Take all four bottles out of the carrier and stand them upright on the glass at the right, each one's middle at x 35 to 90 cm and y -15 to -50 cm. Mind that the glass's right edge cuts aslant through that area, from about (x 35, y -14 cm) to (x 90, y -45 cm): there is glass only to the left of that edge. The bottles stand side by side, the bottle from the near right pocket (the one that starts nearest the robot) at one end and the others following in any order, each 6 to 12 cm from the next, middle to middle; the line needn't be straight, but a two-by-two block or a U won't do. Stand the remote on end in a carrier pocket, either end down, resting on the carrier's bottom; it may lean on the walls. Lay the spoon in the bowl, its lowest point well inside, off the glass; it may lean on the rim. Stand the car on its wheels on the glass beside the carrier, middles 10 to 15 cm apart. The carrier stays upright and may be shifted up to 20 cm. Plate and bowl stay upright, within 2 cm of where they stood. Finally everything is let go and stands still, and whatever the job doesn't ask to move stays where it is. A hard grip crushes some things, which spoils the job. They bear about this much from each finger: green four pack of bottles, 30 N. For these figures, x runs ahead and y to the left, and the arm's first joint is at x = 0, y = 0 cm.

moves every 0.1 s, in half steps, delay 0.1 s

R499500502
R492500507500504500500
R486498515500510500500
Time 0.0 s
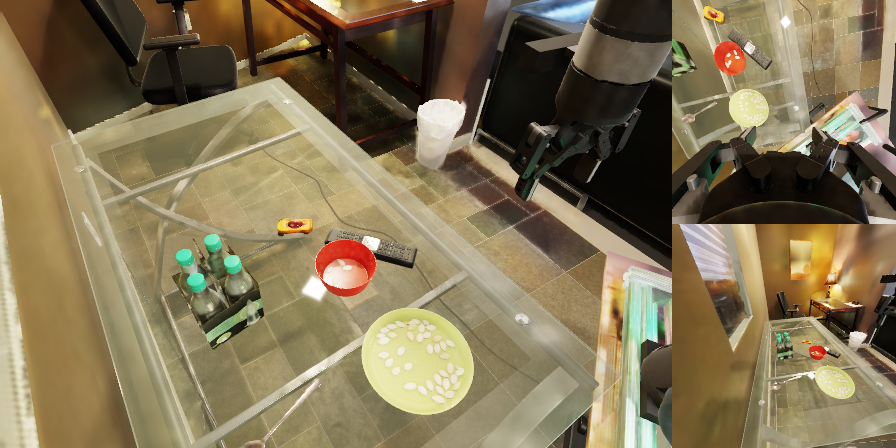C547 R569588347501600499594499535085

R474498525500518500500
R461498537500526500500
R449498548500532500500
R437500558500540500500
R424504567500546500500
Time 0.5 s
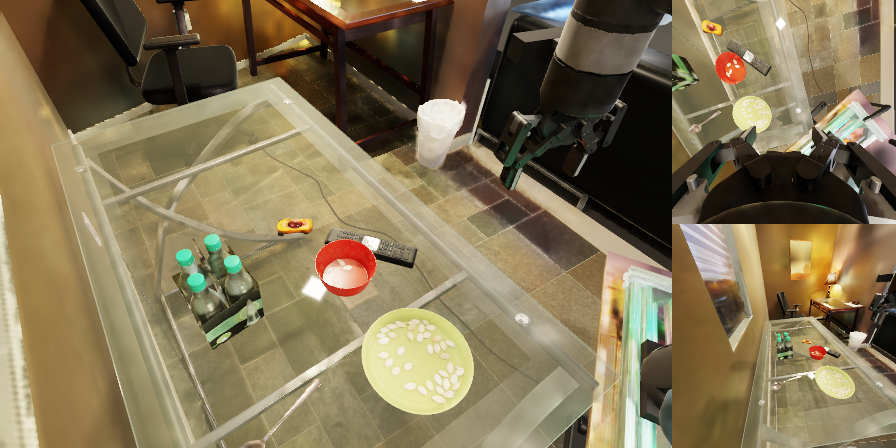C547 R565587352501600499597499525085

R412508577500554500500
R401514585500558500500
R391522591500564500500
R382530597500568500500
R373540600502572501500
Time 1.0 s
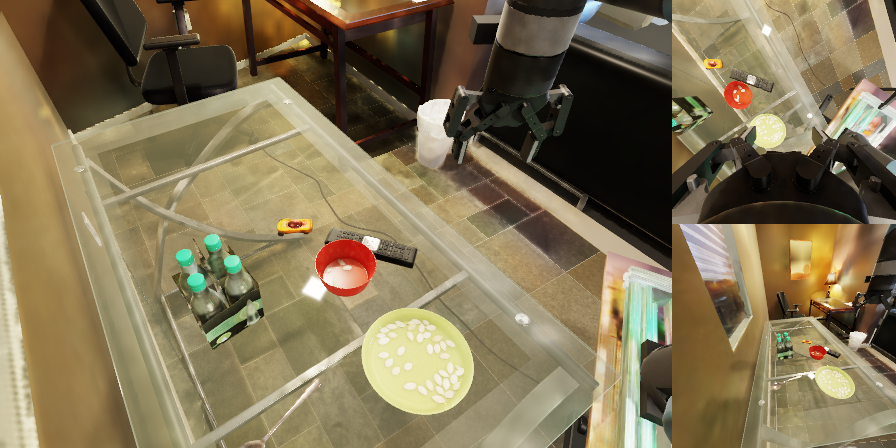C547 R552588363501600499600499497085

R365550602502576501500
R358562603502578501500
R354574603500580500500
R351586600500582500500
R348598596500582500500
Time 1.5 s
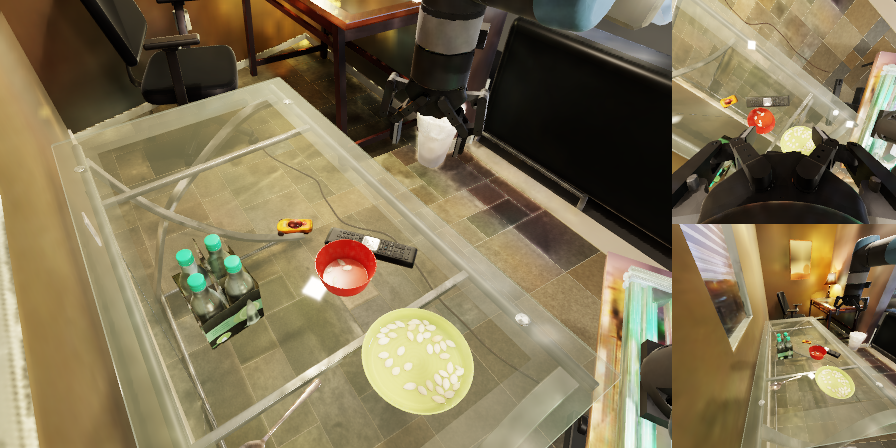C547 R532595379500600500591500459085

R348610591500582500500
R349620585500582500500
R353630578500582500500
R358636572500580500500
R365642564500578500500
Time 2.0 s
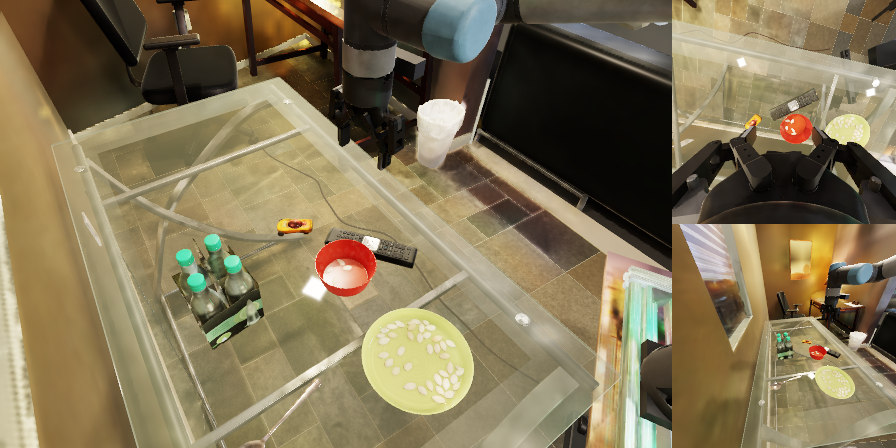C547 R510611393500600500566500425085

R371644556500574500500
R379644549500570500500
R390642541500566500500
R401638533500562500500
R410632526500556500500
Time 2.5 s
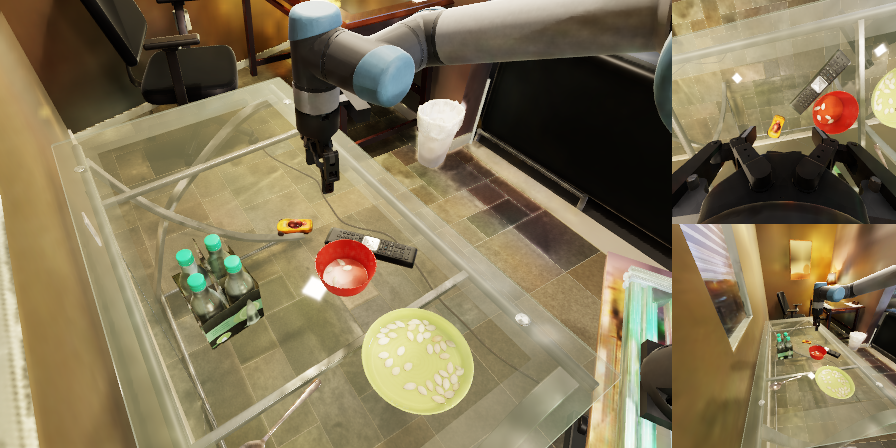C547 R492630401500600500536500407085

R422622521500550500500
R432610515498544499500
R445594510498538499500
R456576507498530499500
R470556503500522500500
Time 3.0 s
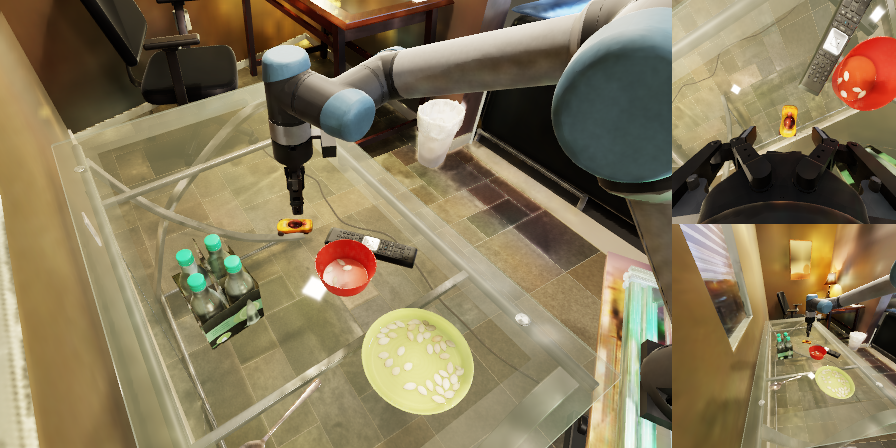C547 R480647405500600500510501400085

R481538502500514500500
R489524499500508500500
R495516497
R497510496
R499508497
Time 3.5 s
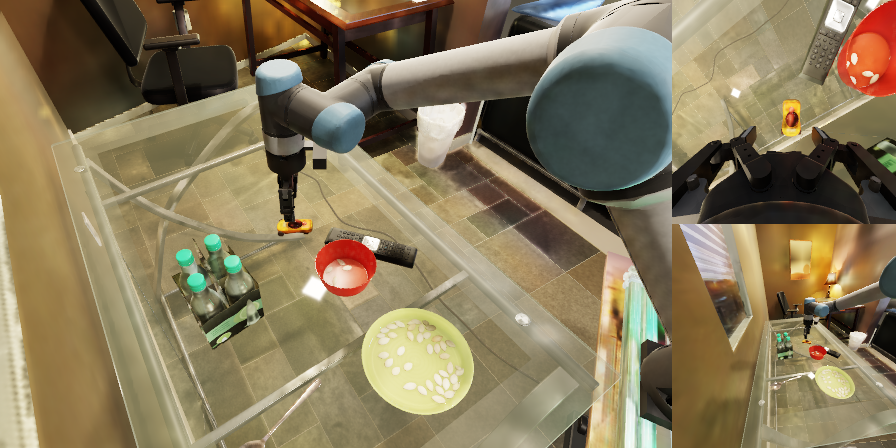C547 R476653405500600501501501400085

R499506497
R501504498
hold
hold
hold
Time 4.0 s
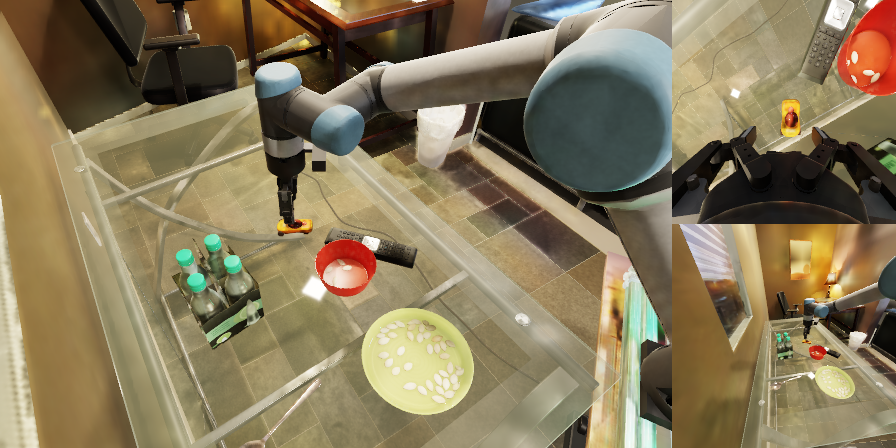C547 R476654405500600500500500400085

hold
R503502495500500500491
R505502489500498500491
R508506484500498500481
R508508479500498500481
R506504483500500500490
R505508487500500500489
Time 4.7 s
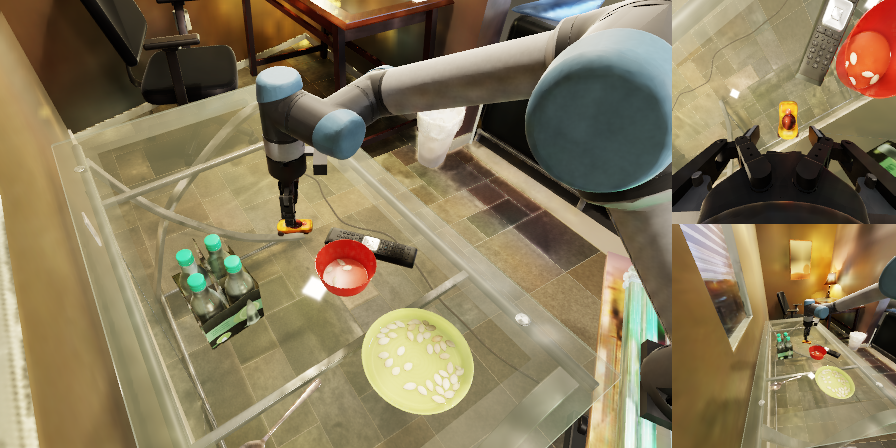C547 R477656403500600500501500400071

R504510493
R503512495
R502514496
R502512496
R501514498
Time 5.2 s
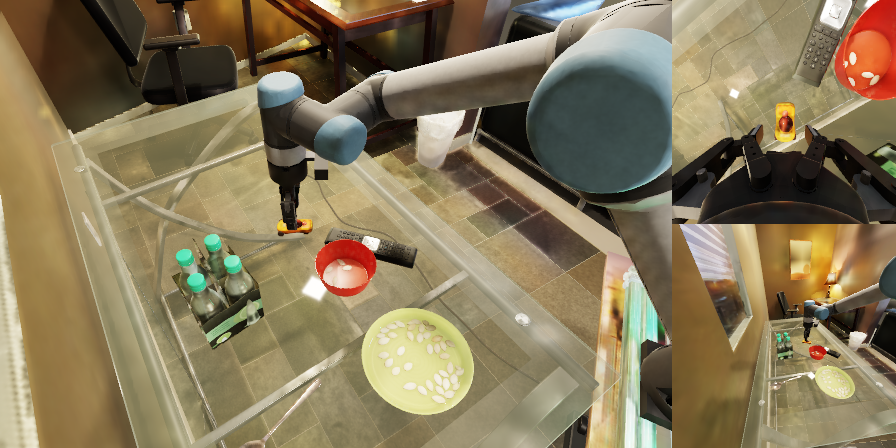C547 R477657402500600500501500400065

R501514498
R501516498
R501516498
R503516499
R503516499
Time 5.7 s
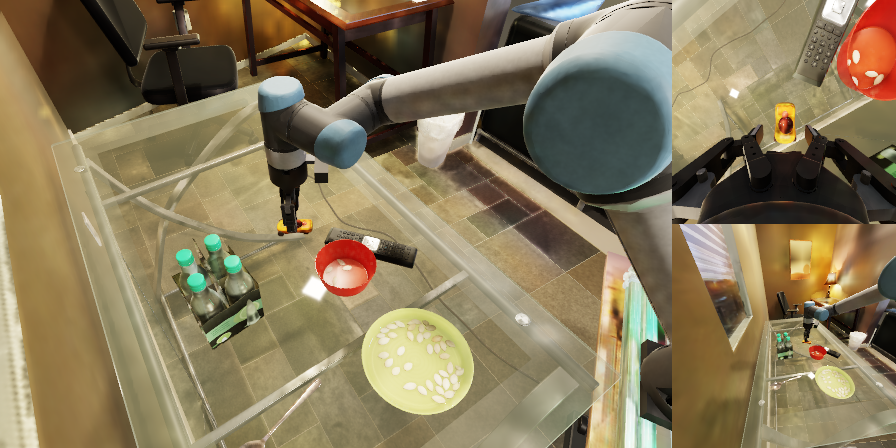C547 R477659402500600500501500400065

R503514499
R503512499
R503512499
R503512499
R503512499
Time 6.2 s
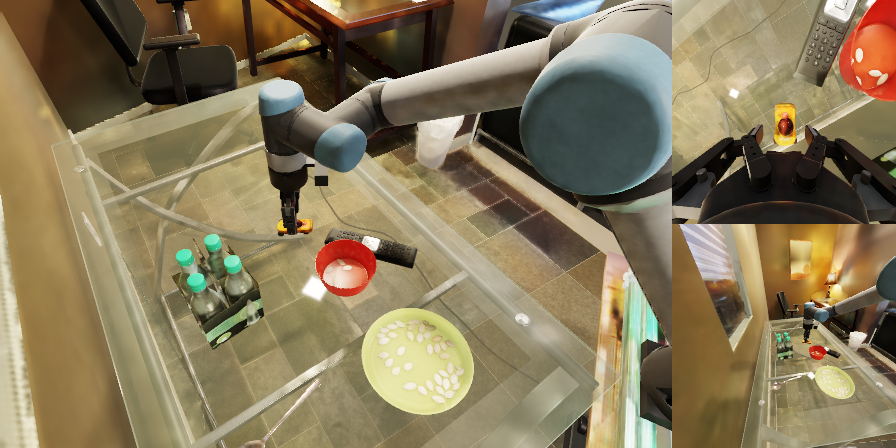C547 R477661402500600500501500400065

R503510499
R501510498
R501508498
R501508498
R501508498
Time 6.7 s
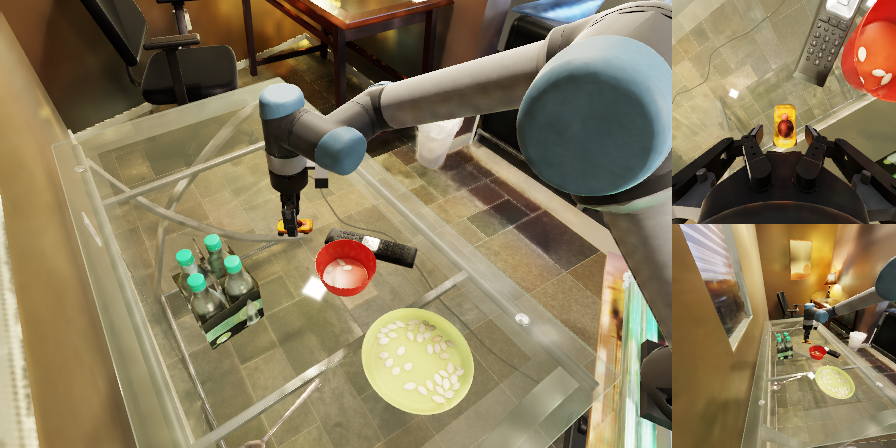C547 R477662402500600500501500400065

R501508498
R501508498
R501506498
R501506498
R501504498
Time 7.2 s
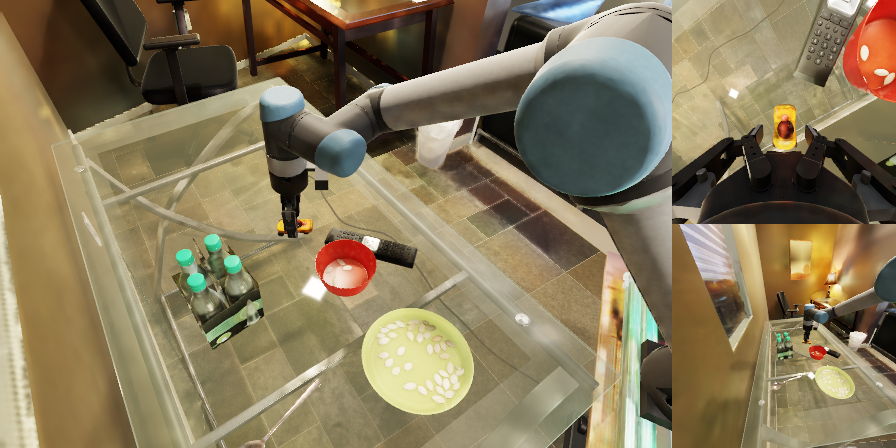C547 R477663402500600500501500400065

hold
hold
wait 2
R500500500500500500460
R500500500500500500460
R500500500500500500460
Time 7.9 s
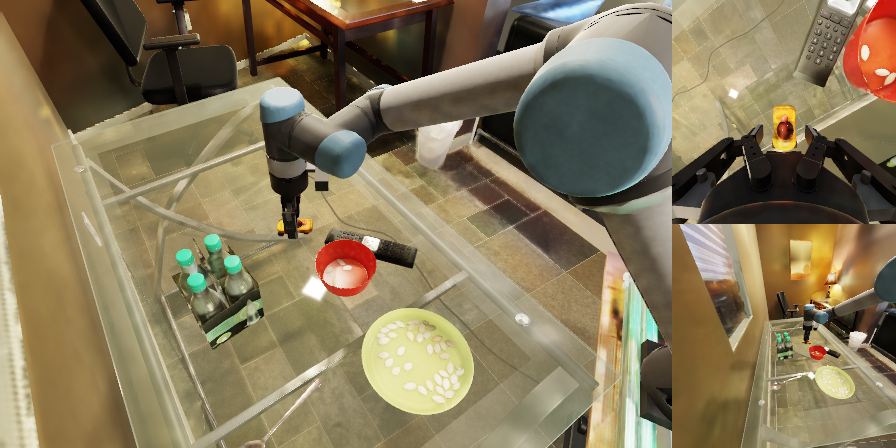C547 R477664402500600500501500400064

hold
R502500501500500500460
R502500501500500500464
R502500501500500500465
R502500501500500500465
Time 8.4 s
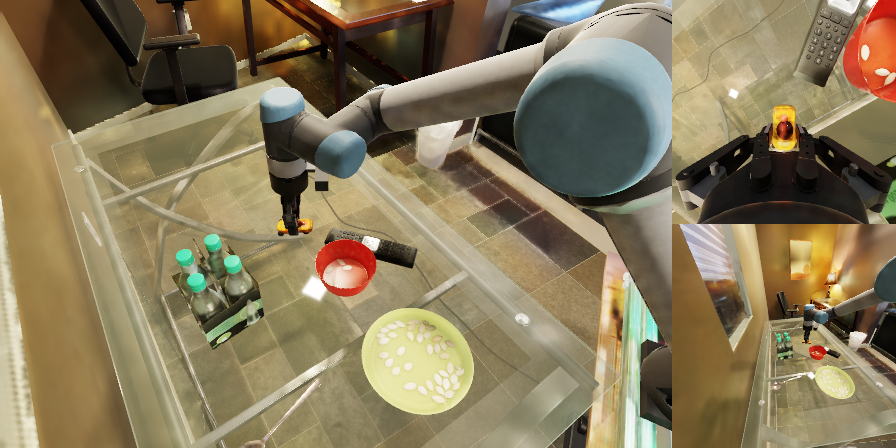C547 R477664402500600500501500400035

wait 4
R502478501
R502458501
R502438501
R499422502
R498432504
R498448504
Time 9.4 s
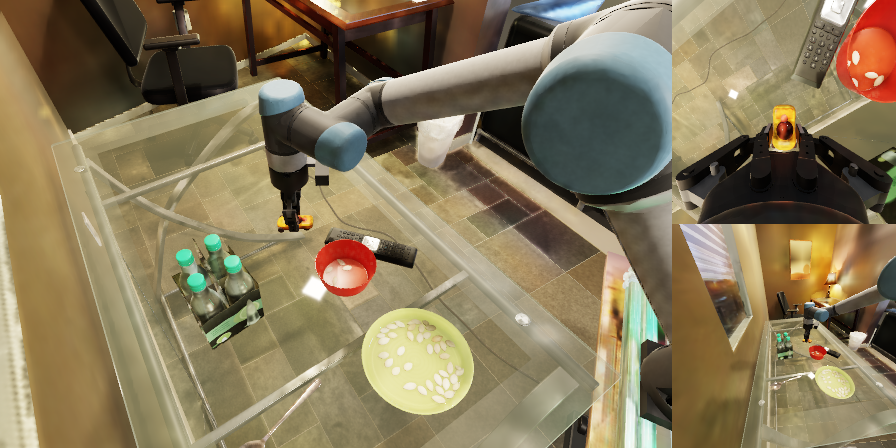C547 R478660402501600500501500400035

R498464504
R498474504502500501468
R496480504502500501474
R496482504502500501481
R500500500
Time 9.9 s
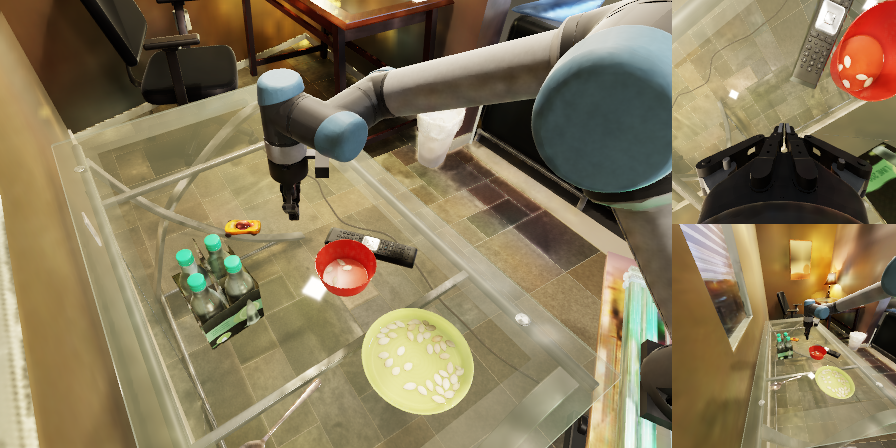C547 R478655402501600500501500400002

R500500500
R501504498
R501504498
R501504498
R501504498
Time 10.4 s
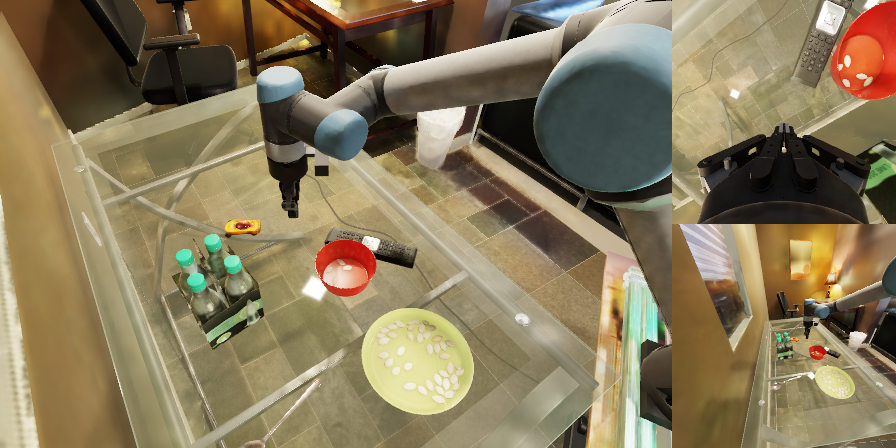C547 R478655402500600500501500400001

R492506498498500499514
R481506497498500499506
R470506498498502499515
R462510496498502499515
R456512498498502499512
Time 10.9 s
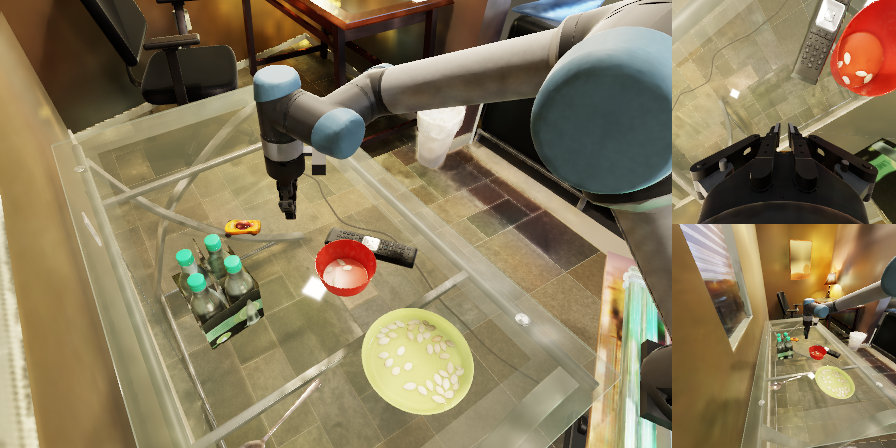C547 R476654402500600500501500400011

R454512497498502499517
R453512496498502499518
R453514496498502499517
R452514498498502499518
R450514497498502499518
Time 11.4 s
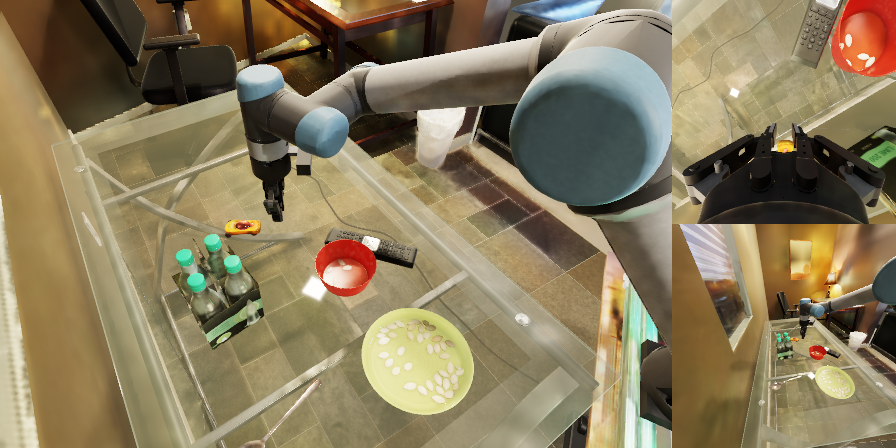C547 R470654402500600500500500400025

R452514498498502499519
R453514496498502499518
R463514497498502499509
R466514496498502499517
R468514497498502499509
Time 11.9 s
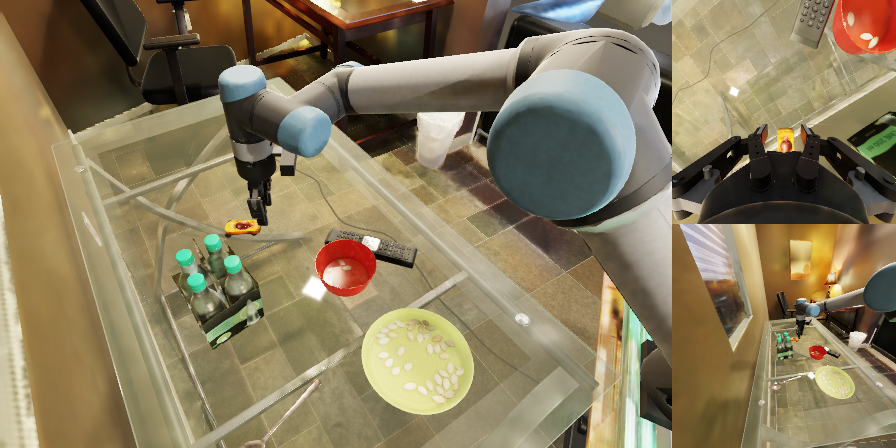C547 R462654402500600500498500400051

R470514496498502499509
R470514496500502500517
R472514497500500500510
R474514498500500500509
R477514497499500497508
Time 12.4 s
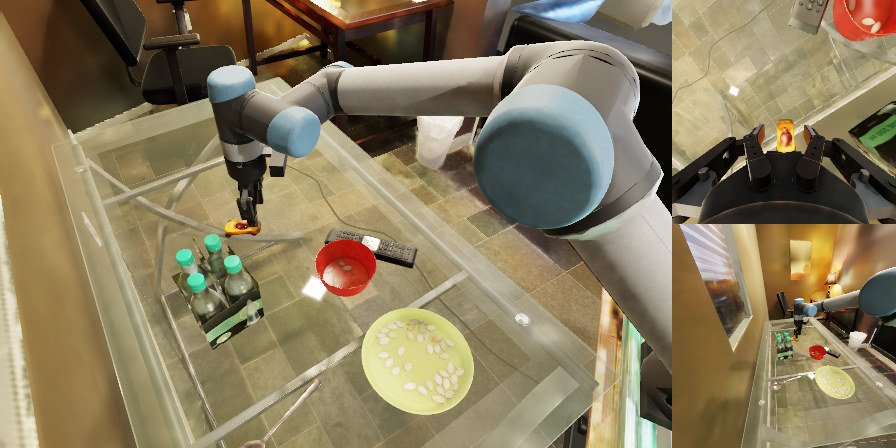C547 R458654402500600500497500400061

R481514497
R483514498499502497509
R486514497498502499509
R486514497498502499509
R487514498498500499509
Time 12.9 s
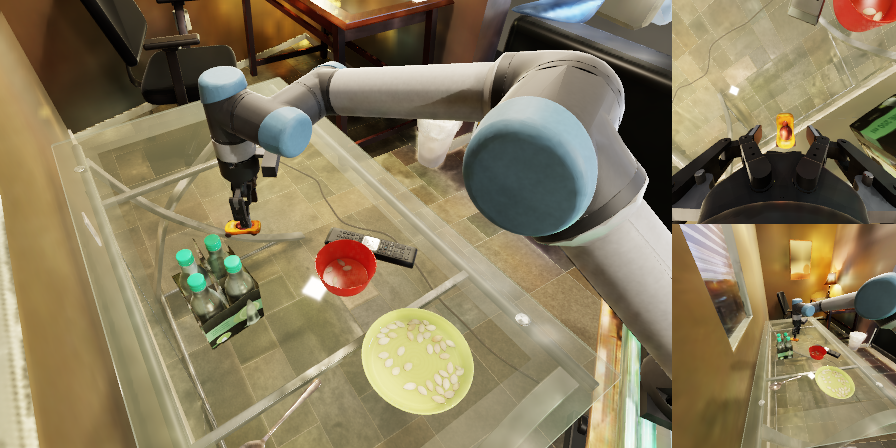C547 R454654401500600500497500400073

R487514498
R487514498
R490514497
R490514497
R492514498498500499507
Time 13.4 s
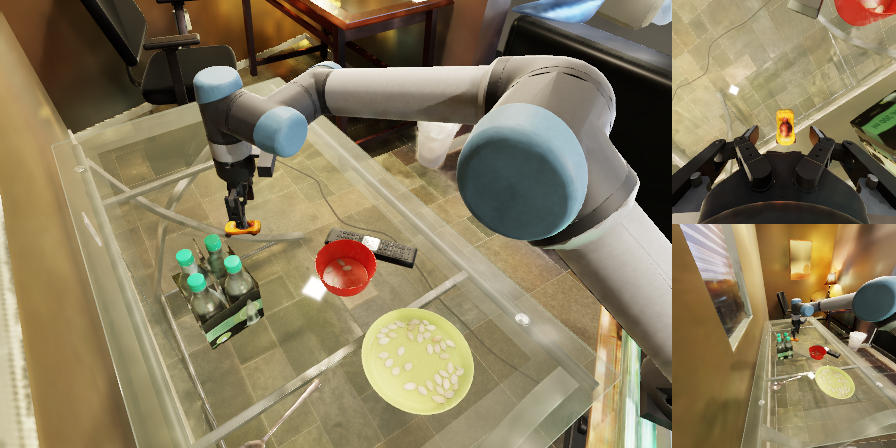C547 R452654402500600500497500400078

R492514498498502499507
R492514498498502499507
R492514498498502499507
R493514496
R493514496
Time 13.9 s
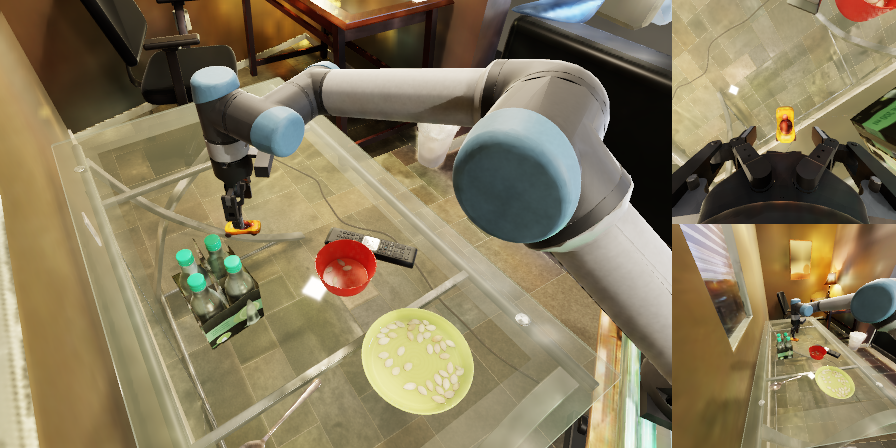C547 R451654402500600500496500400085

R493514496
R493514496
R492514498
R494514499
R495514497
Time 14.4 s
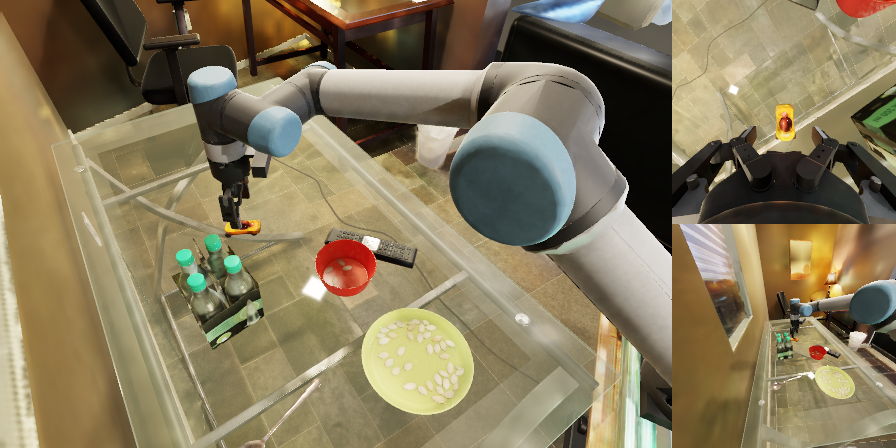C547 R450655401500600500496500400085

R496514498
R499514497
R499514497
R501514498
R501514498
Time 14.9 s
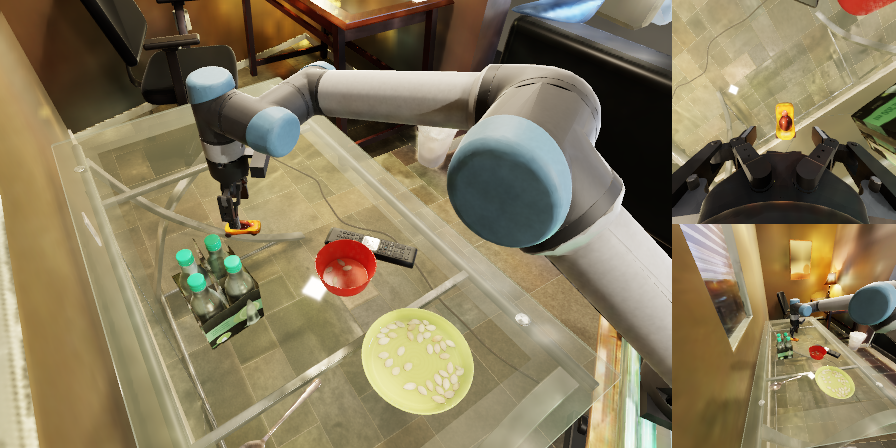C547 R449655401500600500496500400085

R501510498
R501506498
hold
hold
hold
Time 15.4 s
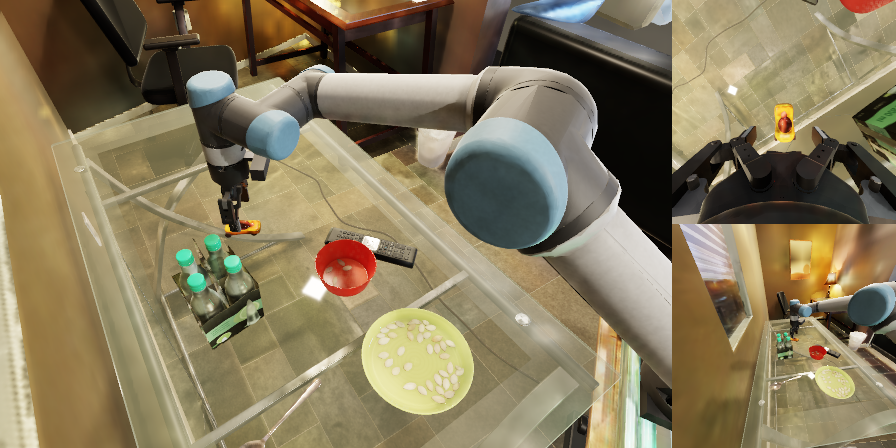C547 R449657401500600499496499400085

hold
R500502500502496501491
R498506499502492501491
R498512499502488501481
R498516499500486500481
R499518497500486500490
R501520498501488498489
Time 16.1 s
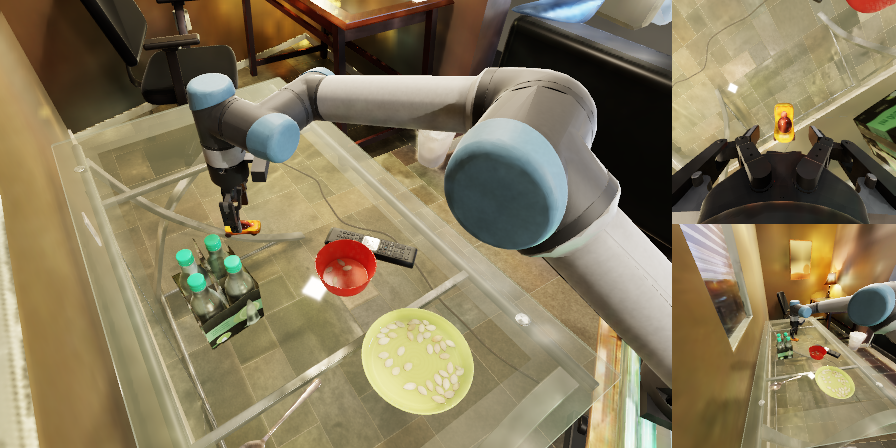C547 R449658401500600500500500400071

R501520498501492498500
R500518500
R500518500
R500516500
R500516500
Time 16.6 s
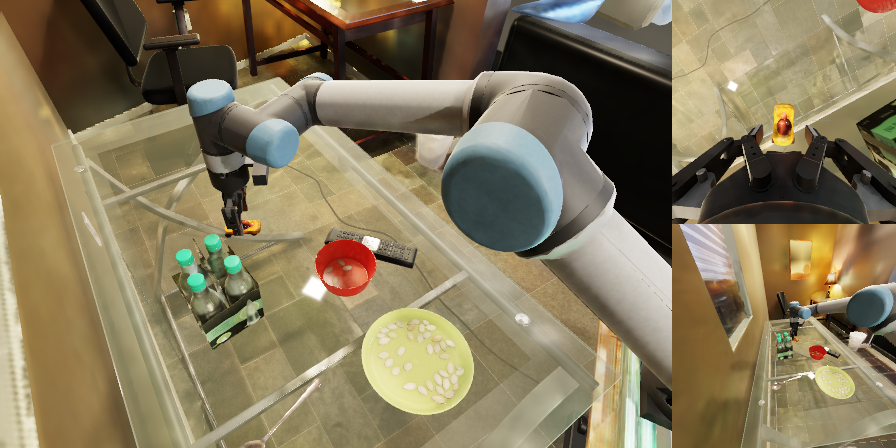C547 R449660401501600500504500400065

R500514500
R502512501
R502510501
R502510501
R502510501
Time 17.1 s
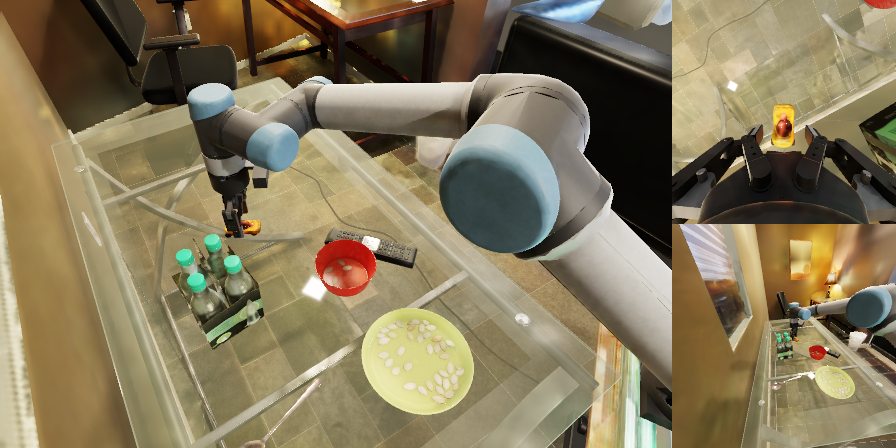C547 R449662401501600500504500400065

R502512501
R502512501
R502512501
R502512501
R502512501
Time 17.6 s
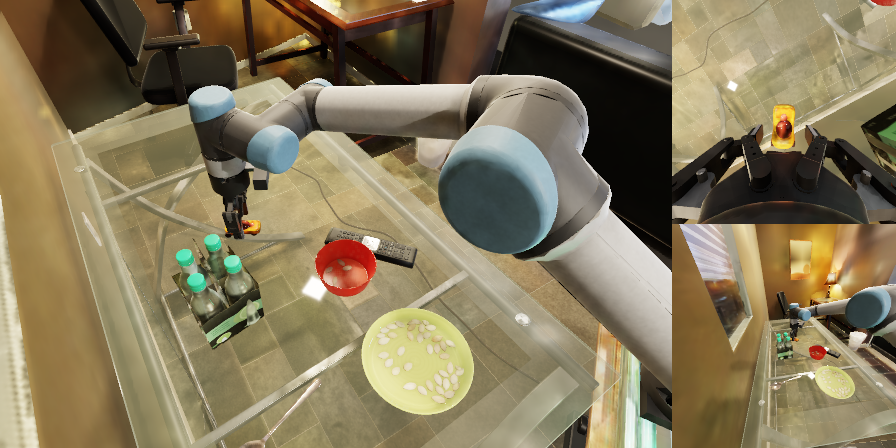C547 R449663401500600500504500400065

R502512501
R502512501
R502510501
R502508501
R502506501
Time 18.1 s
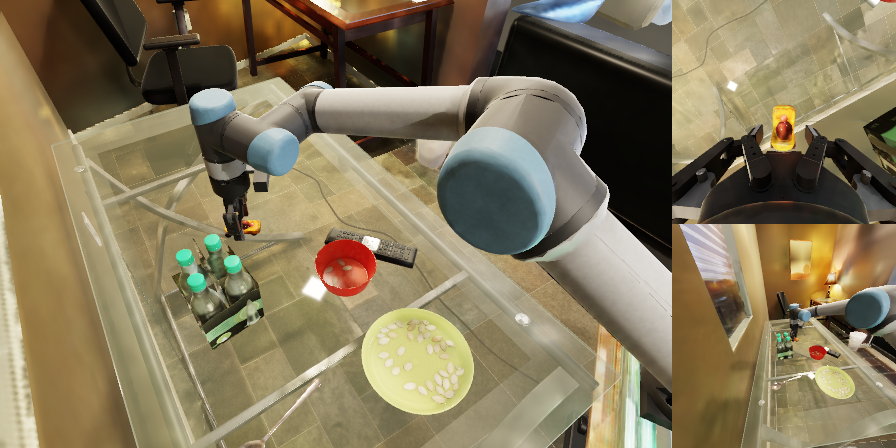C547 R449664401500600500504500400065

R502504501
hold
hold
hold
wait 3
R500498500499500502460
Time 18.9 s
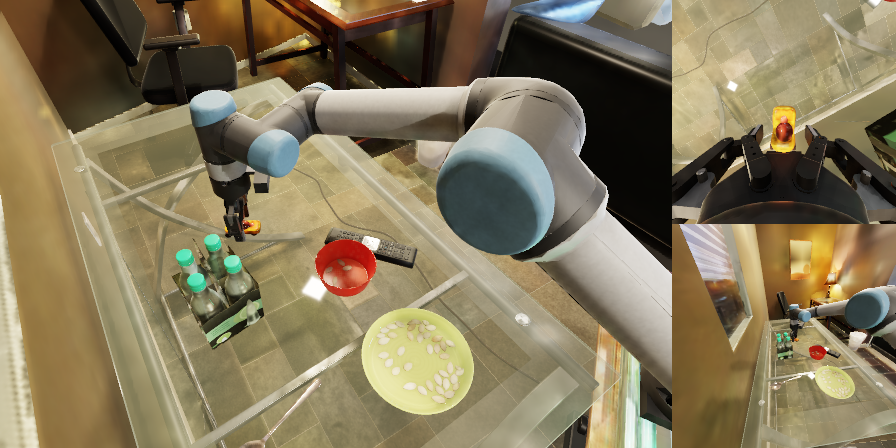C547 R449665401501600500505500400065

R500500500499500502460
R500498500499498502460
hold
R499494502500500500460
R499494502500500500464
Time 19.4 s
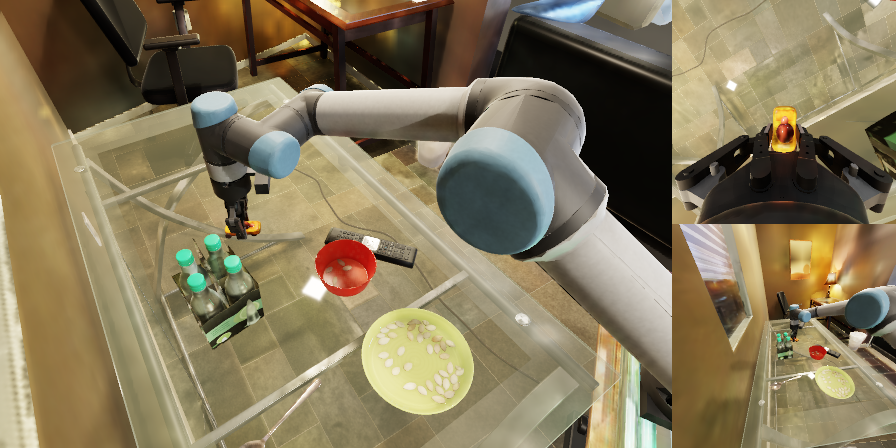C547 R449665401500600499505499400036

R499494502500500500464
R499494502500500500464
R499496502
R499496502
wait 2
R498480499
R500462500
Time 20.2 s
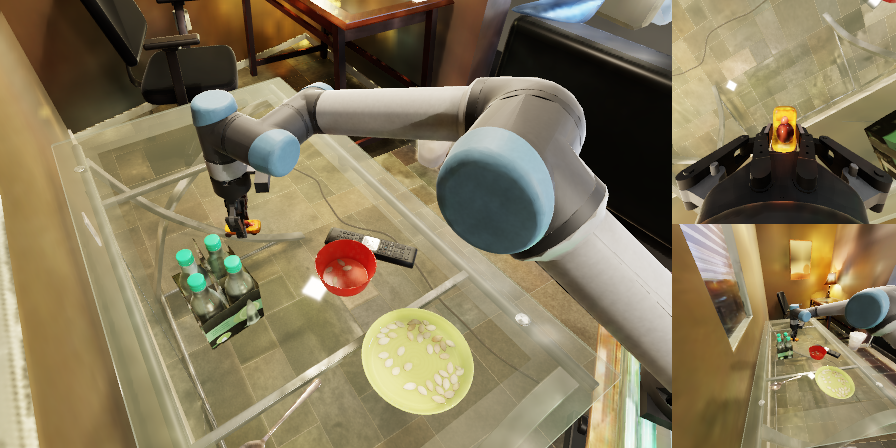C547 R449665401501600499505499400036

R500428500
R500402500
R500398500
R500402500
R501430498
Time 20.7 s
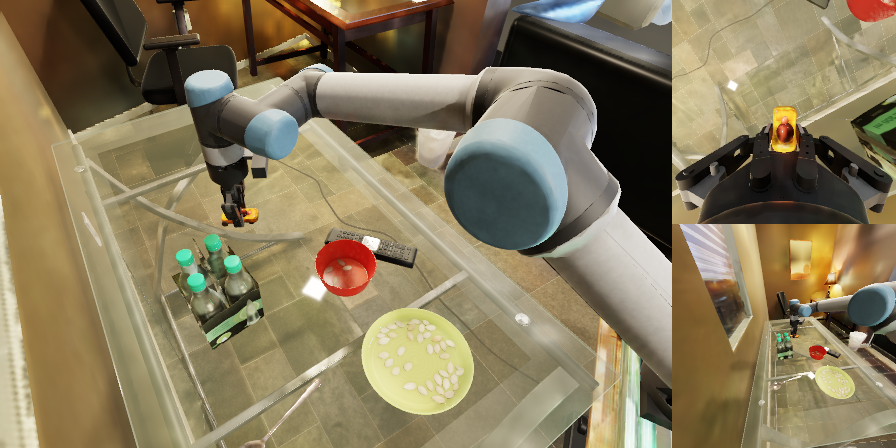C547 R449654401500600499505499400036

R501454498
R501474498
R500488500
R500494500
hold
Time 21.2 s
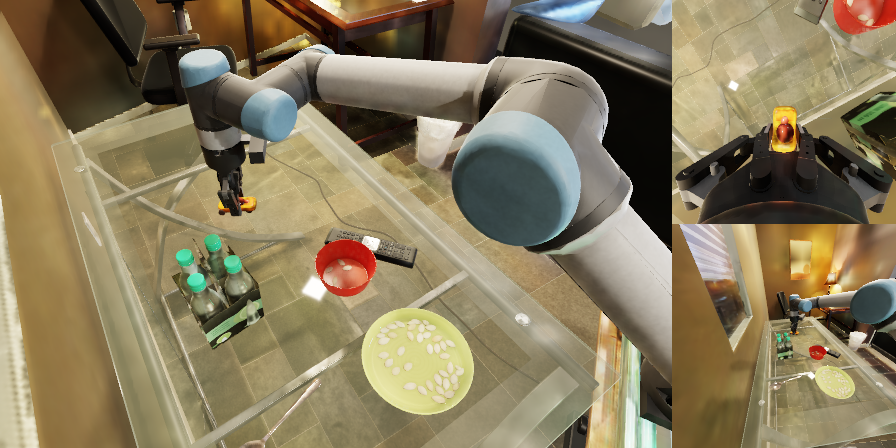C547 R449647401500600499505499400036

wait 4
R502504492500496500490
R510512476500486500490
R524522447500472500490
R542534416500456500490
R564546387502442501490
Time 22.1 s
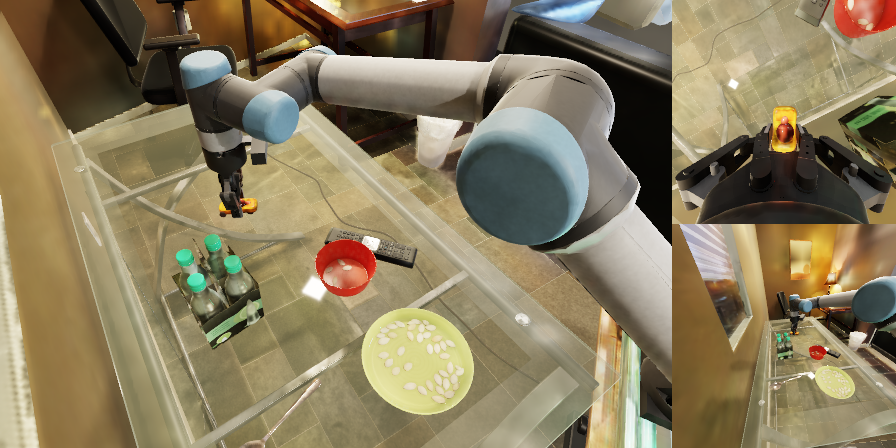C547 R450648399500600499510499401036

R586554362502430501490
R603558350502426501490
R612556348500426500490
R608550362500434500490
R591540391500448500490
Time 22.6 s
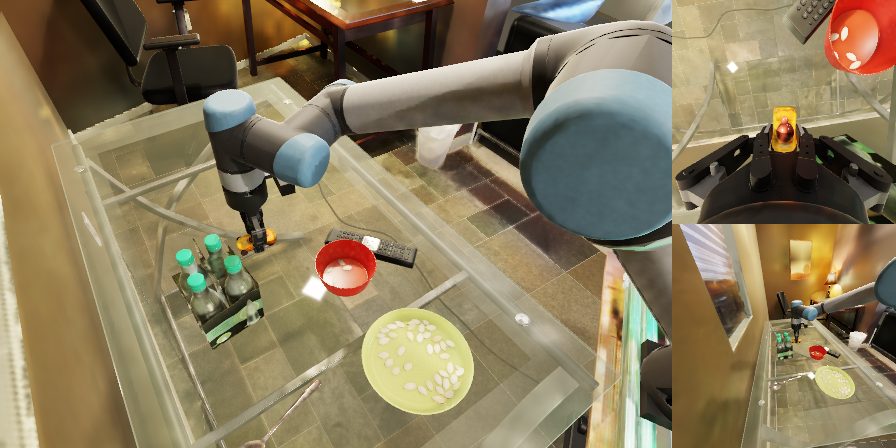C547 R462655380500600500543500410036

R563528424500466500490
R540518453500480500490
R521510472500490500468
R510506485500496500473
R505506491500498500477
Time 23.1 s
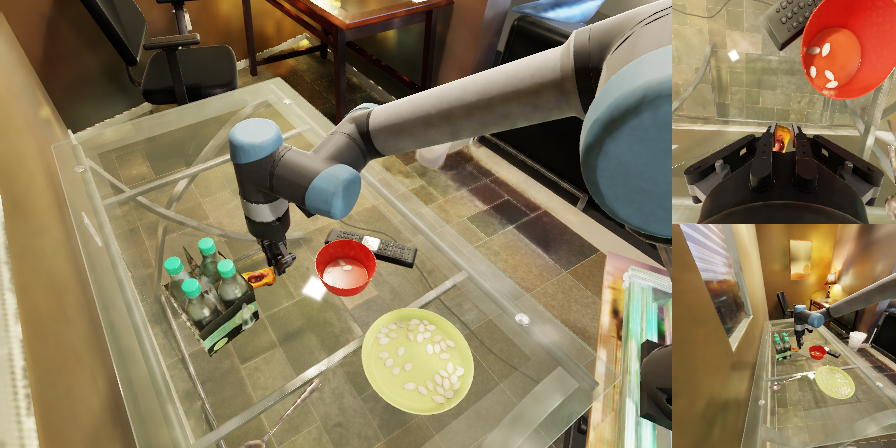C547 R471658369500600500558500419016

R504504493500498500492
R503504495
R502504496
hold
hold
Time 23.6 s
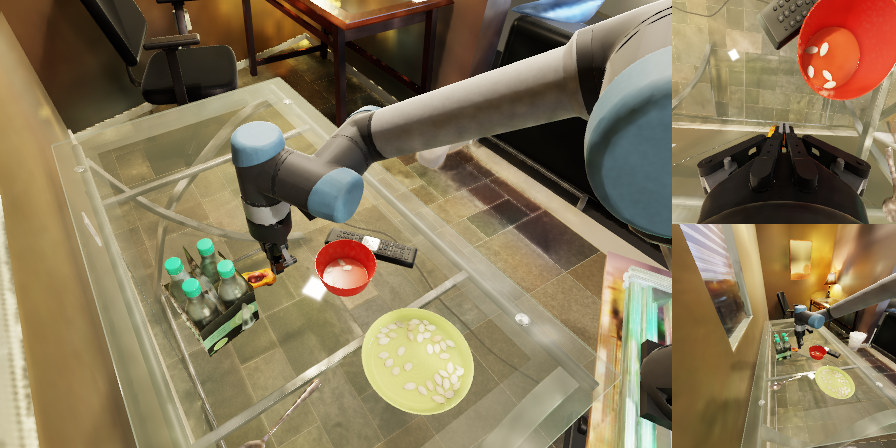C547 R472659368500600500559500419001

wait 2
R495498497496506504499
R492498494493510510499
R486494484486520520499
R481492479481526529499
R478492473479532537499
R475492469477536542499
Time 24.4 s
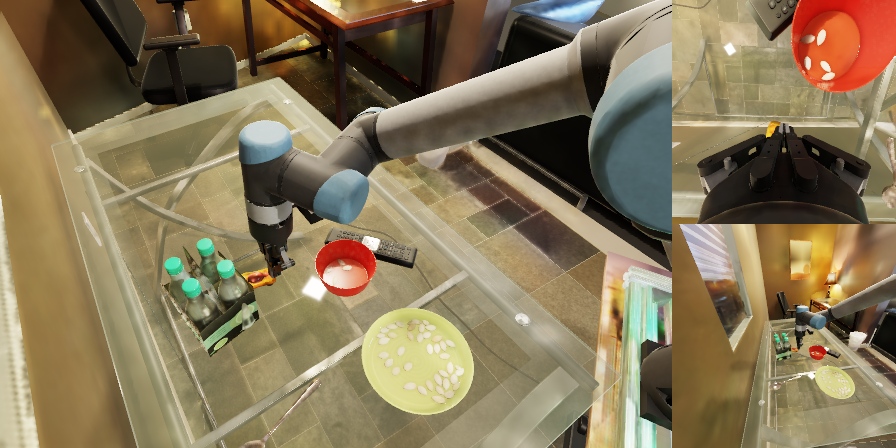C547 R470659366493600496554500416001

R473494469477538545499
R473494469478540547499
R473496469480540548499
R473498469482540549499
R476502472485536544499
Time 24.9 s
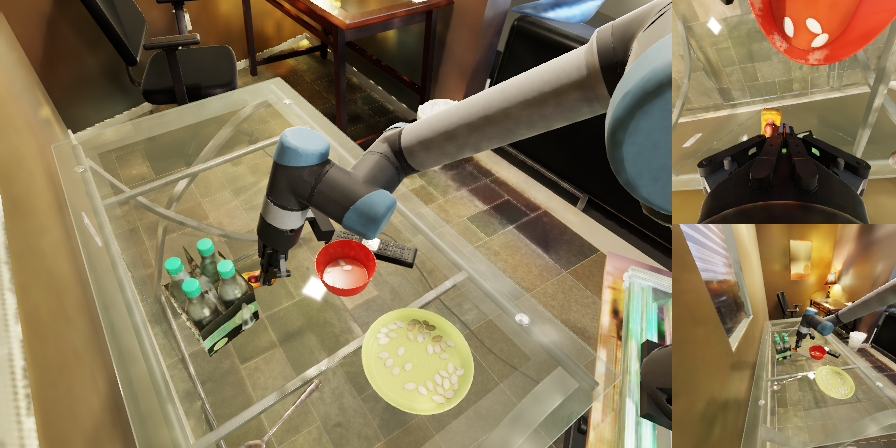C547 R466658361468594489536501407001

R480506477486532540499
R486516484490522529499
R492526489493516519499
R496532498495508511499
R498534504497504505499
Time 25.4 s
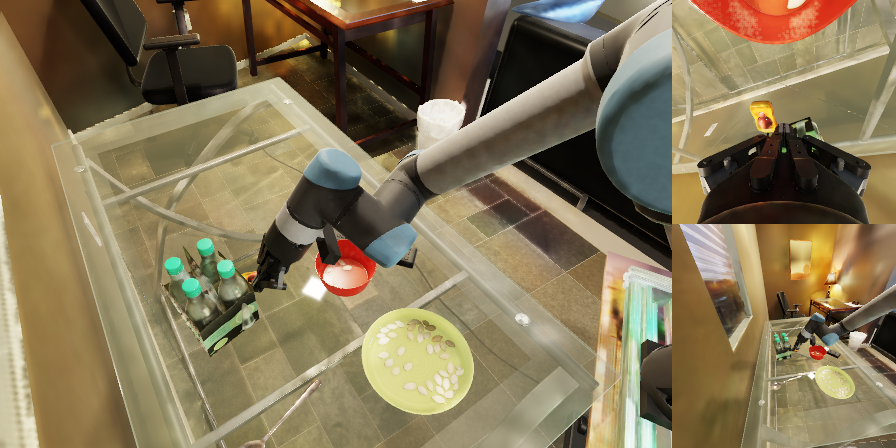C547 R463659358449586489522501403001

R498528513
R499522520
R499516524
R497512528
R496508530
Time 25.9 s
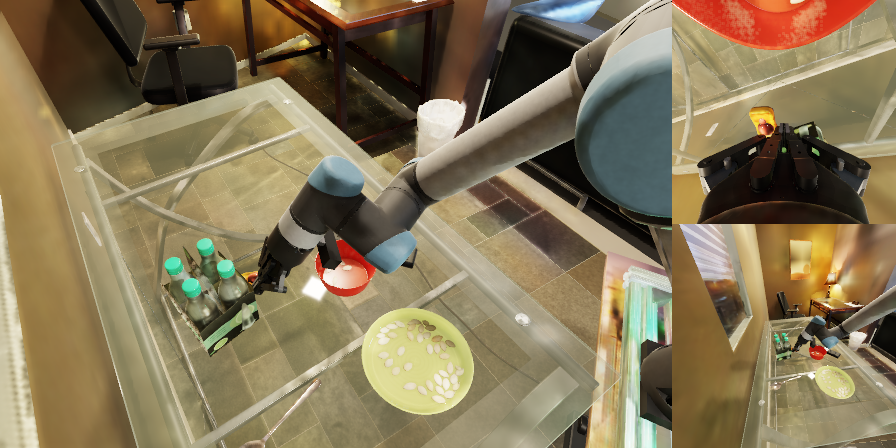C547 R463662359448585489521501402001

R495508531
R495508531
R495508531
R495508531
R495508531
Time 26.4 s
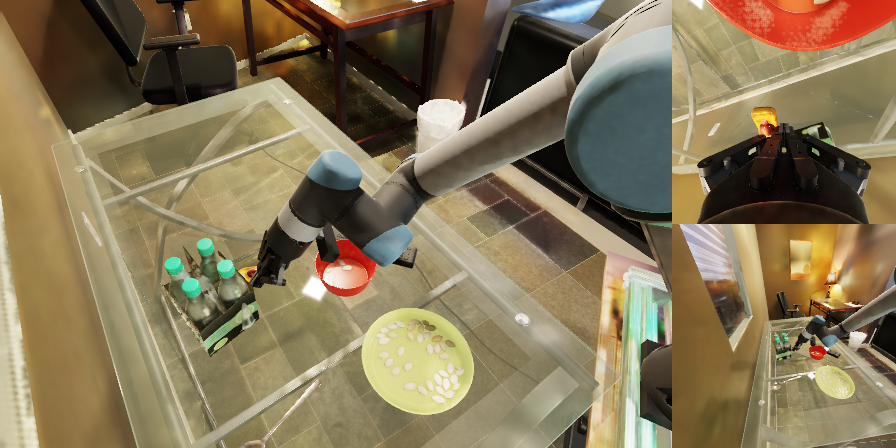C547 R462662363447584489521501402001

R496498525
R497488519
R499464511
R500442504499498497499
R501402503501488494514
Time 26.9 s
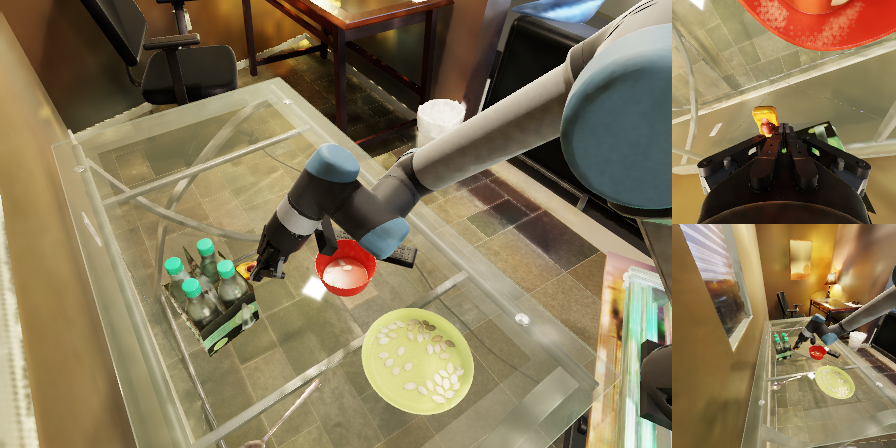C547 R461661366448585489521500402001

R502370501503478490513
R502342501504470488526
R502322501505464487525
R502358501504470488524
R502354501504470488524
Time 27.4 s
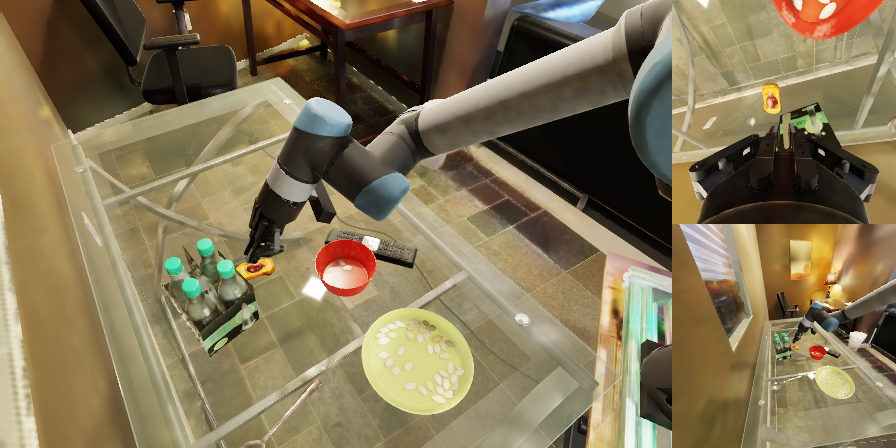C547 R462642365454587484532500405020

R502352501505470489512
R501362503505472491517
R501372503505474491507
R502406501503480495505
R502438501502488496505
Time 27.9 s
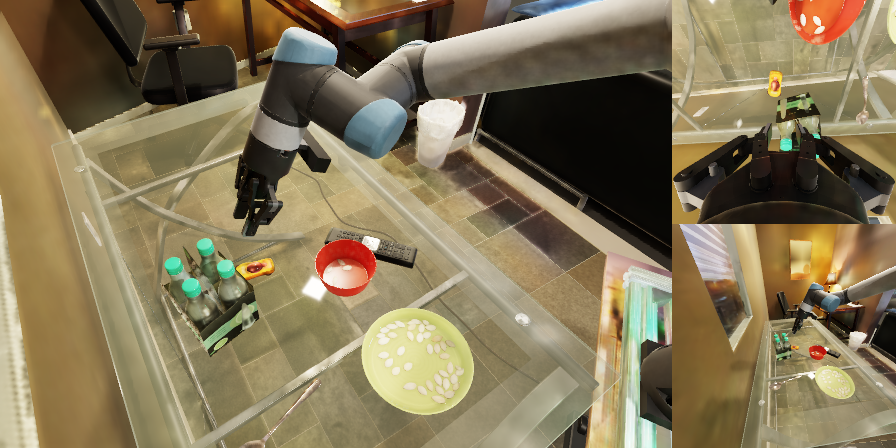C547 R462622366461590480546500411041

R500464500501492498500
R499480502
R499488502
R499492502
R499494502
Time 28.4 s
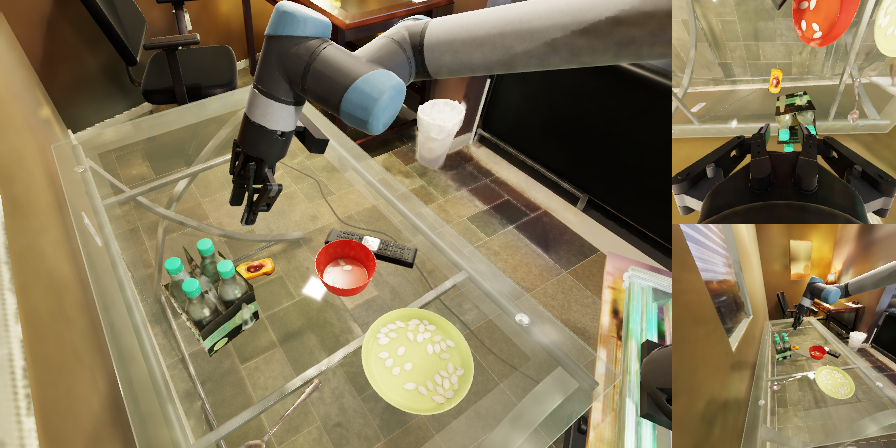C547 R462616366463591478550500413044

hold
hold
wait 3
R489508459500488500500
R472522383500460500500
R464528341500448500500
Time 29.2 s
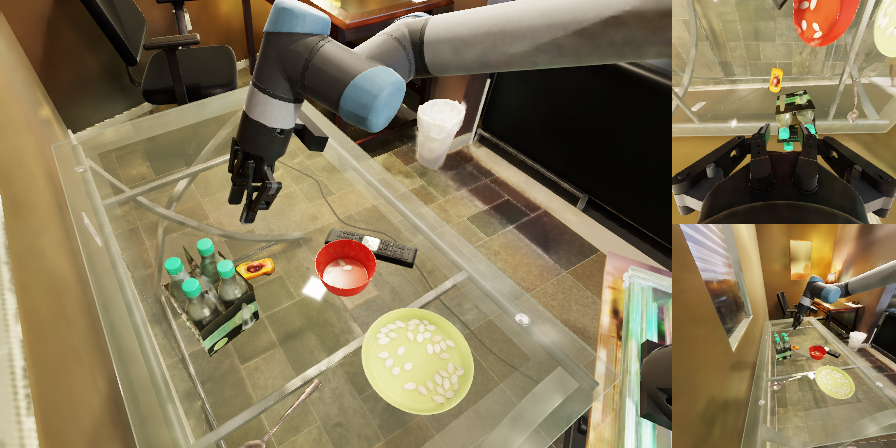C547 R461616365464591478551500414044

R468526359500452500500
R479522395500466500500
R489516438500480500500
R494514468498490499500
R497512483
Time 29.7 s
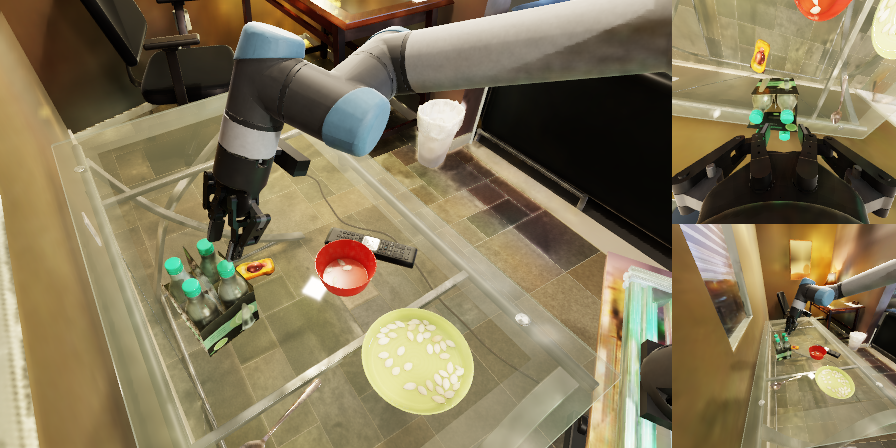C547 R457618347468590472568501426044

R498512490
R498510495
R499506497
hold
hold
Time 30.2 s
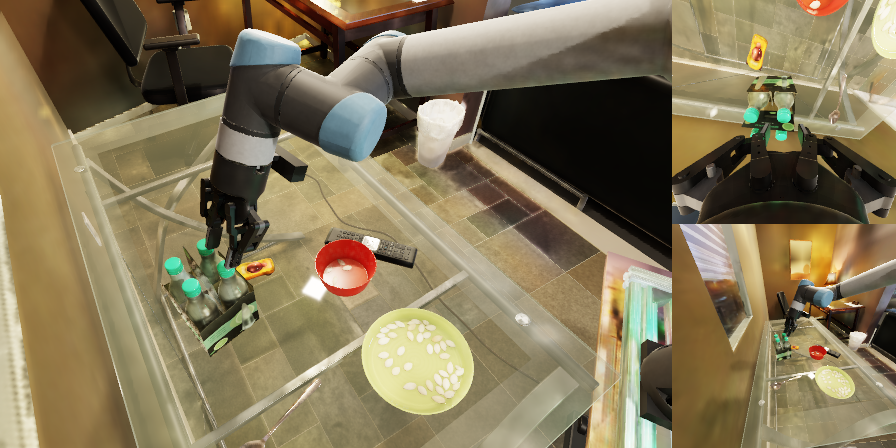C547 R457619345469590470569500428044

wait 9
R499510502
R498520499
R498532499
R498542499
R501550498
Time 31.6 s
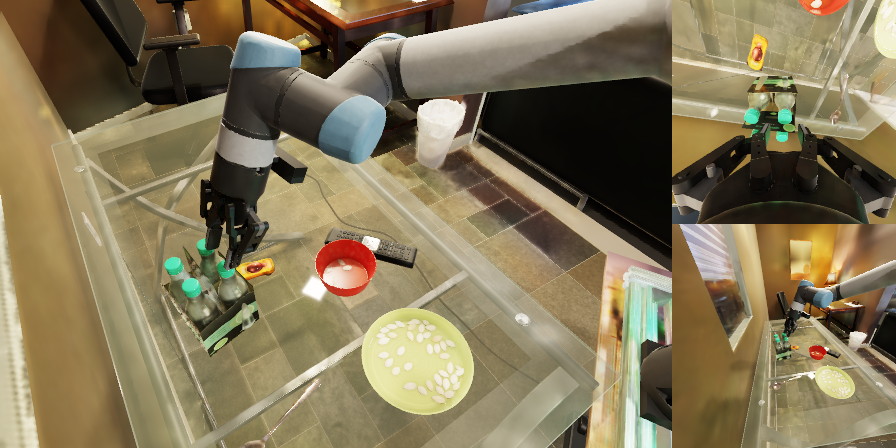C547 R457620346469590471569500427044

R501554498
R502550496
R502546496
R502538496
R502532496
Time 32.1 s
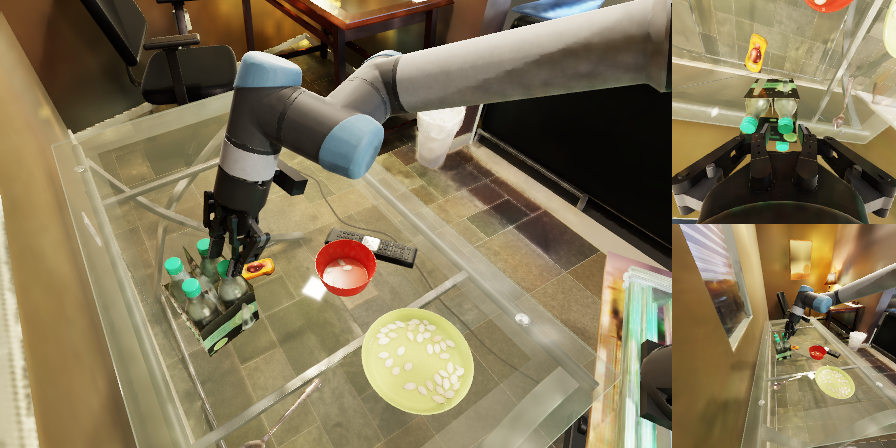C547 R457626346468590471569501427044

R502524496501500498460
R502520496501500498460
R502516496501500498460
R503514495
R503512495499500497471
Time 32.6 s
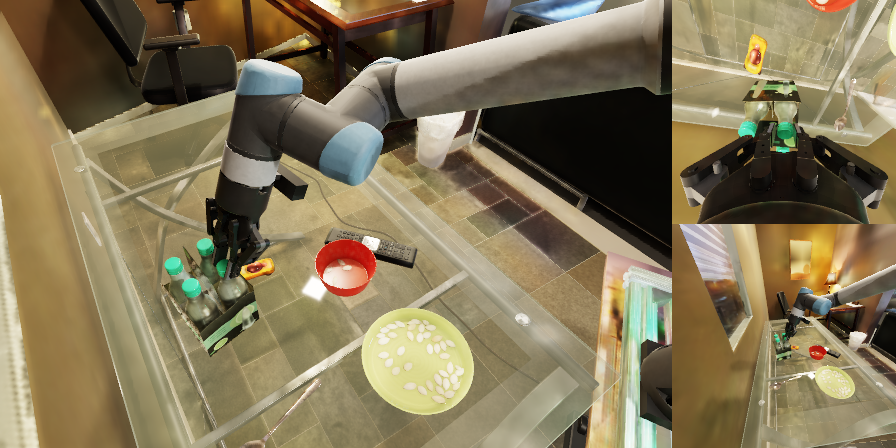C547 R456628346468591472568501427026

R503512495499498497477
R503512495499498497477
R503512495499498497477
R503512495
R503512495
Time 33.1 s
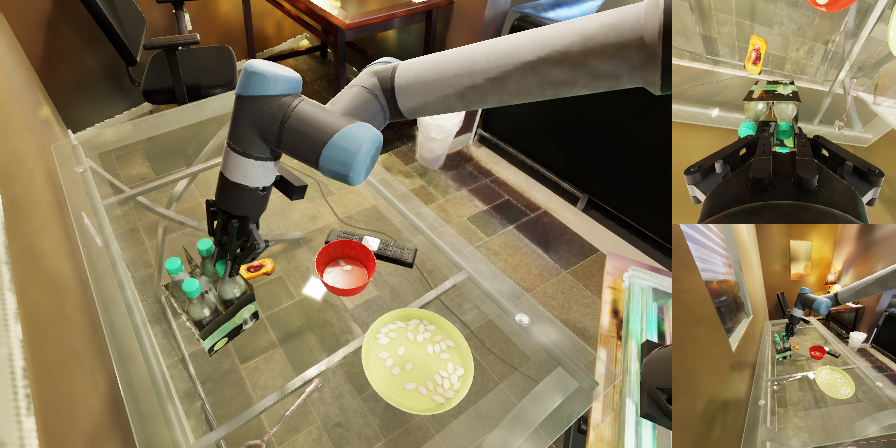C547 R457628346469591472569501427023

R503512495
R503512495
R503490495
R503468495
R503424495
R500382496
R500348496
R500326496
R500318496
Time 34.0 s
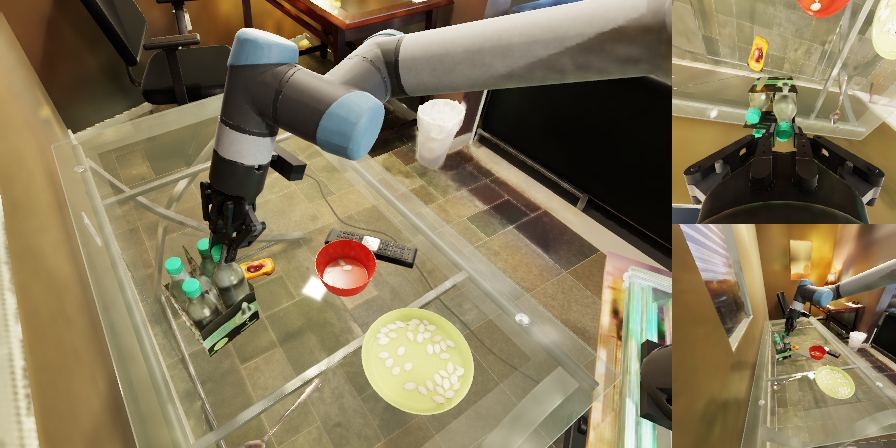C547 R457617346470591471569500427023

R500358496
R501358494
R501378494
R501388494
R501416494
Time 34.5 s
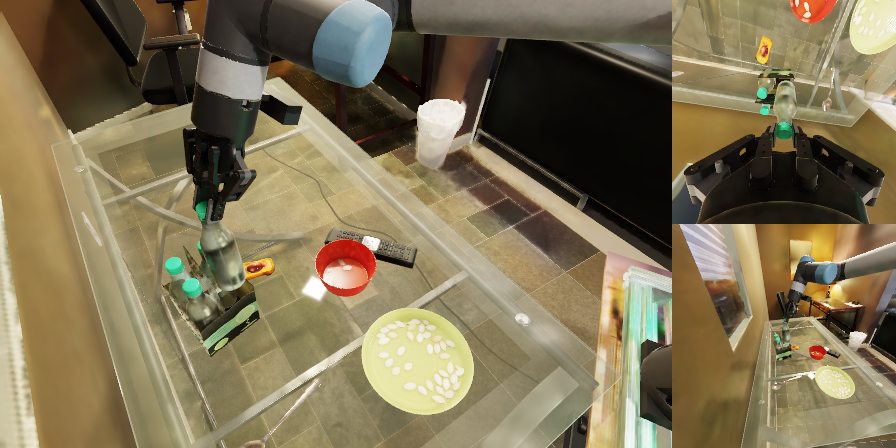C547 R457595346470591471569500427023

R500444496
R500466496
R500480496
R500488496
R500492496
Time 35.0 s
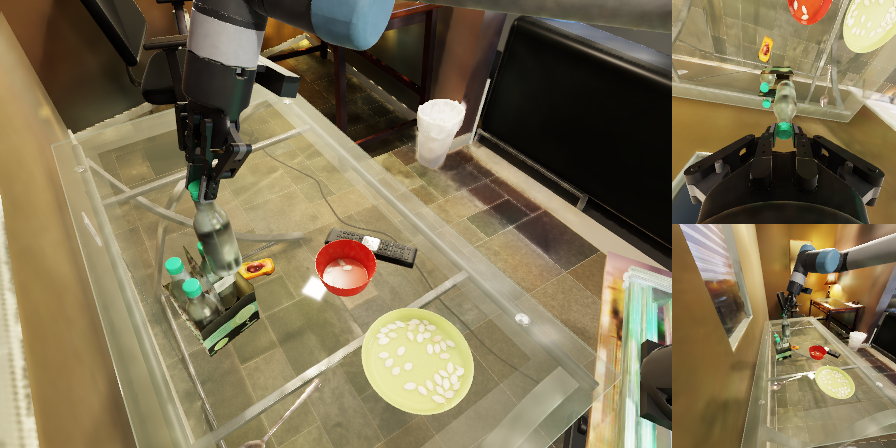C547 R457587346470591471569500427023

R500494496
R500496496
hold
hold
hold
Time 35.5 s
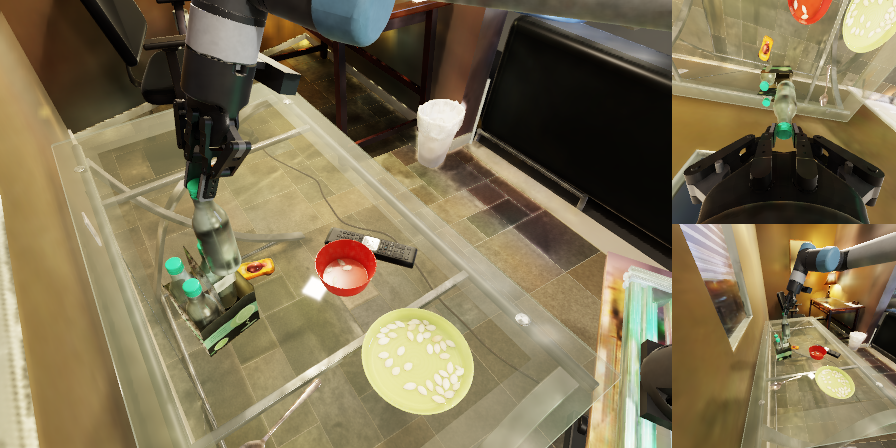C547 R457586346470591471569500428023

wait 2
R510512525500504500490
R535536590500514500490
R581572677500530500490
R640612768500546500490
R627598737500540500490
R603576678500532500490
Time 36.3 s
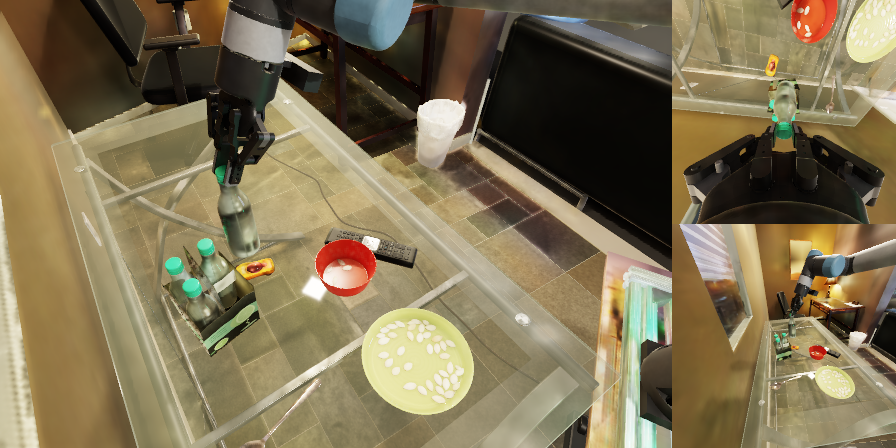C547 R464592363467591474562500421023

R646594704500538500490
R616572653500530500490
R682604704500542500490
R649582658500534500490
R705606684500544500490
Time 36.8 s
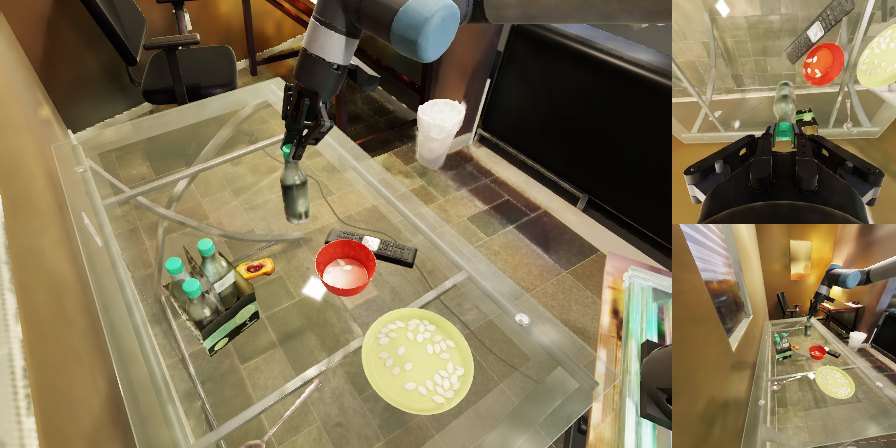C547 R484605392463591481546500411023

R661582638499534502490
R698594645499540502490
R703592630499540502490
R663574598500532500490
R637560574500526500490
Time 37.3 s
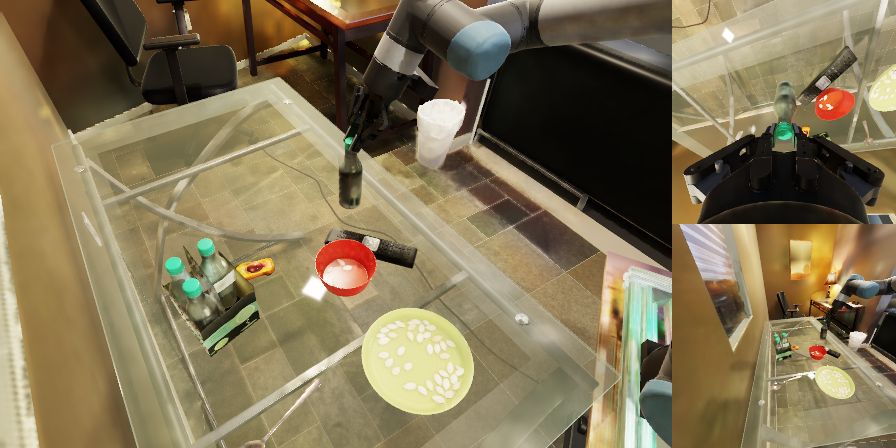C547 R511619415459591489527501404023

R589540545498518499490
R554524525498510499490
R531514514498506499490
R517508506
R510506503
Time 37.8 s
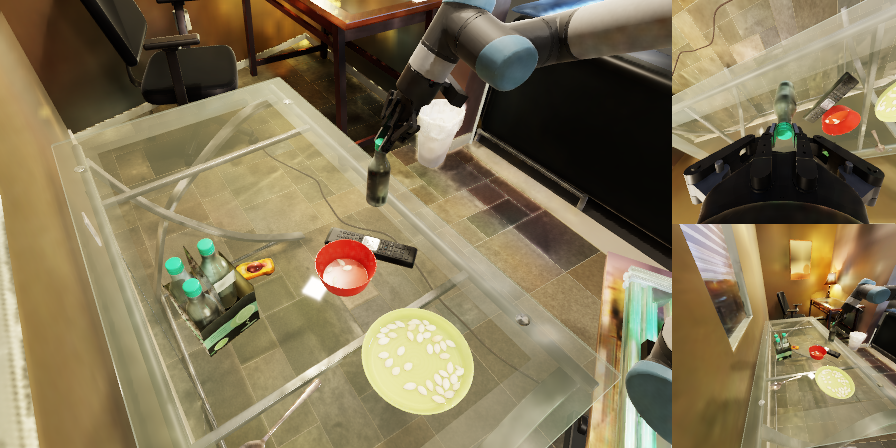C547 R524624422458591492519500402023

R506504501
R504504502
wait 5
R498512499
R498522499
R498528499
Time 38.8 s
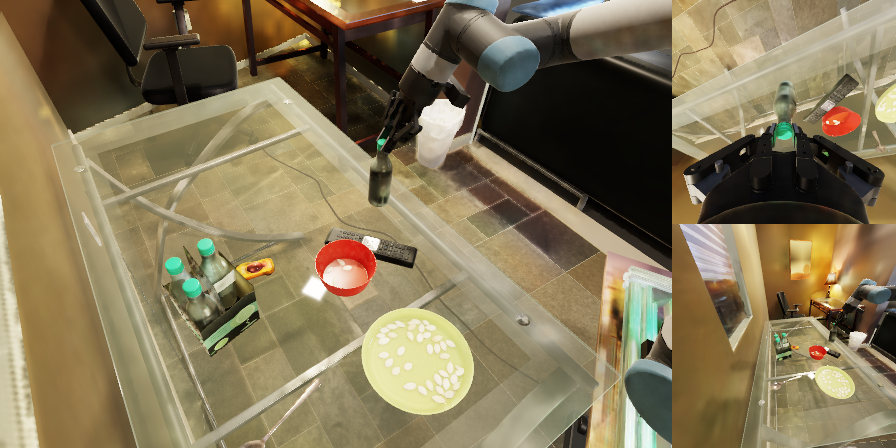C547 R525625422458591492518500402023

R499532497
R499530497
R499526497
R499518497500500500521
R499514497500500500521
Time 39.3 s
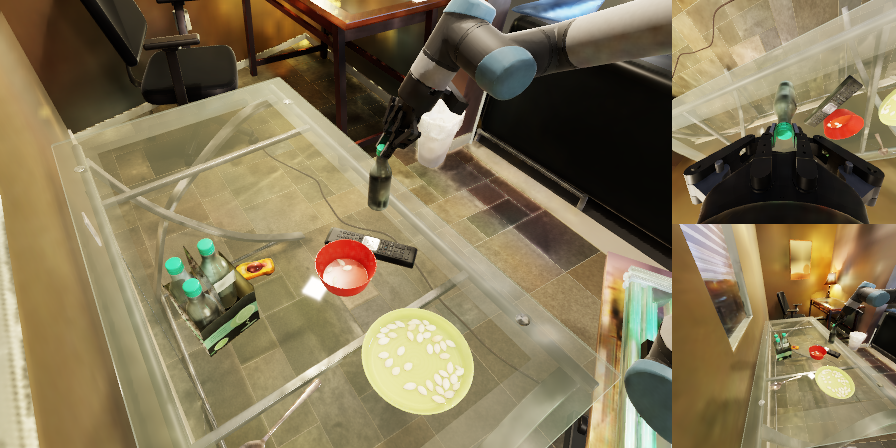C547 R525628422458591493518500402023

R501512498498500499521
R502512496498500499521
R502510496498500499513
R502508496
R501508498
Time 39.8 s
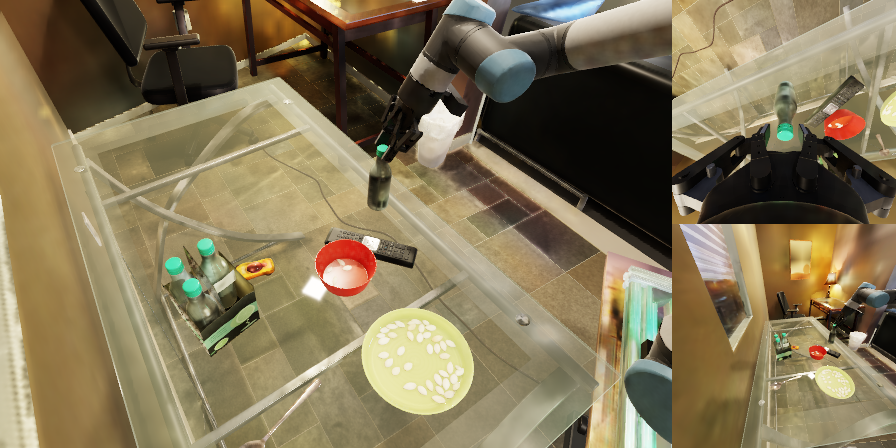C547 R525629422458590493518501402044

R500504500
R500502500
hold
hold
hold
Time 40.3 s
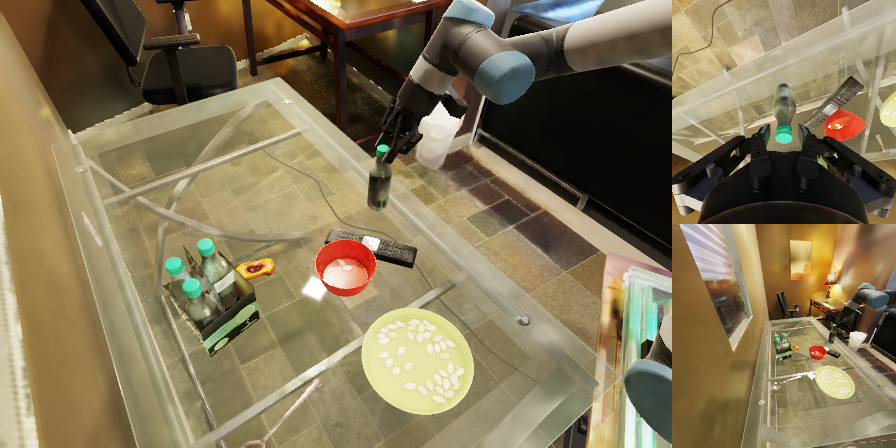C547 R525630422458591492518500402044

R500484500
R500472500
R500450500
R499430502
R499426502
R499426502
R499442502
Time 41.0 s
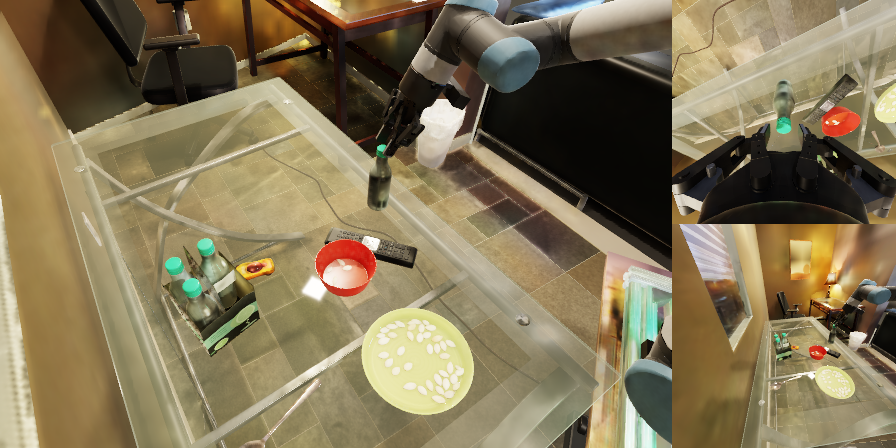C547 R525624422458591492518499402044

R499458502
R499472502
R499482502
R499488502
R499492502
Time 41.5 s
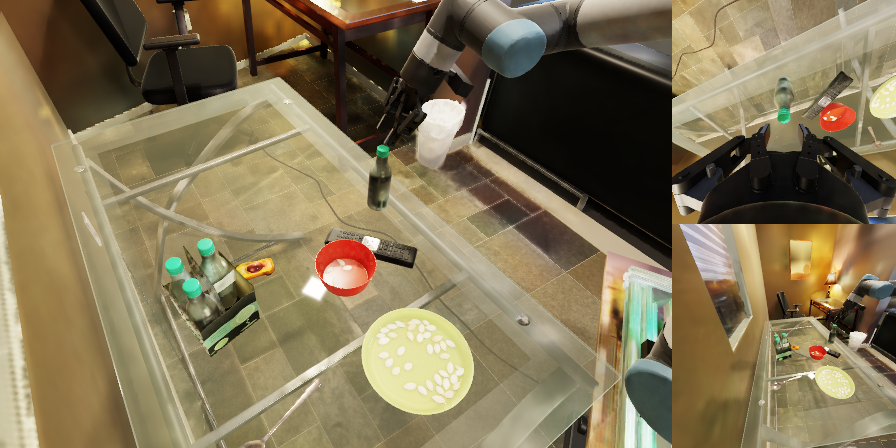C547 R525619422458591492518500402044

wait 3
R500504500
R500504500
R500504500
R500504500
R500504500
R501504498
R501506498
R501504498
R501504498
hold
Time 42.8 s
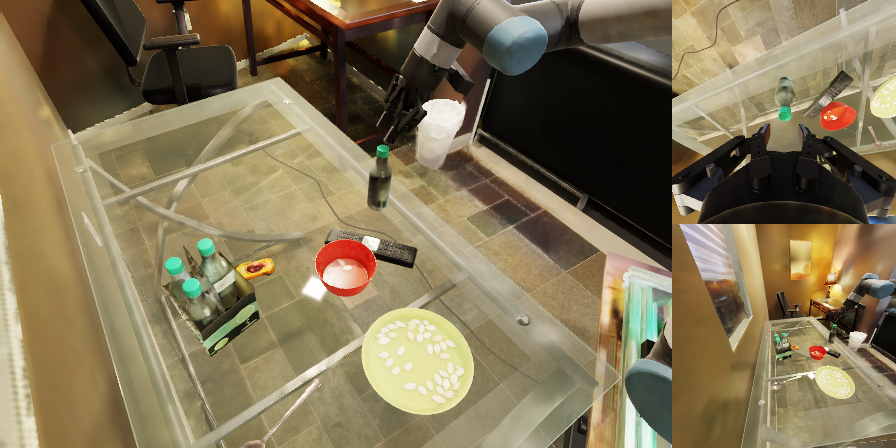C547 R525618422458590493518500402044

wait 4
R479498494500496500500
R426496474500486500500
R348494437500472500500
R262492386500456500500
R288492395500460500500
R239494343500450500500
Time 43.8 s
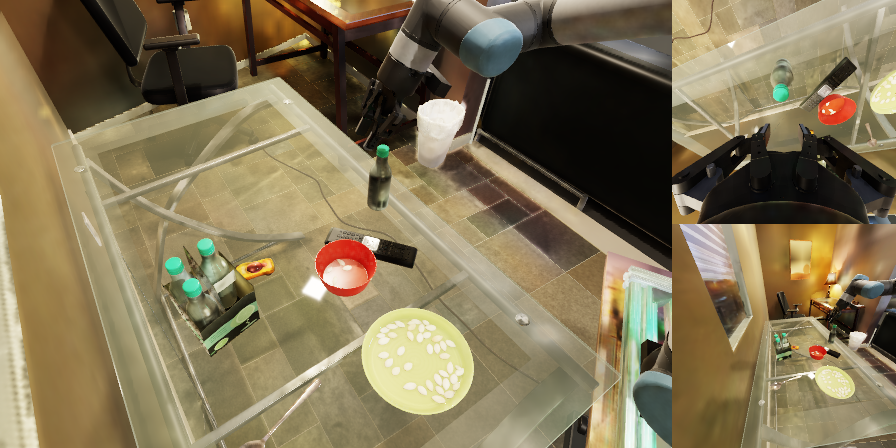C547 R515618418459591489525500403044

R302494373500462500500
R261498316500452500500
R319498353500464500500
R286502298500456500500
R339502340500466500500
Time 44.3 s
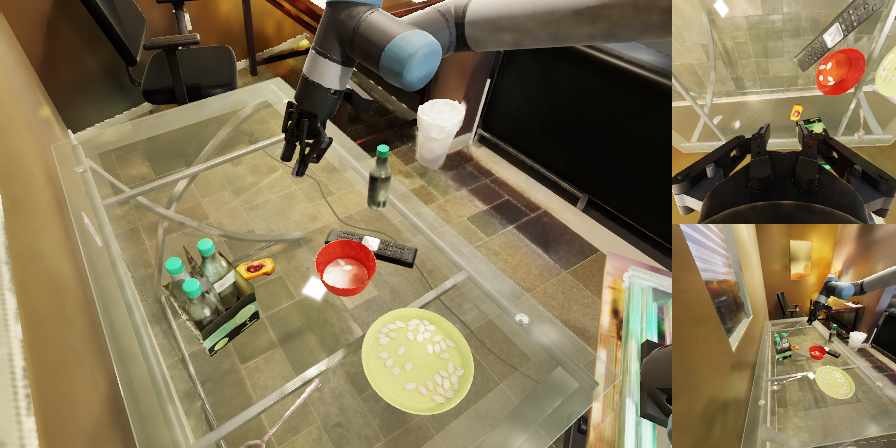C547 R477618394463591479549500413044

R320506297502460501500
R367504343502470501500
R367506325502468501500
R392504347500474500500
R422502384500480500500
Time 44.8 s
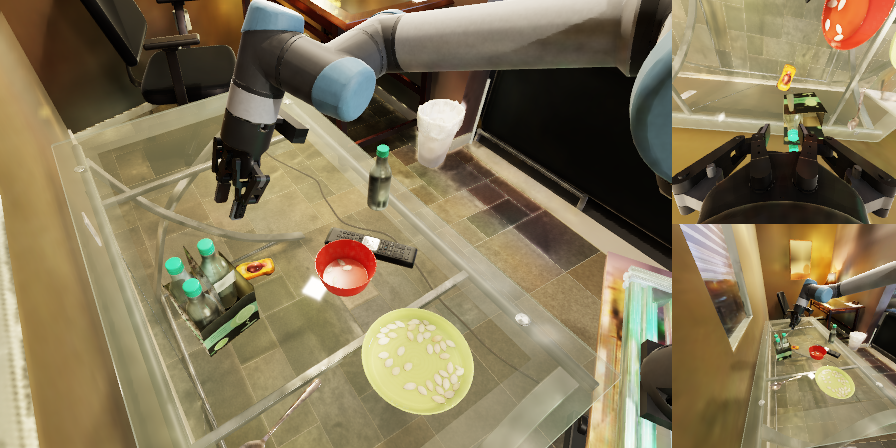C547 R455619370467591474562500422044

R449500423500488500500
R472500457500494500500
R486498479
R492498489
R496496496
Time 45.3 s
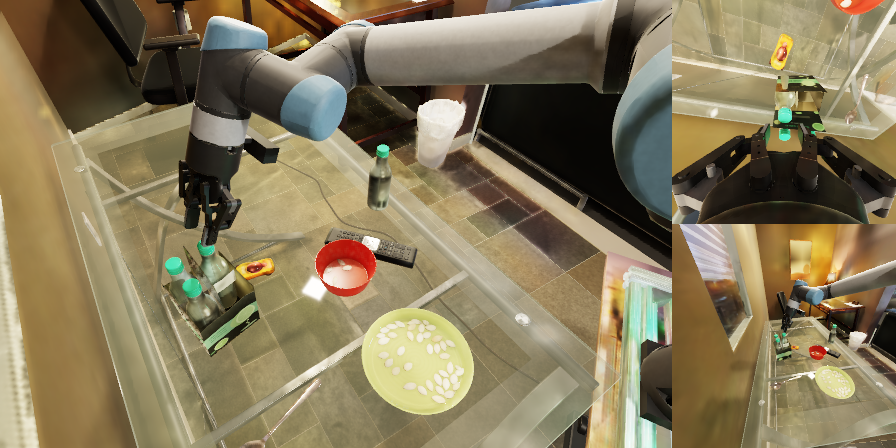C547 R446619356469591471569500427044

R496496498
hold
hold
hold
hold
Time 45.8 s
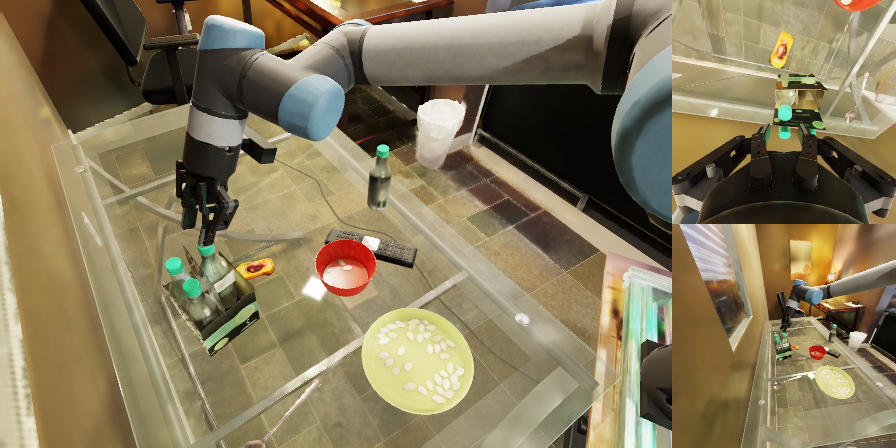C547 R445619356469591471569500427044

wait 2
R504512502
R505524503
R505534503
R505542503
R504546502
R504548502
R502544501
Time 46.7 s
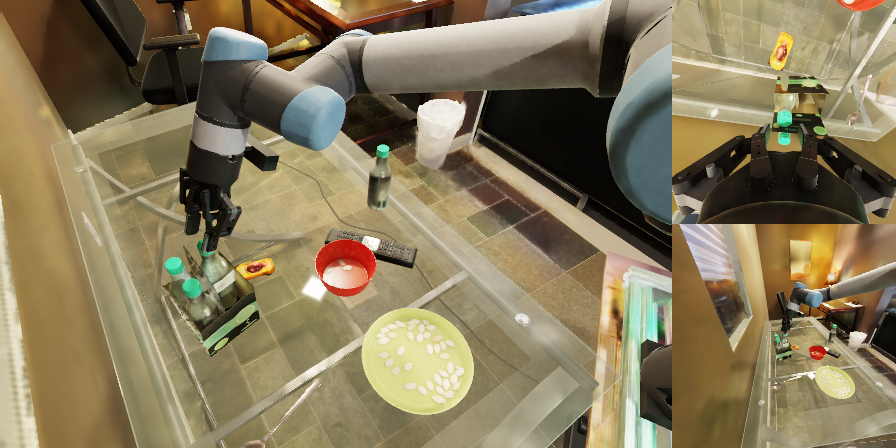C547 R446623356469591471569500427044

R502540501
R502532501
R502526501
R502520501500500500460
R502514501500500500460
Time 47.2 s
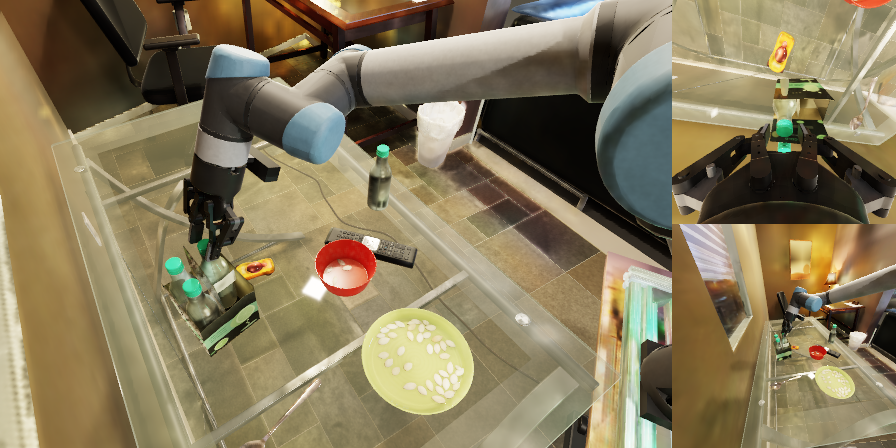C547 R446628356469591471569500427044

R502510501500500500460
R502506501
R502504501500500500471
R502504501500500500476
R502504501500500500477
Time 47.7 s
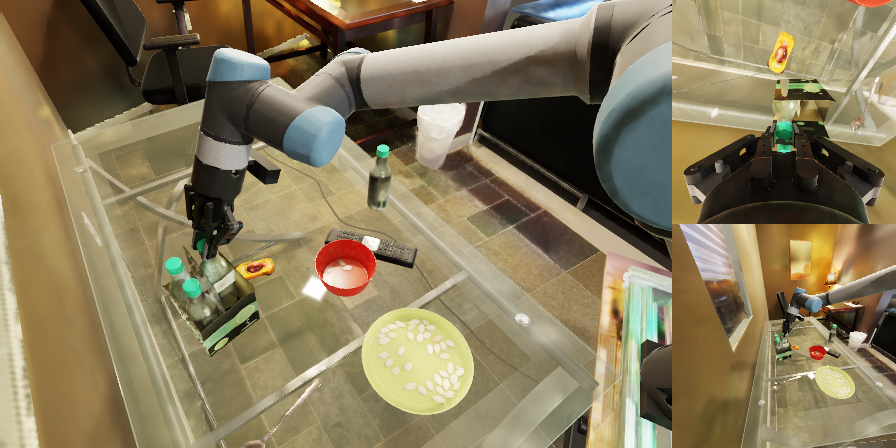C547 R446629356469590471569500427023

R502504501500500500477
R504504502
R504504502
R504504502
R504504502
R504482502
R504460502
R504416502
R502376501
R502340501
R500318500
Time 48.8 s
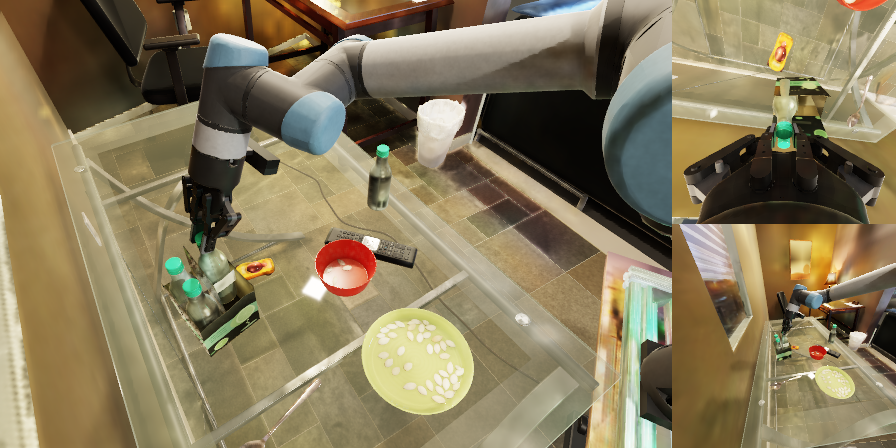C547 R446623356469591471569499427023

R500350500
R500346500
R502344501
R502354501
R502364501
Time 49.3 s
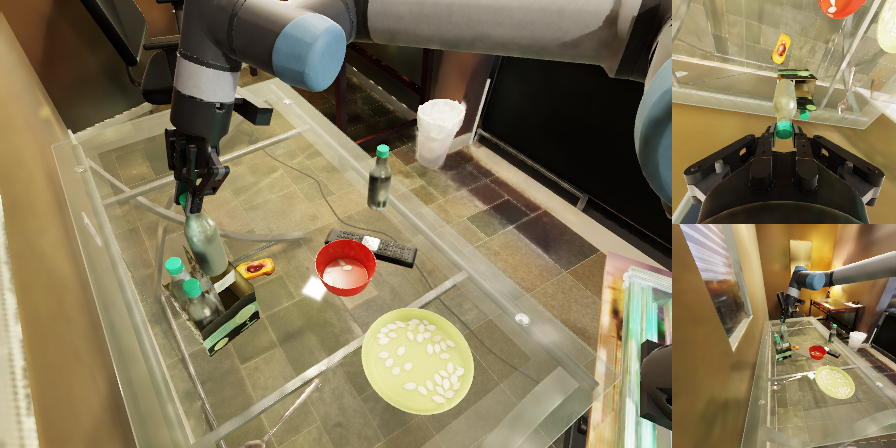C547 R446601356470591471569499427023

R502398501
R502428501
R502454501
R502470501
R502480501
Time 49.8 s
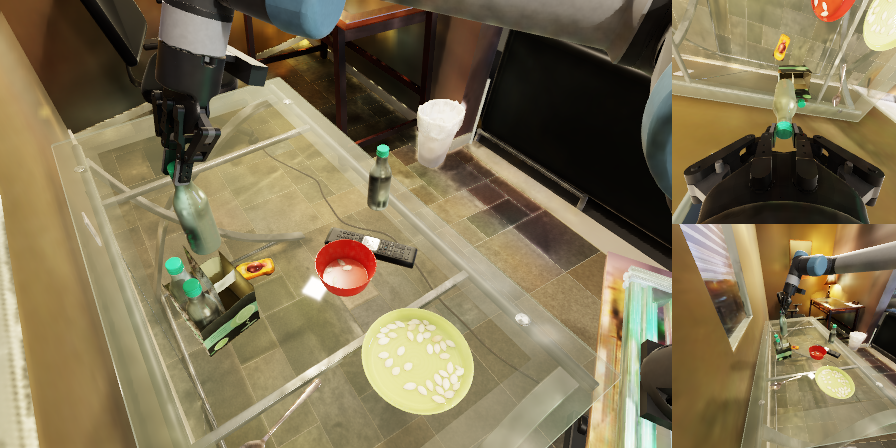C547 R446588356470591471569499427023

R500490500
R500498500
hold
R500506500
R500508500
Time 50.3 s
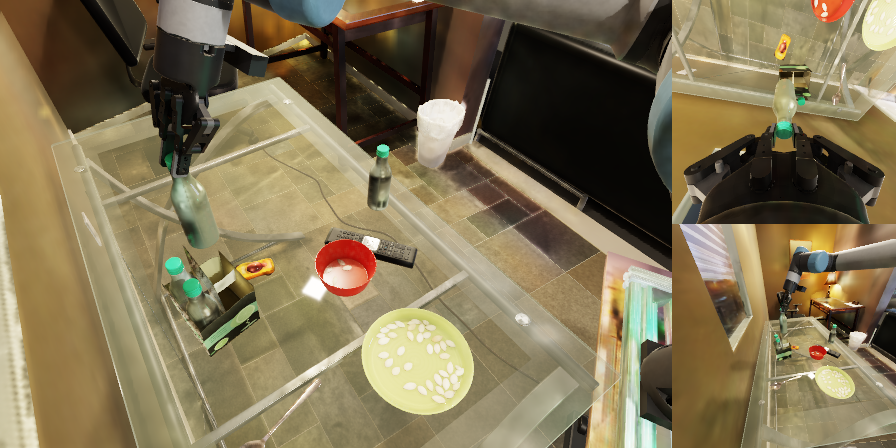C547 R446585356469590471569501427023

R500508500
R501506498
R501504498
hold
hold
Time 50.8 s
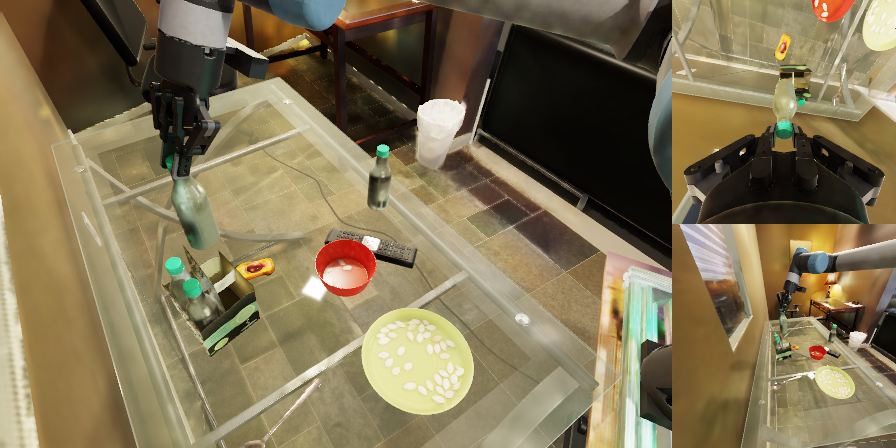C547 R446586356469590471569500427023

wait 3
R509510527500504500490
R537540599500514500490
R587582696500530500490
R584576684500528500490
R640612755500540500490
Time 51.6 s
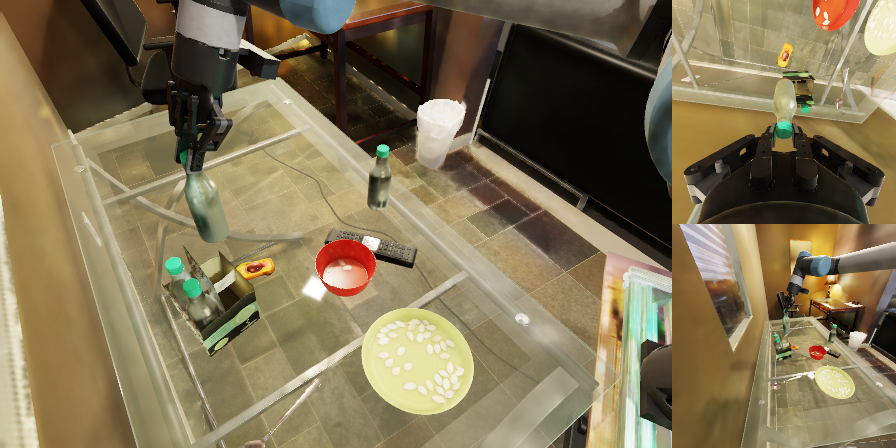C547 R450590366467590473565500424023

R615588697500532500490
R676618750500544500490
R643592691500534500490
R700618724500544500490
R659590668500534500490
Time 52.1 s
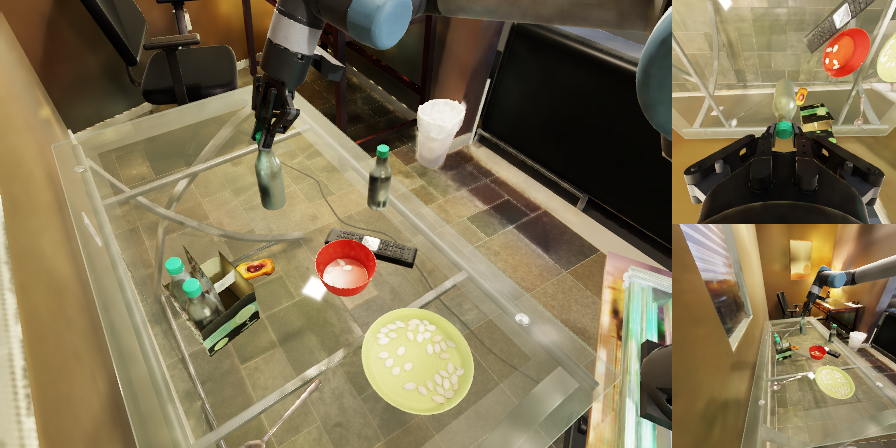C547 R470605400463591479549500413023

R702608681500540500490
R658580631500530500490
R675586629500532500490
R653572602500528500490
R613552573500520500490
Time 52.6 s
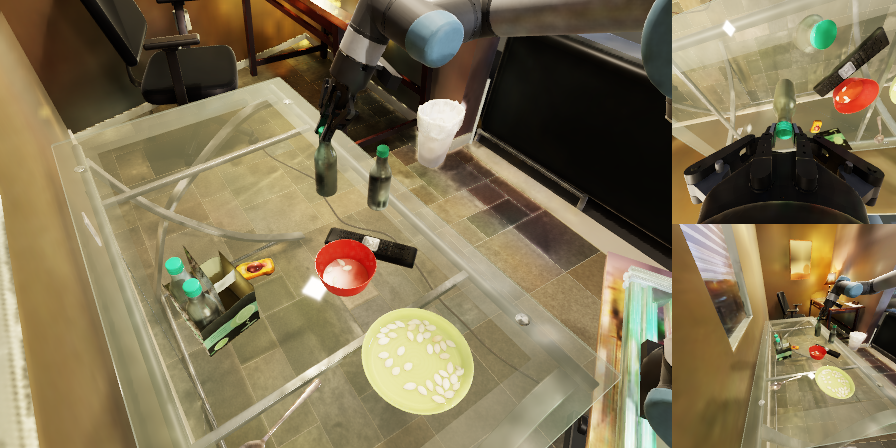C547 R494618422460591486534500406023

R576534545500514500490
R541518525500508500490
R521508513
R510504507
R505502503
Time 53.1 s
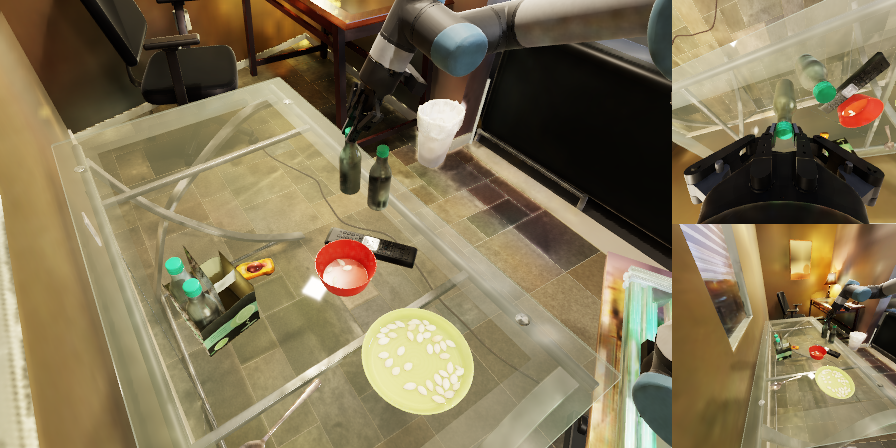C547 R507625431459591489525500403023

hold
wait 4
R498510499
R498522499
R498528499
R498532499
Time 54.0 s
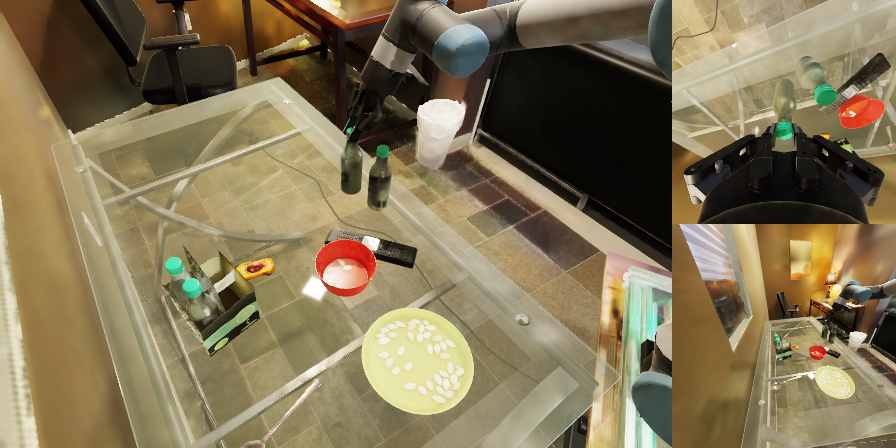C547 R508625431459590490525500403023

R498532499
R498528499
R498522499500500500521
R499518497500500500521
R499514497498500499521
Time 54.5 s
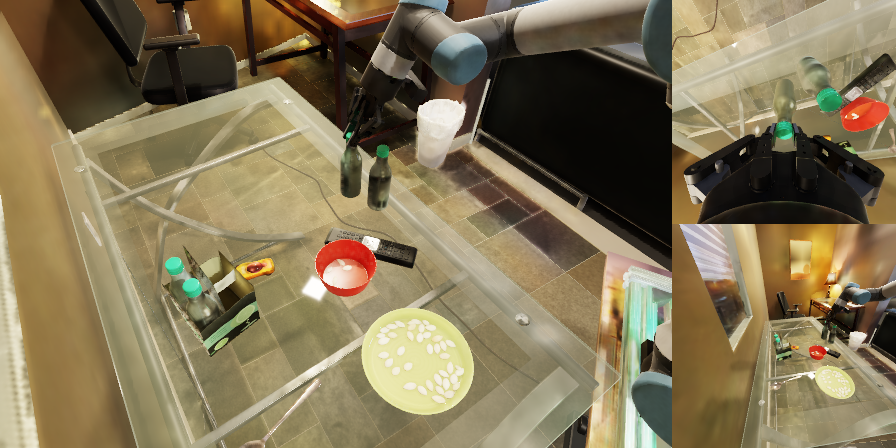C547 R508628431458590490524501403023

R499512497498500499521
R499512497498500499513
R499510497
R499508497
R500506500
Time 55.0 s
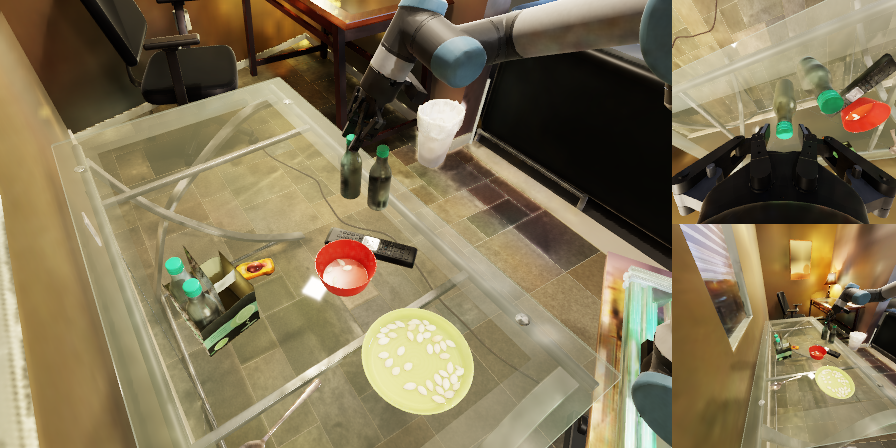C547 R508629431459590490524500403044

R500502500
hold
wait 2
R500484500
R500470500
R500450500
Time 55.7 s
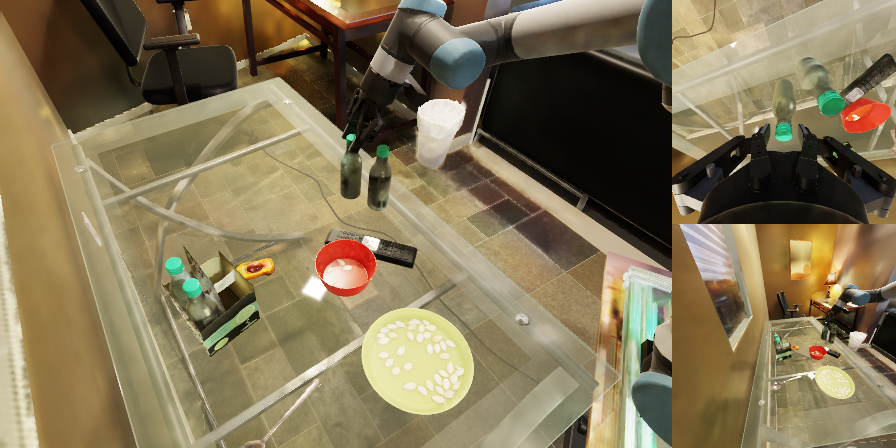C547 R508630431459590489524500403044

R499428502
R499424502
R499424502
R499442502
R499458502
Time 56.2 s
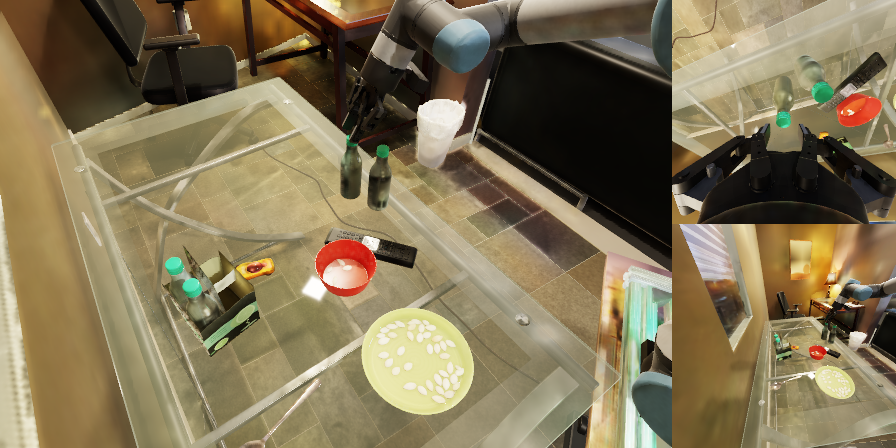C547 R508623431459591489524499403044

R499472502
R499480502
R499484502
R499486502
R499490502
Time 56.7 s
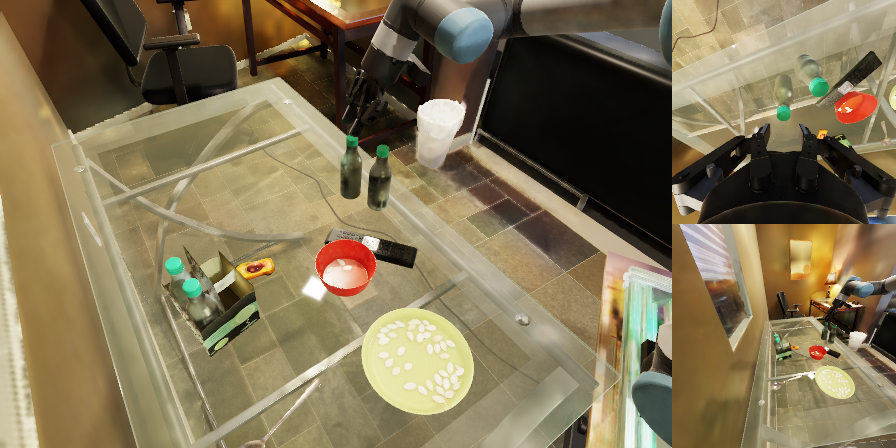C547 R508619431459591489524499403044

R500494500
hold
hold
hold
R500504500
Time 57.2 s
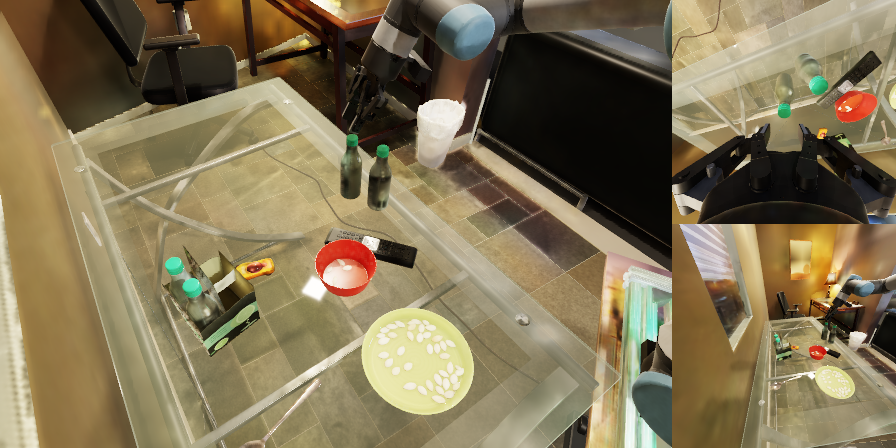C547 R508618431459590490524500403044

R500504500
R500504500
R500504500
R500504500
R500504500
R500504500
R500504500
R500504500
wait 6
R481500484500496500500
R430500440500488500500
R359500371501474498500
R287500287501460498500
R312498309501466498500
R360498351500474500500
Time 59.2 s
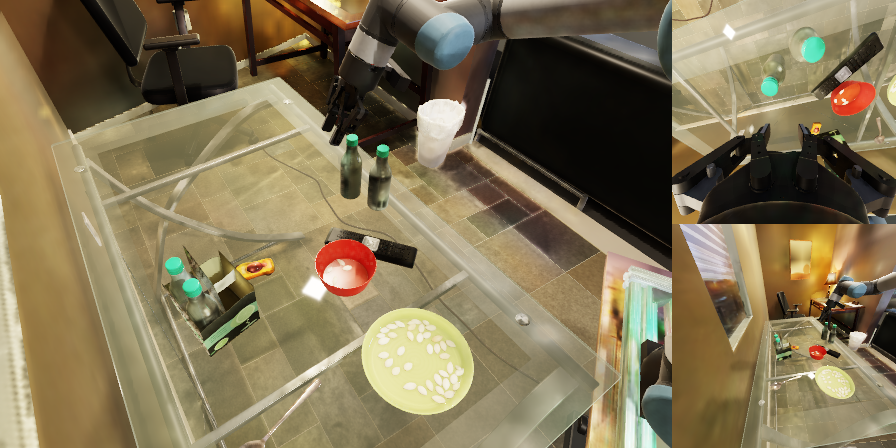C547 R494619418460591486533500406044

R337498299500468500500
R307500225500458500500
R336498258502464501500
R376498312502472501500
R372498270502468501500
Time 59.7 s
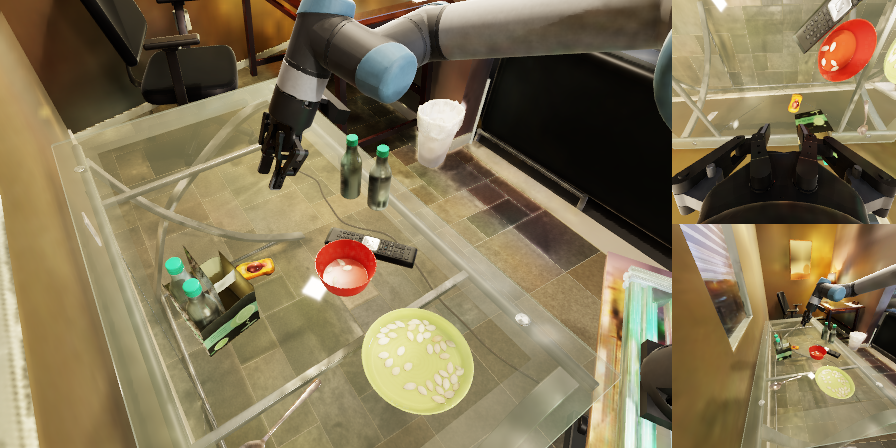C547 R468619386464591479550500413044

R370500226500462500500
R392498266500468500500
R399500252500468500500
R425498298500474500500
R450498356500482500500
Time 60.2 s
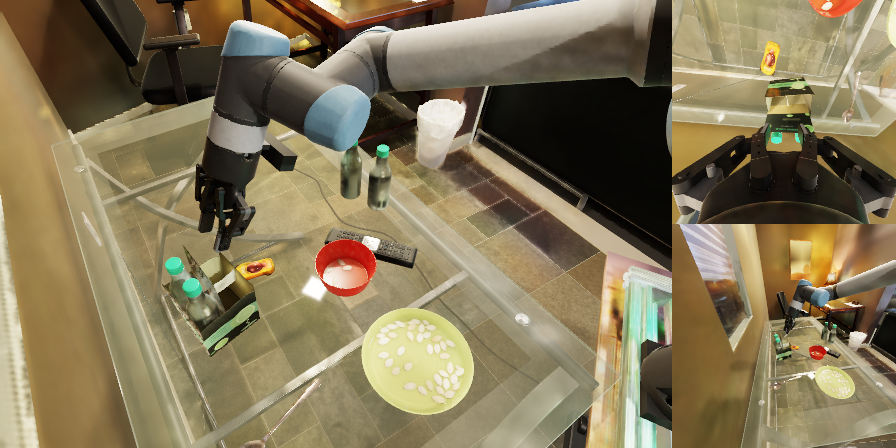C547 R452619354467591473563500422044

R468498408500488500500
R482496451
R491496478
R496496491
R497496496
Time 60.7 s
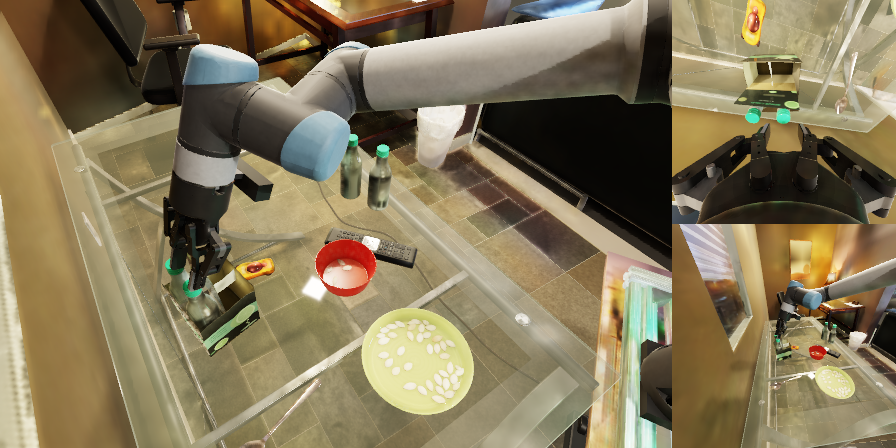C547 R446620336470591471569500427044

hold
hold
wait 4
R501512503
R501522503
R501534503
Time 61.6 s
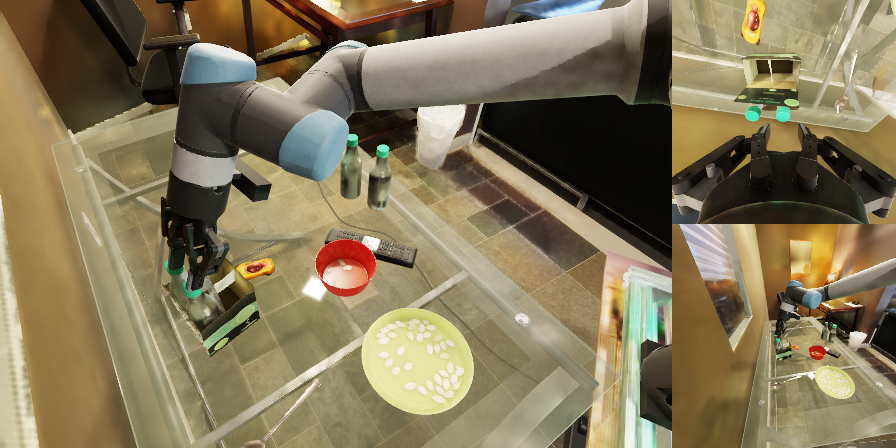C547 R446619336470591471569500427044

R501542503
R501546503
R501548503
R501544503
R502540501
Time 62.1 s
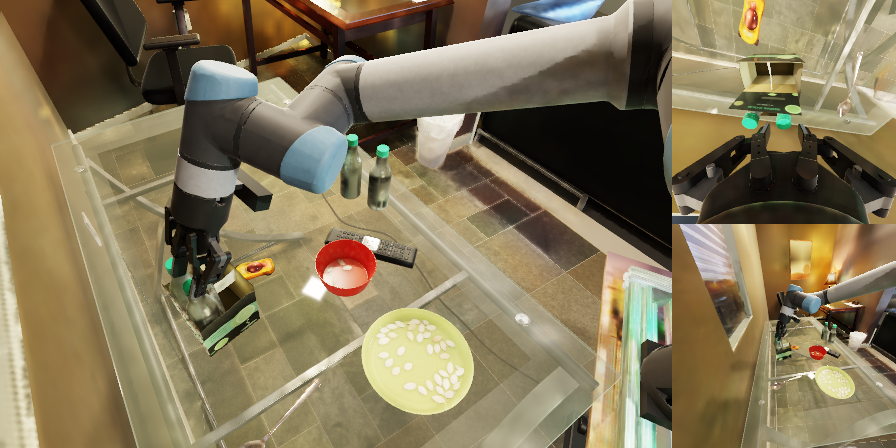C547 R445624336469591471569500427044

R504532502
R504526502
R504518502500502500460
R502514501500502500460
R502510501500502500460
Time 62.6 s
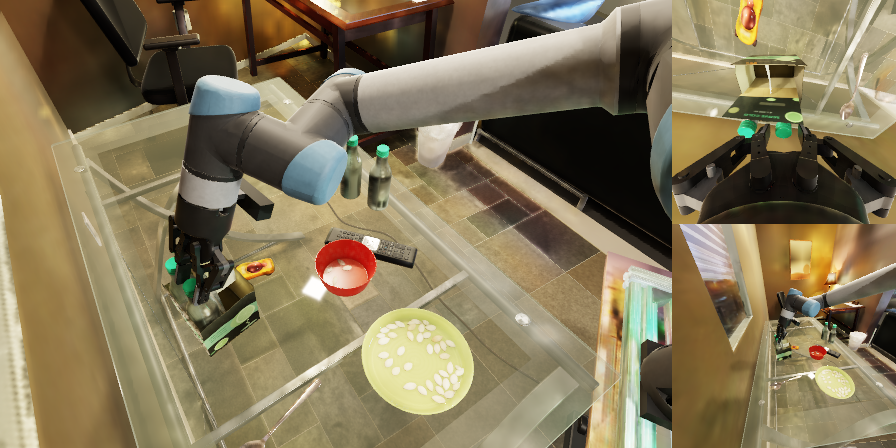C547 R445628336469591471569500427044

R502508501
R502506501500500500471
R502506501500500500477
R502504501500500500477
R502504501500500500477
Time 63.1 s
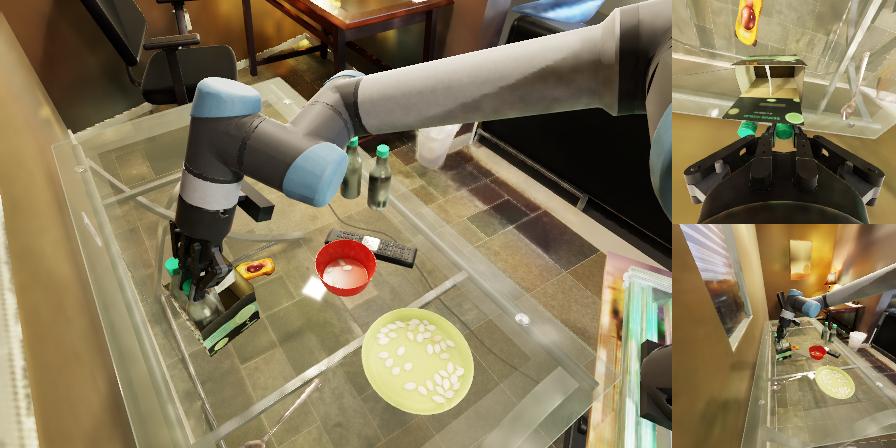C547 R445629336469591471568500427023

R504504502
R504504502
R504504502
R504504500
R504482500
R504460500
R504418500
R502376501
R501342503
R499318502
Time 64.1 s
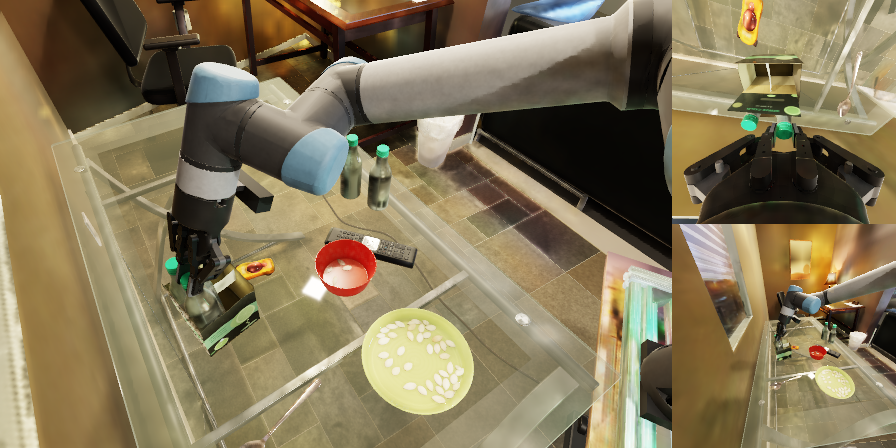C547 R446622336470591471568499427023

R499352502
R502344501
R502338501
R502326501
R502358501
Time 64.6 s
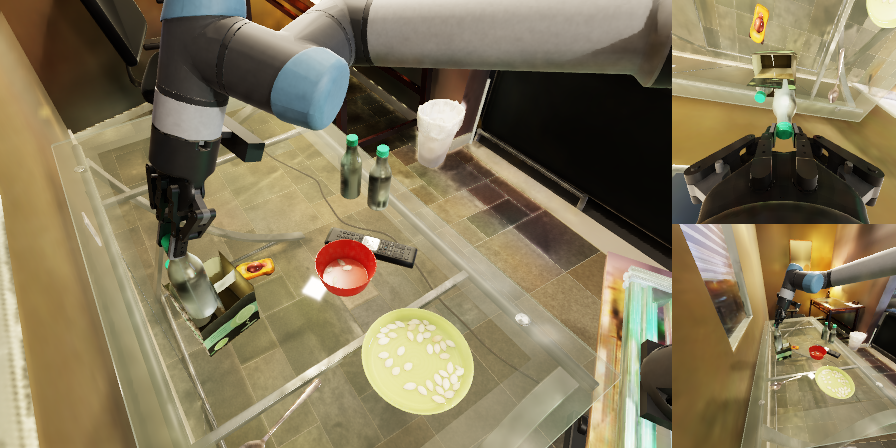C547 R445600336470591471568499427023

R502354501
R502370501
R502380501
R502408501
R502434501
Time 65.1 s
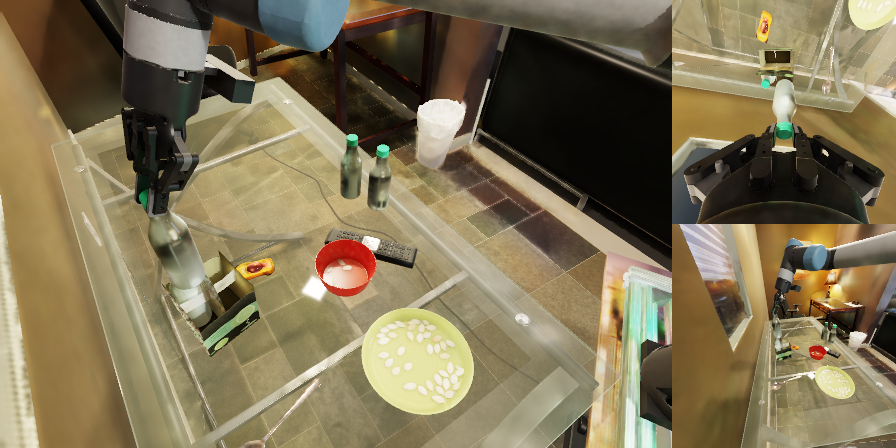C547 R445581336470591471568499427023

R502460501
R502476501
R502484501
R502488501
R502490501
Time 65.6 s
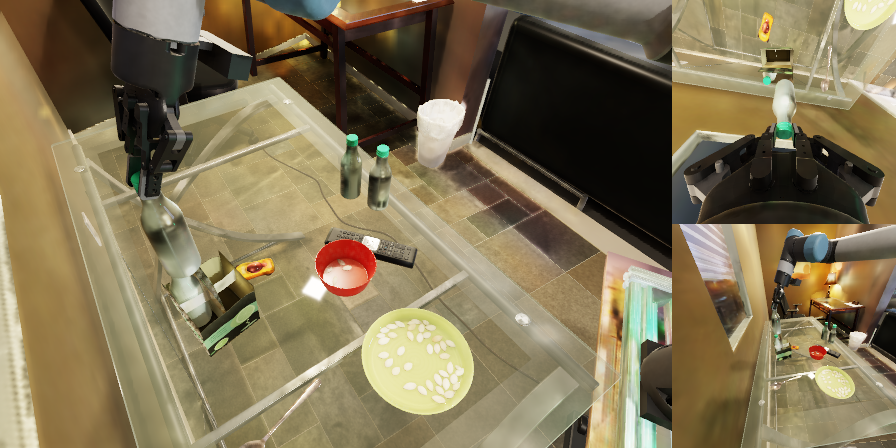C547 R445576336469591471568500427023

R502492501
R502492501
R500494500
hold
hold
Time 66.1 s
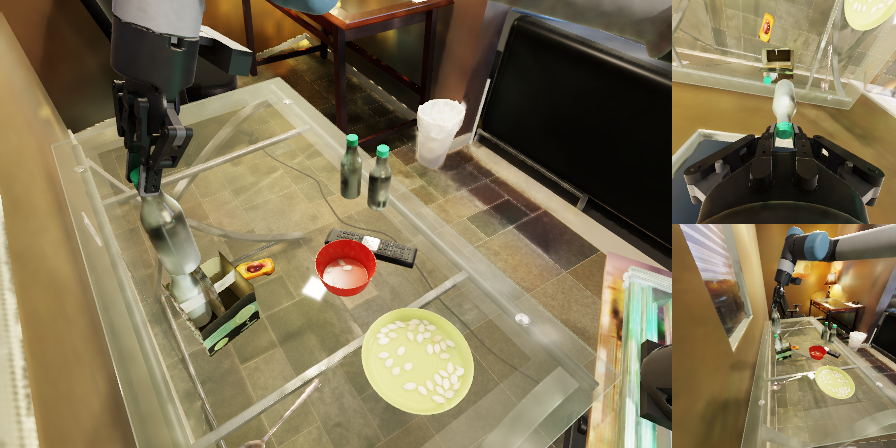C547 R446575336469591471568500427023

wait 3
R503516530500504500490
R510554617500516500490
R533608741500534500490
R531602726500532500490
R529588683498526499490
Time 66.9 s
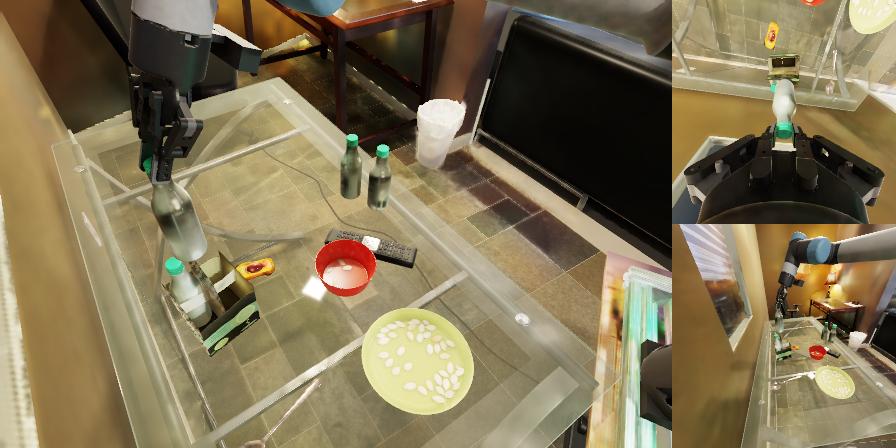C547 R447578348467590473564501423023

R562624753499536497490
R554602700499528497490
R607654803499546497490
R594628745499538497490
R576602686498528499490
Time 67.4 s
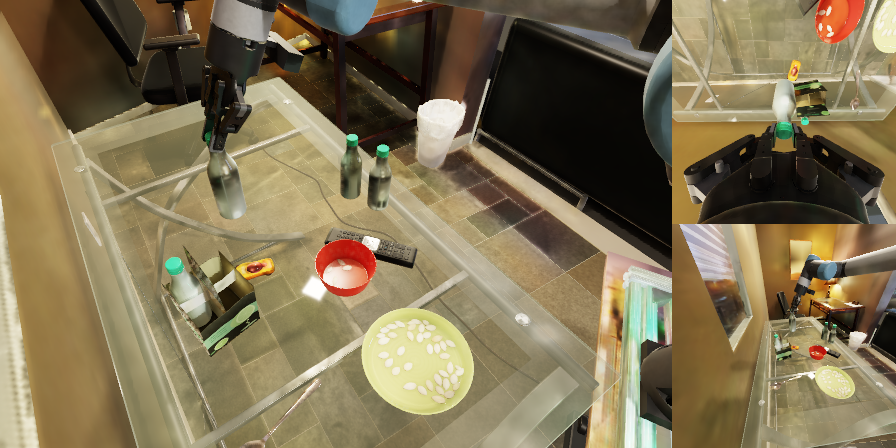C547 R455593383463590479550501413023

R626632738498538499490
R602606684498530499490
R657640743498542499490
R629614688499534497490
R655624699499538497490
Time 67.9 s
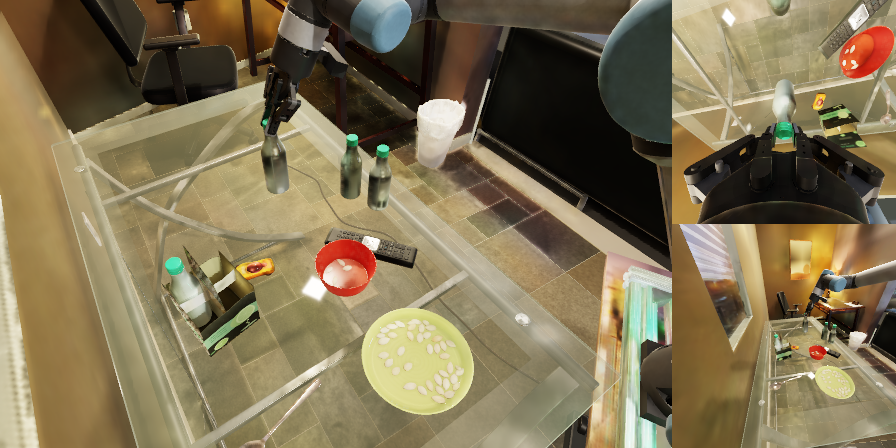C547 R471609416459590486533501406023

R618596643499528497490
R609586620498524499490
R575562578498516499490
R550546548498510499490
R528532525
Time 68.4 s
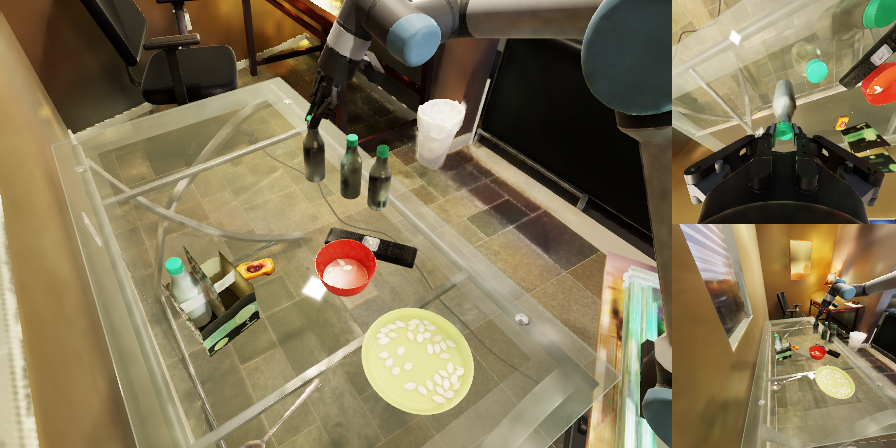C547 R488621438458590493519501402023

R514524512
R509518505
R504516502
R503514499
R501512498
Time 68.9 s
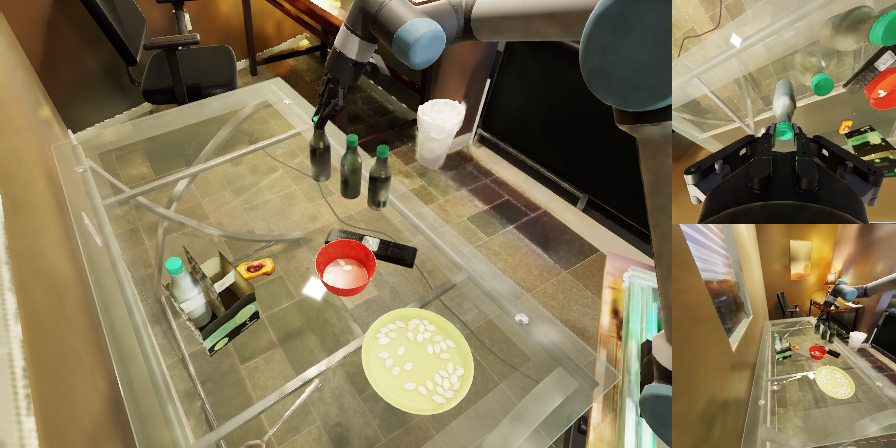C547 R491624440458591493517500402023

R501506498
hold
hold
hold
hold
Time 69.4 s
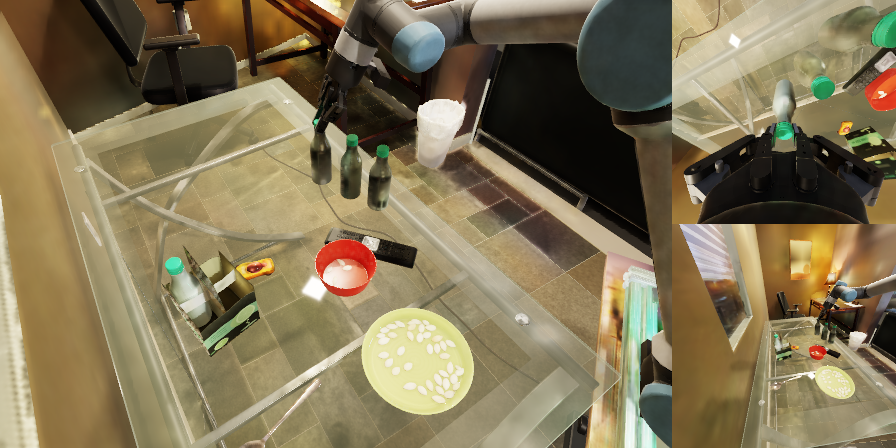C547 R491625440458591493517500402023

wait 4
R499508502
R499520502
R499526502
R500530500
R500528500
R500526500
R500520500500500500521
R500516500500500500521
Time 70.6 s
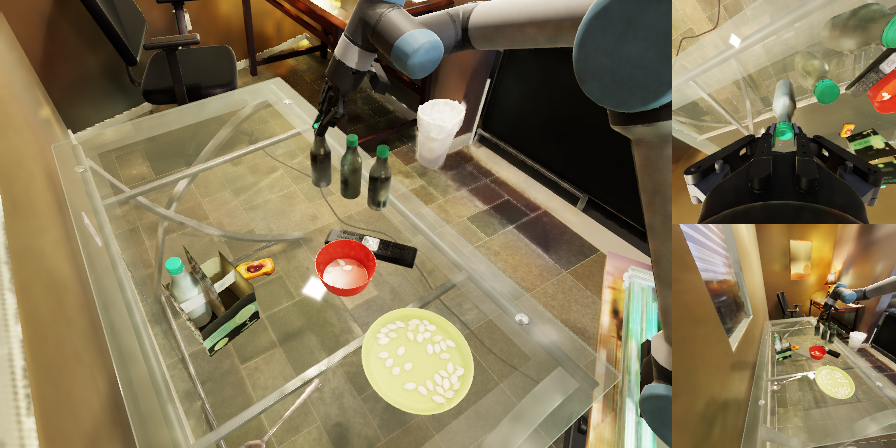C547 R491628440458591493517500402023

R500512500500500500521
R501510498500500500521
R501508498500500500514
R501508498
R500506500
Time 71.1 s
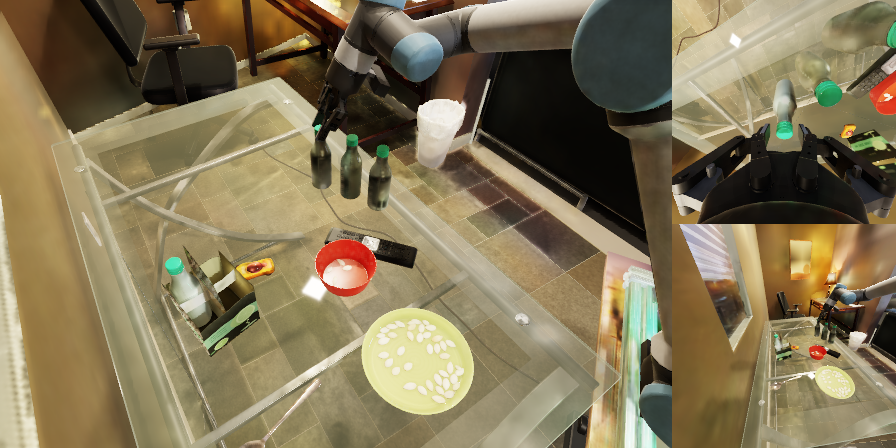C547 R491629440458591493517501402044

hold
hold
hold
hold
hold
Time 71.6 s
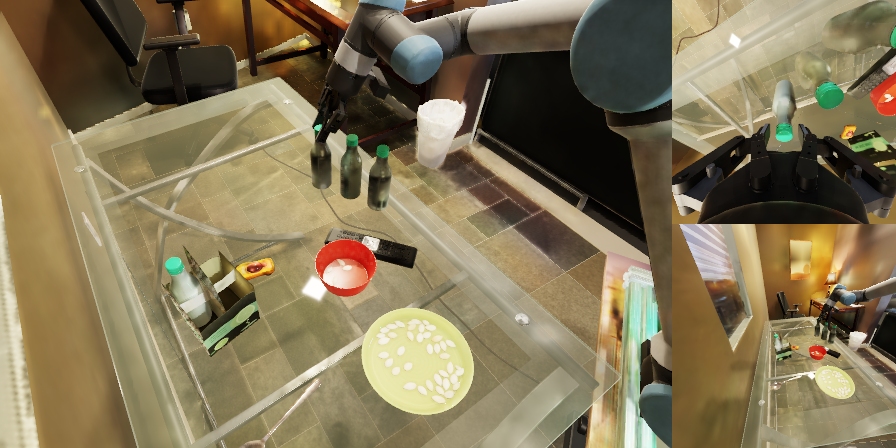C547 R491630440458591493517500402044

R500484500
R500470500
R500450500
R500428500
R500424500
R500424500
R499440502
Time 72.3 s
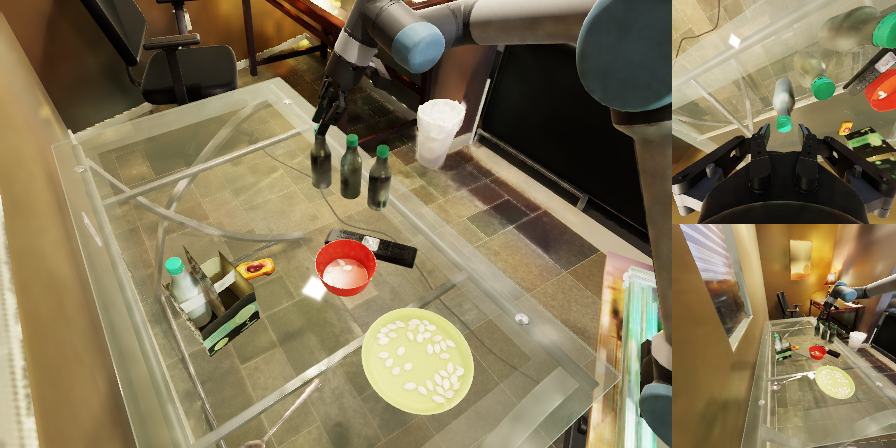C547 R491625440459591492517500402044

R499456502
R499470502
R499478502
R500482500
R500486500
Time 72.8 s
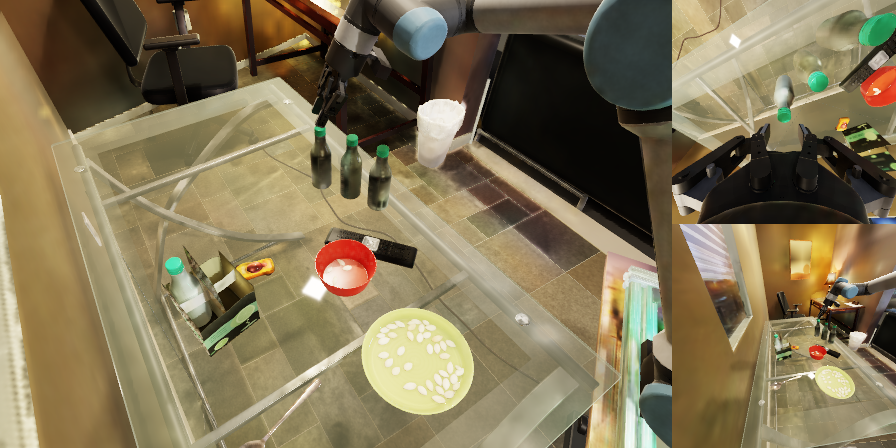C547 R491620440459591492517500402044

R500490500
R500494500
hold
hold
hold
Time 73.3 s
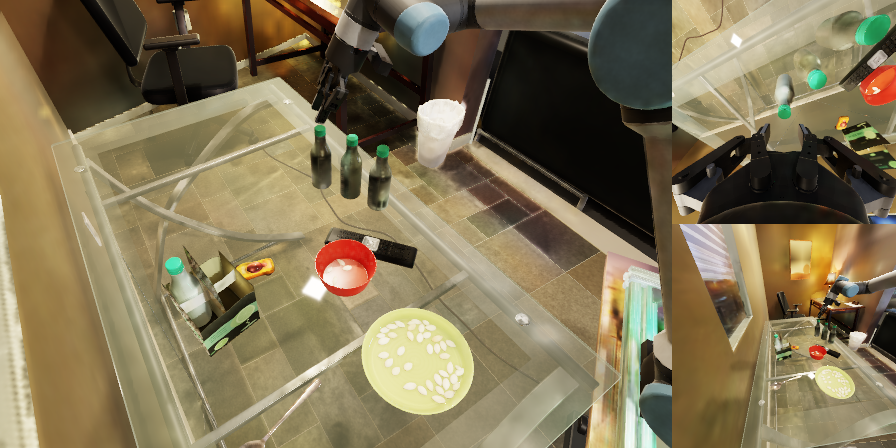C547 R491618440458591493517501402044

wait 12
R480504478498496499500
R425504422498484499500
R353502334500466500500
R362500343500468500500
R311500259500452500500
R354500305500462500500
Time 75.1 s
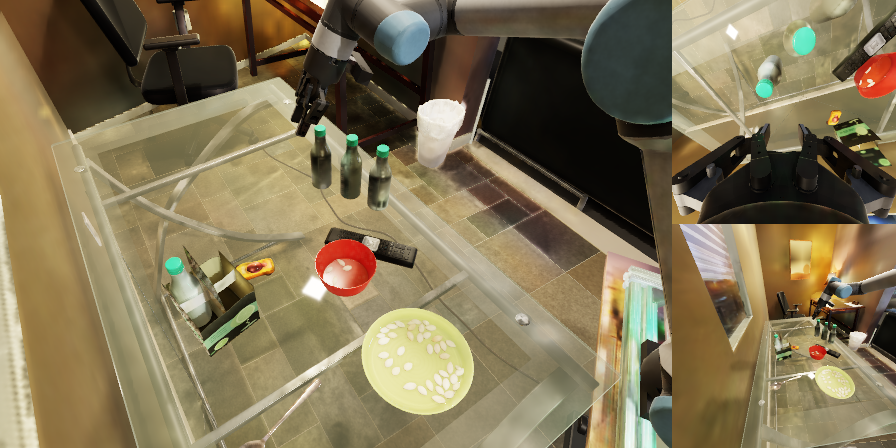C547 R481618430459591490525500403044

R319500225500450500500
R362500280500460500500
R341500207500450500500
R382500268500460500500
R375500215500452500500
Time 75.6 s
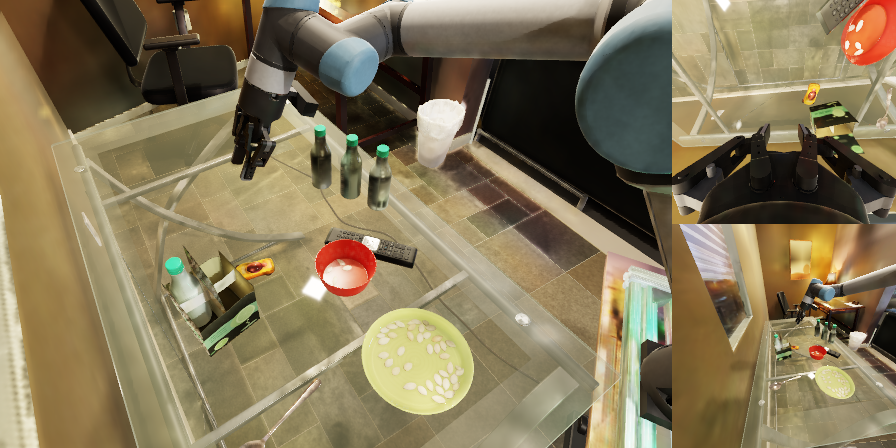C547 R455619392463591480548500412044

R411500282500464500500
R414500262500462500500
R433500296500468500500
R452498346500476500500
R469498397500484500500
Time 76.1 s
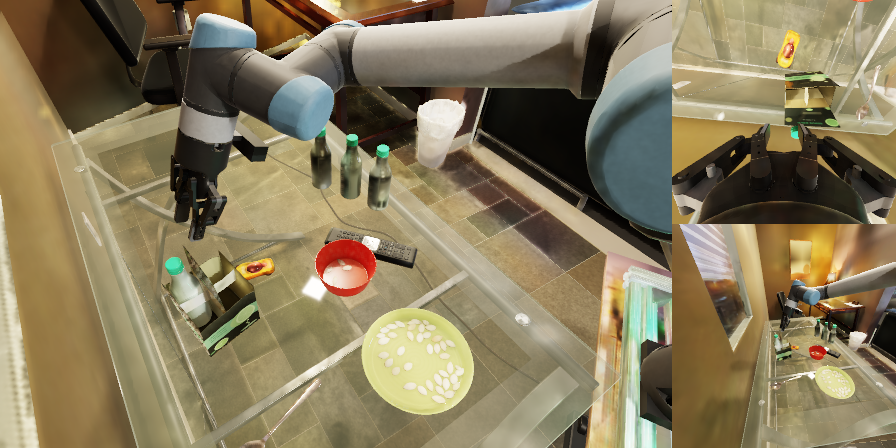C547 R440619357468591473564500424044

R484498443500492500500
R492498471
R496498487
R497496492
R497496496
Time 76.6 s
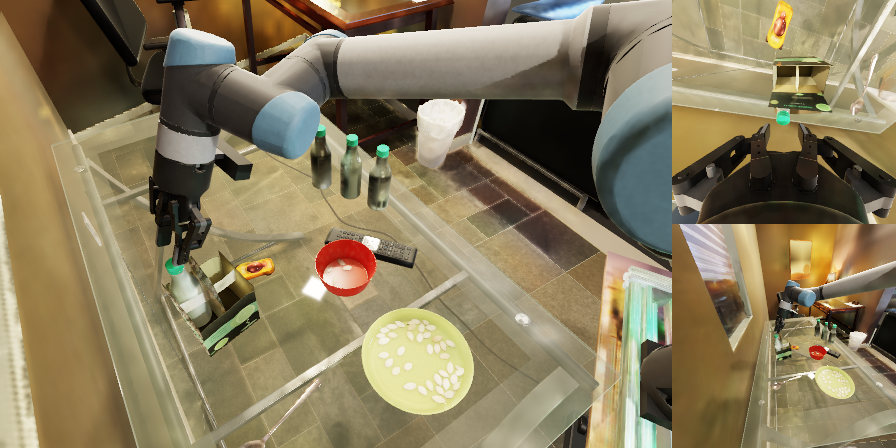C547 R437619347469591472568500427044

hold
hold
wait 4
R499512502
R497524501
R497534501
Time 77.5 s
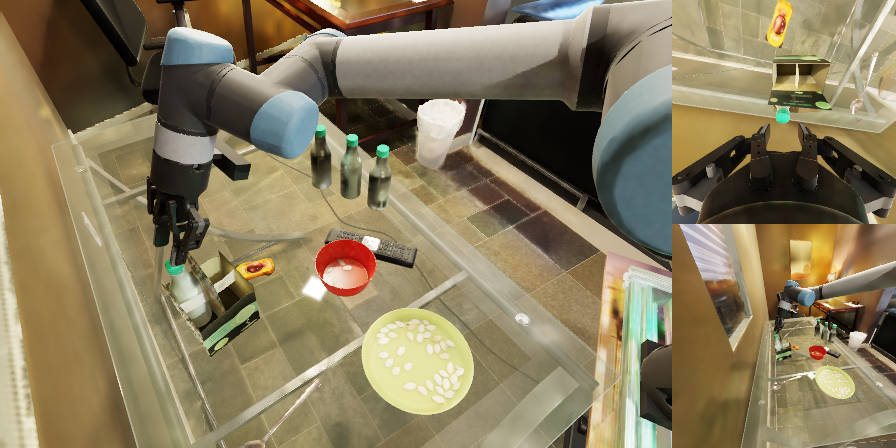C547 R437619347469591472568500427044

R497542501
R500546500
R500548500
R500544500
R500540500
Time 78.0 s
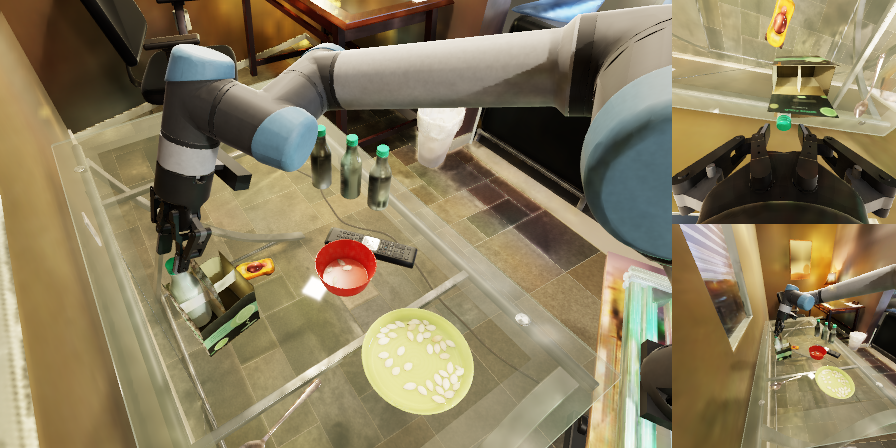C547 R437625347469591472568500427044

R503532499
R503526499
R503518499500500500460
R503512499500500500460
R503508499500500500460
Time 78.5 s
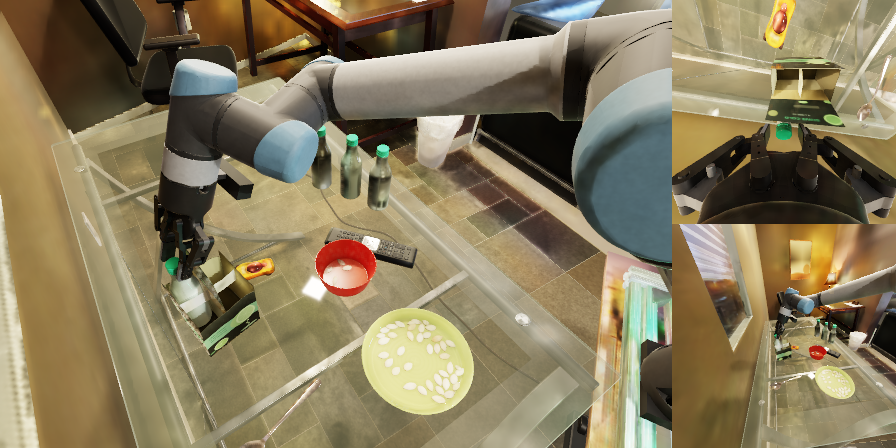C547 R437629347469591472568500427044

R500506500
R500506500498500499471
R502504501498500499477
R503504499498500499477
R503504499500498500477
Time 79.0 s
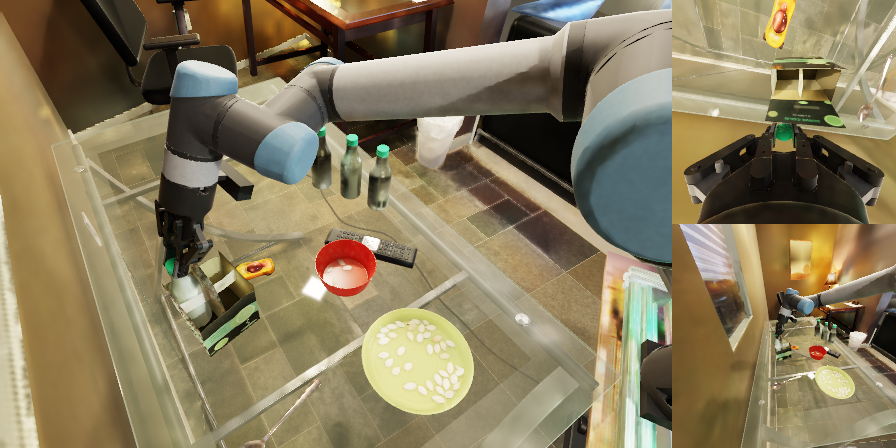C547 R436629347469591472568500427023

R503504499
R503504499
R503504499
R503504499
R503482499
R503460499
R503418499
R500376500
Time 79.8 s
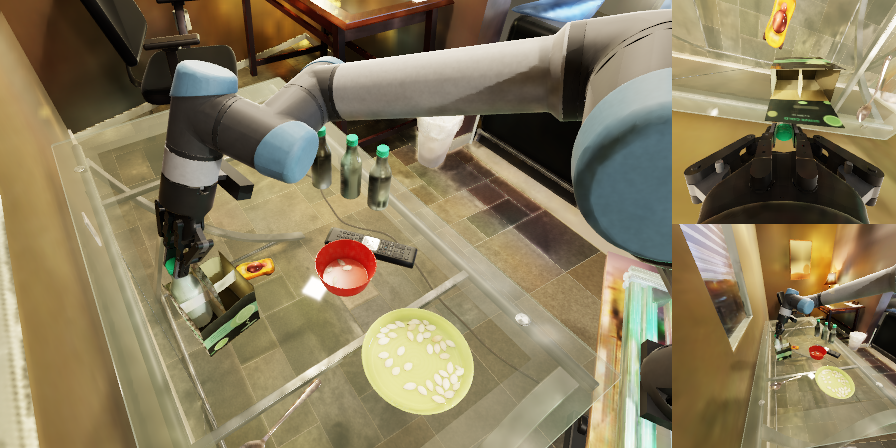C547 R437628347469591471569500427023

R499340502
R499316502
R500348500
R500342500
R500336500
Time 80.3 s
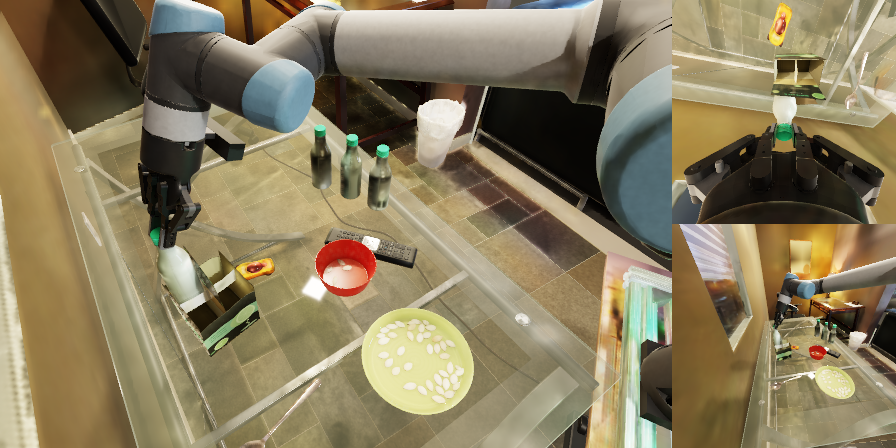C547 R437611347470591471569499427023

R500324500
R500354500
R501350498
R503366499
R503376499
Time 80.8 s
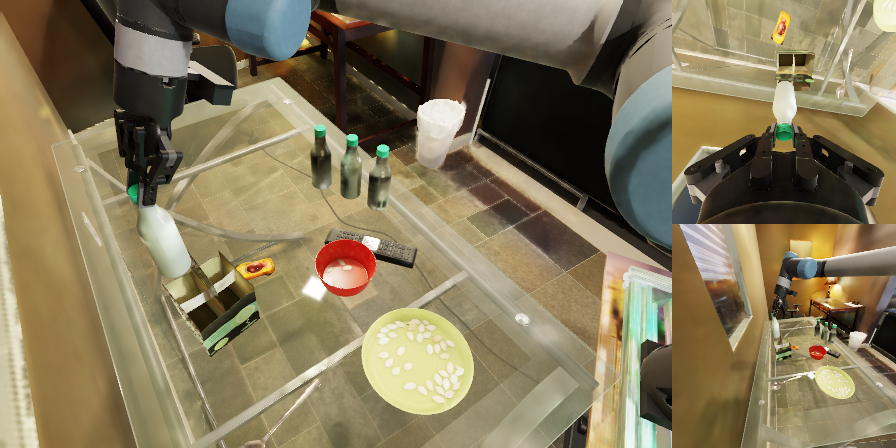C547 R436588347470591471569499427023

R503410499
R500440500
R500464500
R500480500
R500488500
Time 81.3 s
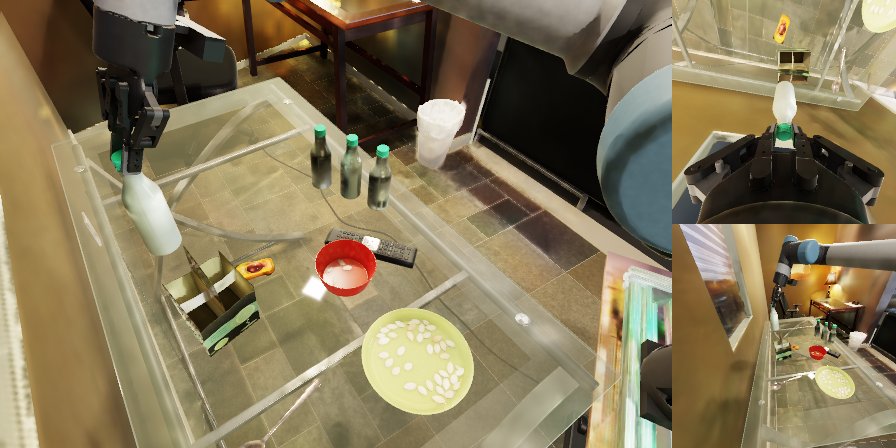C547 R437576347469591471569500427023

R500490500
R500492500
R500494500
hold
hold
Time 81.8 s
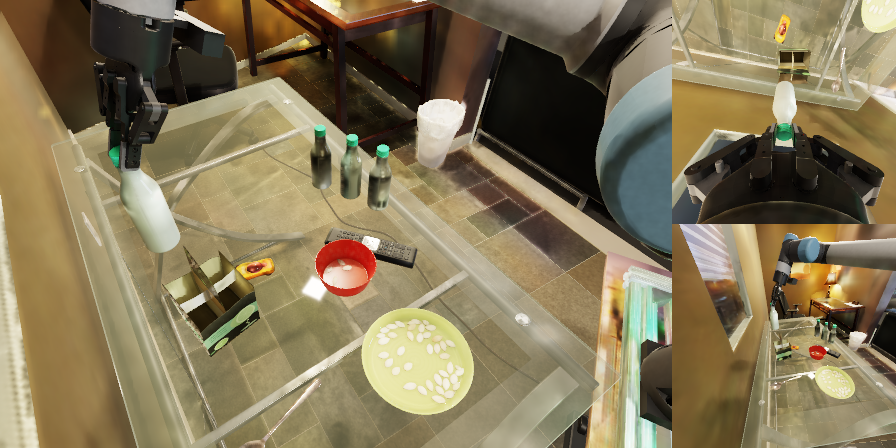C547 R437575347469591471569500427023

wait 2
R501514530500502500490
R508550612500508500490
R525602726500516500490
R525598712498514499490
R556644806498522499490
R550616743498516499490
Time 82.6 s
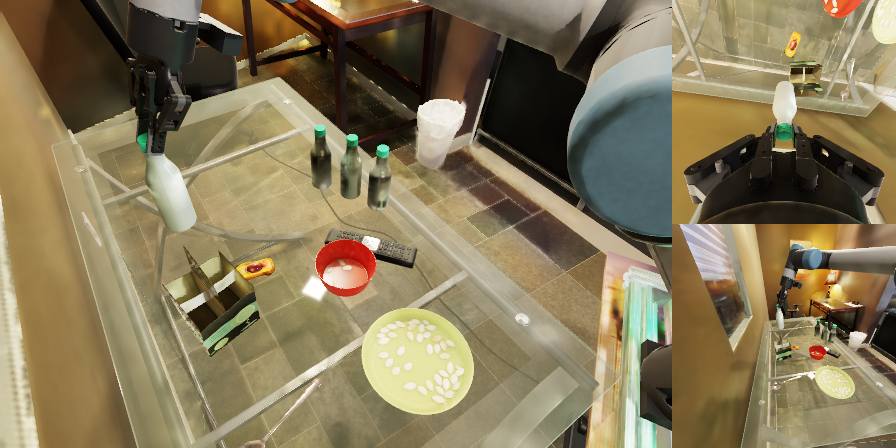C547 R438582366468591473565501424023

R542590683498512499490
R579626751500518500490
R566602697500514500490
R617648783500520500490
R597620724498516499490
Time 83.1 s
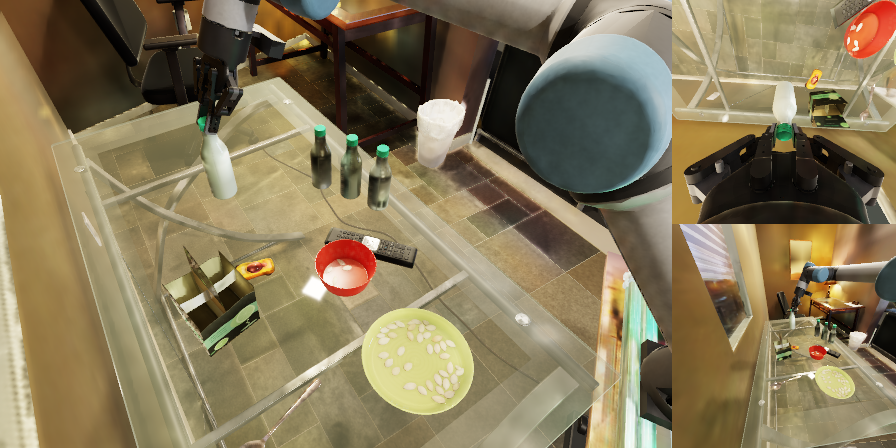C547 R446596397466591475560501420023

R578592669498512499490
R610614704498516499490
R633628720498518499490
R616610687498514499490
R609598661498512499490
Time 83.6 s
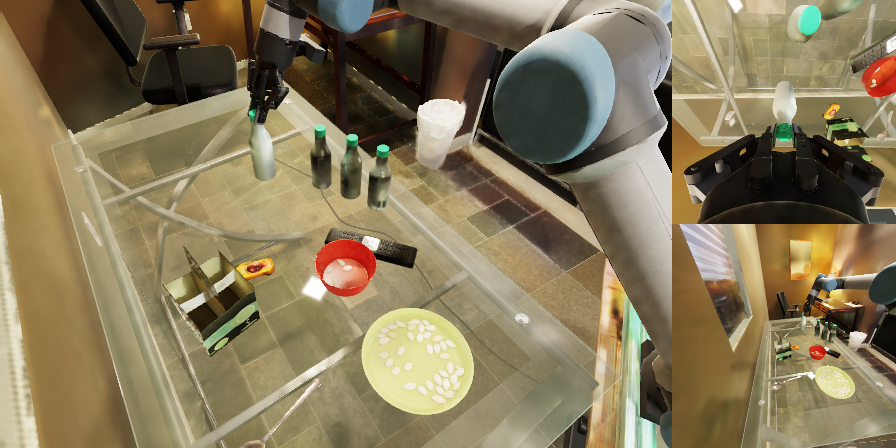C547 R462615433464591479552501415023

R574566602498508499490
R547544562
R526528533
R512518515
R506514505
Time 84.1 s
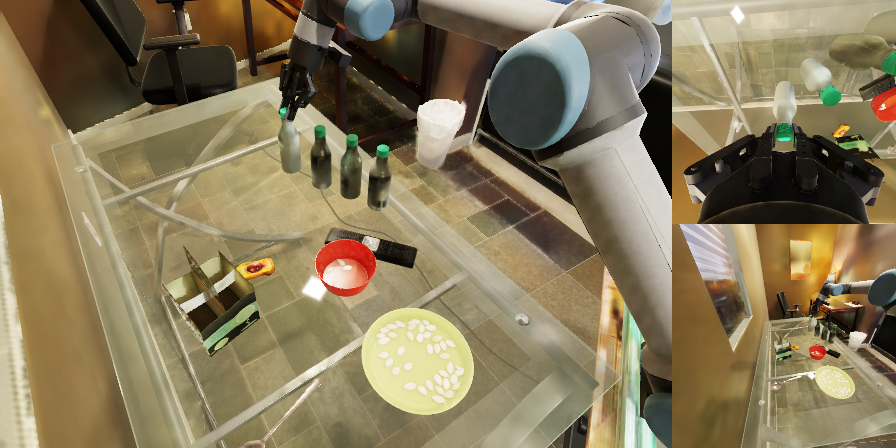C547 R473623449463591480549500413023

R504510502
R501506498
hold
hold
hold
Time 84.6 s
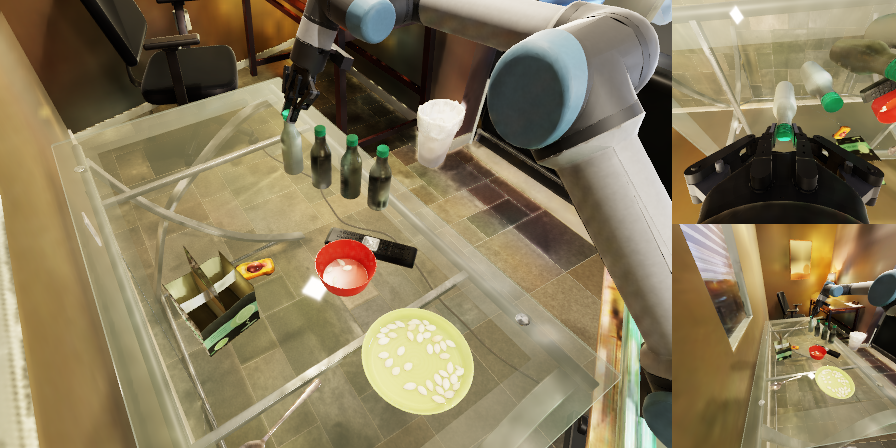C547 R474625450463591479548500412023

R498496499
R498496499
R498496499
R498496499
R498496499
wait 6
R500512500
R500522500
R500528500
R500534500
R500532500
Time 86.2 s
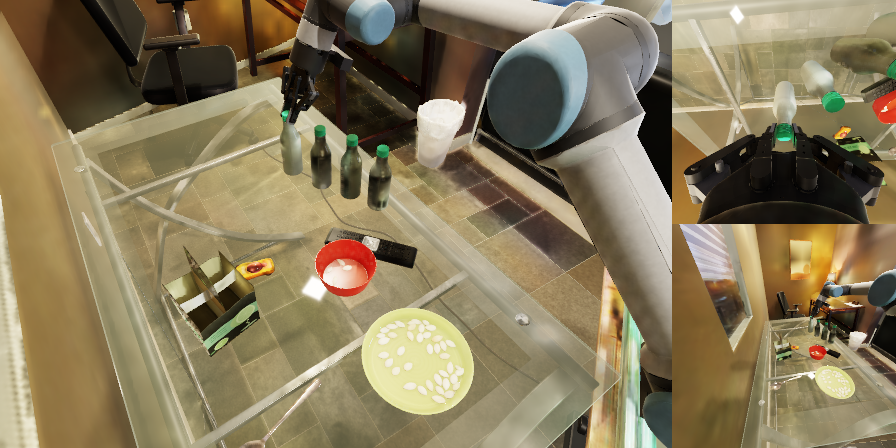C547 R474626449463591480548500412023

R501528498
R501522498500500500521
R501516498500500500521
R501514498500500500521
R501510498500500500521
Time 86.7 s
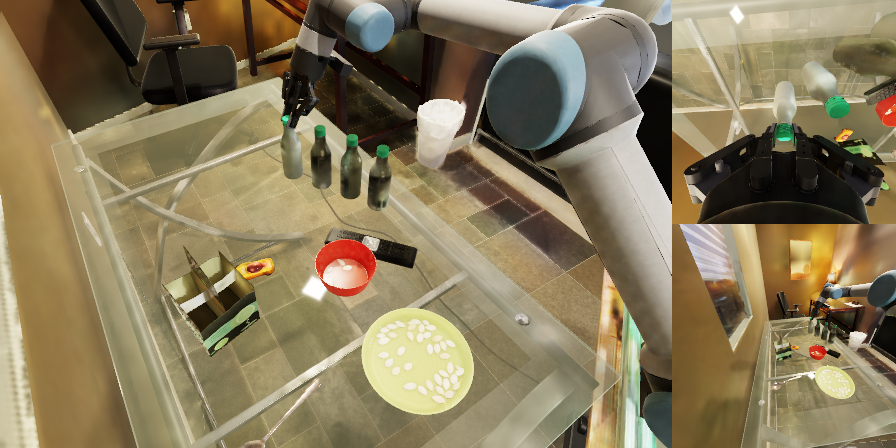C547 R474629449463591480548500412027

R501508498500500500514
R501506498
hold
hold
hold
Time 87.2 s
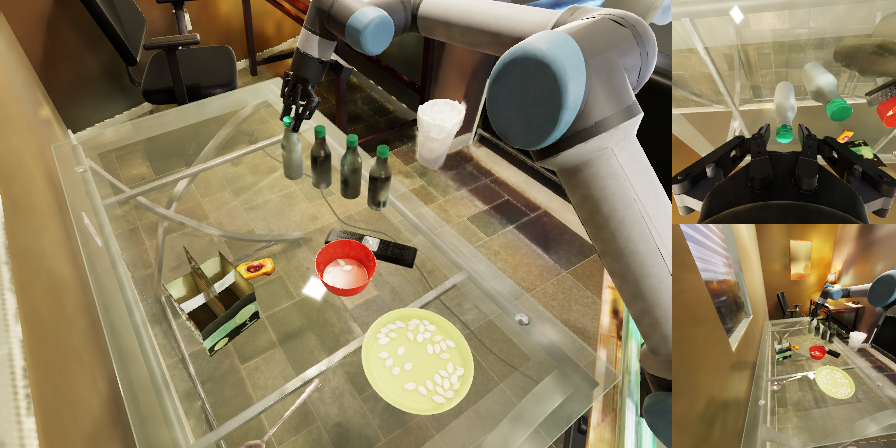C547 R474630449463591480548500412044

hold
R499496502
R499496502
R499478502500500500505
R499462502500500500505
R502434501504500493514
R502412501507500486514
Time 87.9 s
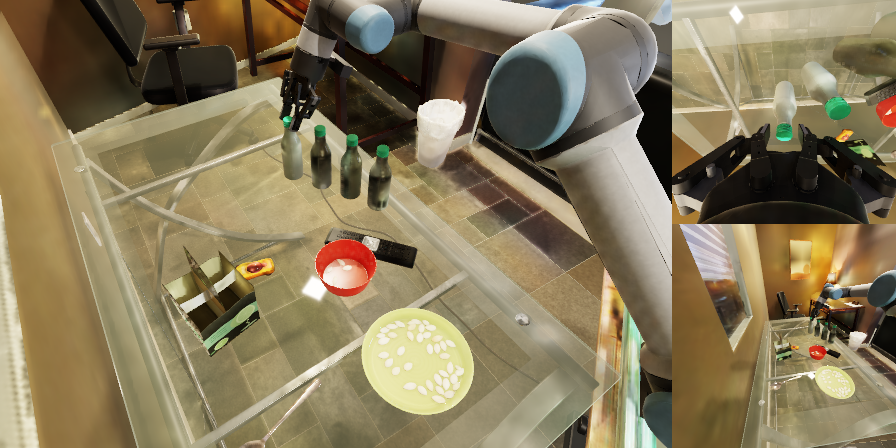C547 R474629449463591480548500412047

R504402502514500476516
R504400502518500469516
R504416502518500469510
R504434502517500471510
R502458501511500479500
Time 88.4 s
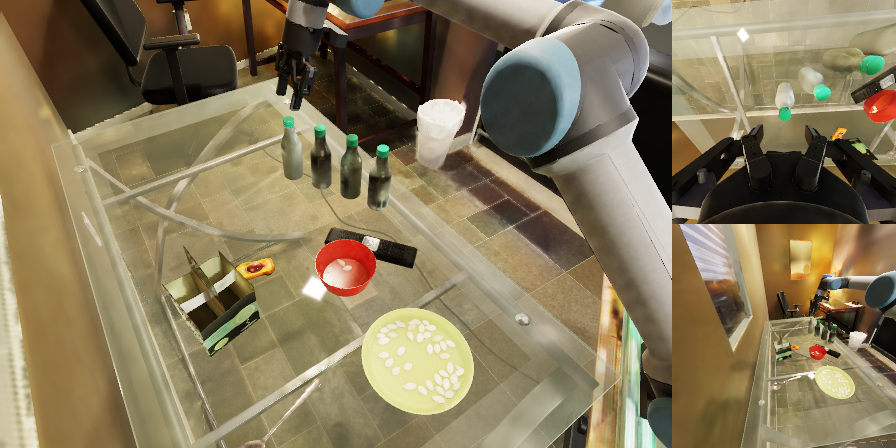C547 R474615450474596486548500412065

R502476501507500486500
R500492500504500493500
hold
R500504500
R500506500
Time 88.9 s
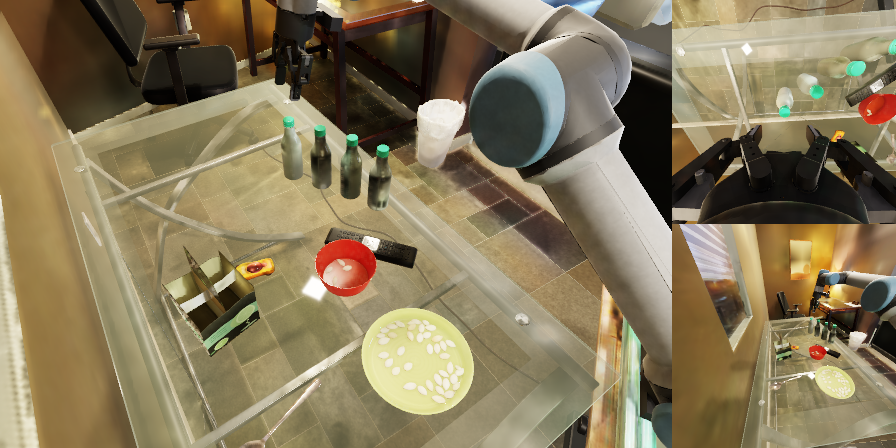C547 R474610450481598490548501412068

R500506500
R500506500
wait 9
R500496500
R502496501502496501500
R502496501503490504500
R504496502506484505500
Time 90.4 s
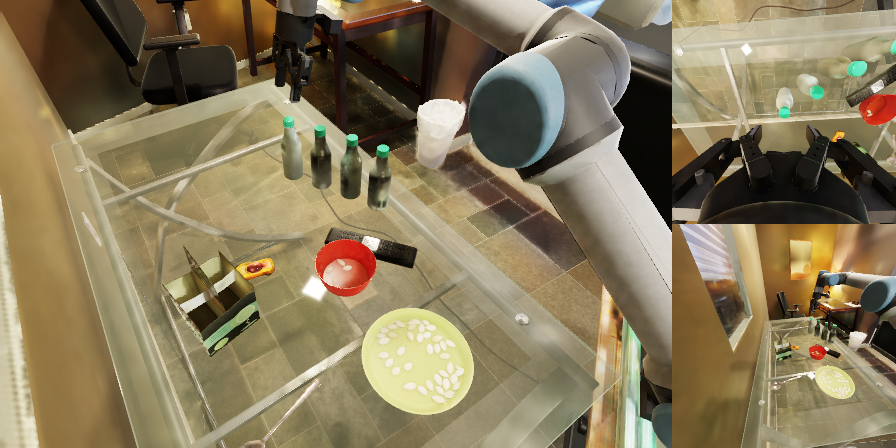C547 R474611449481598490548500412068

R505494503509476509500
R510492503512470511500
R513490502514462512500
R517490497518456513500
R521490495520450517500
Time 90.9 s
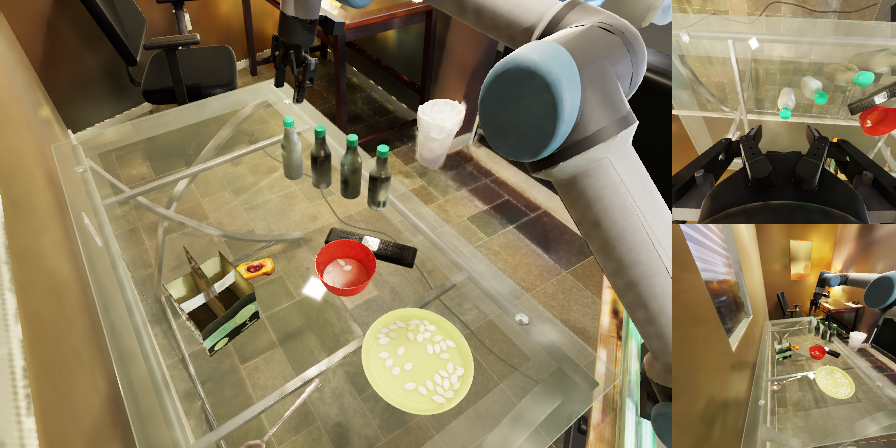C547 R475612449479597491560506420068

R525490490524444519500
R530492484527440518500
R536494478530436520500
R544496471533432519500
R548498462536428518500
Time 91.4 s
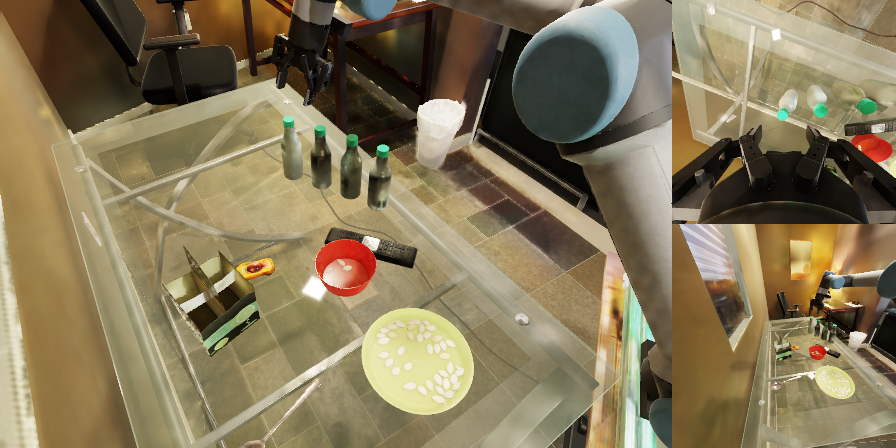C547 R478612448472596496579521442068

R555500454540424518500
R562502444542422519500
R566504435545420518500
R574508425547420517500
R578510416550420516500
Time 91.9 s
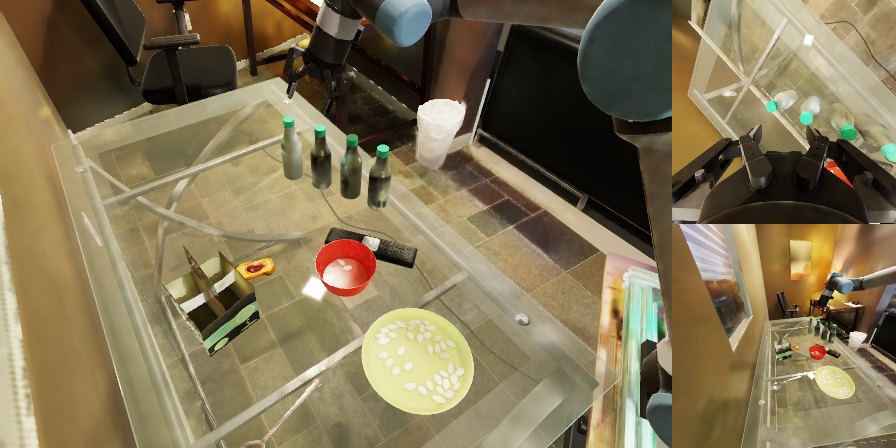C547 R486613440463593502591537482068

R583512407551420515500
R586514400554422514500
R588516392555422512500
R591518387555424510500
R591518382556426508500
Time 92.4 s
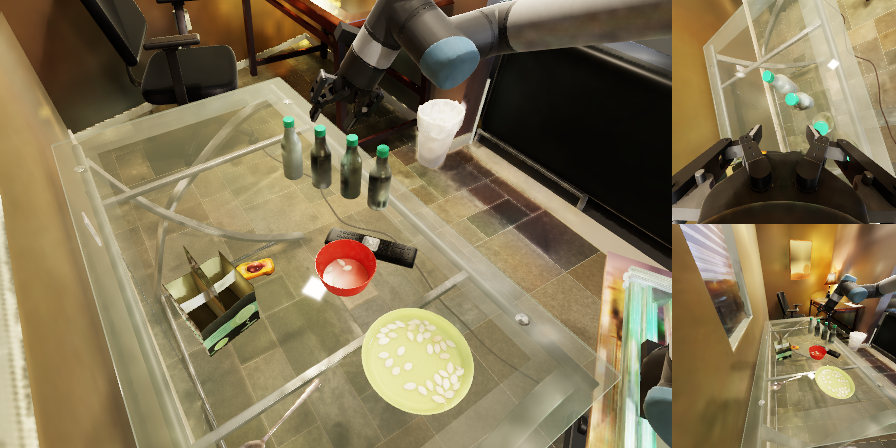C547 R498616426454588508586542530068

R591520378555430506500
R589520377555432506500
R587520376554436505500
R584520379552440504500
R580520381550444503500
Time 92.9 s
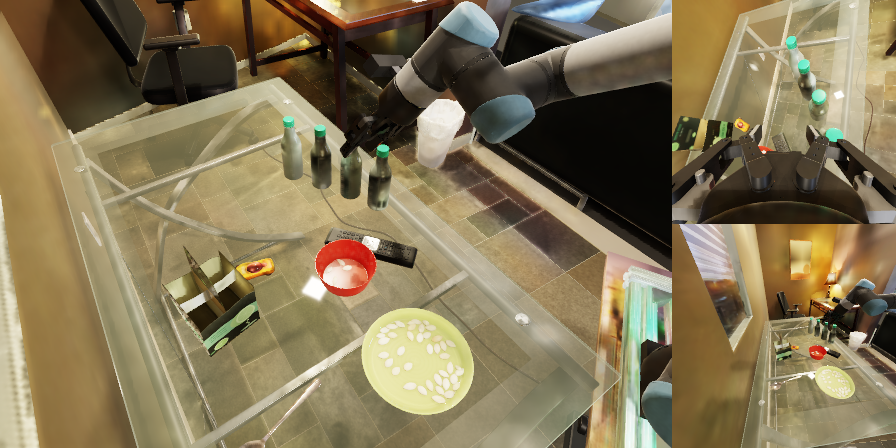C547 R511620408447584514566530569068

R577518389548448502500
R570516397544454502500
R563514406540458500500
R554512415534464499500
R545510429530470499500
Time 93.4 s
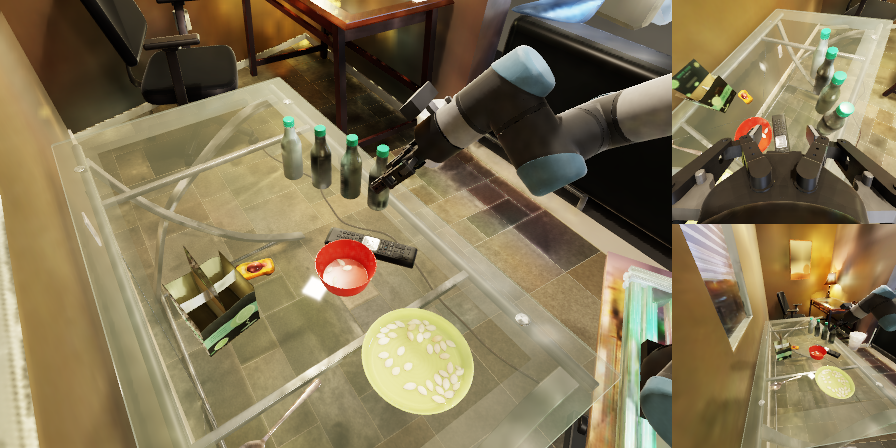C547 R522623392442579518544512589068

R535508444522478500500
R527504460517484502500
R517502475511490501500
R511498488506494501500
R505498494
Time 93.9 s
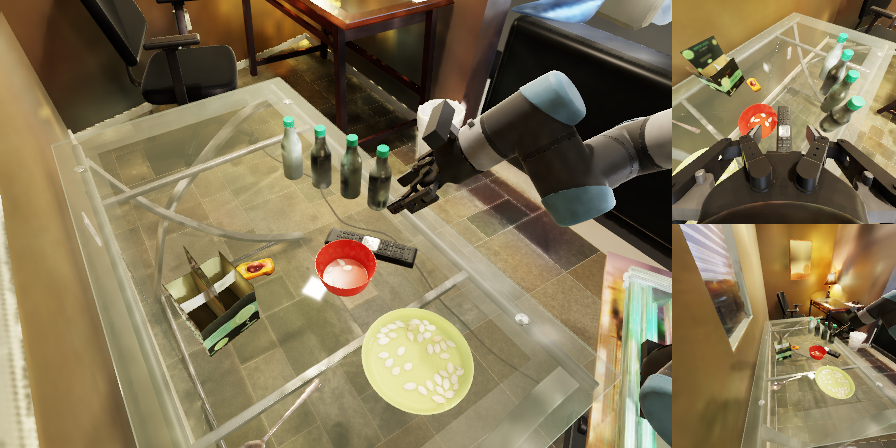C547 R527625384440577520534502594068

R503496499
R502496501
R502496501
R502496501
hold
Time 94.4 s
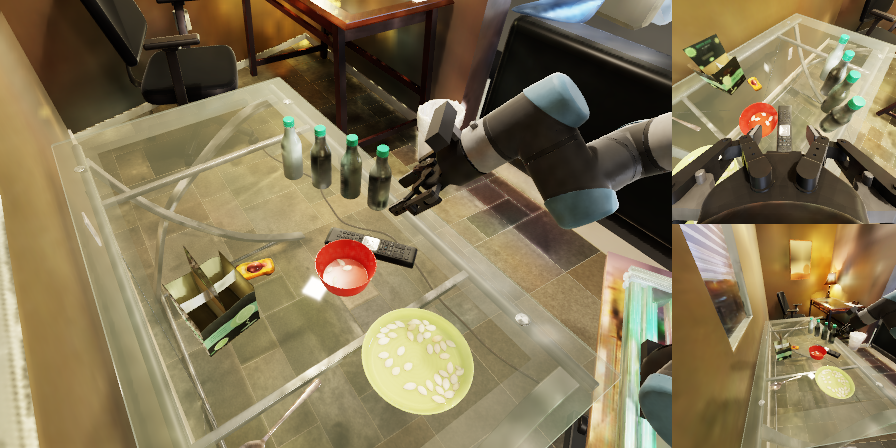C547 R528624383439577520532501595068

hold
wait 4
R499516502
R496550507
R495598511
R497644510
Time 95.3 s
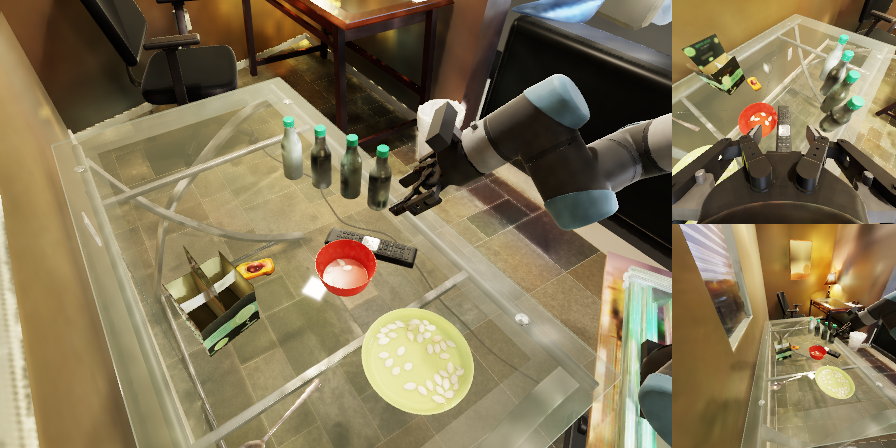C547 R528626383439577521532500595068

R501672503
R508674493
R510646489
R508602488
R507564490
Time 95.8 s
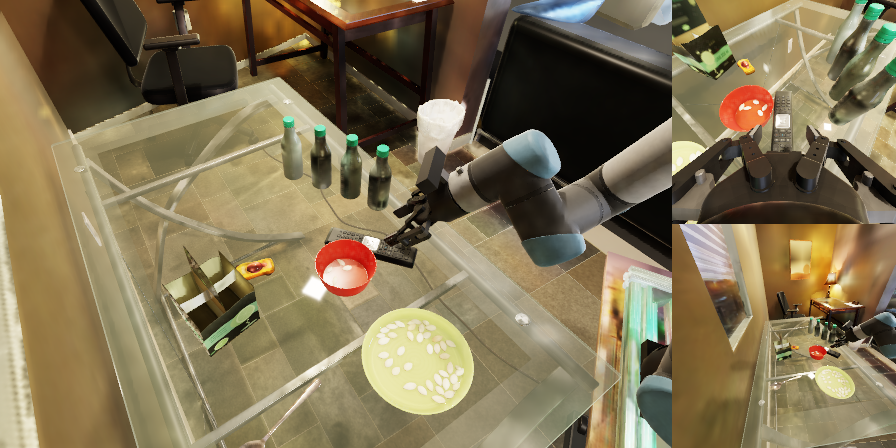C547 R528646384439577521532500595068

R504536493
R502520496
R501510498
R501506498
R500504500
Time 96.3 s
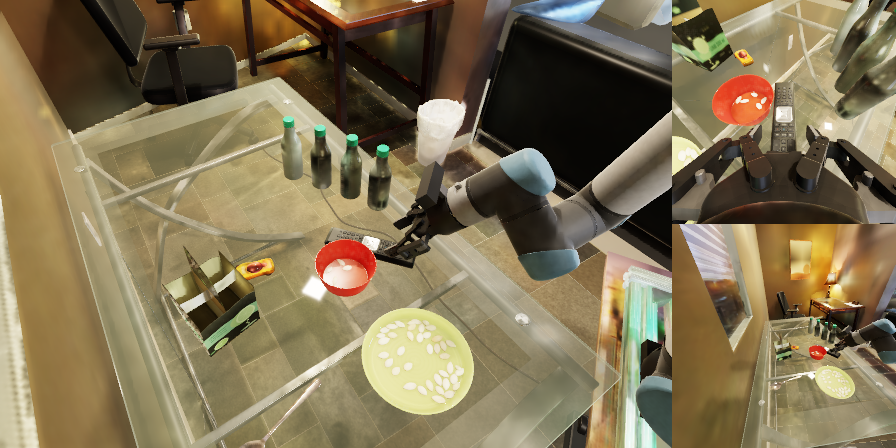C547 R528654383439577521532500595068

hold
hold
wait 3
R500506500
R500512500
R501518498
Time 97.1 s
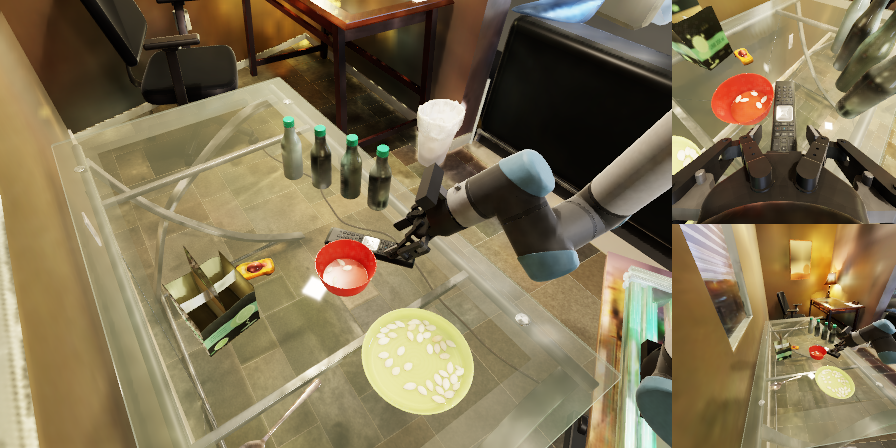C547 R529655383439577520532501595068

R501516498
R501516498
R501516498
R501518498
R501518498
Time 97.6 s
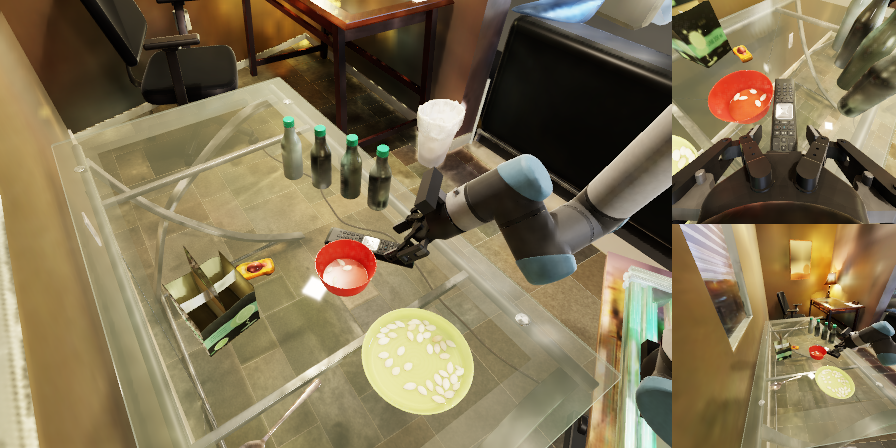C547 R529657383439577520532500595068

R501516498
R501514498
R501514498
R501512498
R500512500
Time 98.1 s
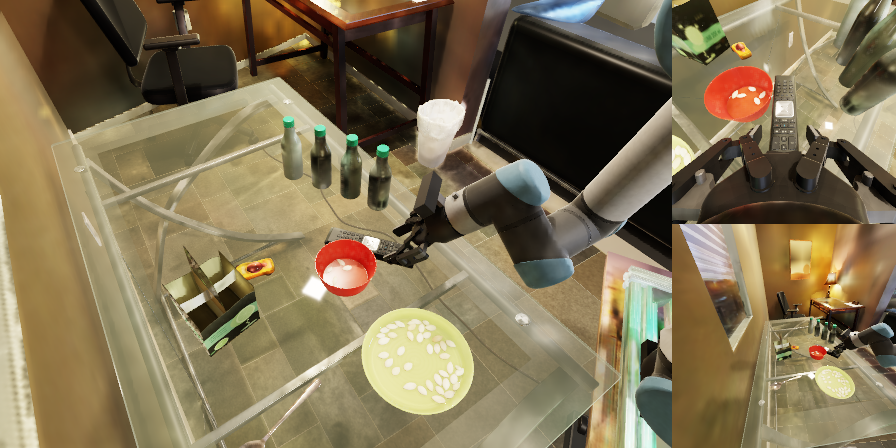C547 R529659383439577520532500595068

R500510500
R500510500
R500510500
R500508500
R500506500
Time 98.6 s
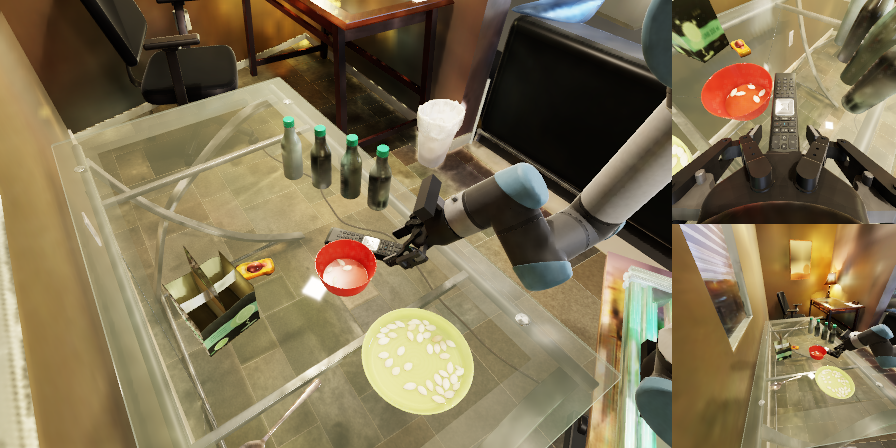C547 R529661382439577520532501595068

R500506500
R500506500
R500508500
R500508500
R500508500
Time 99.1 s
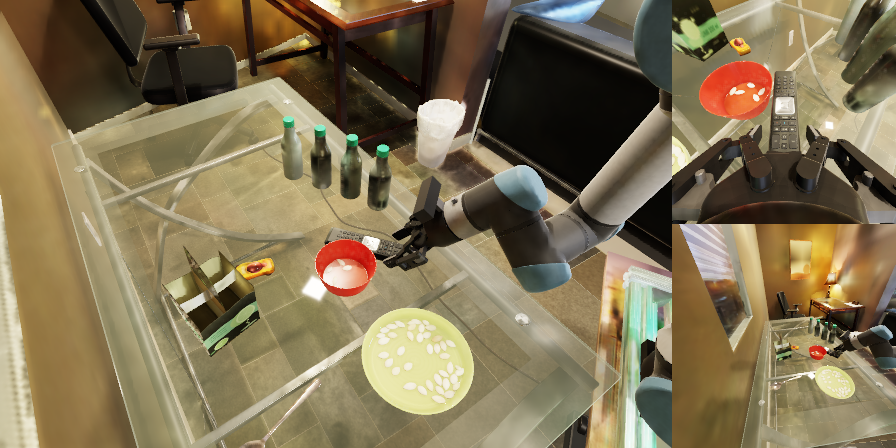C547 R529662382439577520532501595068

R499508502
R499506502
R499504502
hold
hold
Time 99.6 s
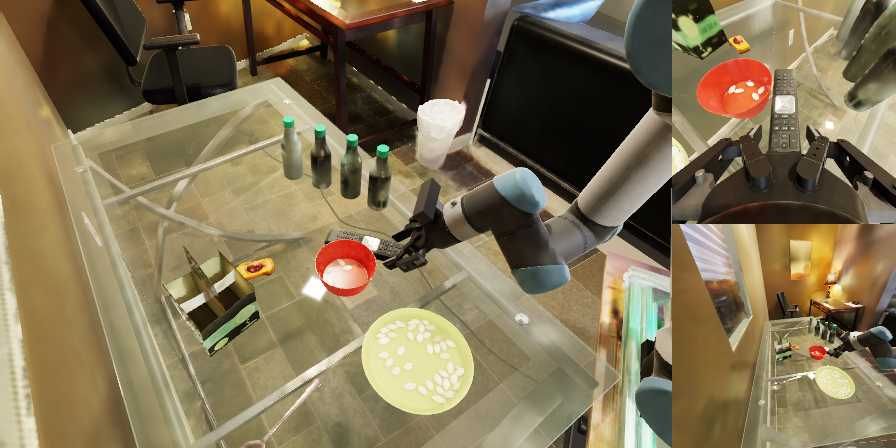C547 R529663382439577520532501595068

hold
hold
R500500500500500500460
R500500500500500500460
R500500500500500500460
hold
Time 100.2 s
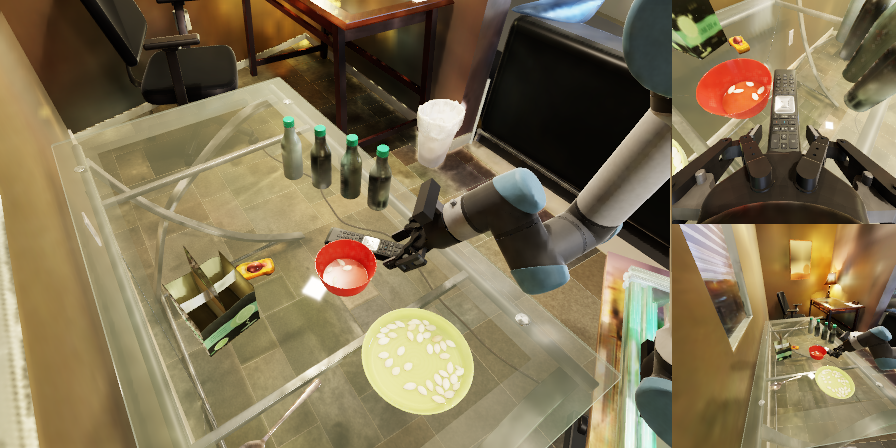C547 R529663382439577520532500595060

R500500500500500500460
R500500500500500500460
R500500500500500500460
R500500500500500500460
hold
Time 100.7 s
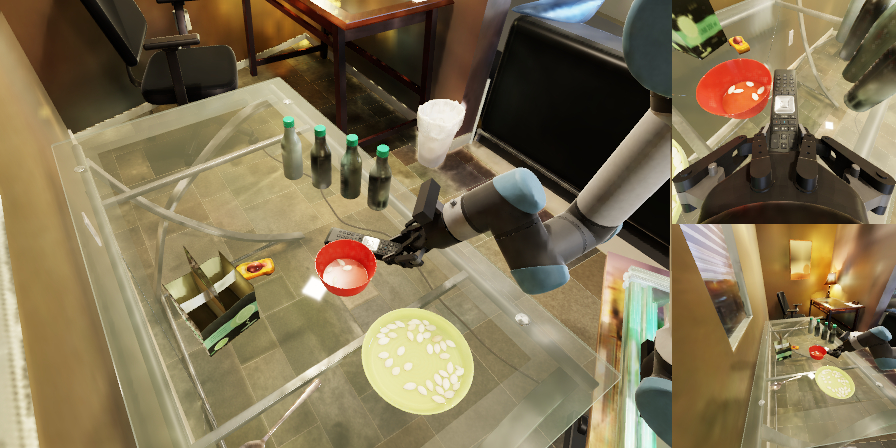C547 R529663383439577520532500595040

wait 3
R504488509
R507474517
R508442520
R506414519
R504384513497500487490
R504364509492500476490
R503372504490500470490
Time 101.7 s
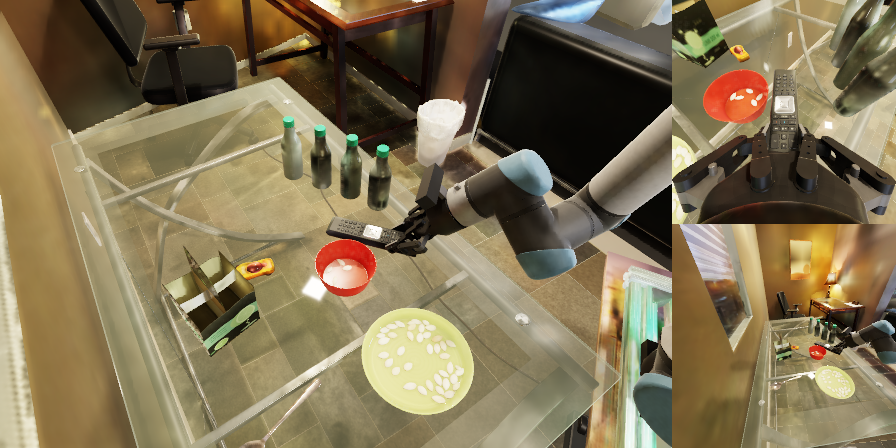C547 R529656385440577520532501595040

R503384499489500468490
R504416497494500477490
R502444496496500485490
R502466496497500492490
R499480497
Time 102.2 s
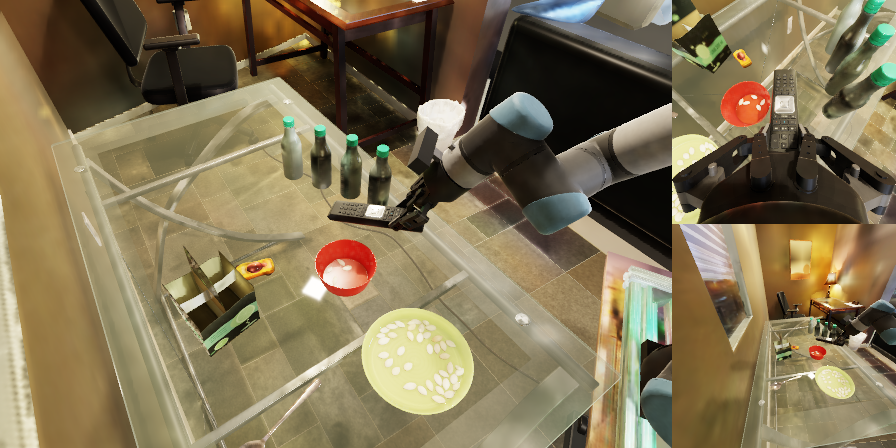C547 R530640386451586516533501595040

R499488497
R499492497
R498494499
hold
hold
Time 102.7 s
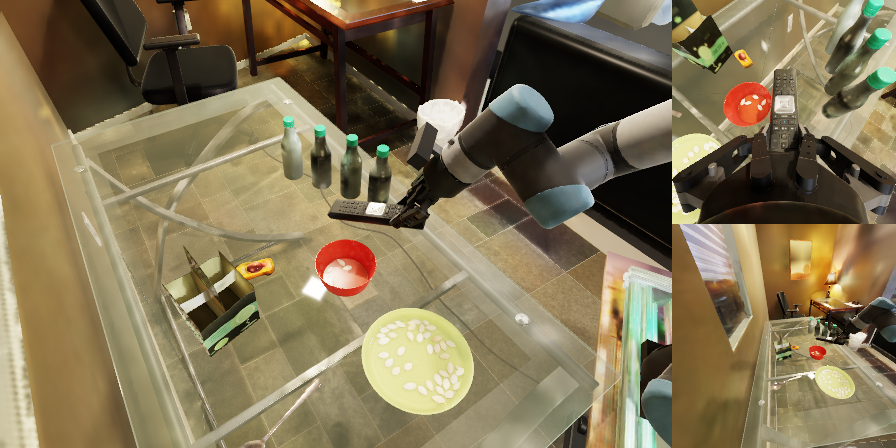C547 R530638385453587516533501595040

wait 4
R496500500497502501490
R487498498495506502490
R479496498488512505490
R469492495483516507490
R459490493476522508490
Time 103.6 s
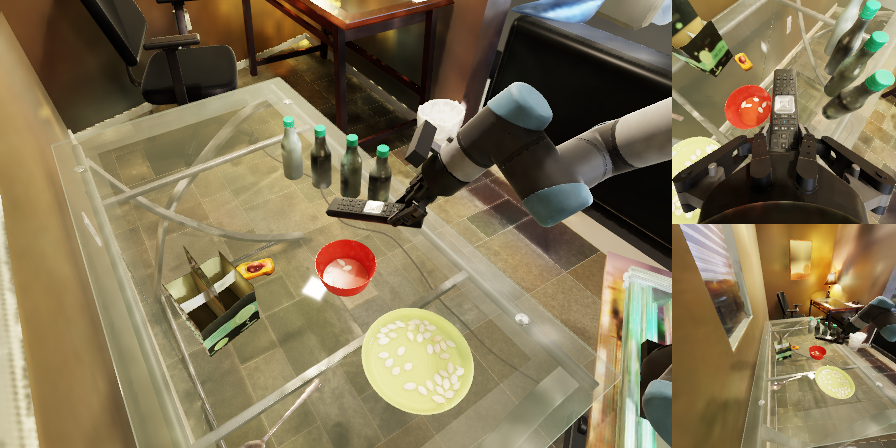C547 R529637385452586515535503594040

R451486491470526510490
R443482489466530510490
R433480486461534511490
R427476485456538511490
R420472482452540511490
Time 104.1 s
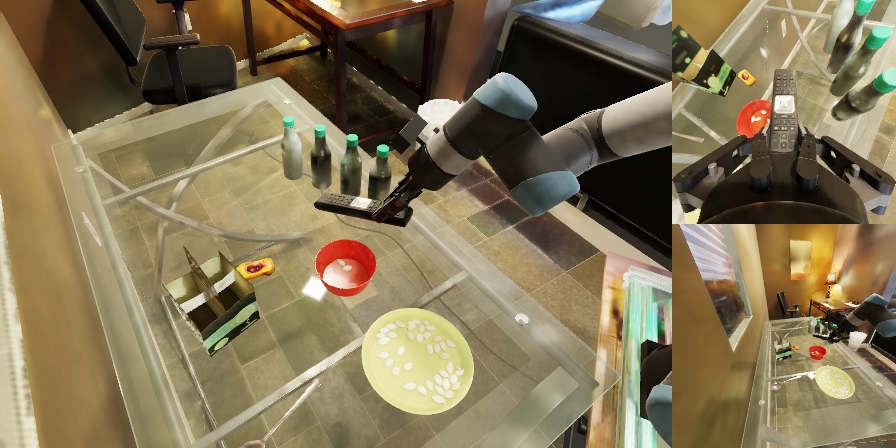C547 R522635384449586510545516588040

R414468479445544510490
R410466475442546509490
R405462470438550507490
R401460466435552505490
R399456460432552501490
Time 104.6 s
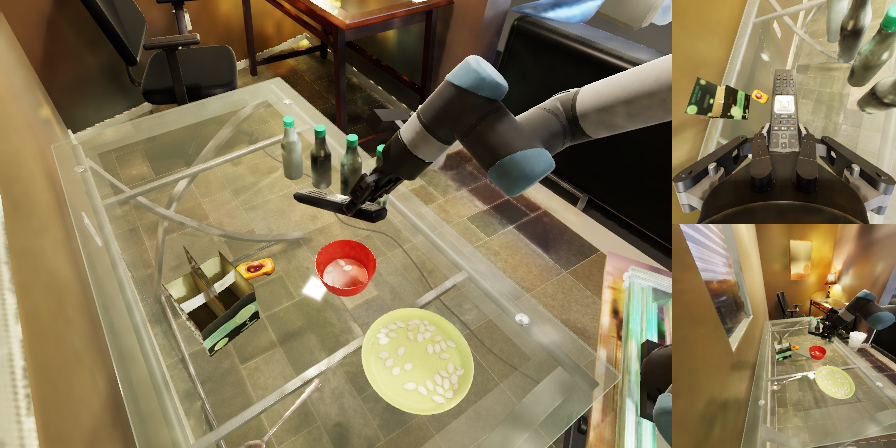C547 R508629381445584499563542565040

R398452458430554501490
R398450453428554497490
R397448450427554494490
R399446447426554492490
R400444445425554489490
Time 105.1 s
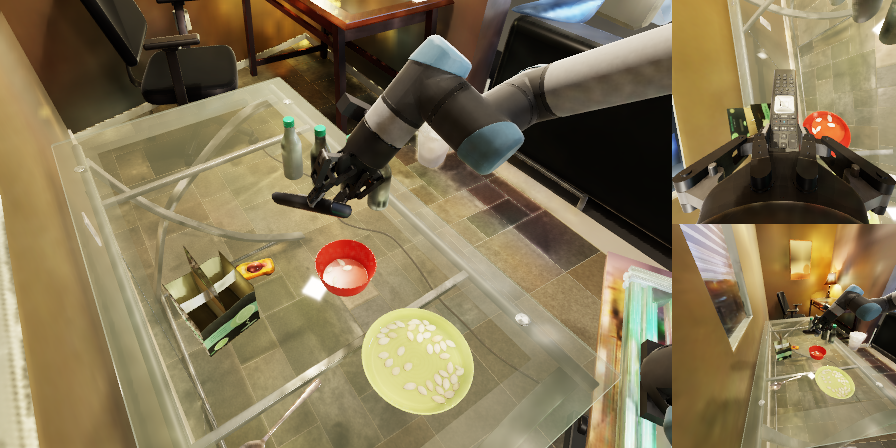C547 R493621375442580485576560527040

R404442442424552486490
R405442439425552484490
R409440436426550483490
R414442436428548479490
R418442436430546478490
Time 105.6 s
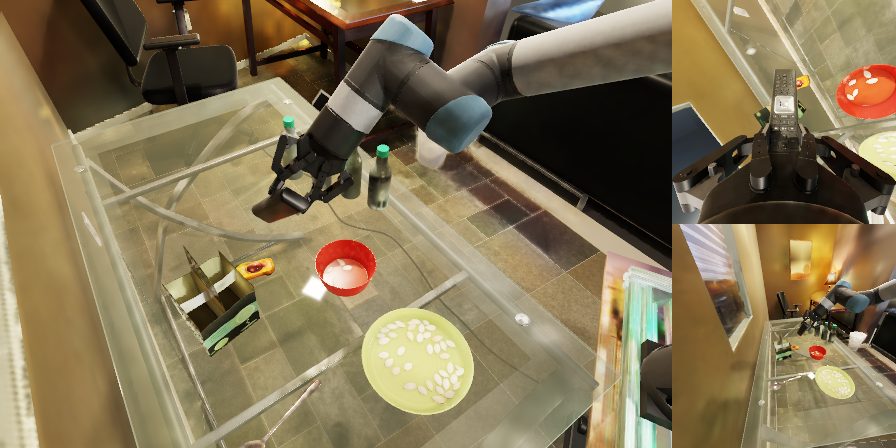C547 R479612367441575471581556482040

R422444436432544475490
R427444436435542474490
R432448439438538473490
R438450442442536473490
R445454445447532476490
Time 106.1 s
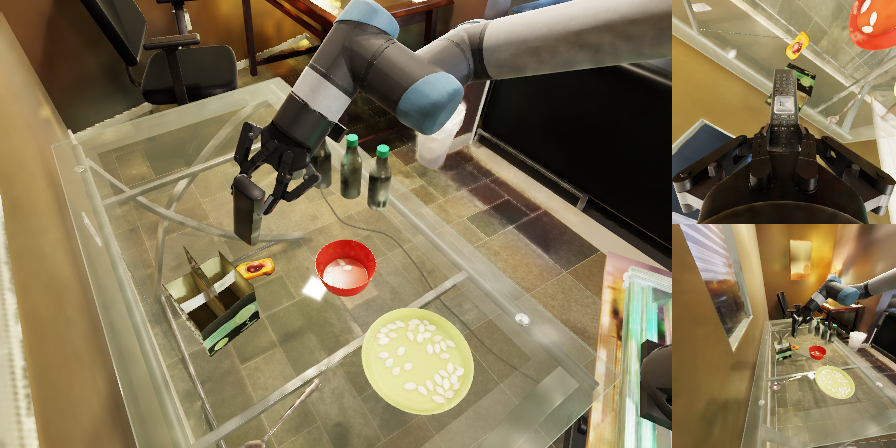C547 R467603357442570459578534448040

R450458448452528476490
R456462453457524478490
R463468459463522481490
R469474464469518482490
R476480472474514485490
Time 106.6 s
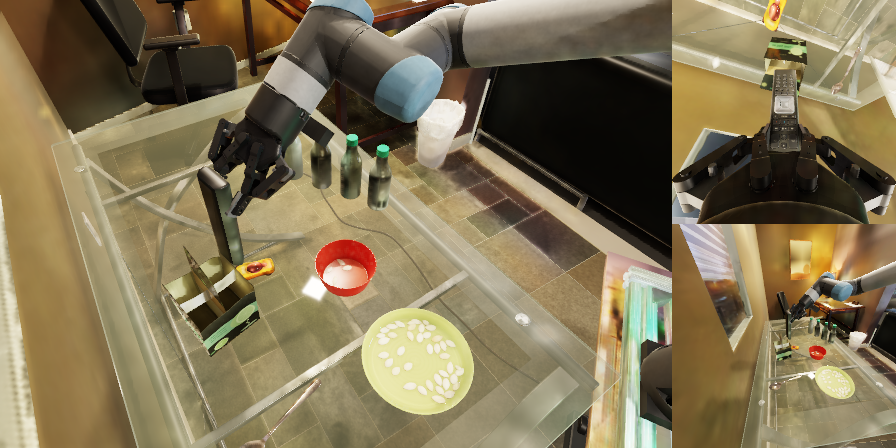C547 R460596350443566451572511431040

R483488480481510488490
R488494487488506494490
R493500492493504496490
R496502496
R499504497
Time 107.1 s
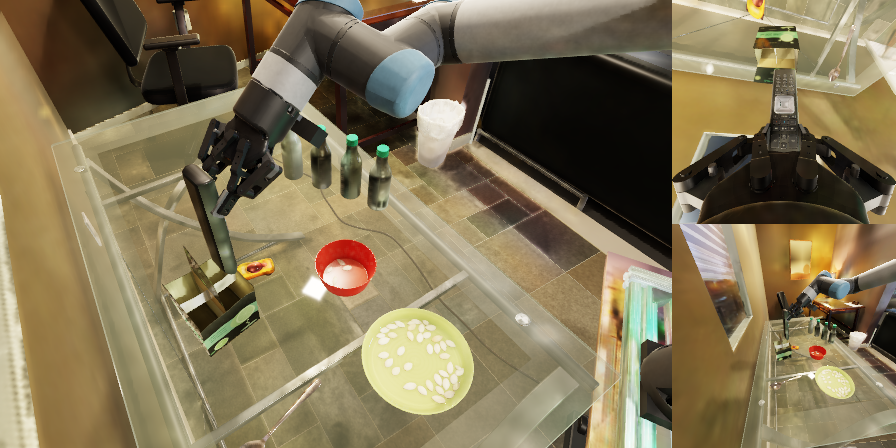C547 R457594347444564448568501427040

R499504497
R500504500
R500504500
R500504500
hold
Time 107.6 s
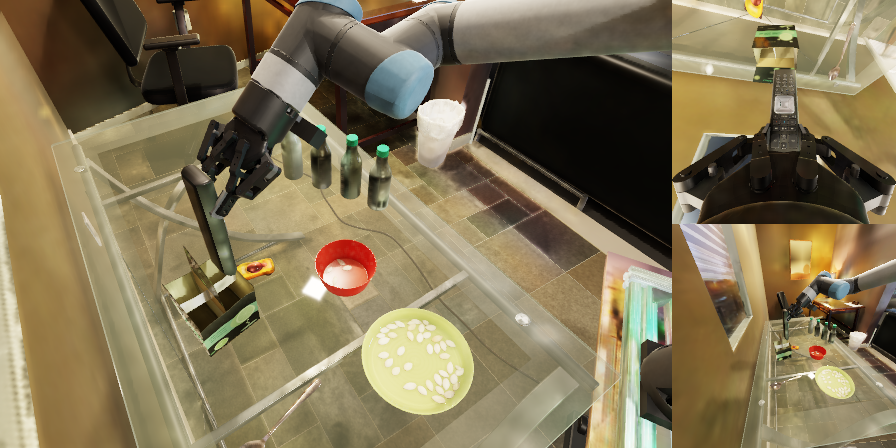C547 R457594347444564448568501427040

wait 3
R502512501
R502524501
R502534501
R502542501
R502546501
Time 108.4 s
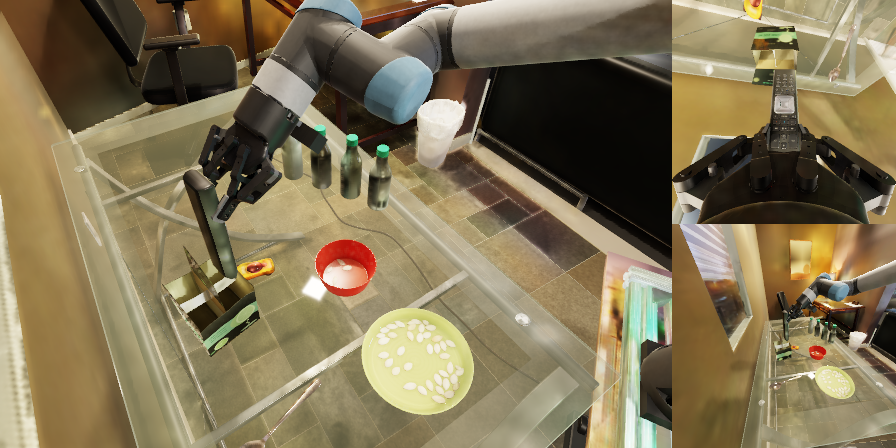C547 R457596347444564448568500427040

R502548501
R500550500
R500550500
R499550502
R501550503
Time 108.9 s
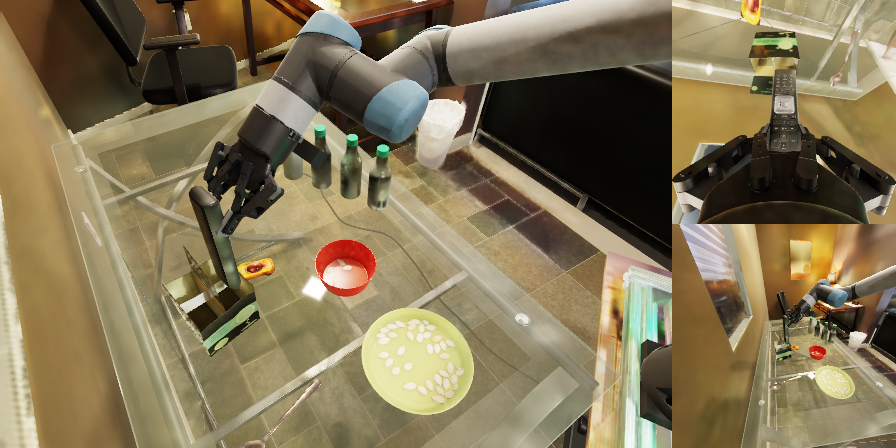C547 R457603347444564448568500427040

R502550501
R502550501
R502550501
R500550500
R499548502
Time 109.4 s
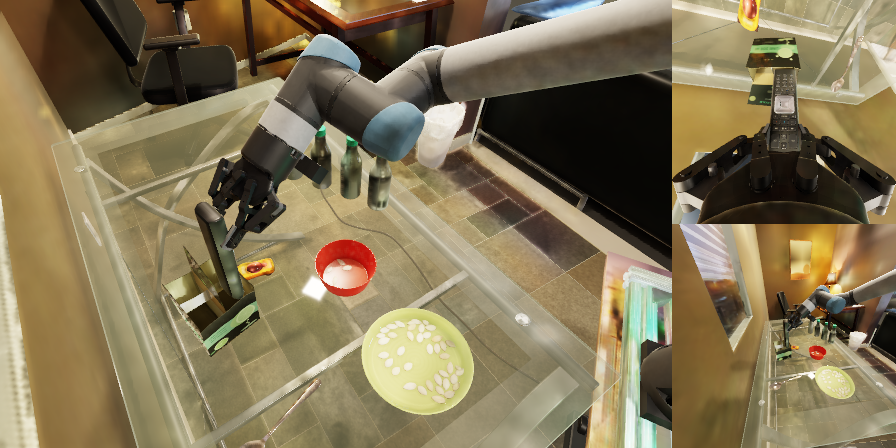C547 R457611347444564448568500427040

R499548502
R499548502
R502548501
R502538501
R502536501
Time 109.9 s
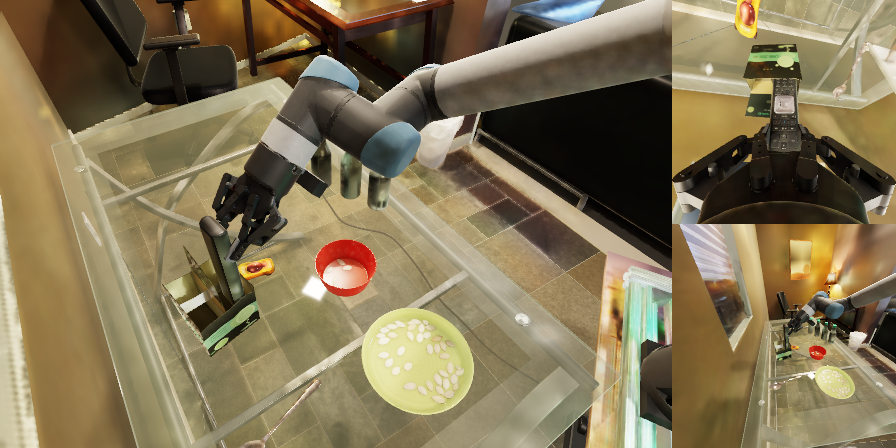C547 R457617347444564448568500427040

R502534501
R500532500
R500530500
R499528502
R499526502
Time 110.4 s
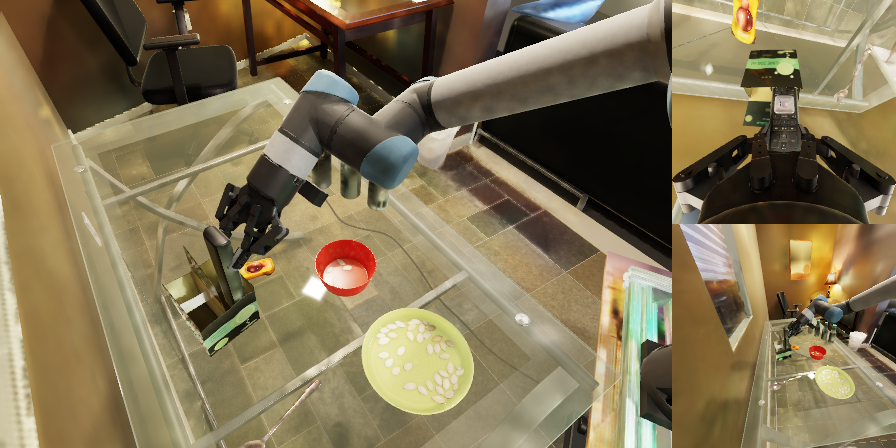C547 R457623347444564448568500427040

R502524501
R502520501
R502518501
R502516501
R500516500
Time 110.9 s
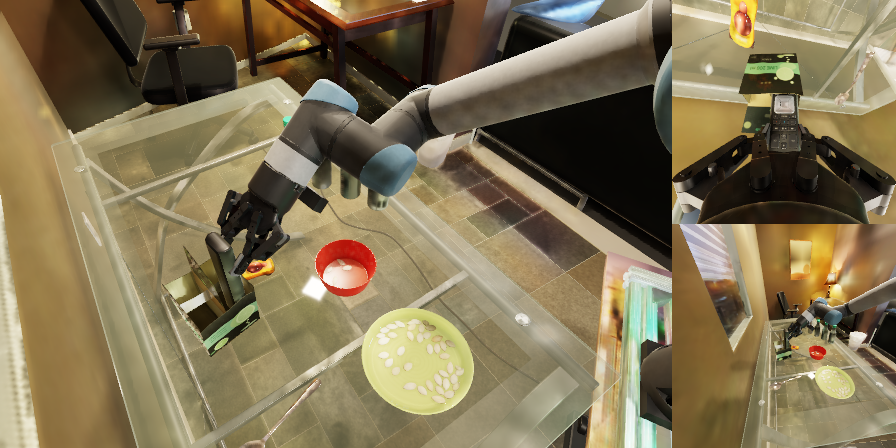C547 R457626347444564448568500427040

R499516502
R499514502
R499514502
R502512501
R502510501
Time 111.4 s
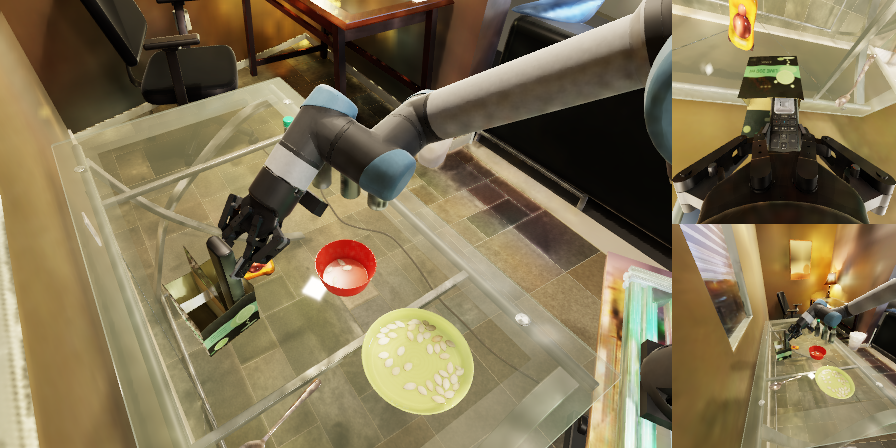C547 R457628347444564448568500427040

R502510501
R502510501
R500510500
R499510502
R499508502
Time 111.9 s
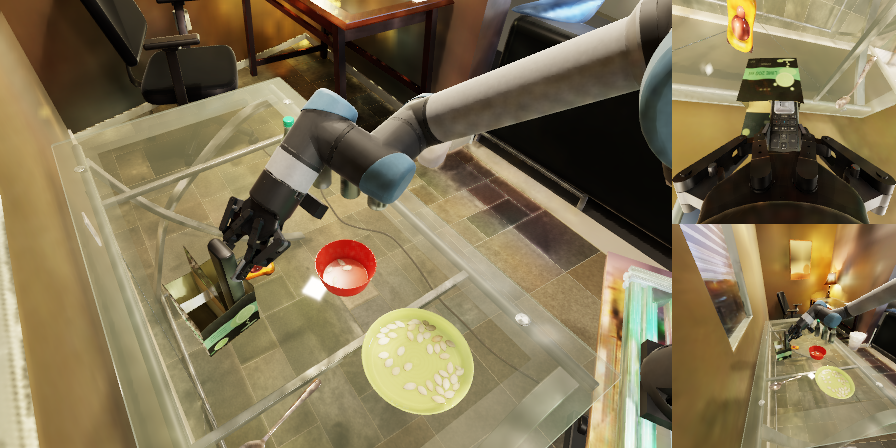C547 R457629347444564448568500427040

R499508502
R502508501
R502508501
R502508501
R502508501
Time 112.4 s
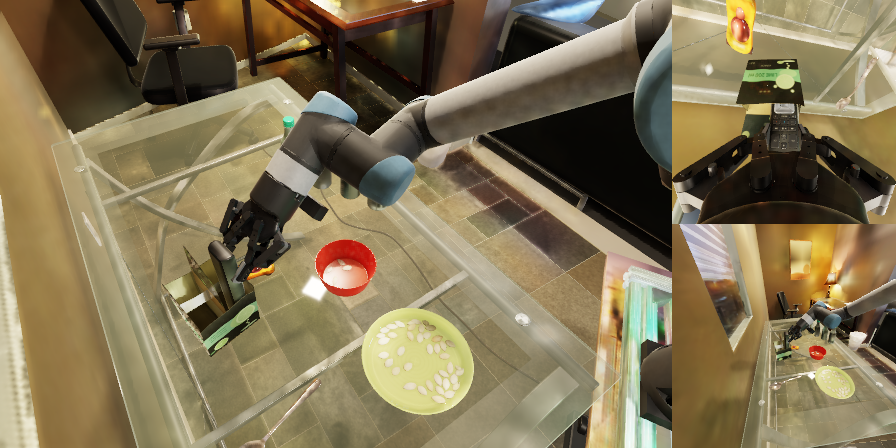C547 R457631347444564448568500427040

R499506502
R499504502
hold
hold
hold
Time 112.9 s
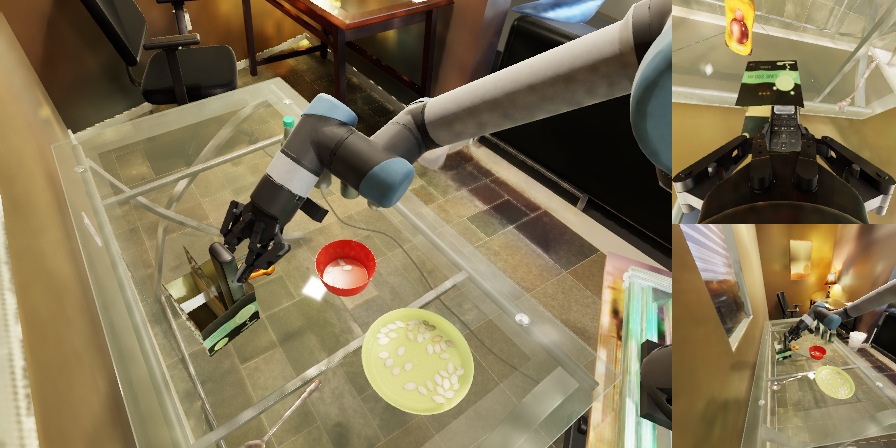C547 R457632347444564448568500427040

hold
R499500502500498500525
R500500500500498500525
R500500500500498500525
R500500500500500500525
R502498501500500500520
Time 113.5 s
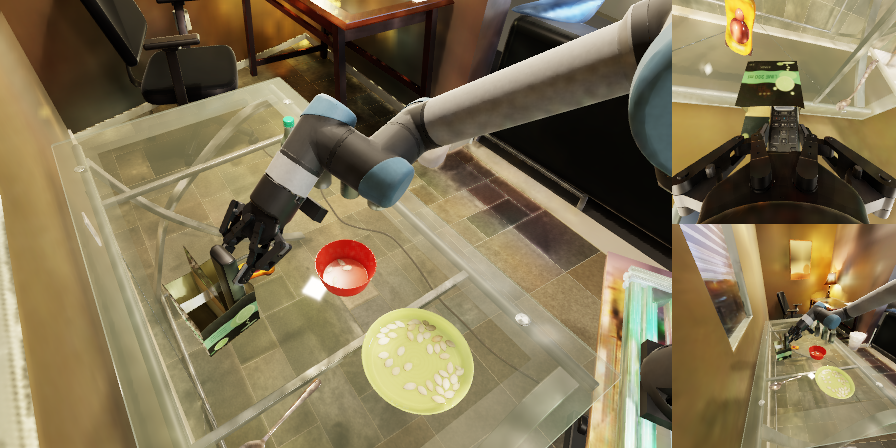C547 R457632347444564448569500427053

R502500501500500500505
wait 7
R500476500
R500450500
R500406500
R497366501
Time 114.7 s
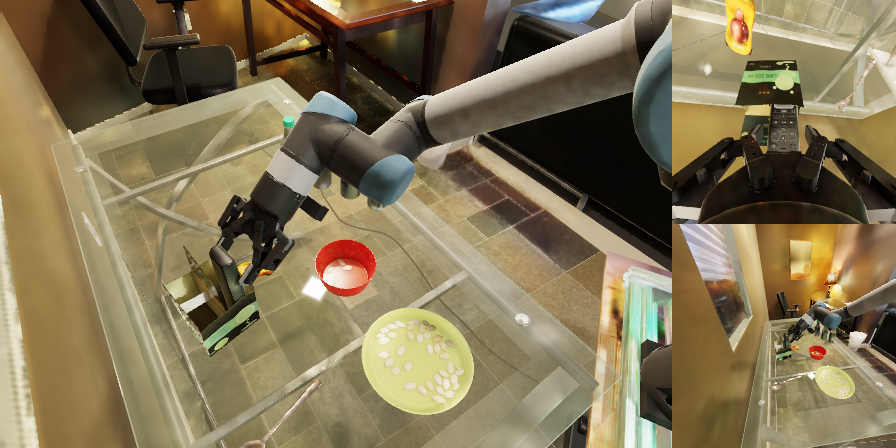C547 R458630347444564447569500427065

R497336501500500500482
R497318501500500500482
R497354501500500500465
R500352500500500500466
R500350500502500501480
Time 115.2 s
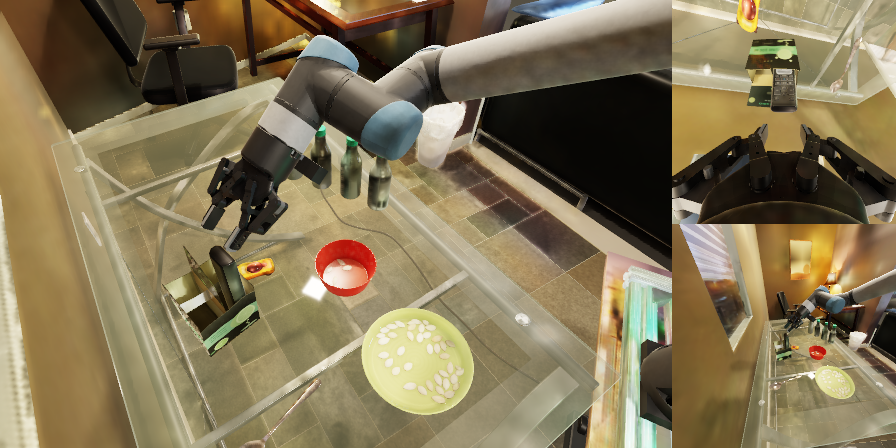C547 R457609347445564447569499427048

R500360500502500501476
R498370499502500501490
R498404499502500501492
R498436499502500501492
R498462499
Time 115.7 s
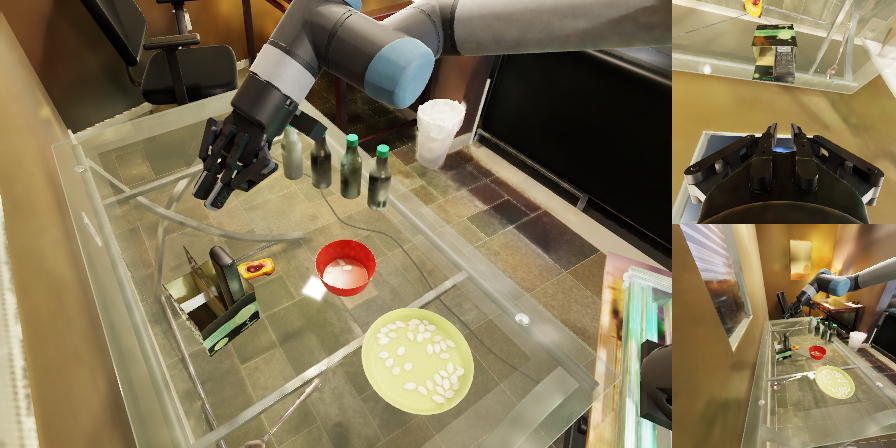C547 R457591347445564447569499427023

R498478499
R498486499
R498490499
R498492499
R498494499
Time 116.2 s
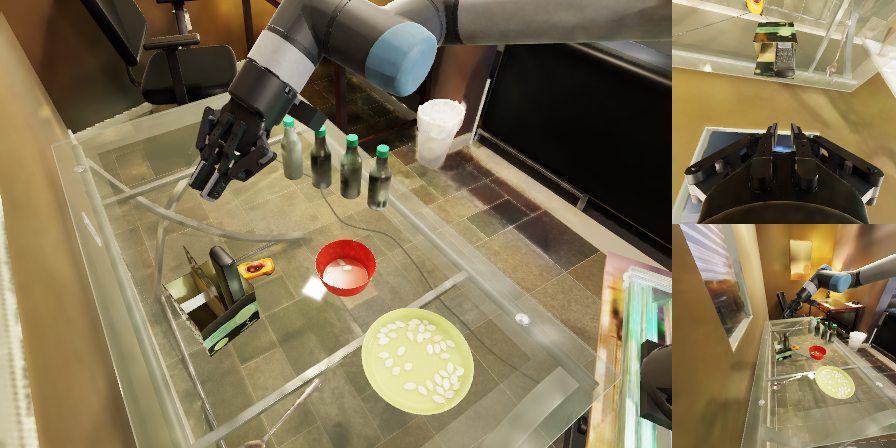C547 R457587347445565447569500427022

hold
hold
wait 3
R500522487502500496500
R500570451507496486500
R506642400517494471500
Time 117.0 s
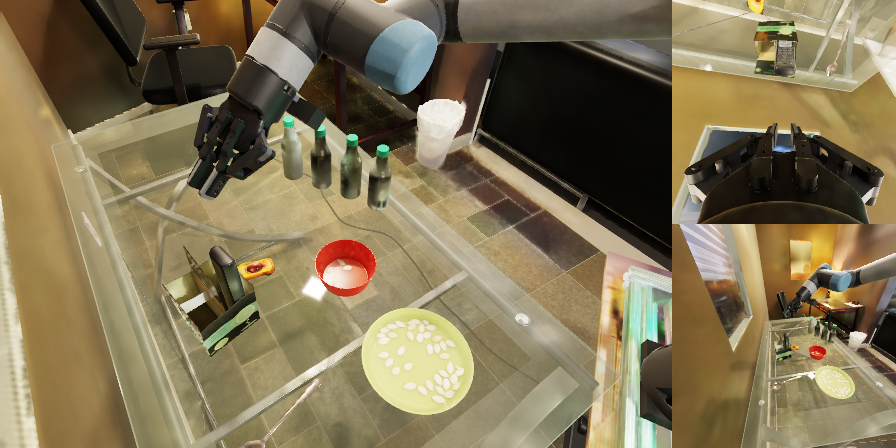C547 R457586347444565448569500427022

R516718344529490456500
R518694363524492461500
R536736332535490453500
R532678375527492464500
R553712350538490461500
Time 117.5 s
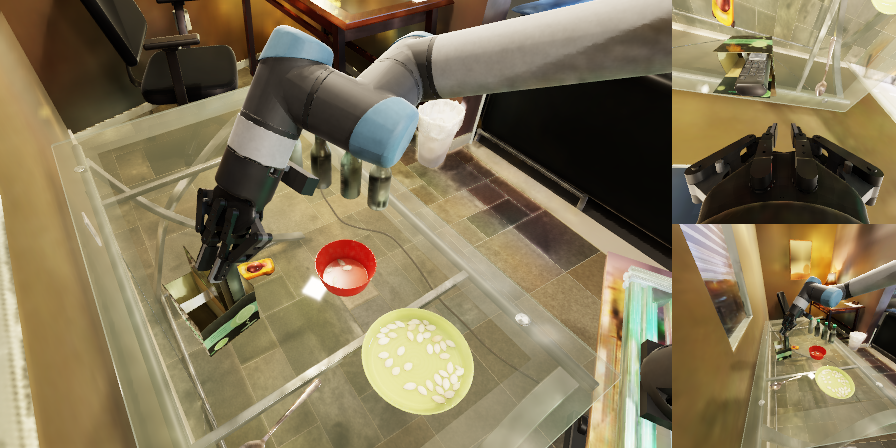C547 R458609330458578454571497430022

R546662387531492471500
R565688367540492466500
R581694362546490467500
R569658389538492474500
R575648397537492476500
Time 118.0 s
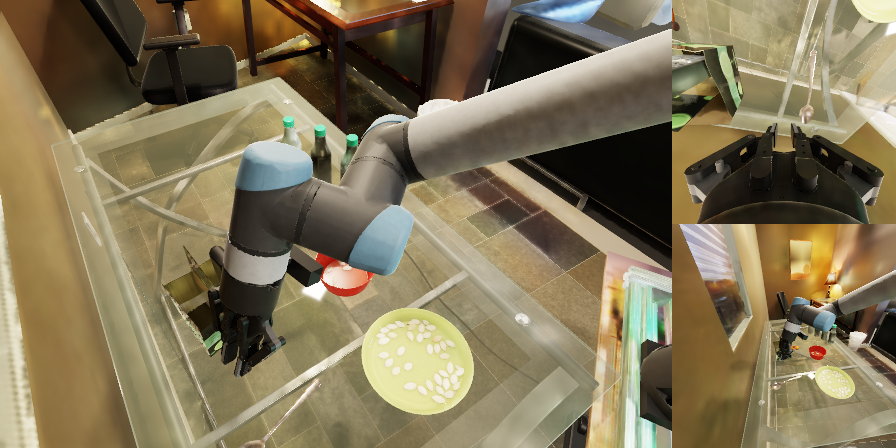C547 R466638308476592470574497433022

R564614422530494481500
R548582446521496486500
R532556467513498491500
R521534481507500495500
R512522490
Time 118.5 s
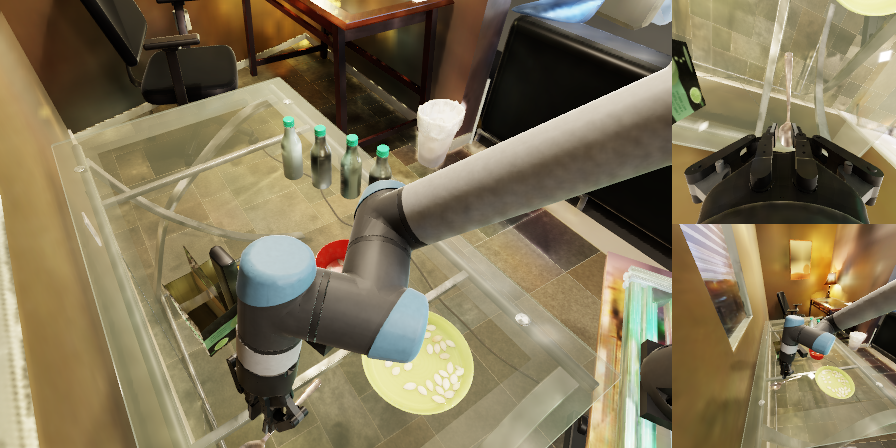C547 R474653297485597483576500435022

R509516496
R505514498
R505512498
R503508499
R502504501
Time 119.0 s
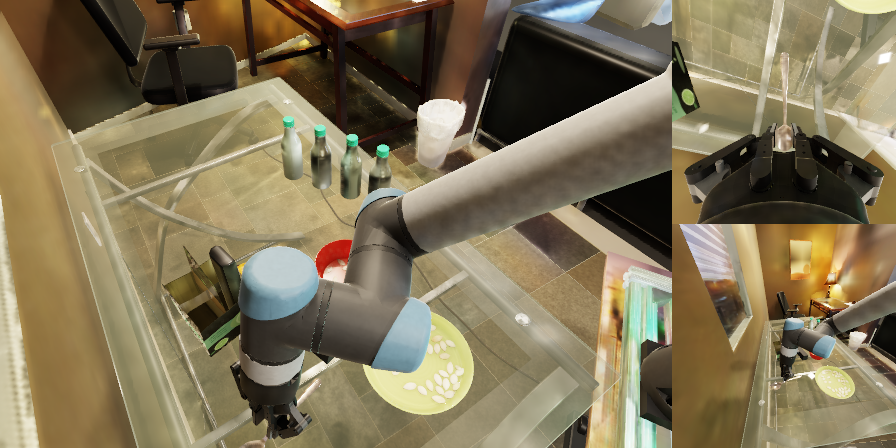C547 R475655296486598484575500434022

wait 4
R498504499
R498510499
R498514499500498500500
R499518497
R501516498
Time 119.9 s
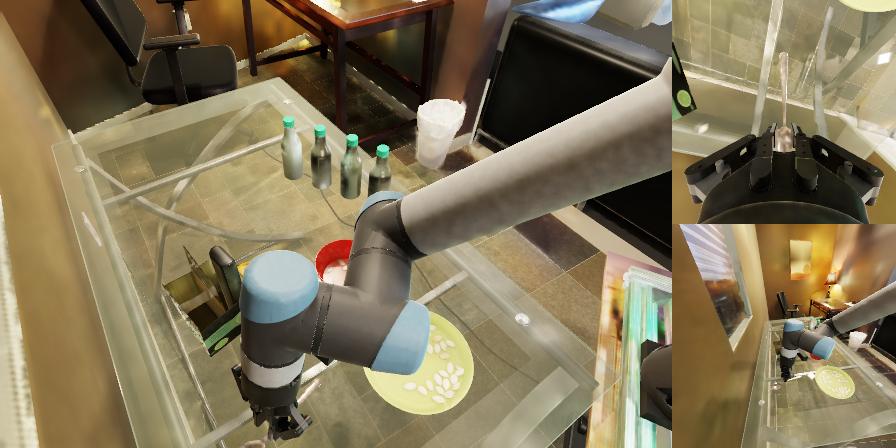C547 R476656296486598484576500435022

R501516498
R501516498
R501516498
R501514498
R499514497
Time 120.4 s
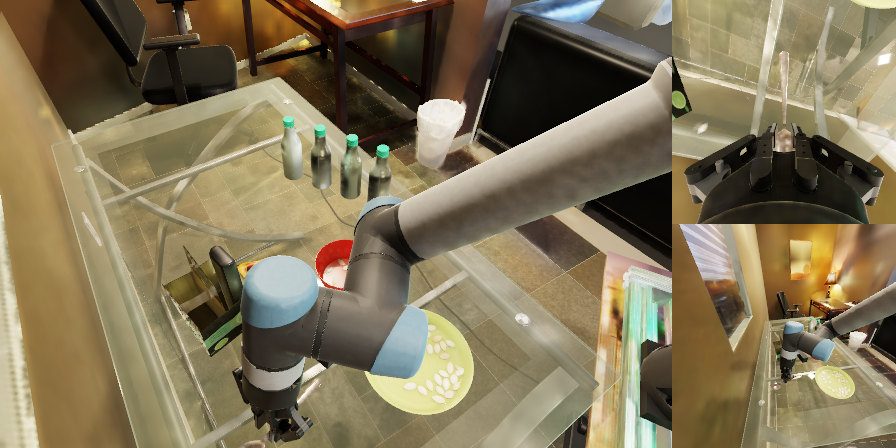C547 R476659296487598484576500435022

R499512497
R499512497
R501510498
R501510498
R501510498
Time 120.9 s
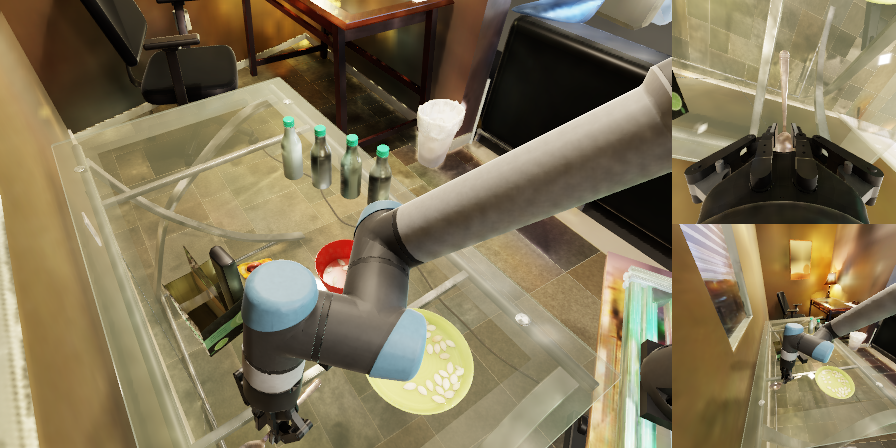C547 R476660296487598484576500435022

R501510498
R501510498
R499508497
R499508497
R499508497
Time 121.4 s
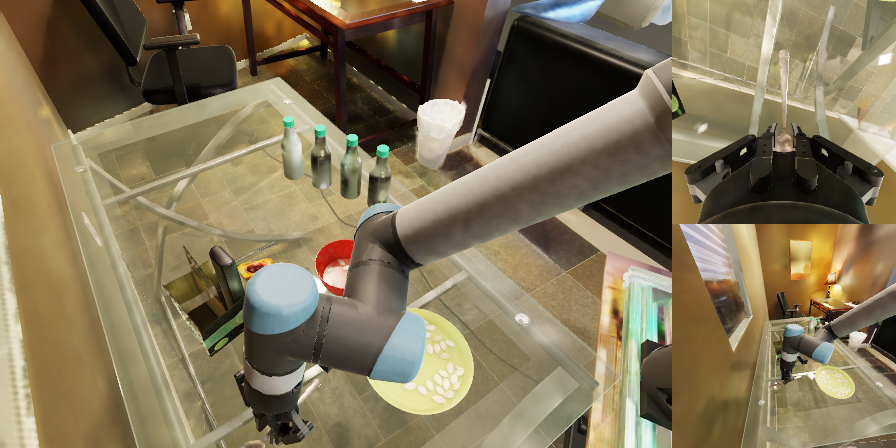C547 R476662296487598484576500435022

R499508497
R501508498
R501508498
R501506498
R501504498
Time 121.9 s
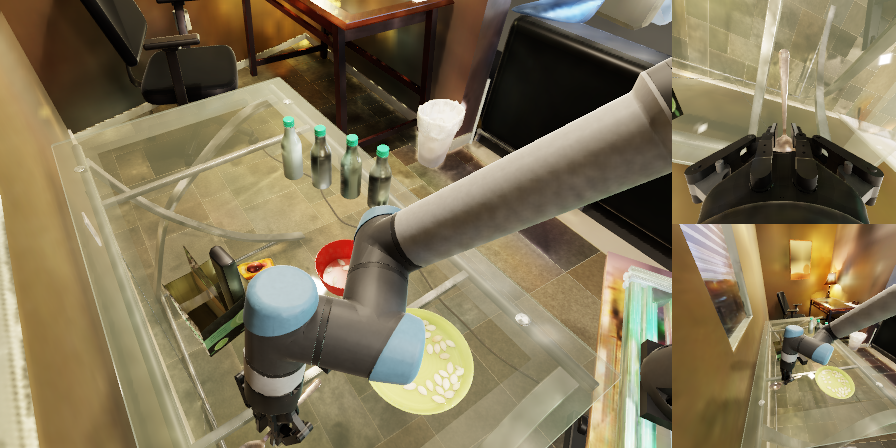C547 R476663296487598484576500435022

hold
hold
hold
R499502497500498500478
R499502497500498500478
R498500499500498500478
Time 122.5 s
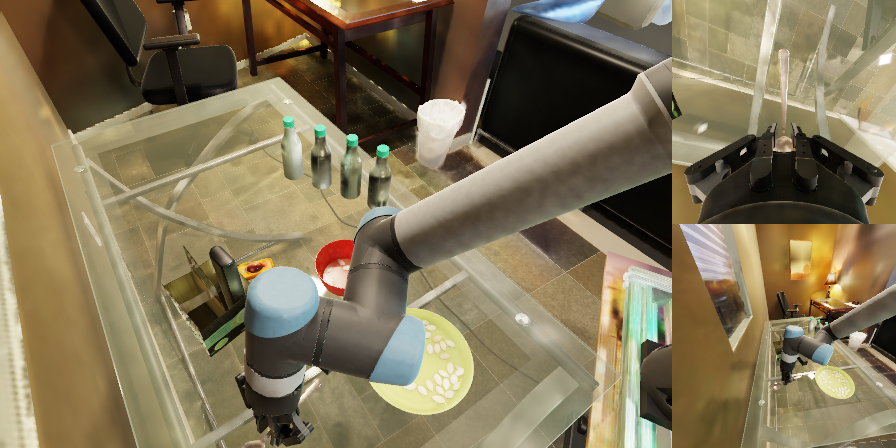C547 R476663296487598484576500435022

hold
R499498502500500500492
R499498502500500500492
R500498500500500500492
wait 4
R499478502
R499458502
R499438502
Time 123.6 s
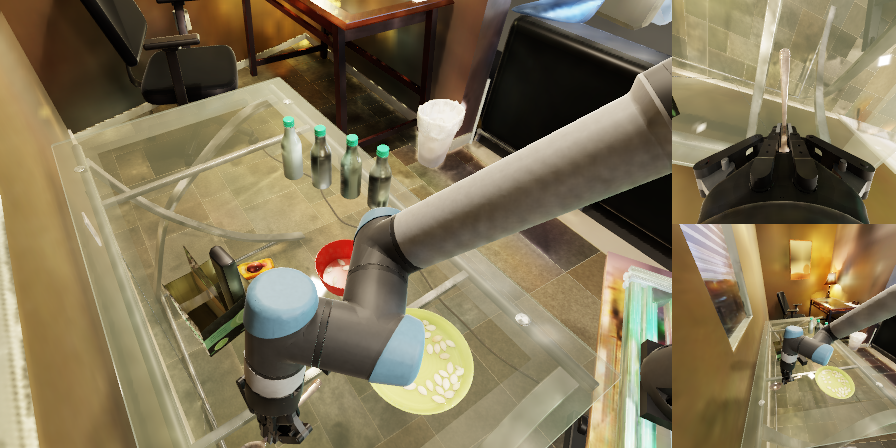C547 R476663296487598484577500436008

R497426501
R497438501
R497454501
R497470501
R499482502
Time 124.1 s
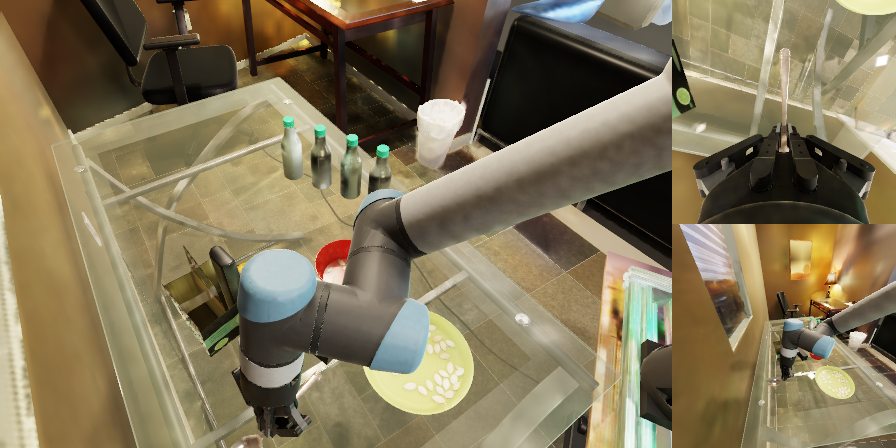C547 R476655296487598484577499436008

R499490502
hold
hold
hold
R500506500
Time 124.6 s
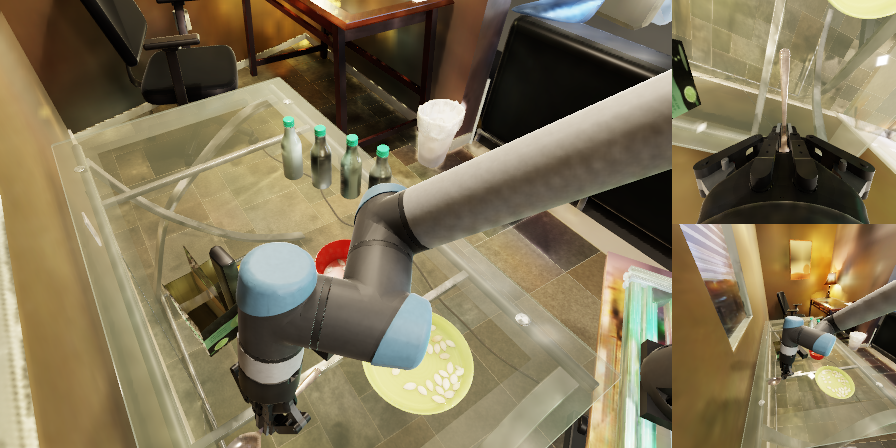C547 R476653296487598484577500436008

R500506500
R500506500
R503506499
R503506499
R503506499
R503504499
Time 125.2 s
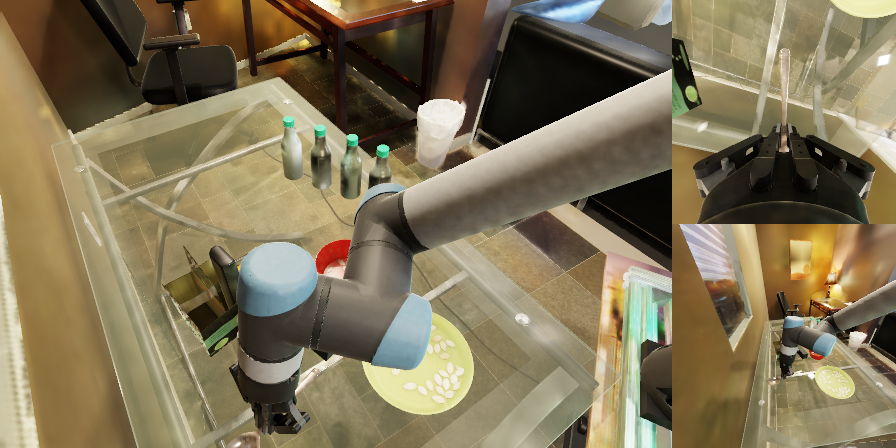C547 R475653296486598484577500436008

hold
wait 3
R507496539504508496492
R532486637513526487492
R578466766525550472492
R574466748522546473492
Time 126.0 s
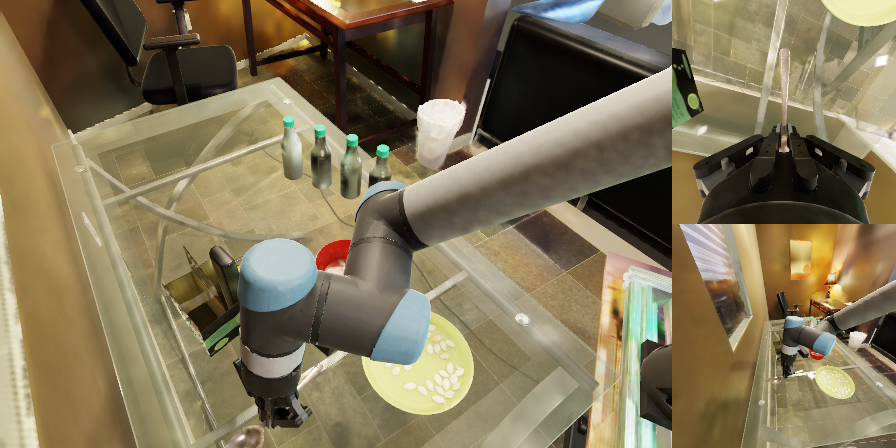C547 R476653298488598485576500434008

R562468697517536480492
R607452754522548471492
R585458695518536478492
R643438767524552465492
R618446710520540474492
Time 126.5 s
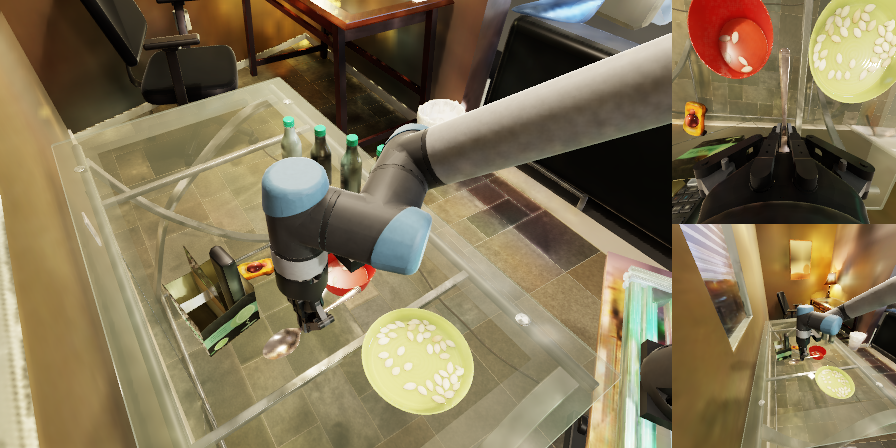C547 R490649337501600498557498418008

R653436730521546468492
R616448669516534477492
R610450645515530479492
R574462598511522488492
R547470562506514492492
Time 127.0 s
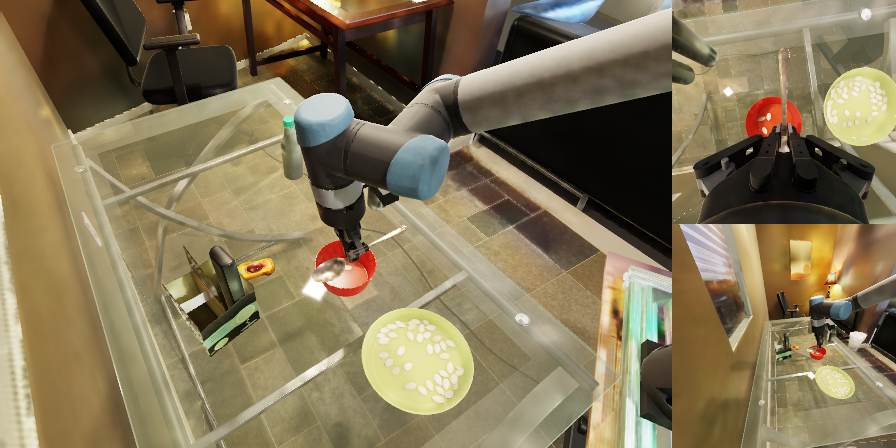C547 R509643366517598506538499408008

R524478537504508497492
R511484519
R504486511
R498488508
R497490505
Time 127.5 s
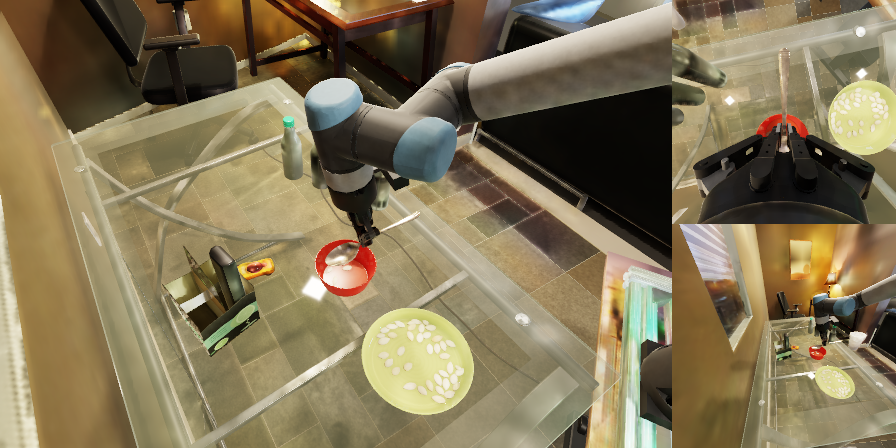C547 R514641372520598506534499406008

R496492503
R497494501
hold
hold
hold
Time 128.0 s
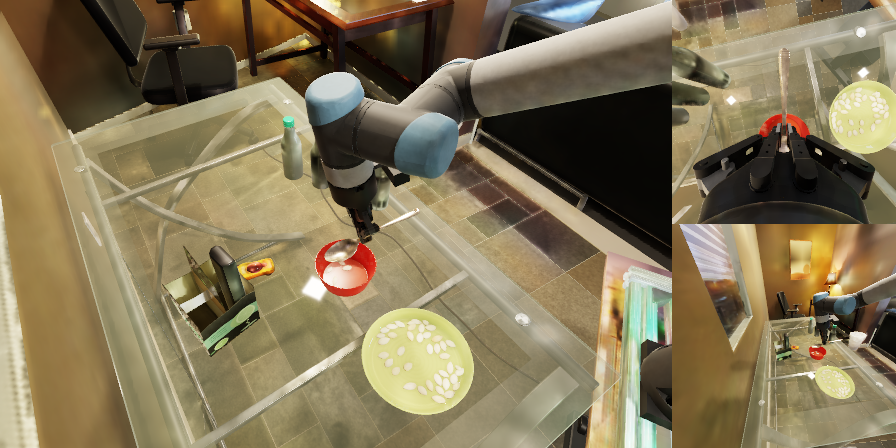C547 R513639373519598507534500406008

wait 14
R500514500
R500524500
R498534499
R498540499
R498544499
R500546500
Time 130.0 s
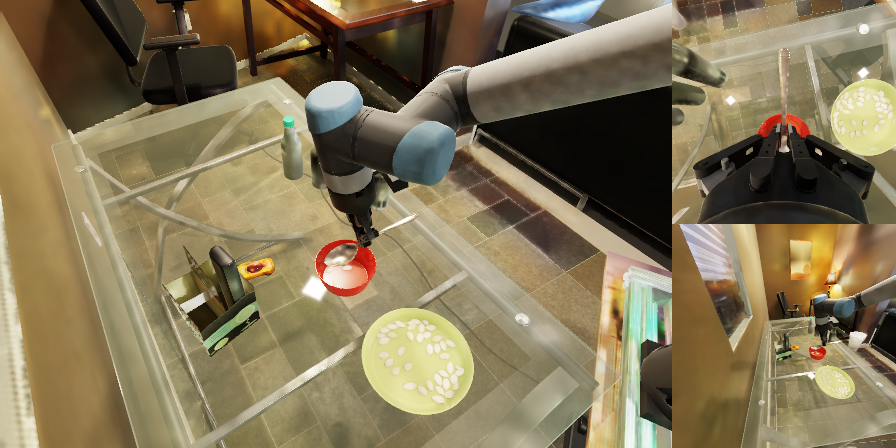C547 R513643372519598507534500406008

R500546500
R499548502
R499548502
R499548502
R499542502
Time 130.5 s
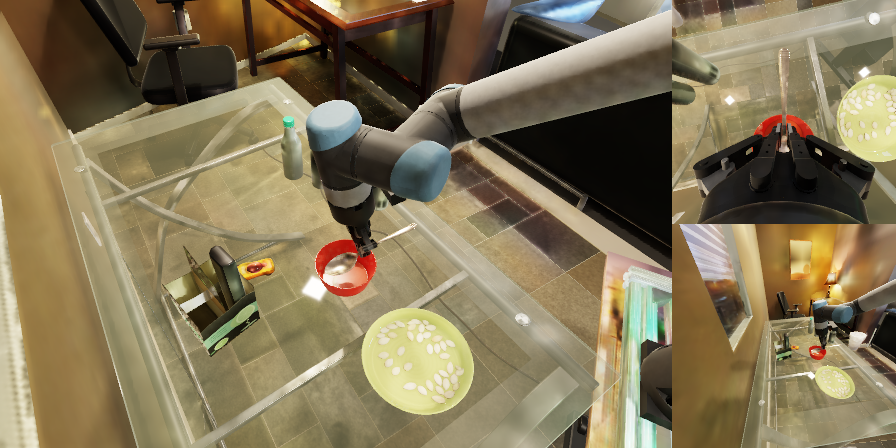C547 R513650372519598507534500406008

R499536502
R499528502
R499522502
R499514502500500500514
R499508502500500500511
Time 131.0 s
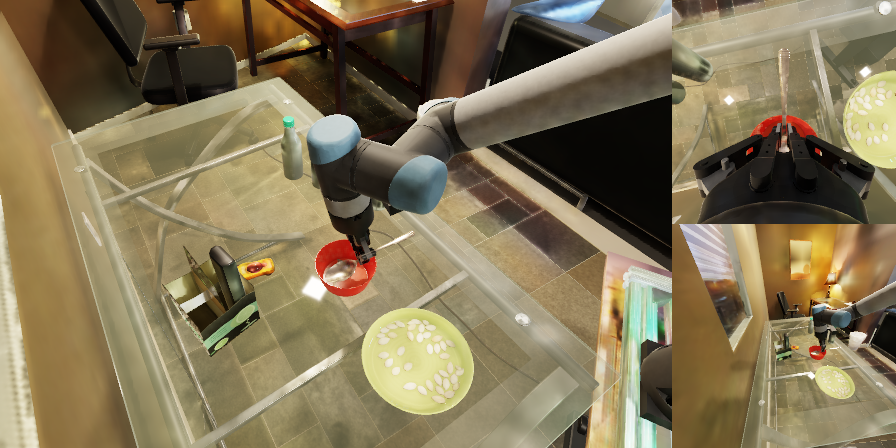C547 R513655372519598507534500406008

R499504502502500501511
R499502502502500501511
hold
hold
hold
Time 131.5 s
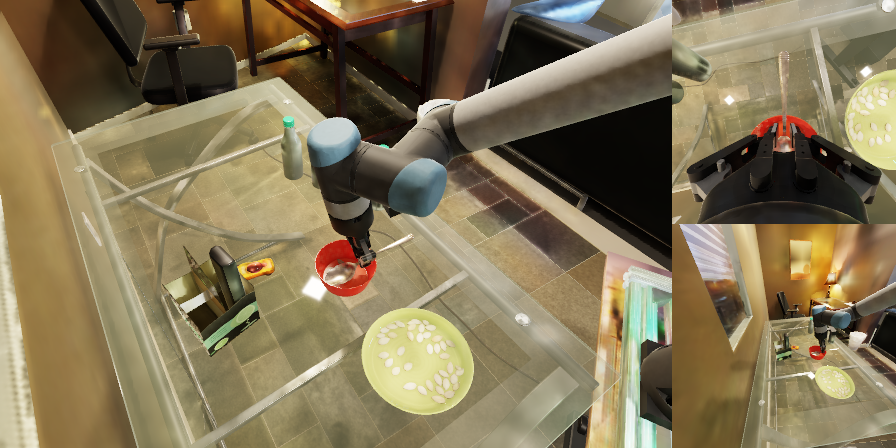C547 R513656372519598507534500406019

hold
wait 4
R501480498
R501460498
R500430500500500500512
R497402501500500500512
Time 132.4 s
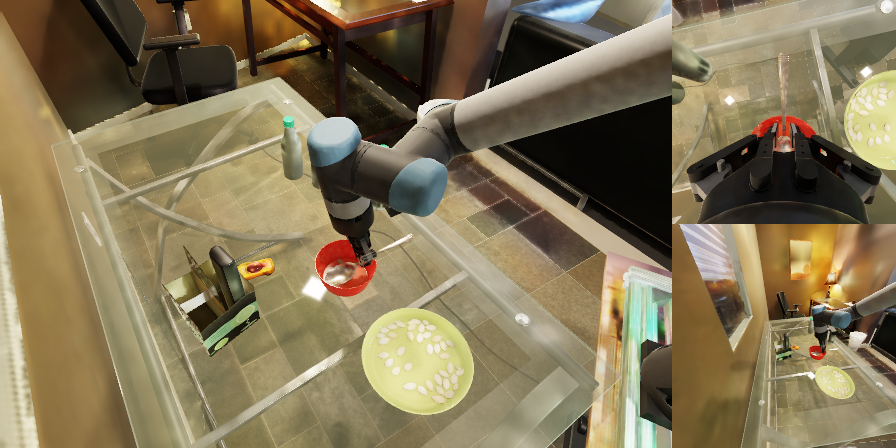C547 R514654372520598507534500406019

R497386501500500500529
R497380501500500500528
R497378501500500500533
R497378501502500501532
R496380503502500501533
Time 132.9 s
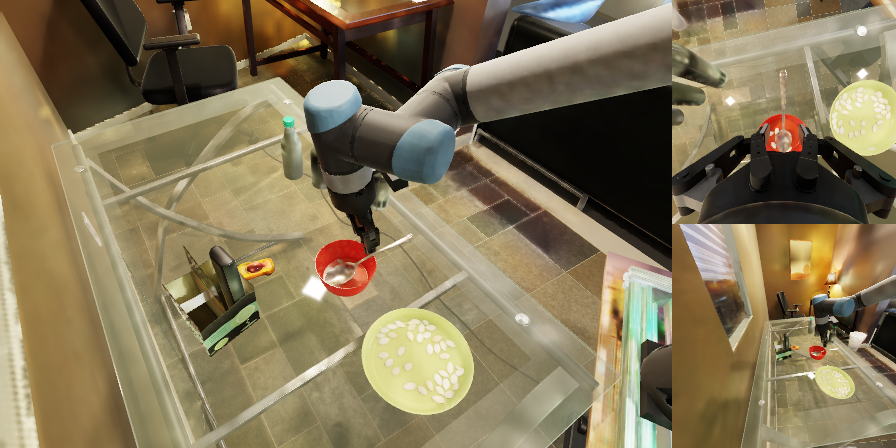C547 R514640372520598507534499406047

R496382503501500503530
R498398504501500503524
R499412502501500503521
R499438502501500503508
R499458502502500501507
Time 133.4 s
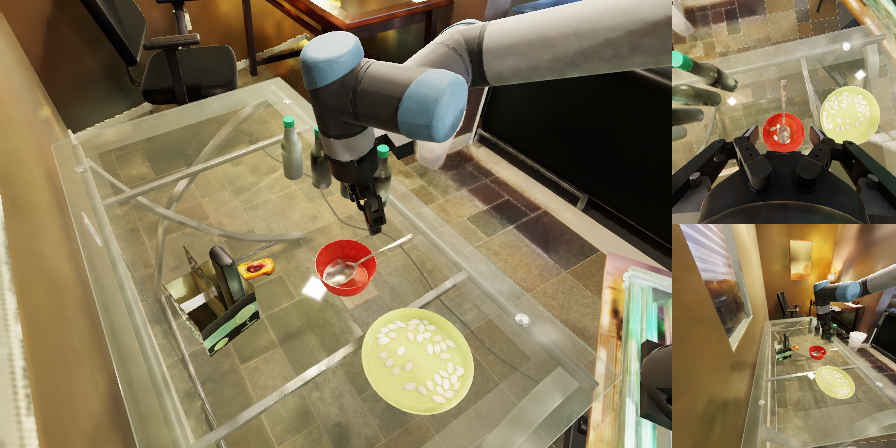C547 R513625372520598507534500406081

R499472502
R498482504
R498486504
R497488501
R497490501
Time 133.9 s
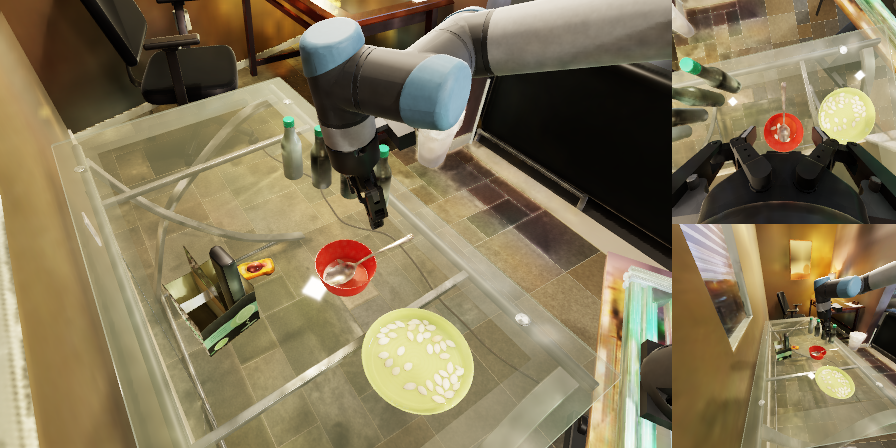C547 R513622372520598507534500406085

R497492501
R500496500
hold
hold
hold
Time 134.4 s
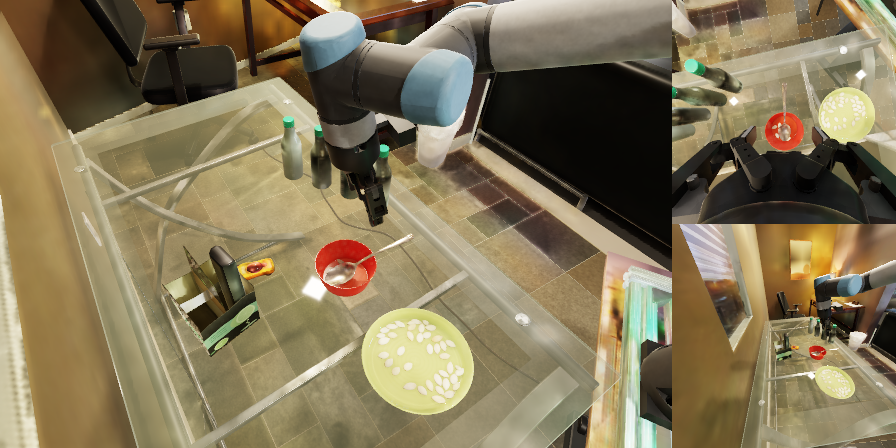C547 R513620372520598508534501406085

hold
hold
hold
hold
hold
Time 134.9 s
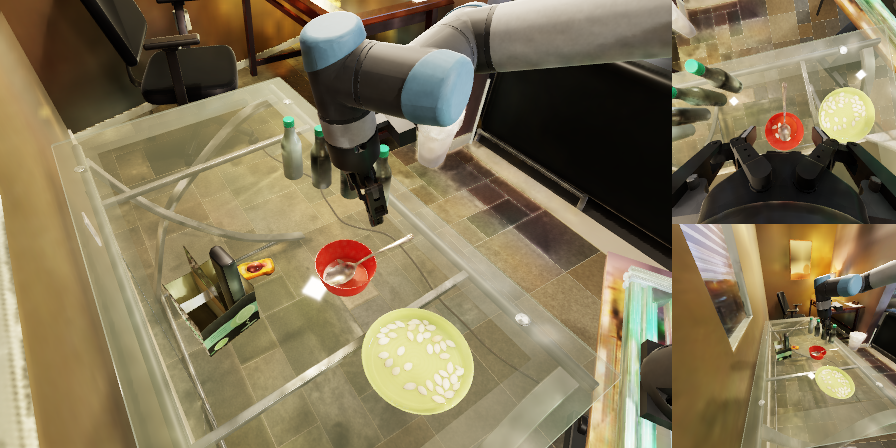C547 R513620372520598508534501406085

hold
hold
hold
hold
hold
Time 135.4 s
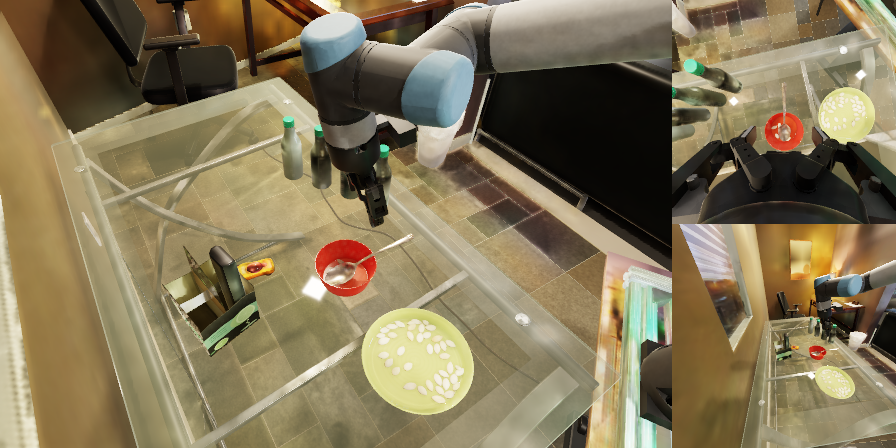C547 R513621372520598508534501406085

hold
hold
hold
hold
hold
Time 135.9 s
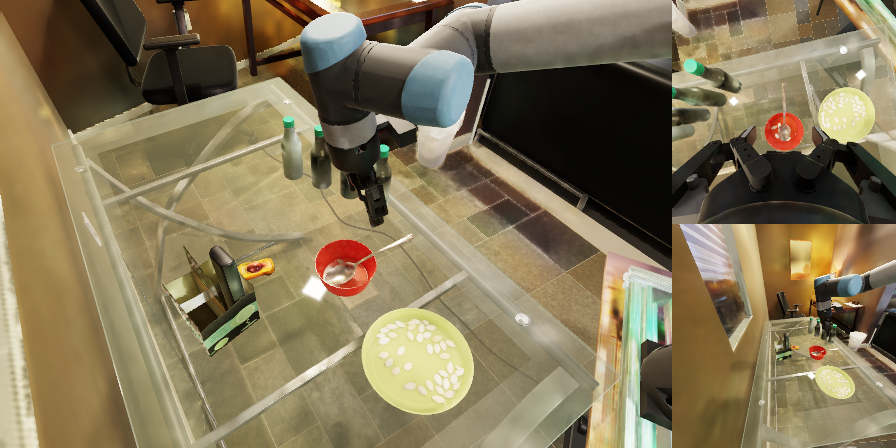C547 R513621372520598508534501406085

done
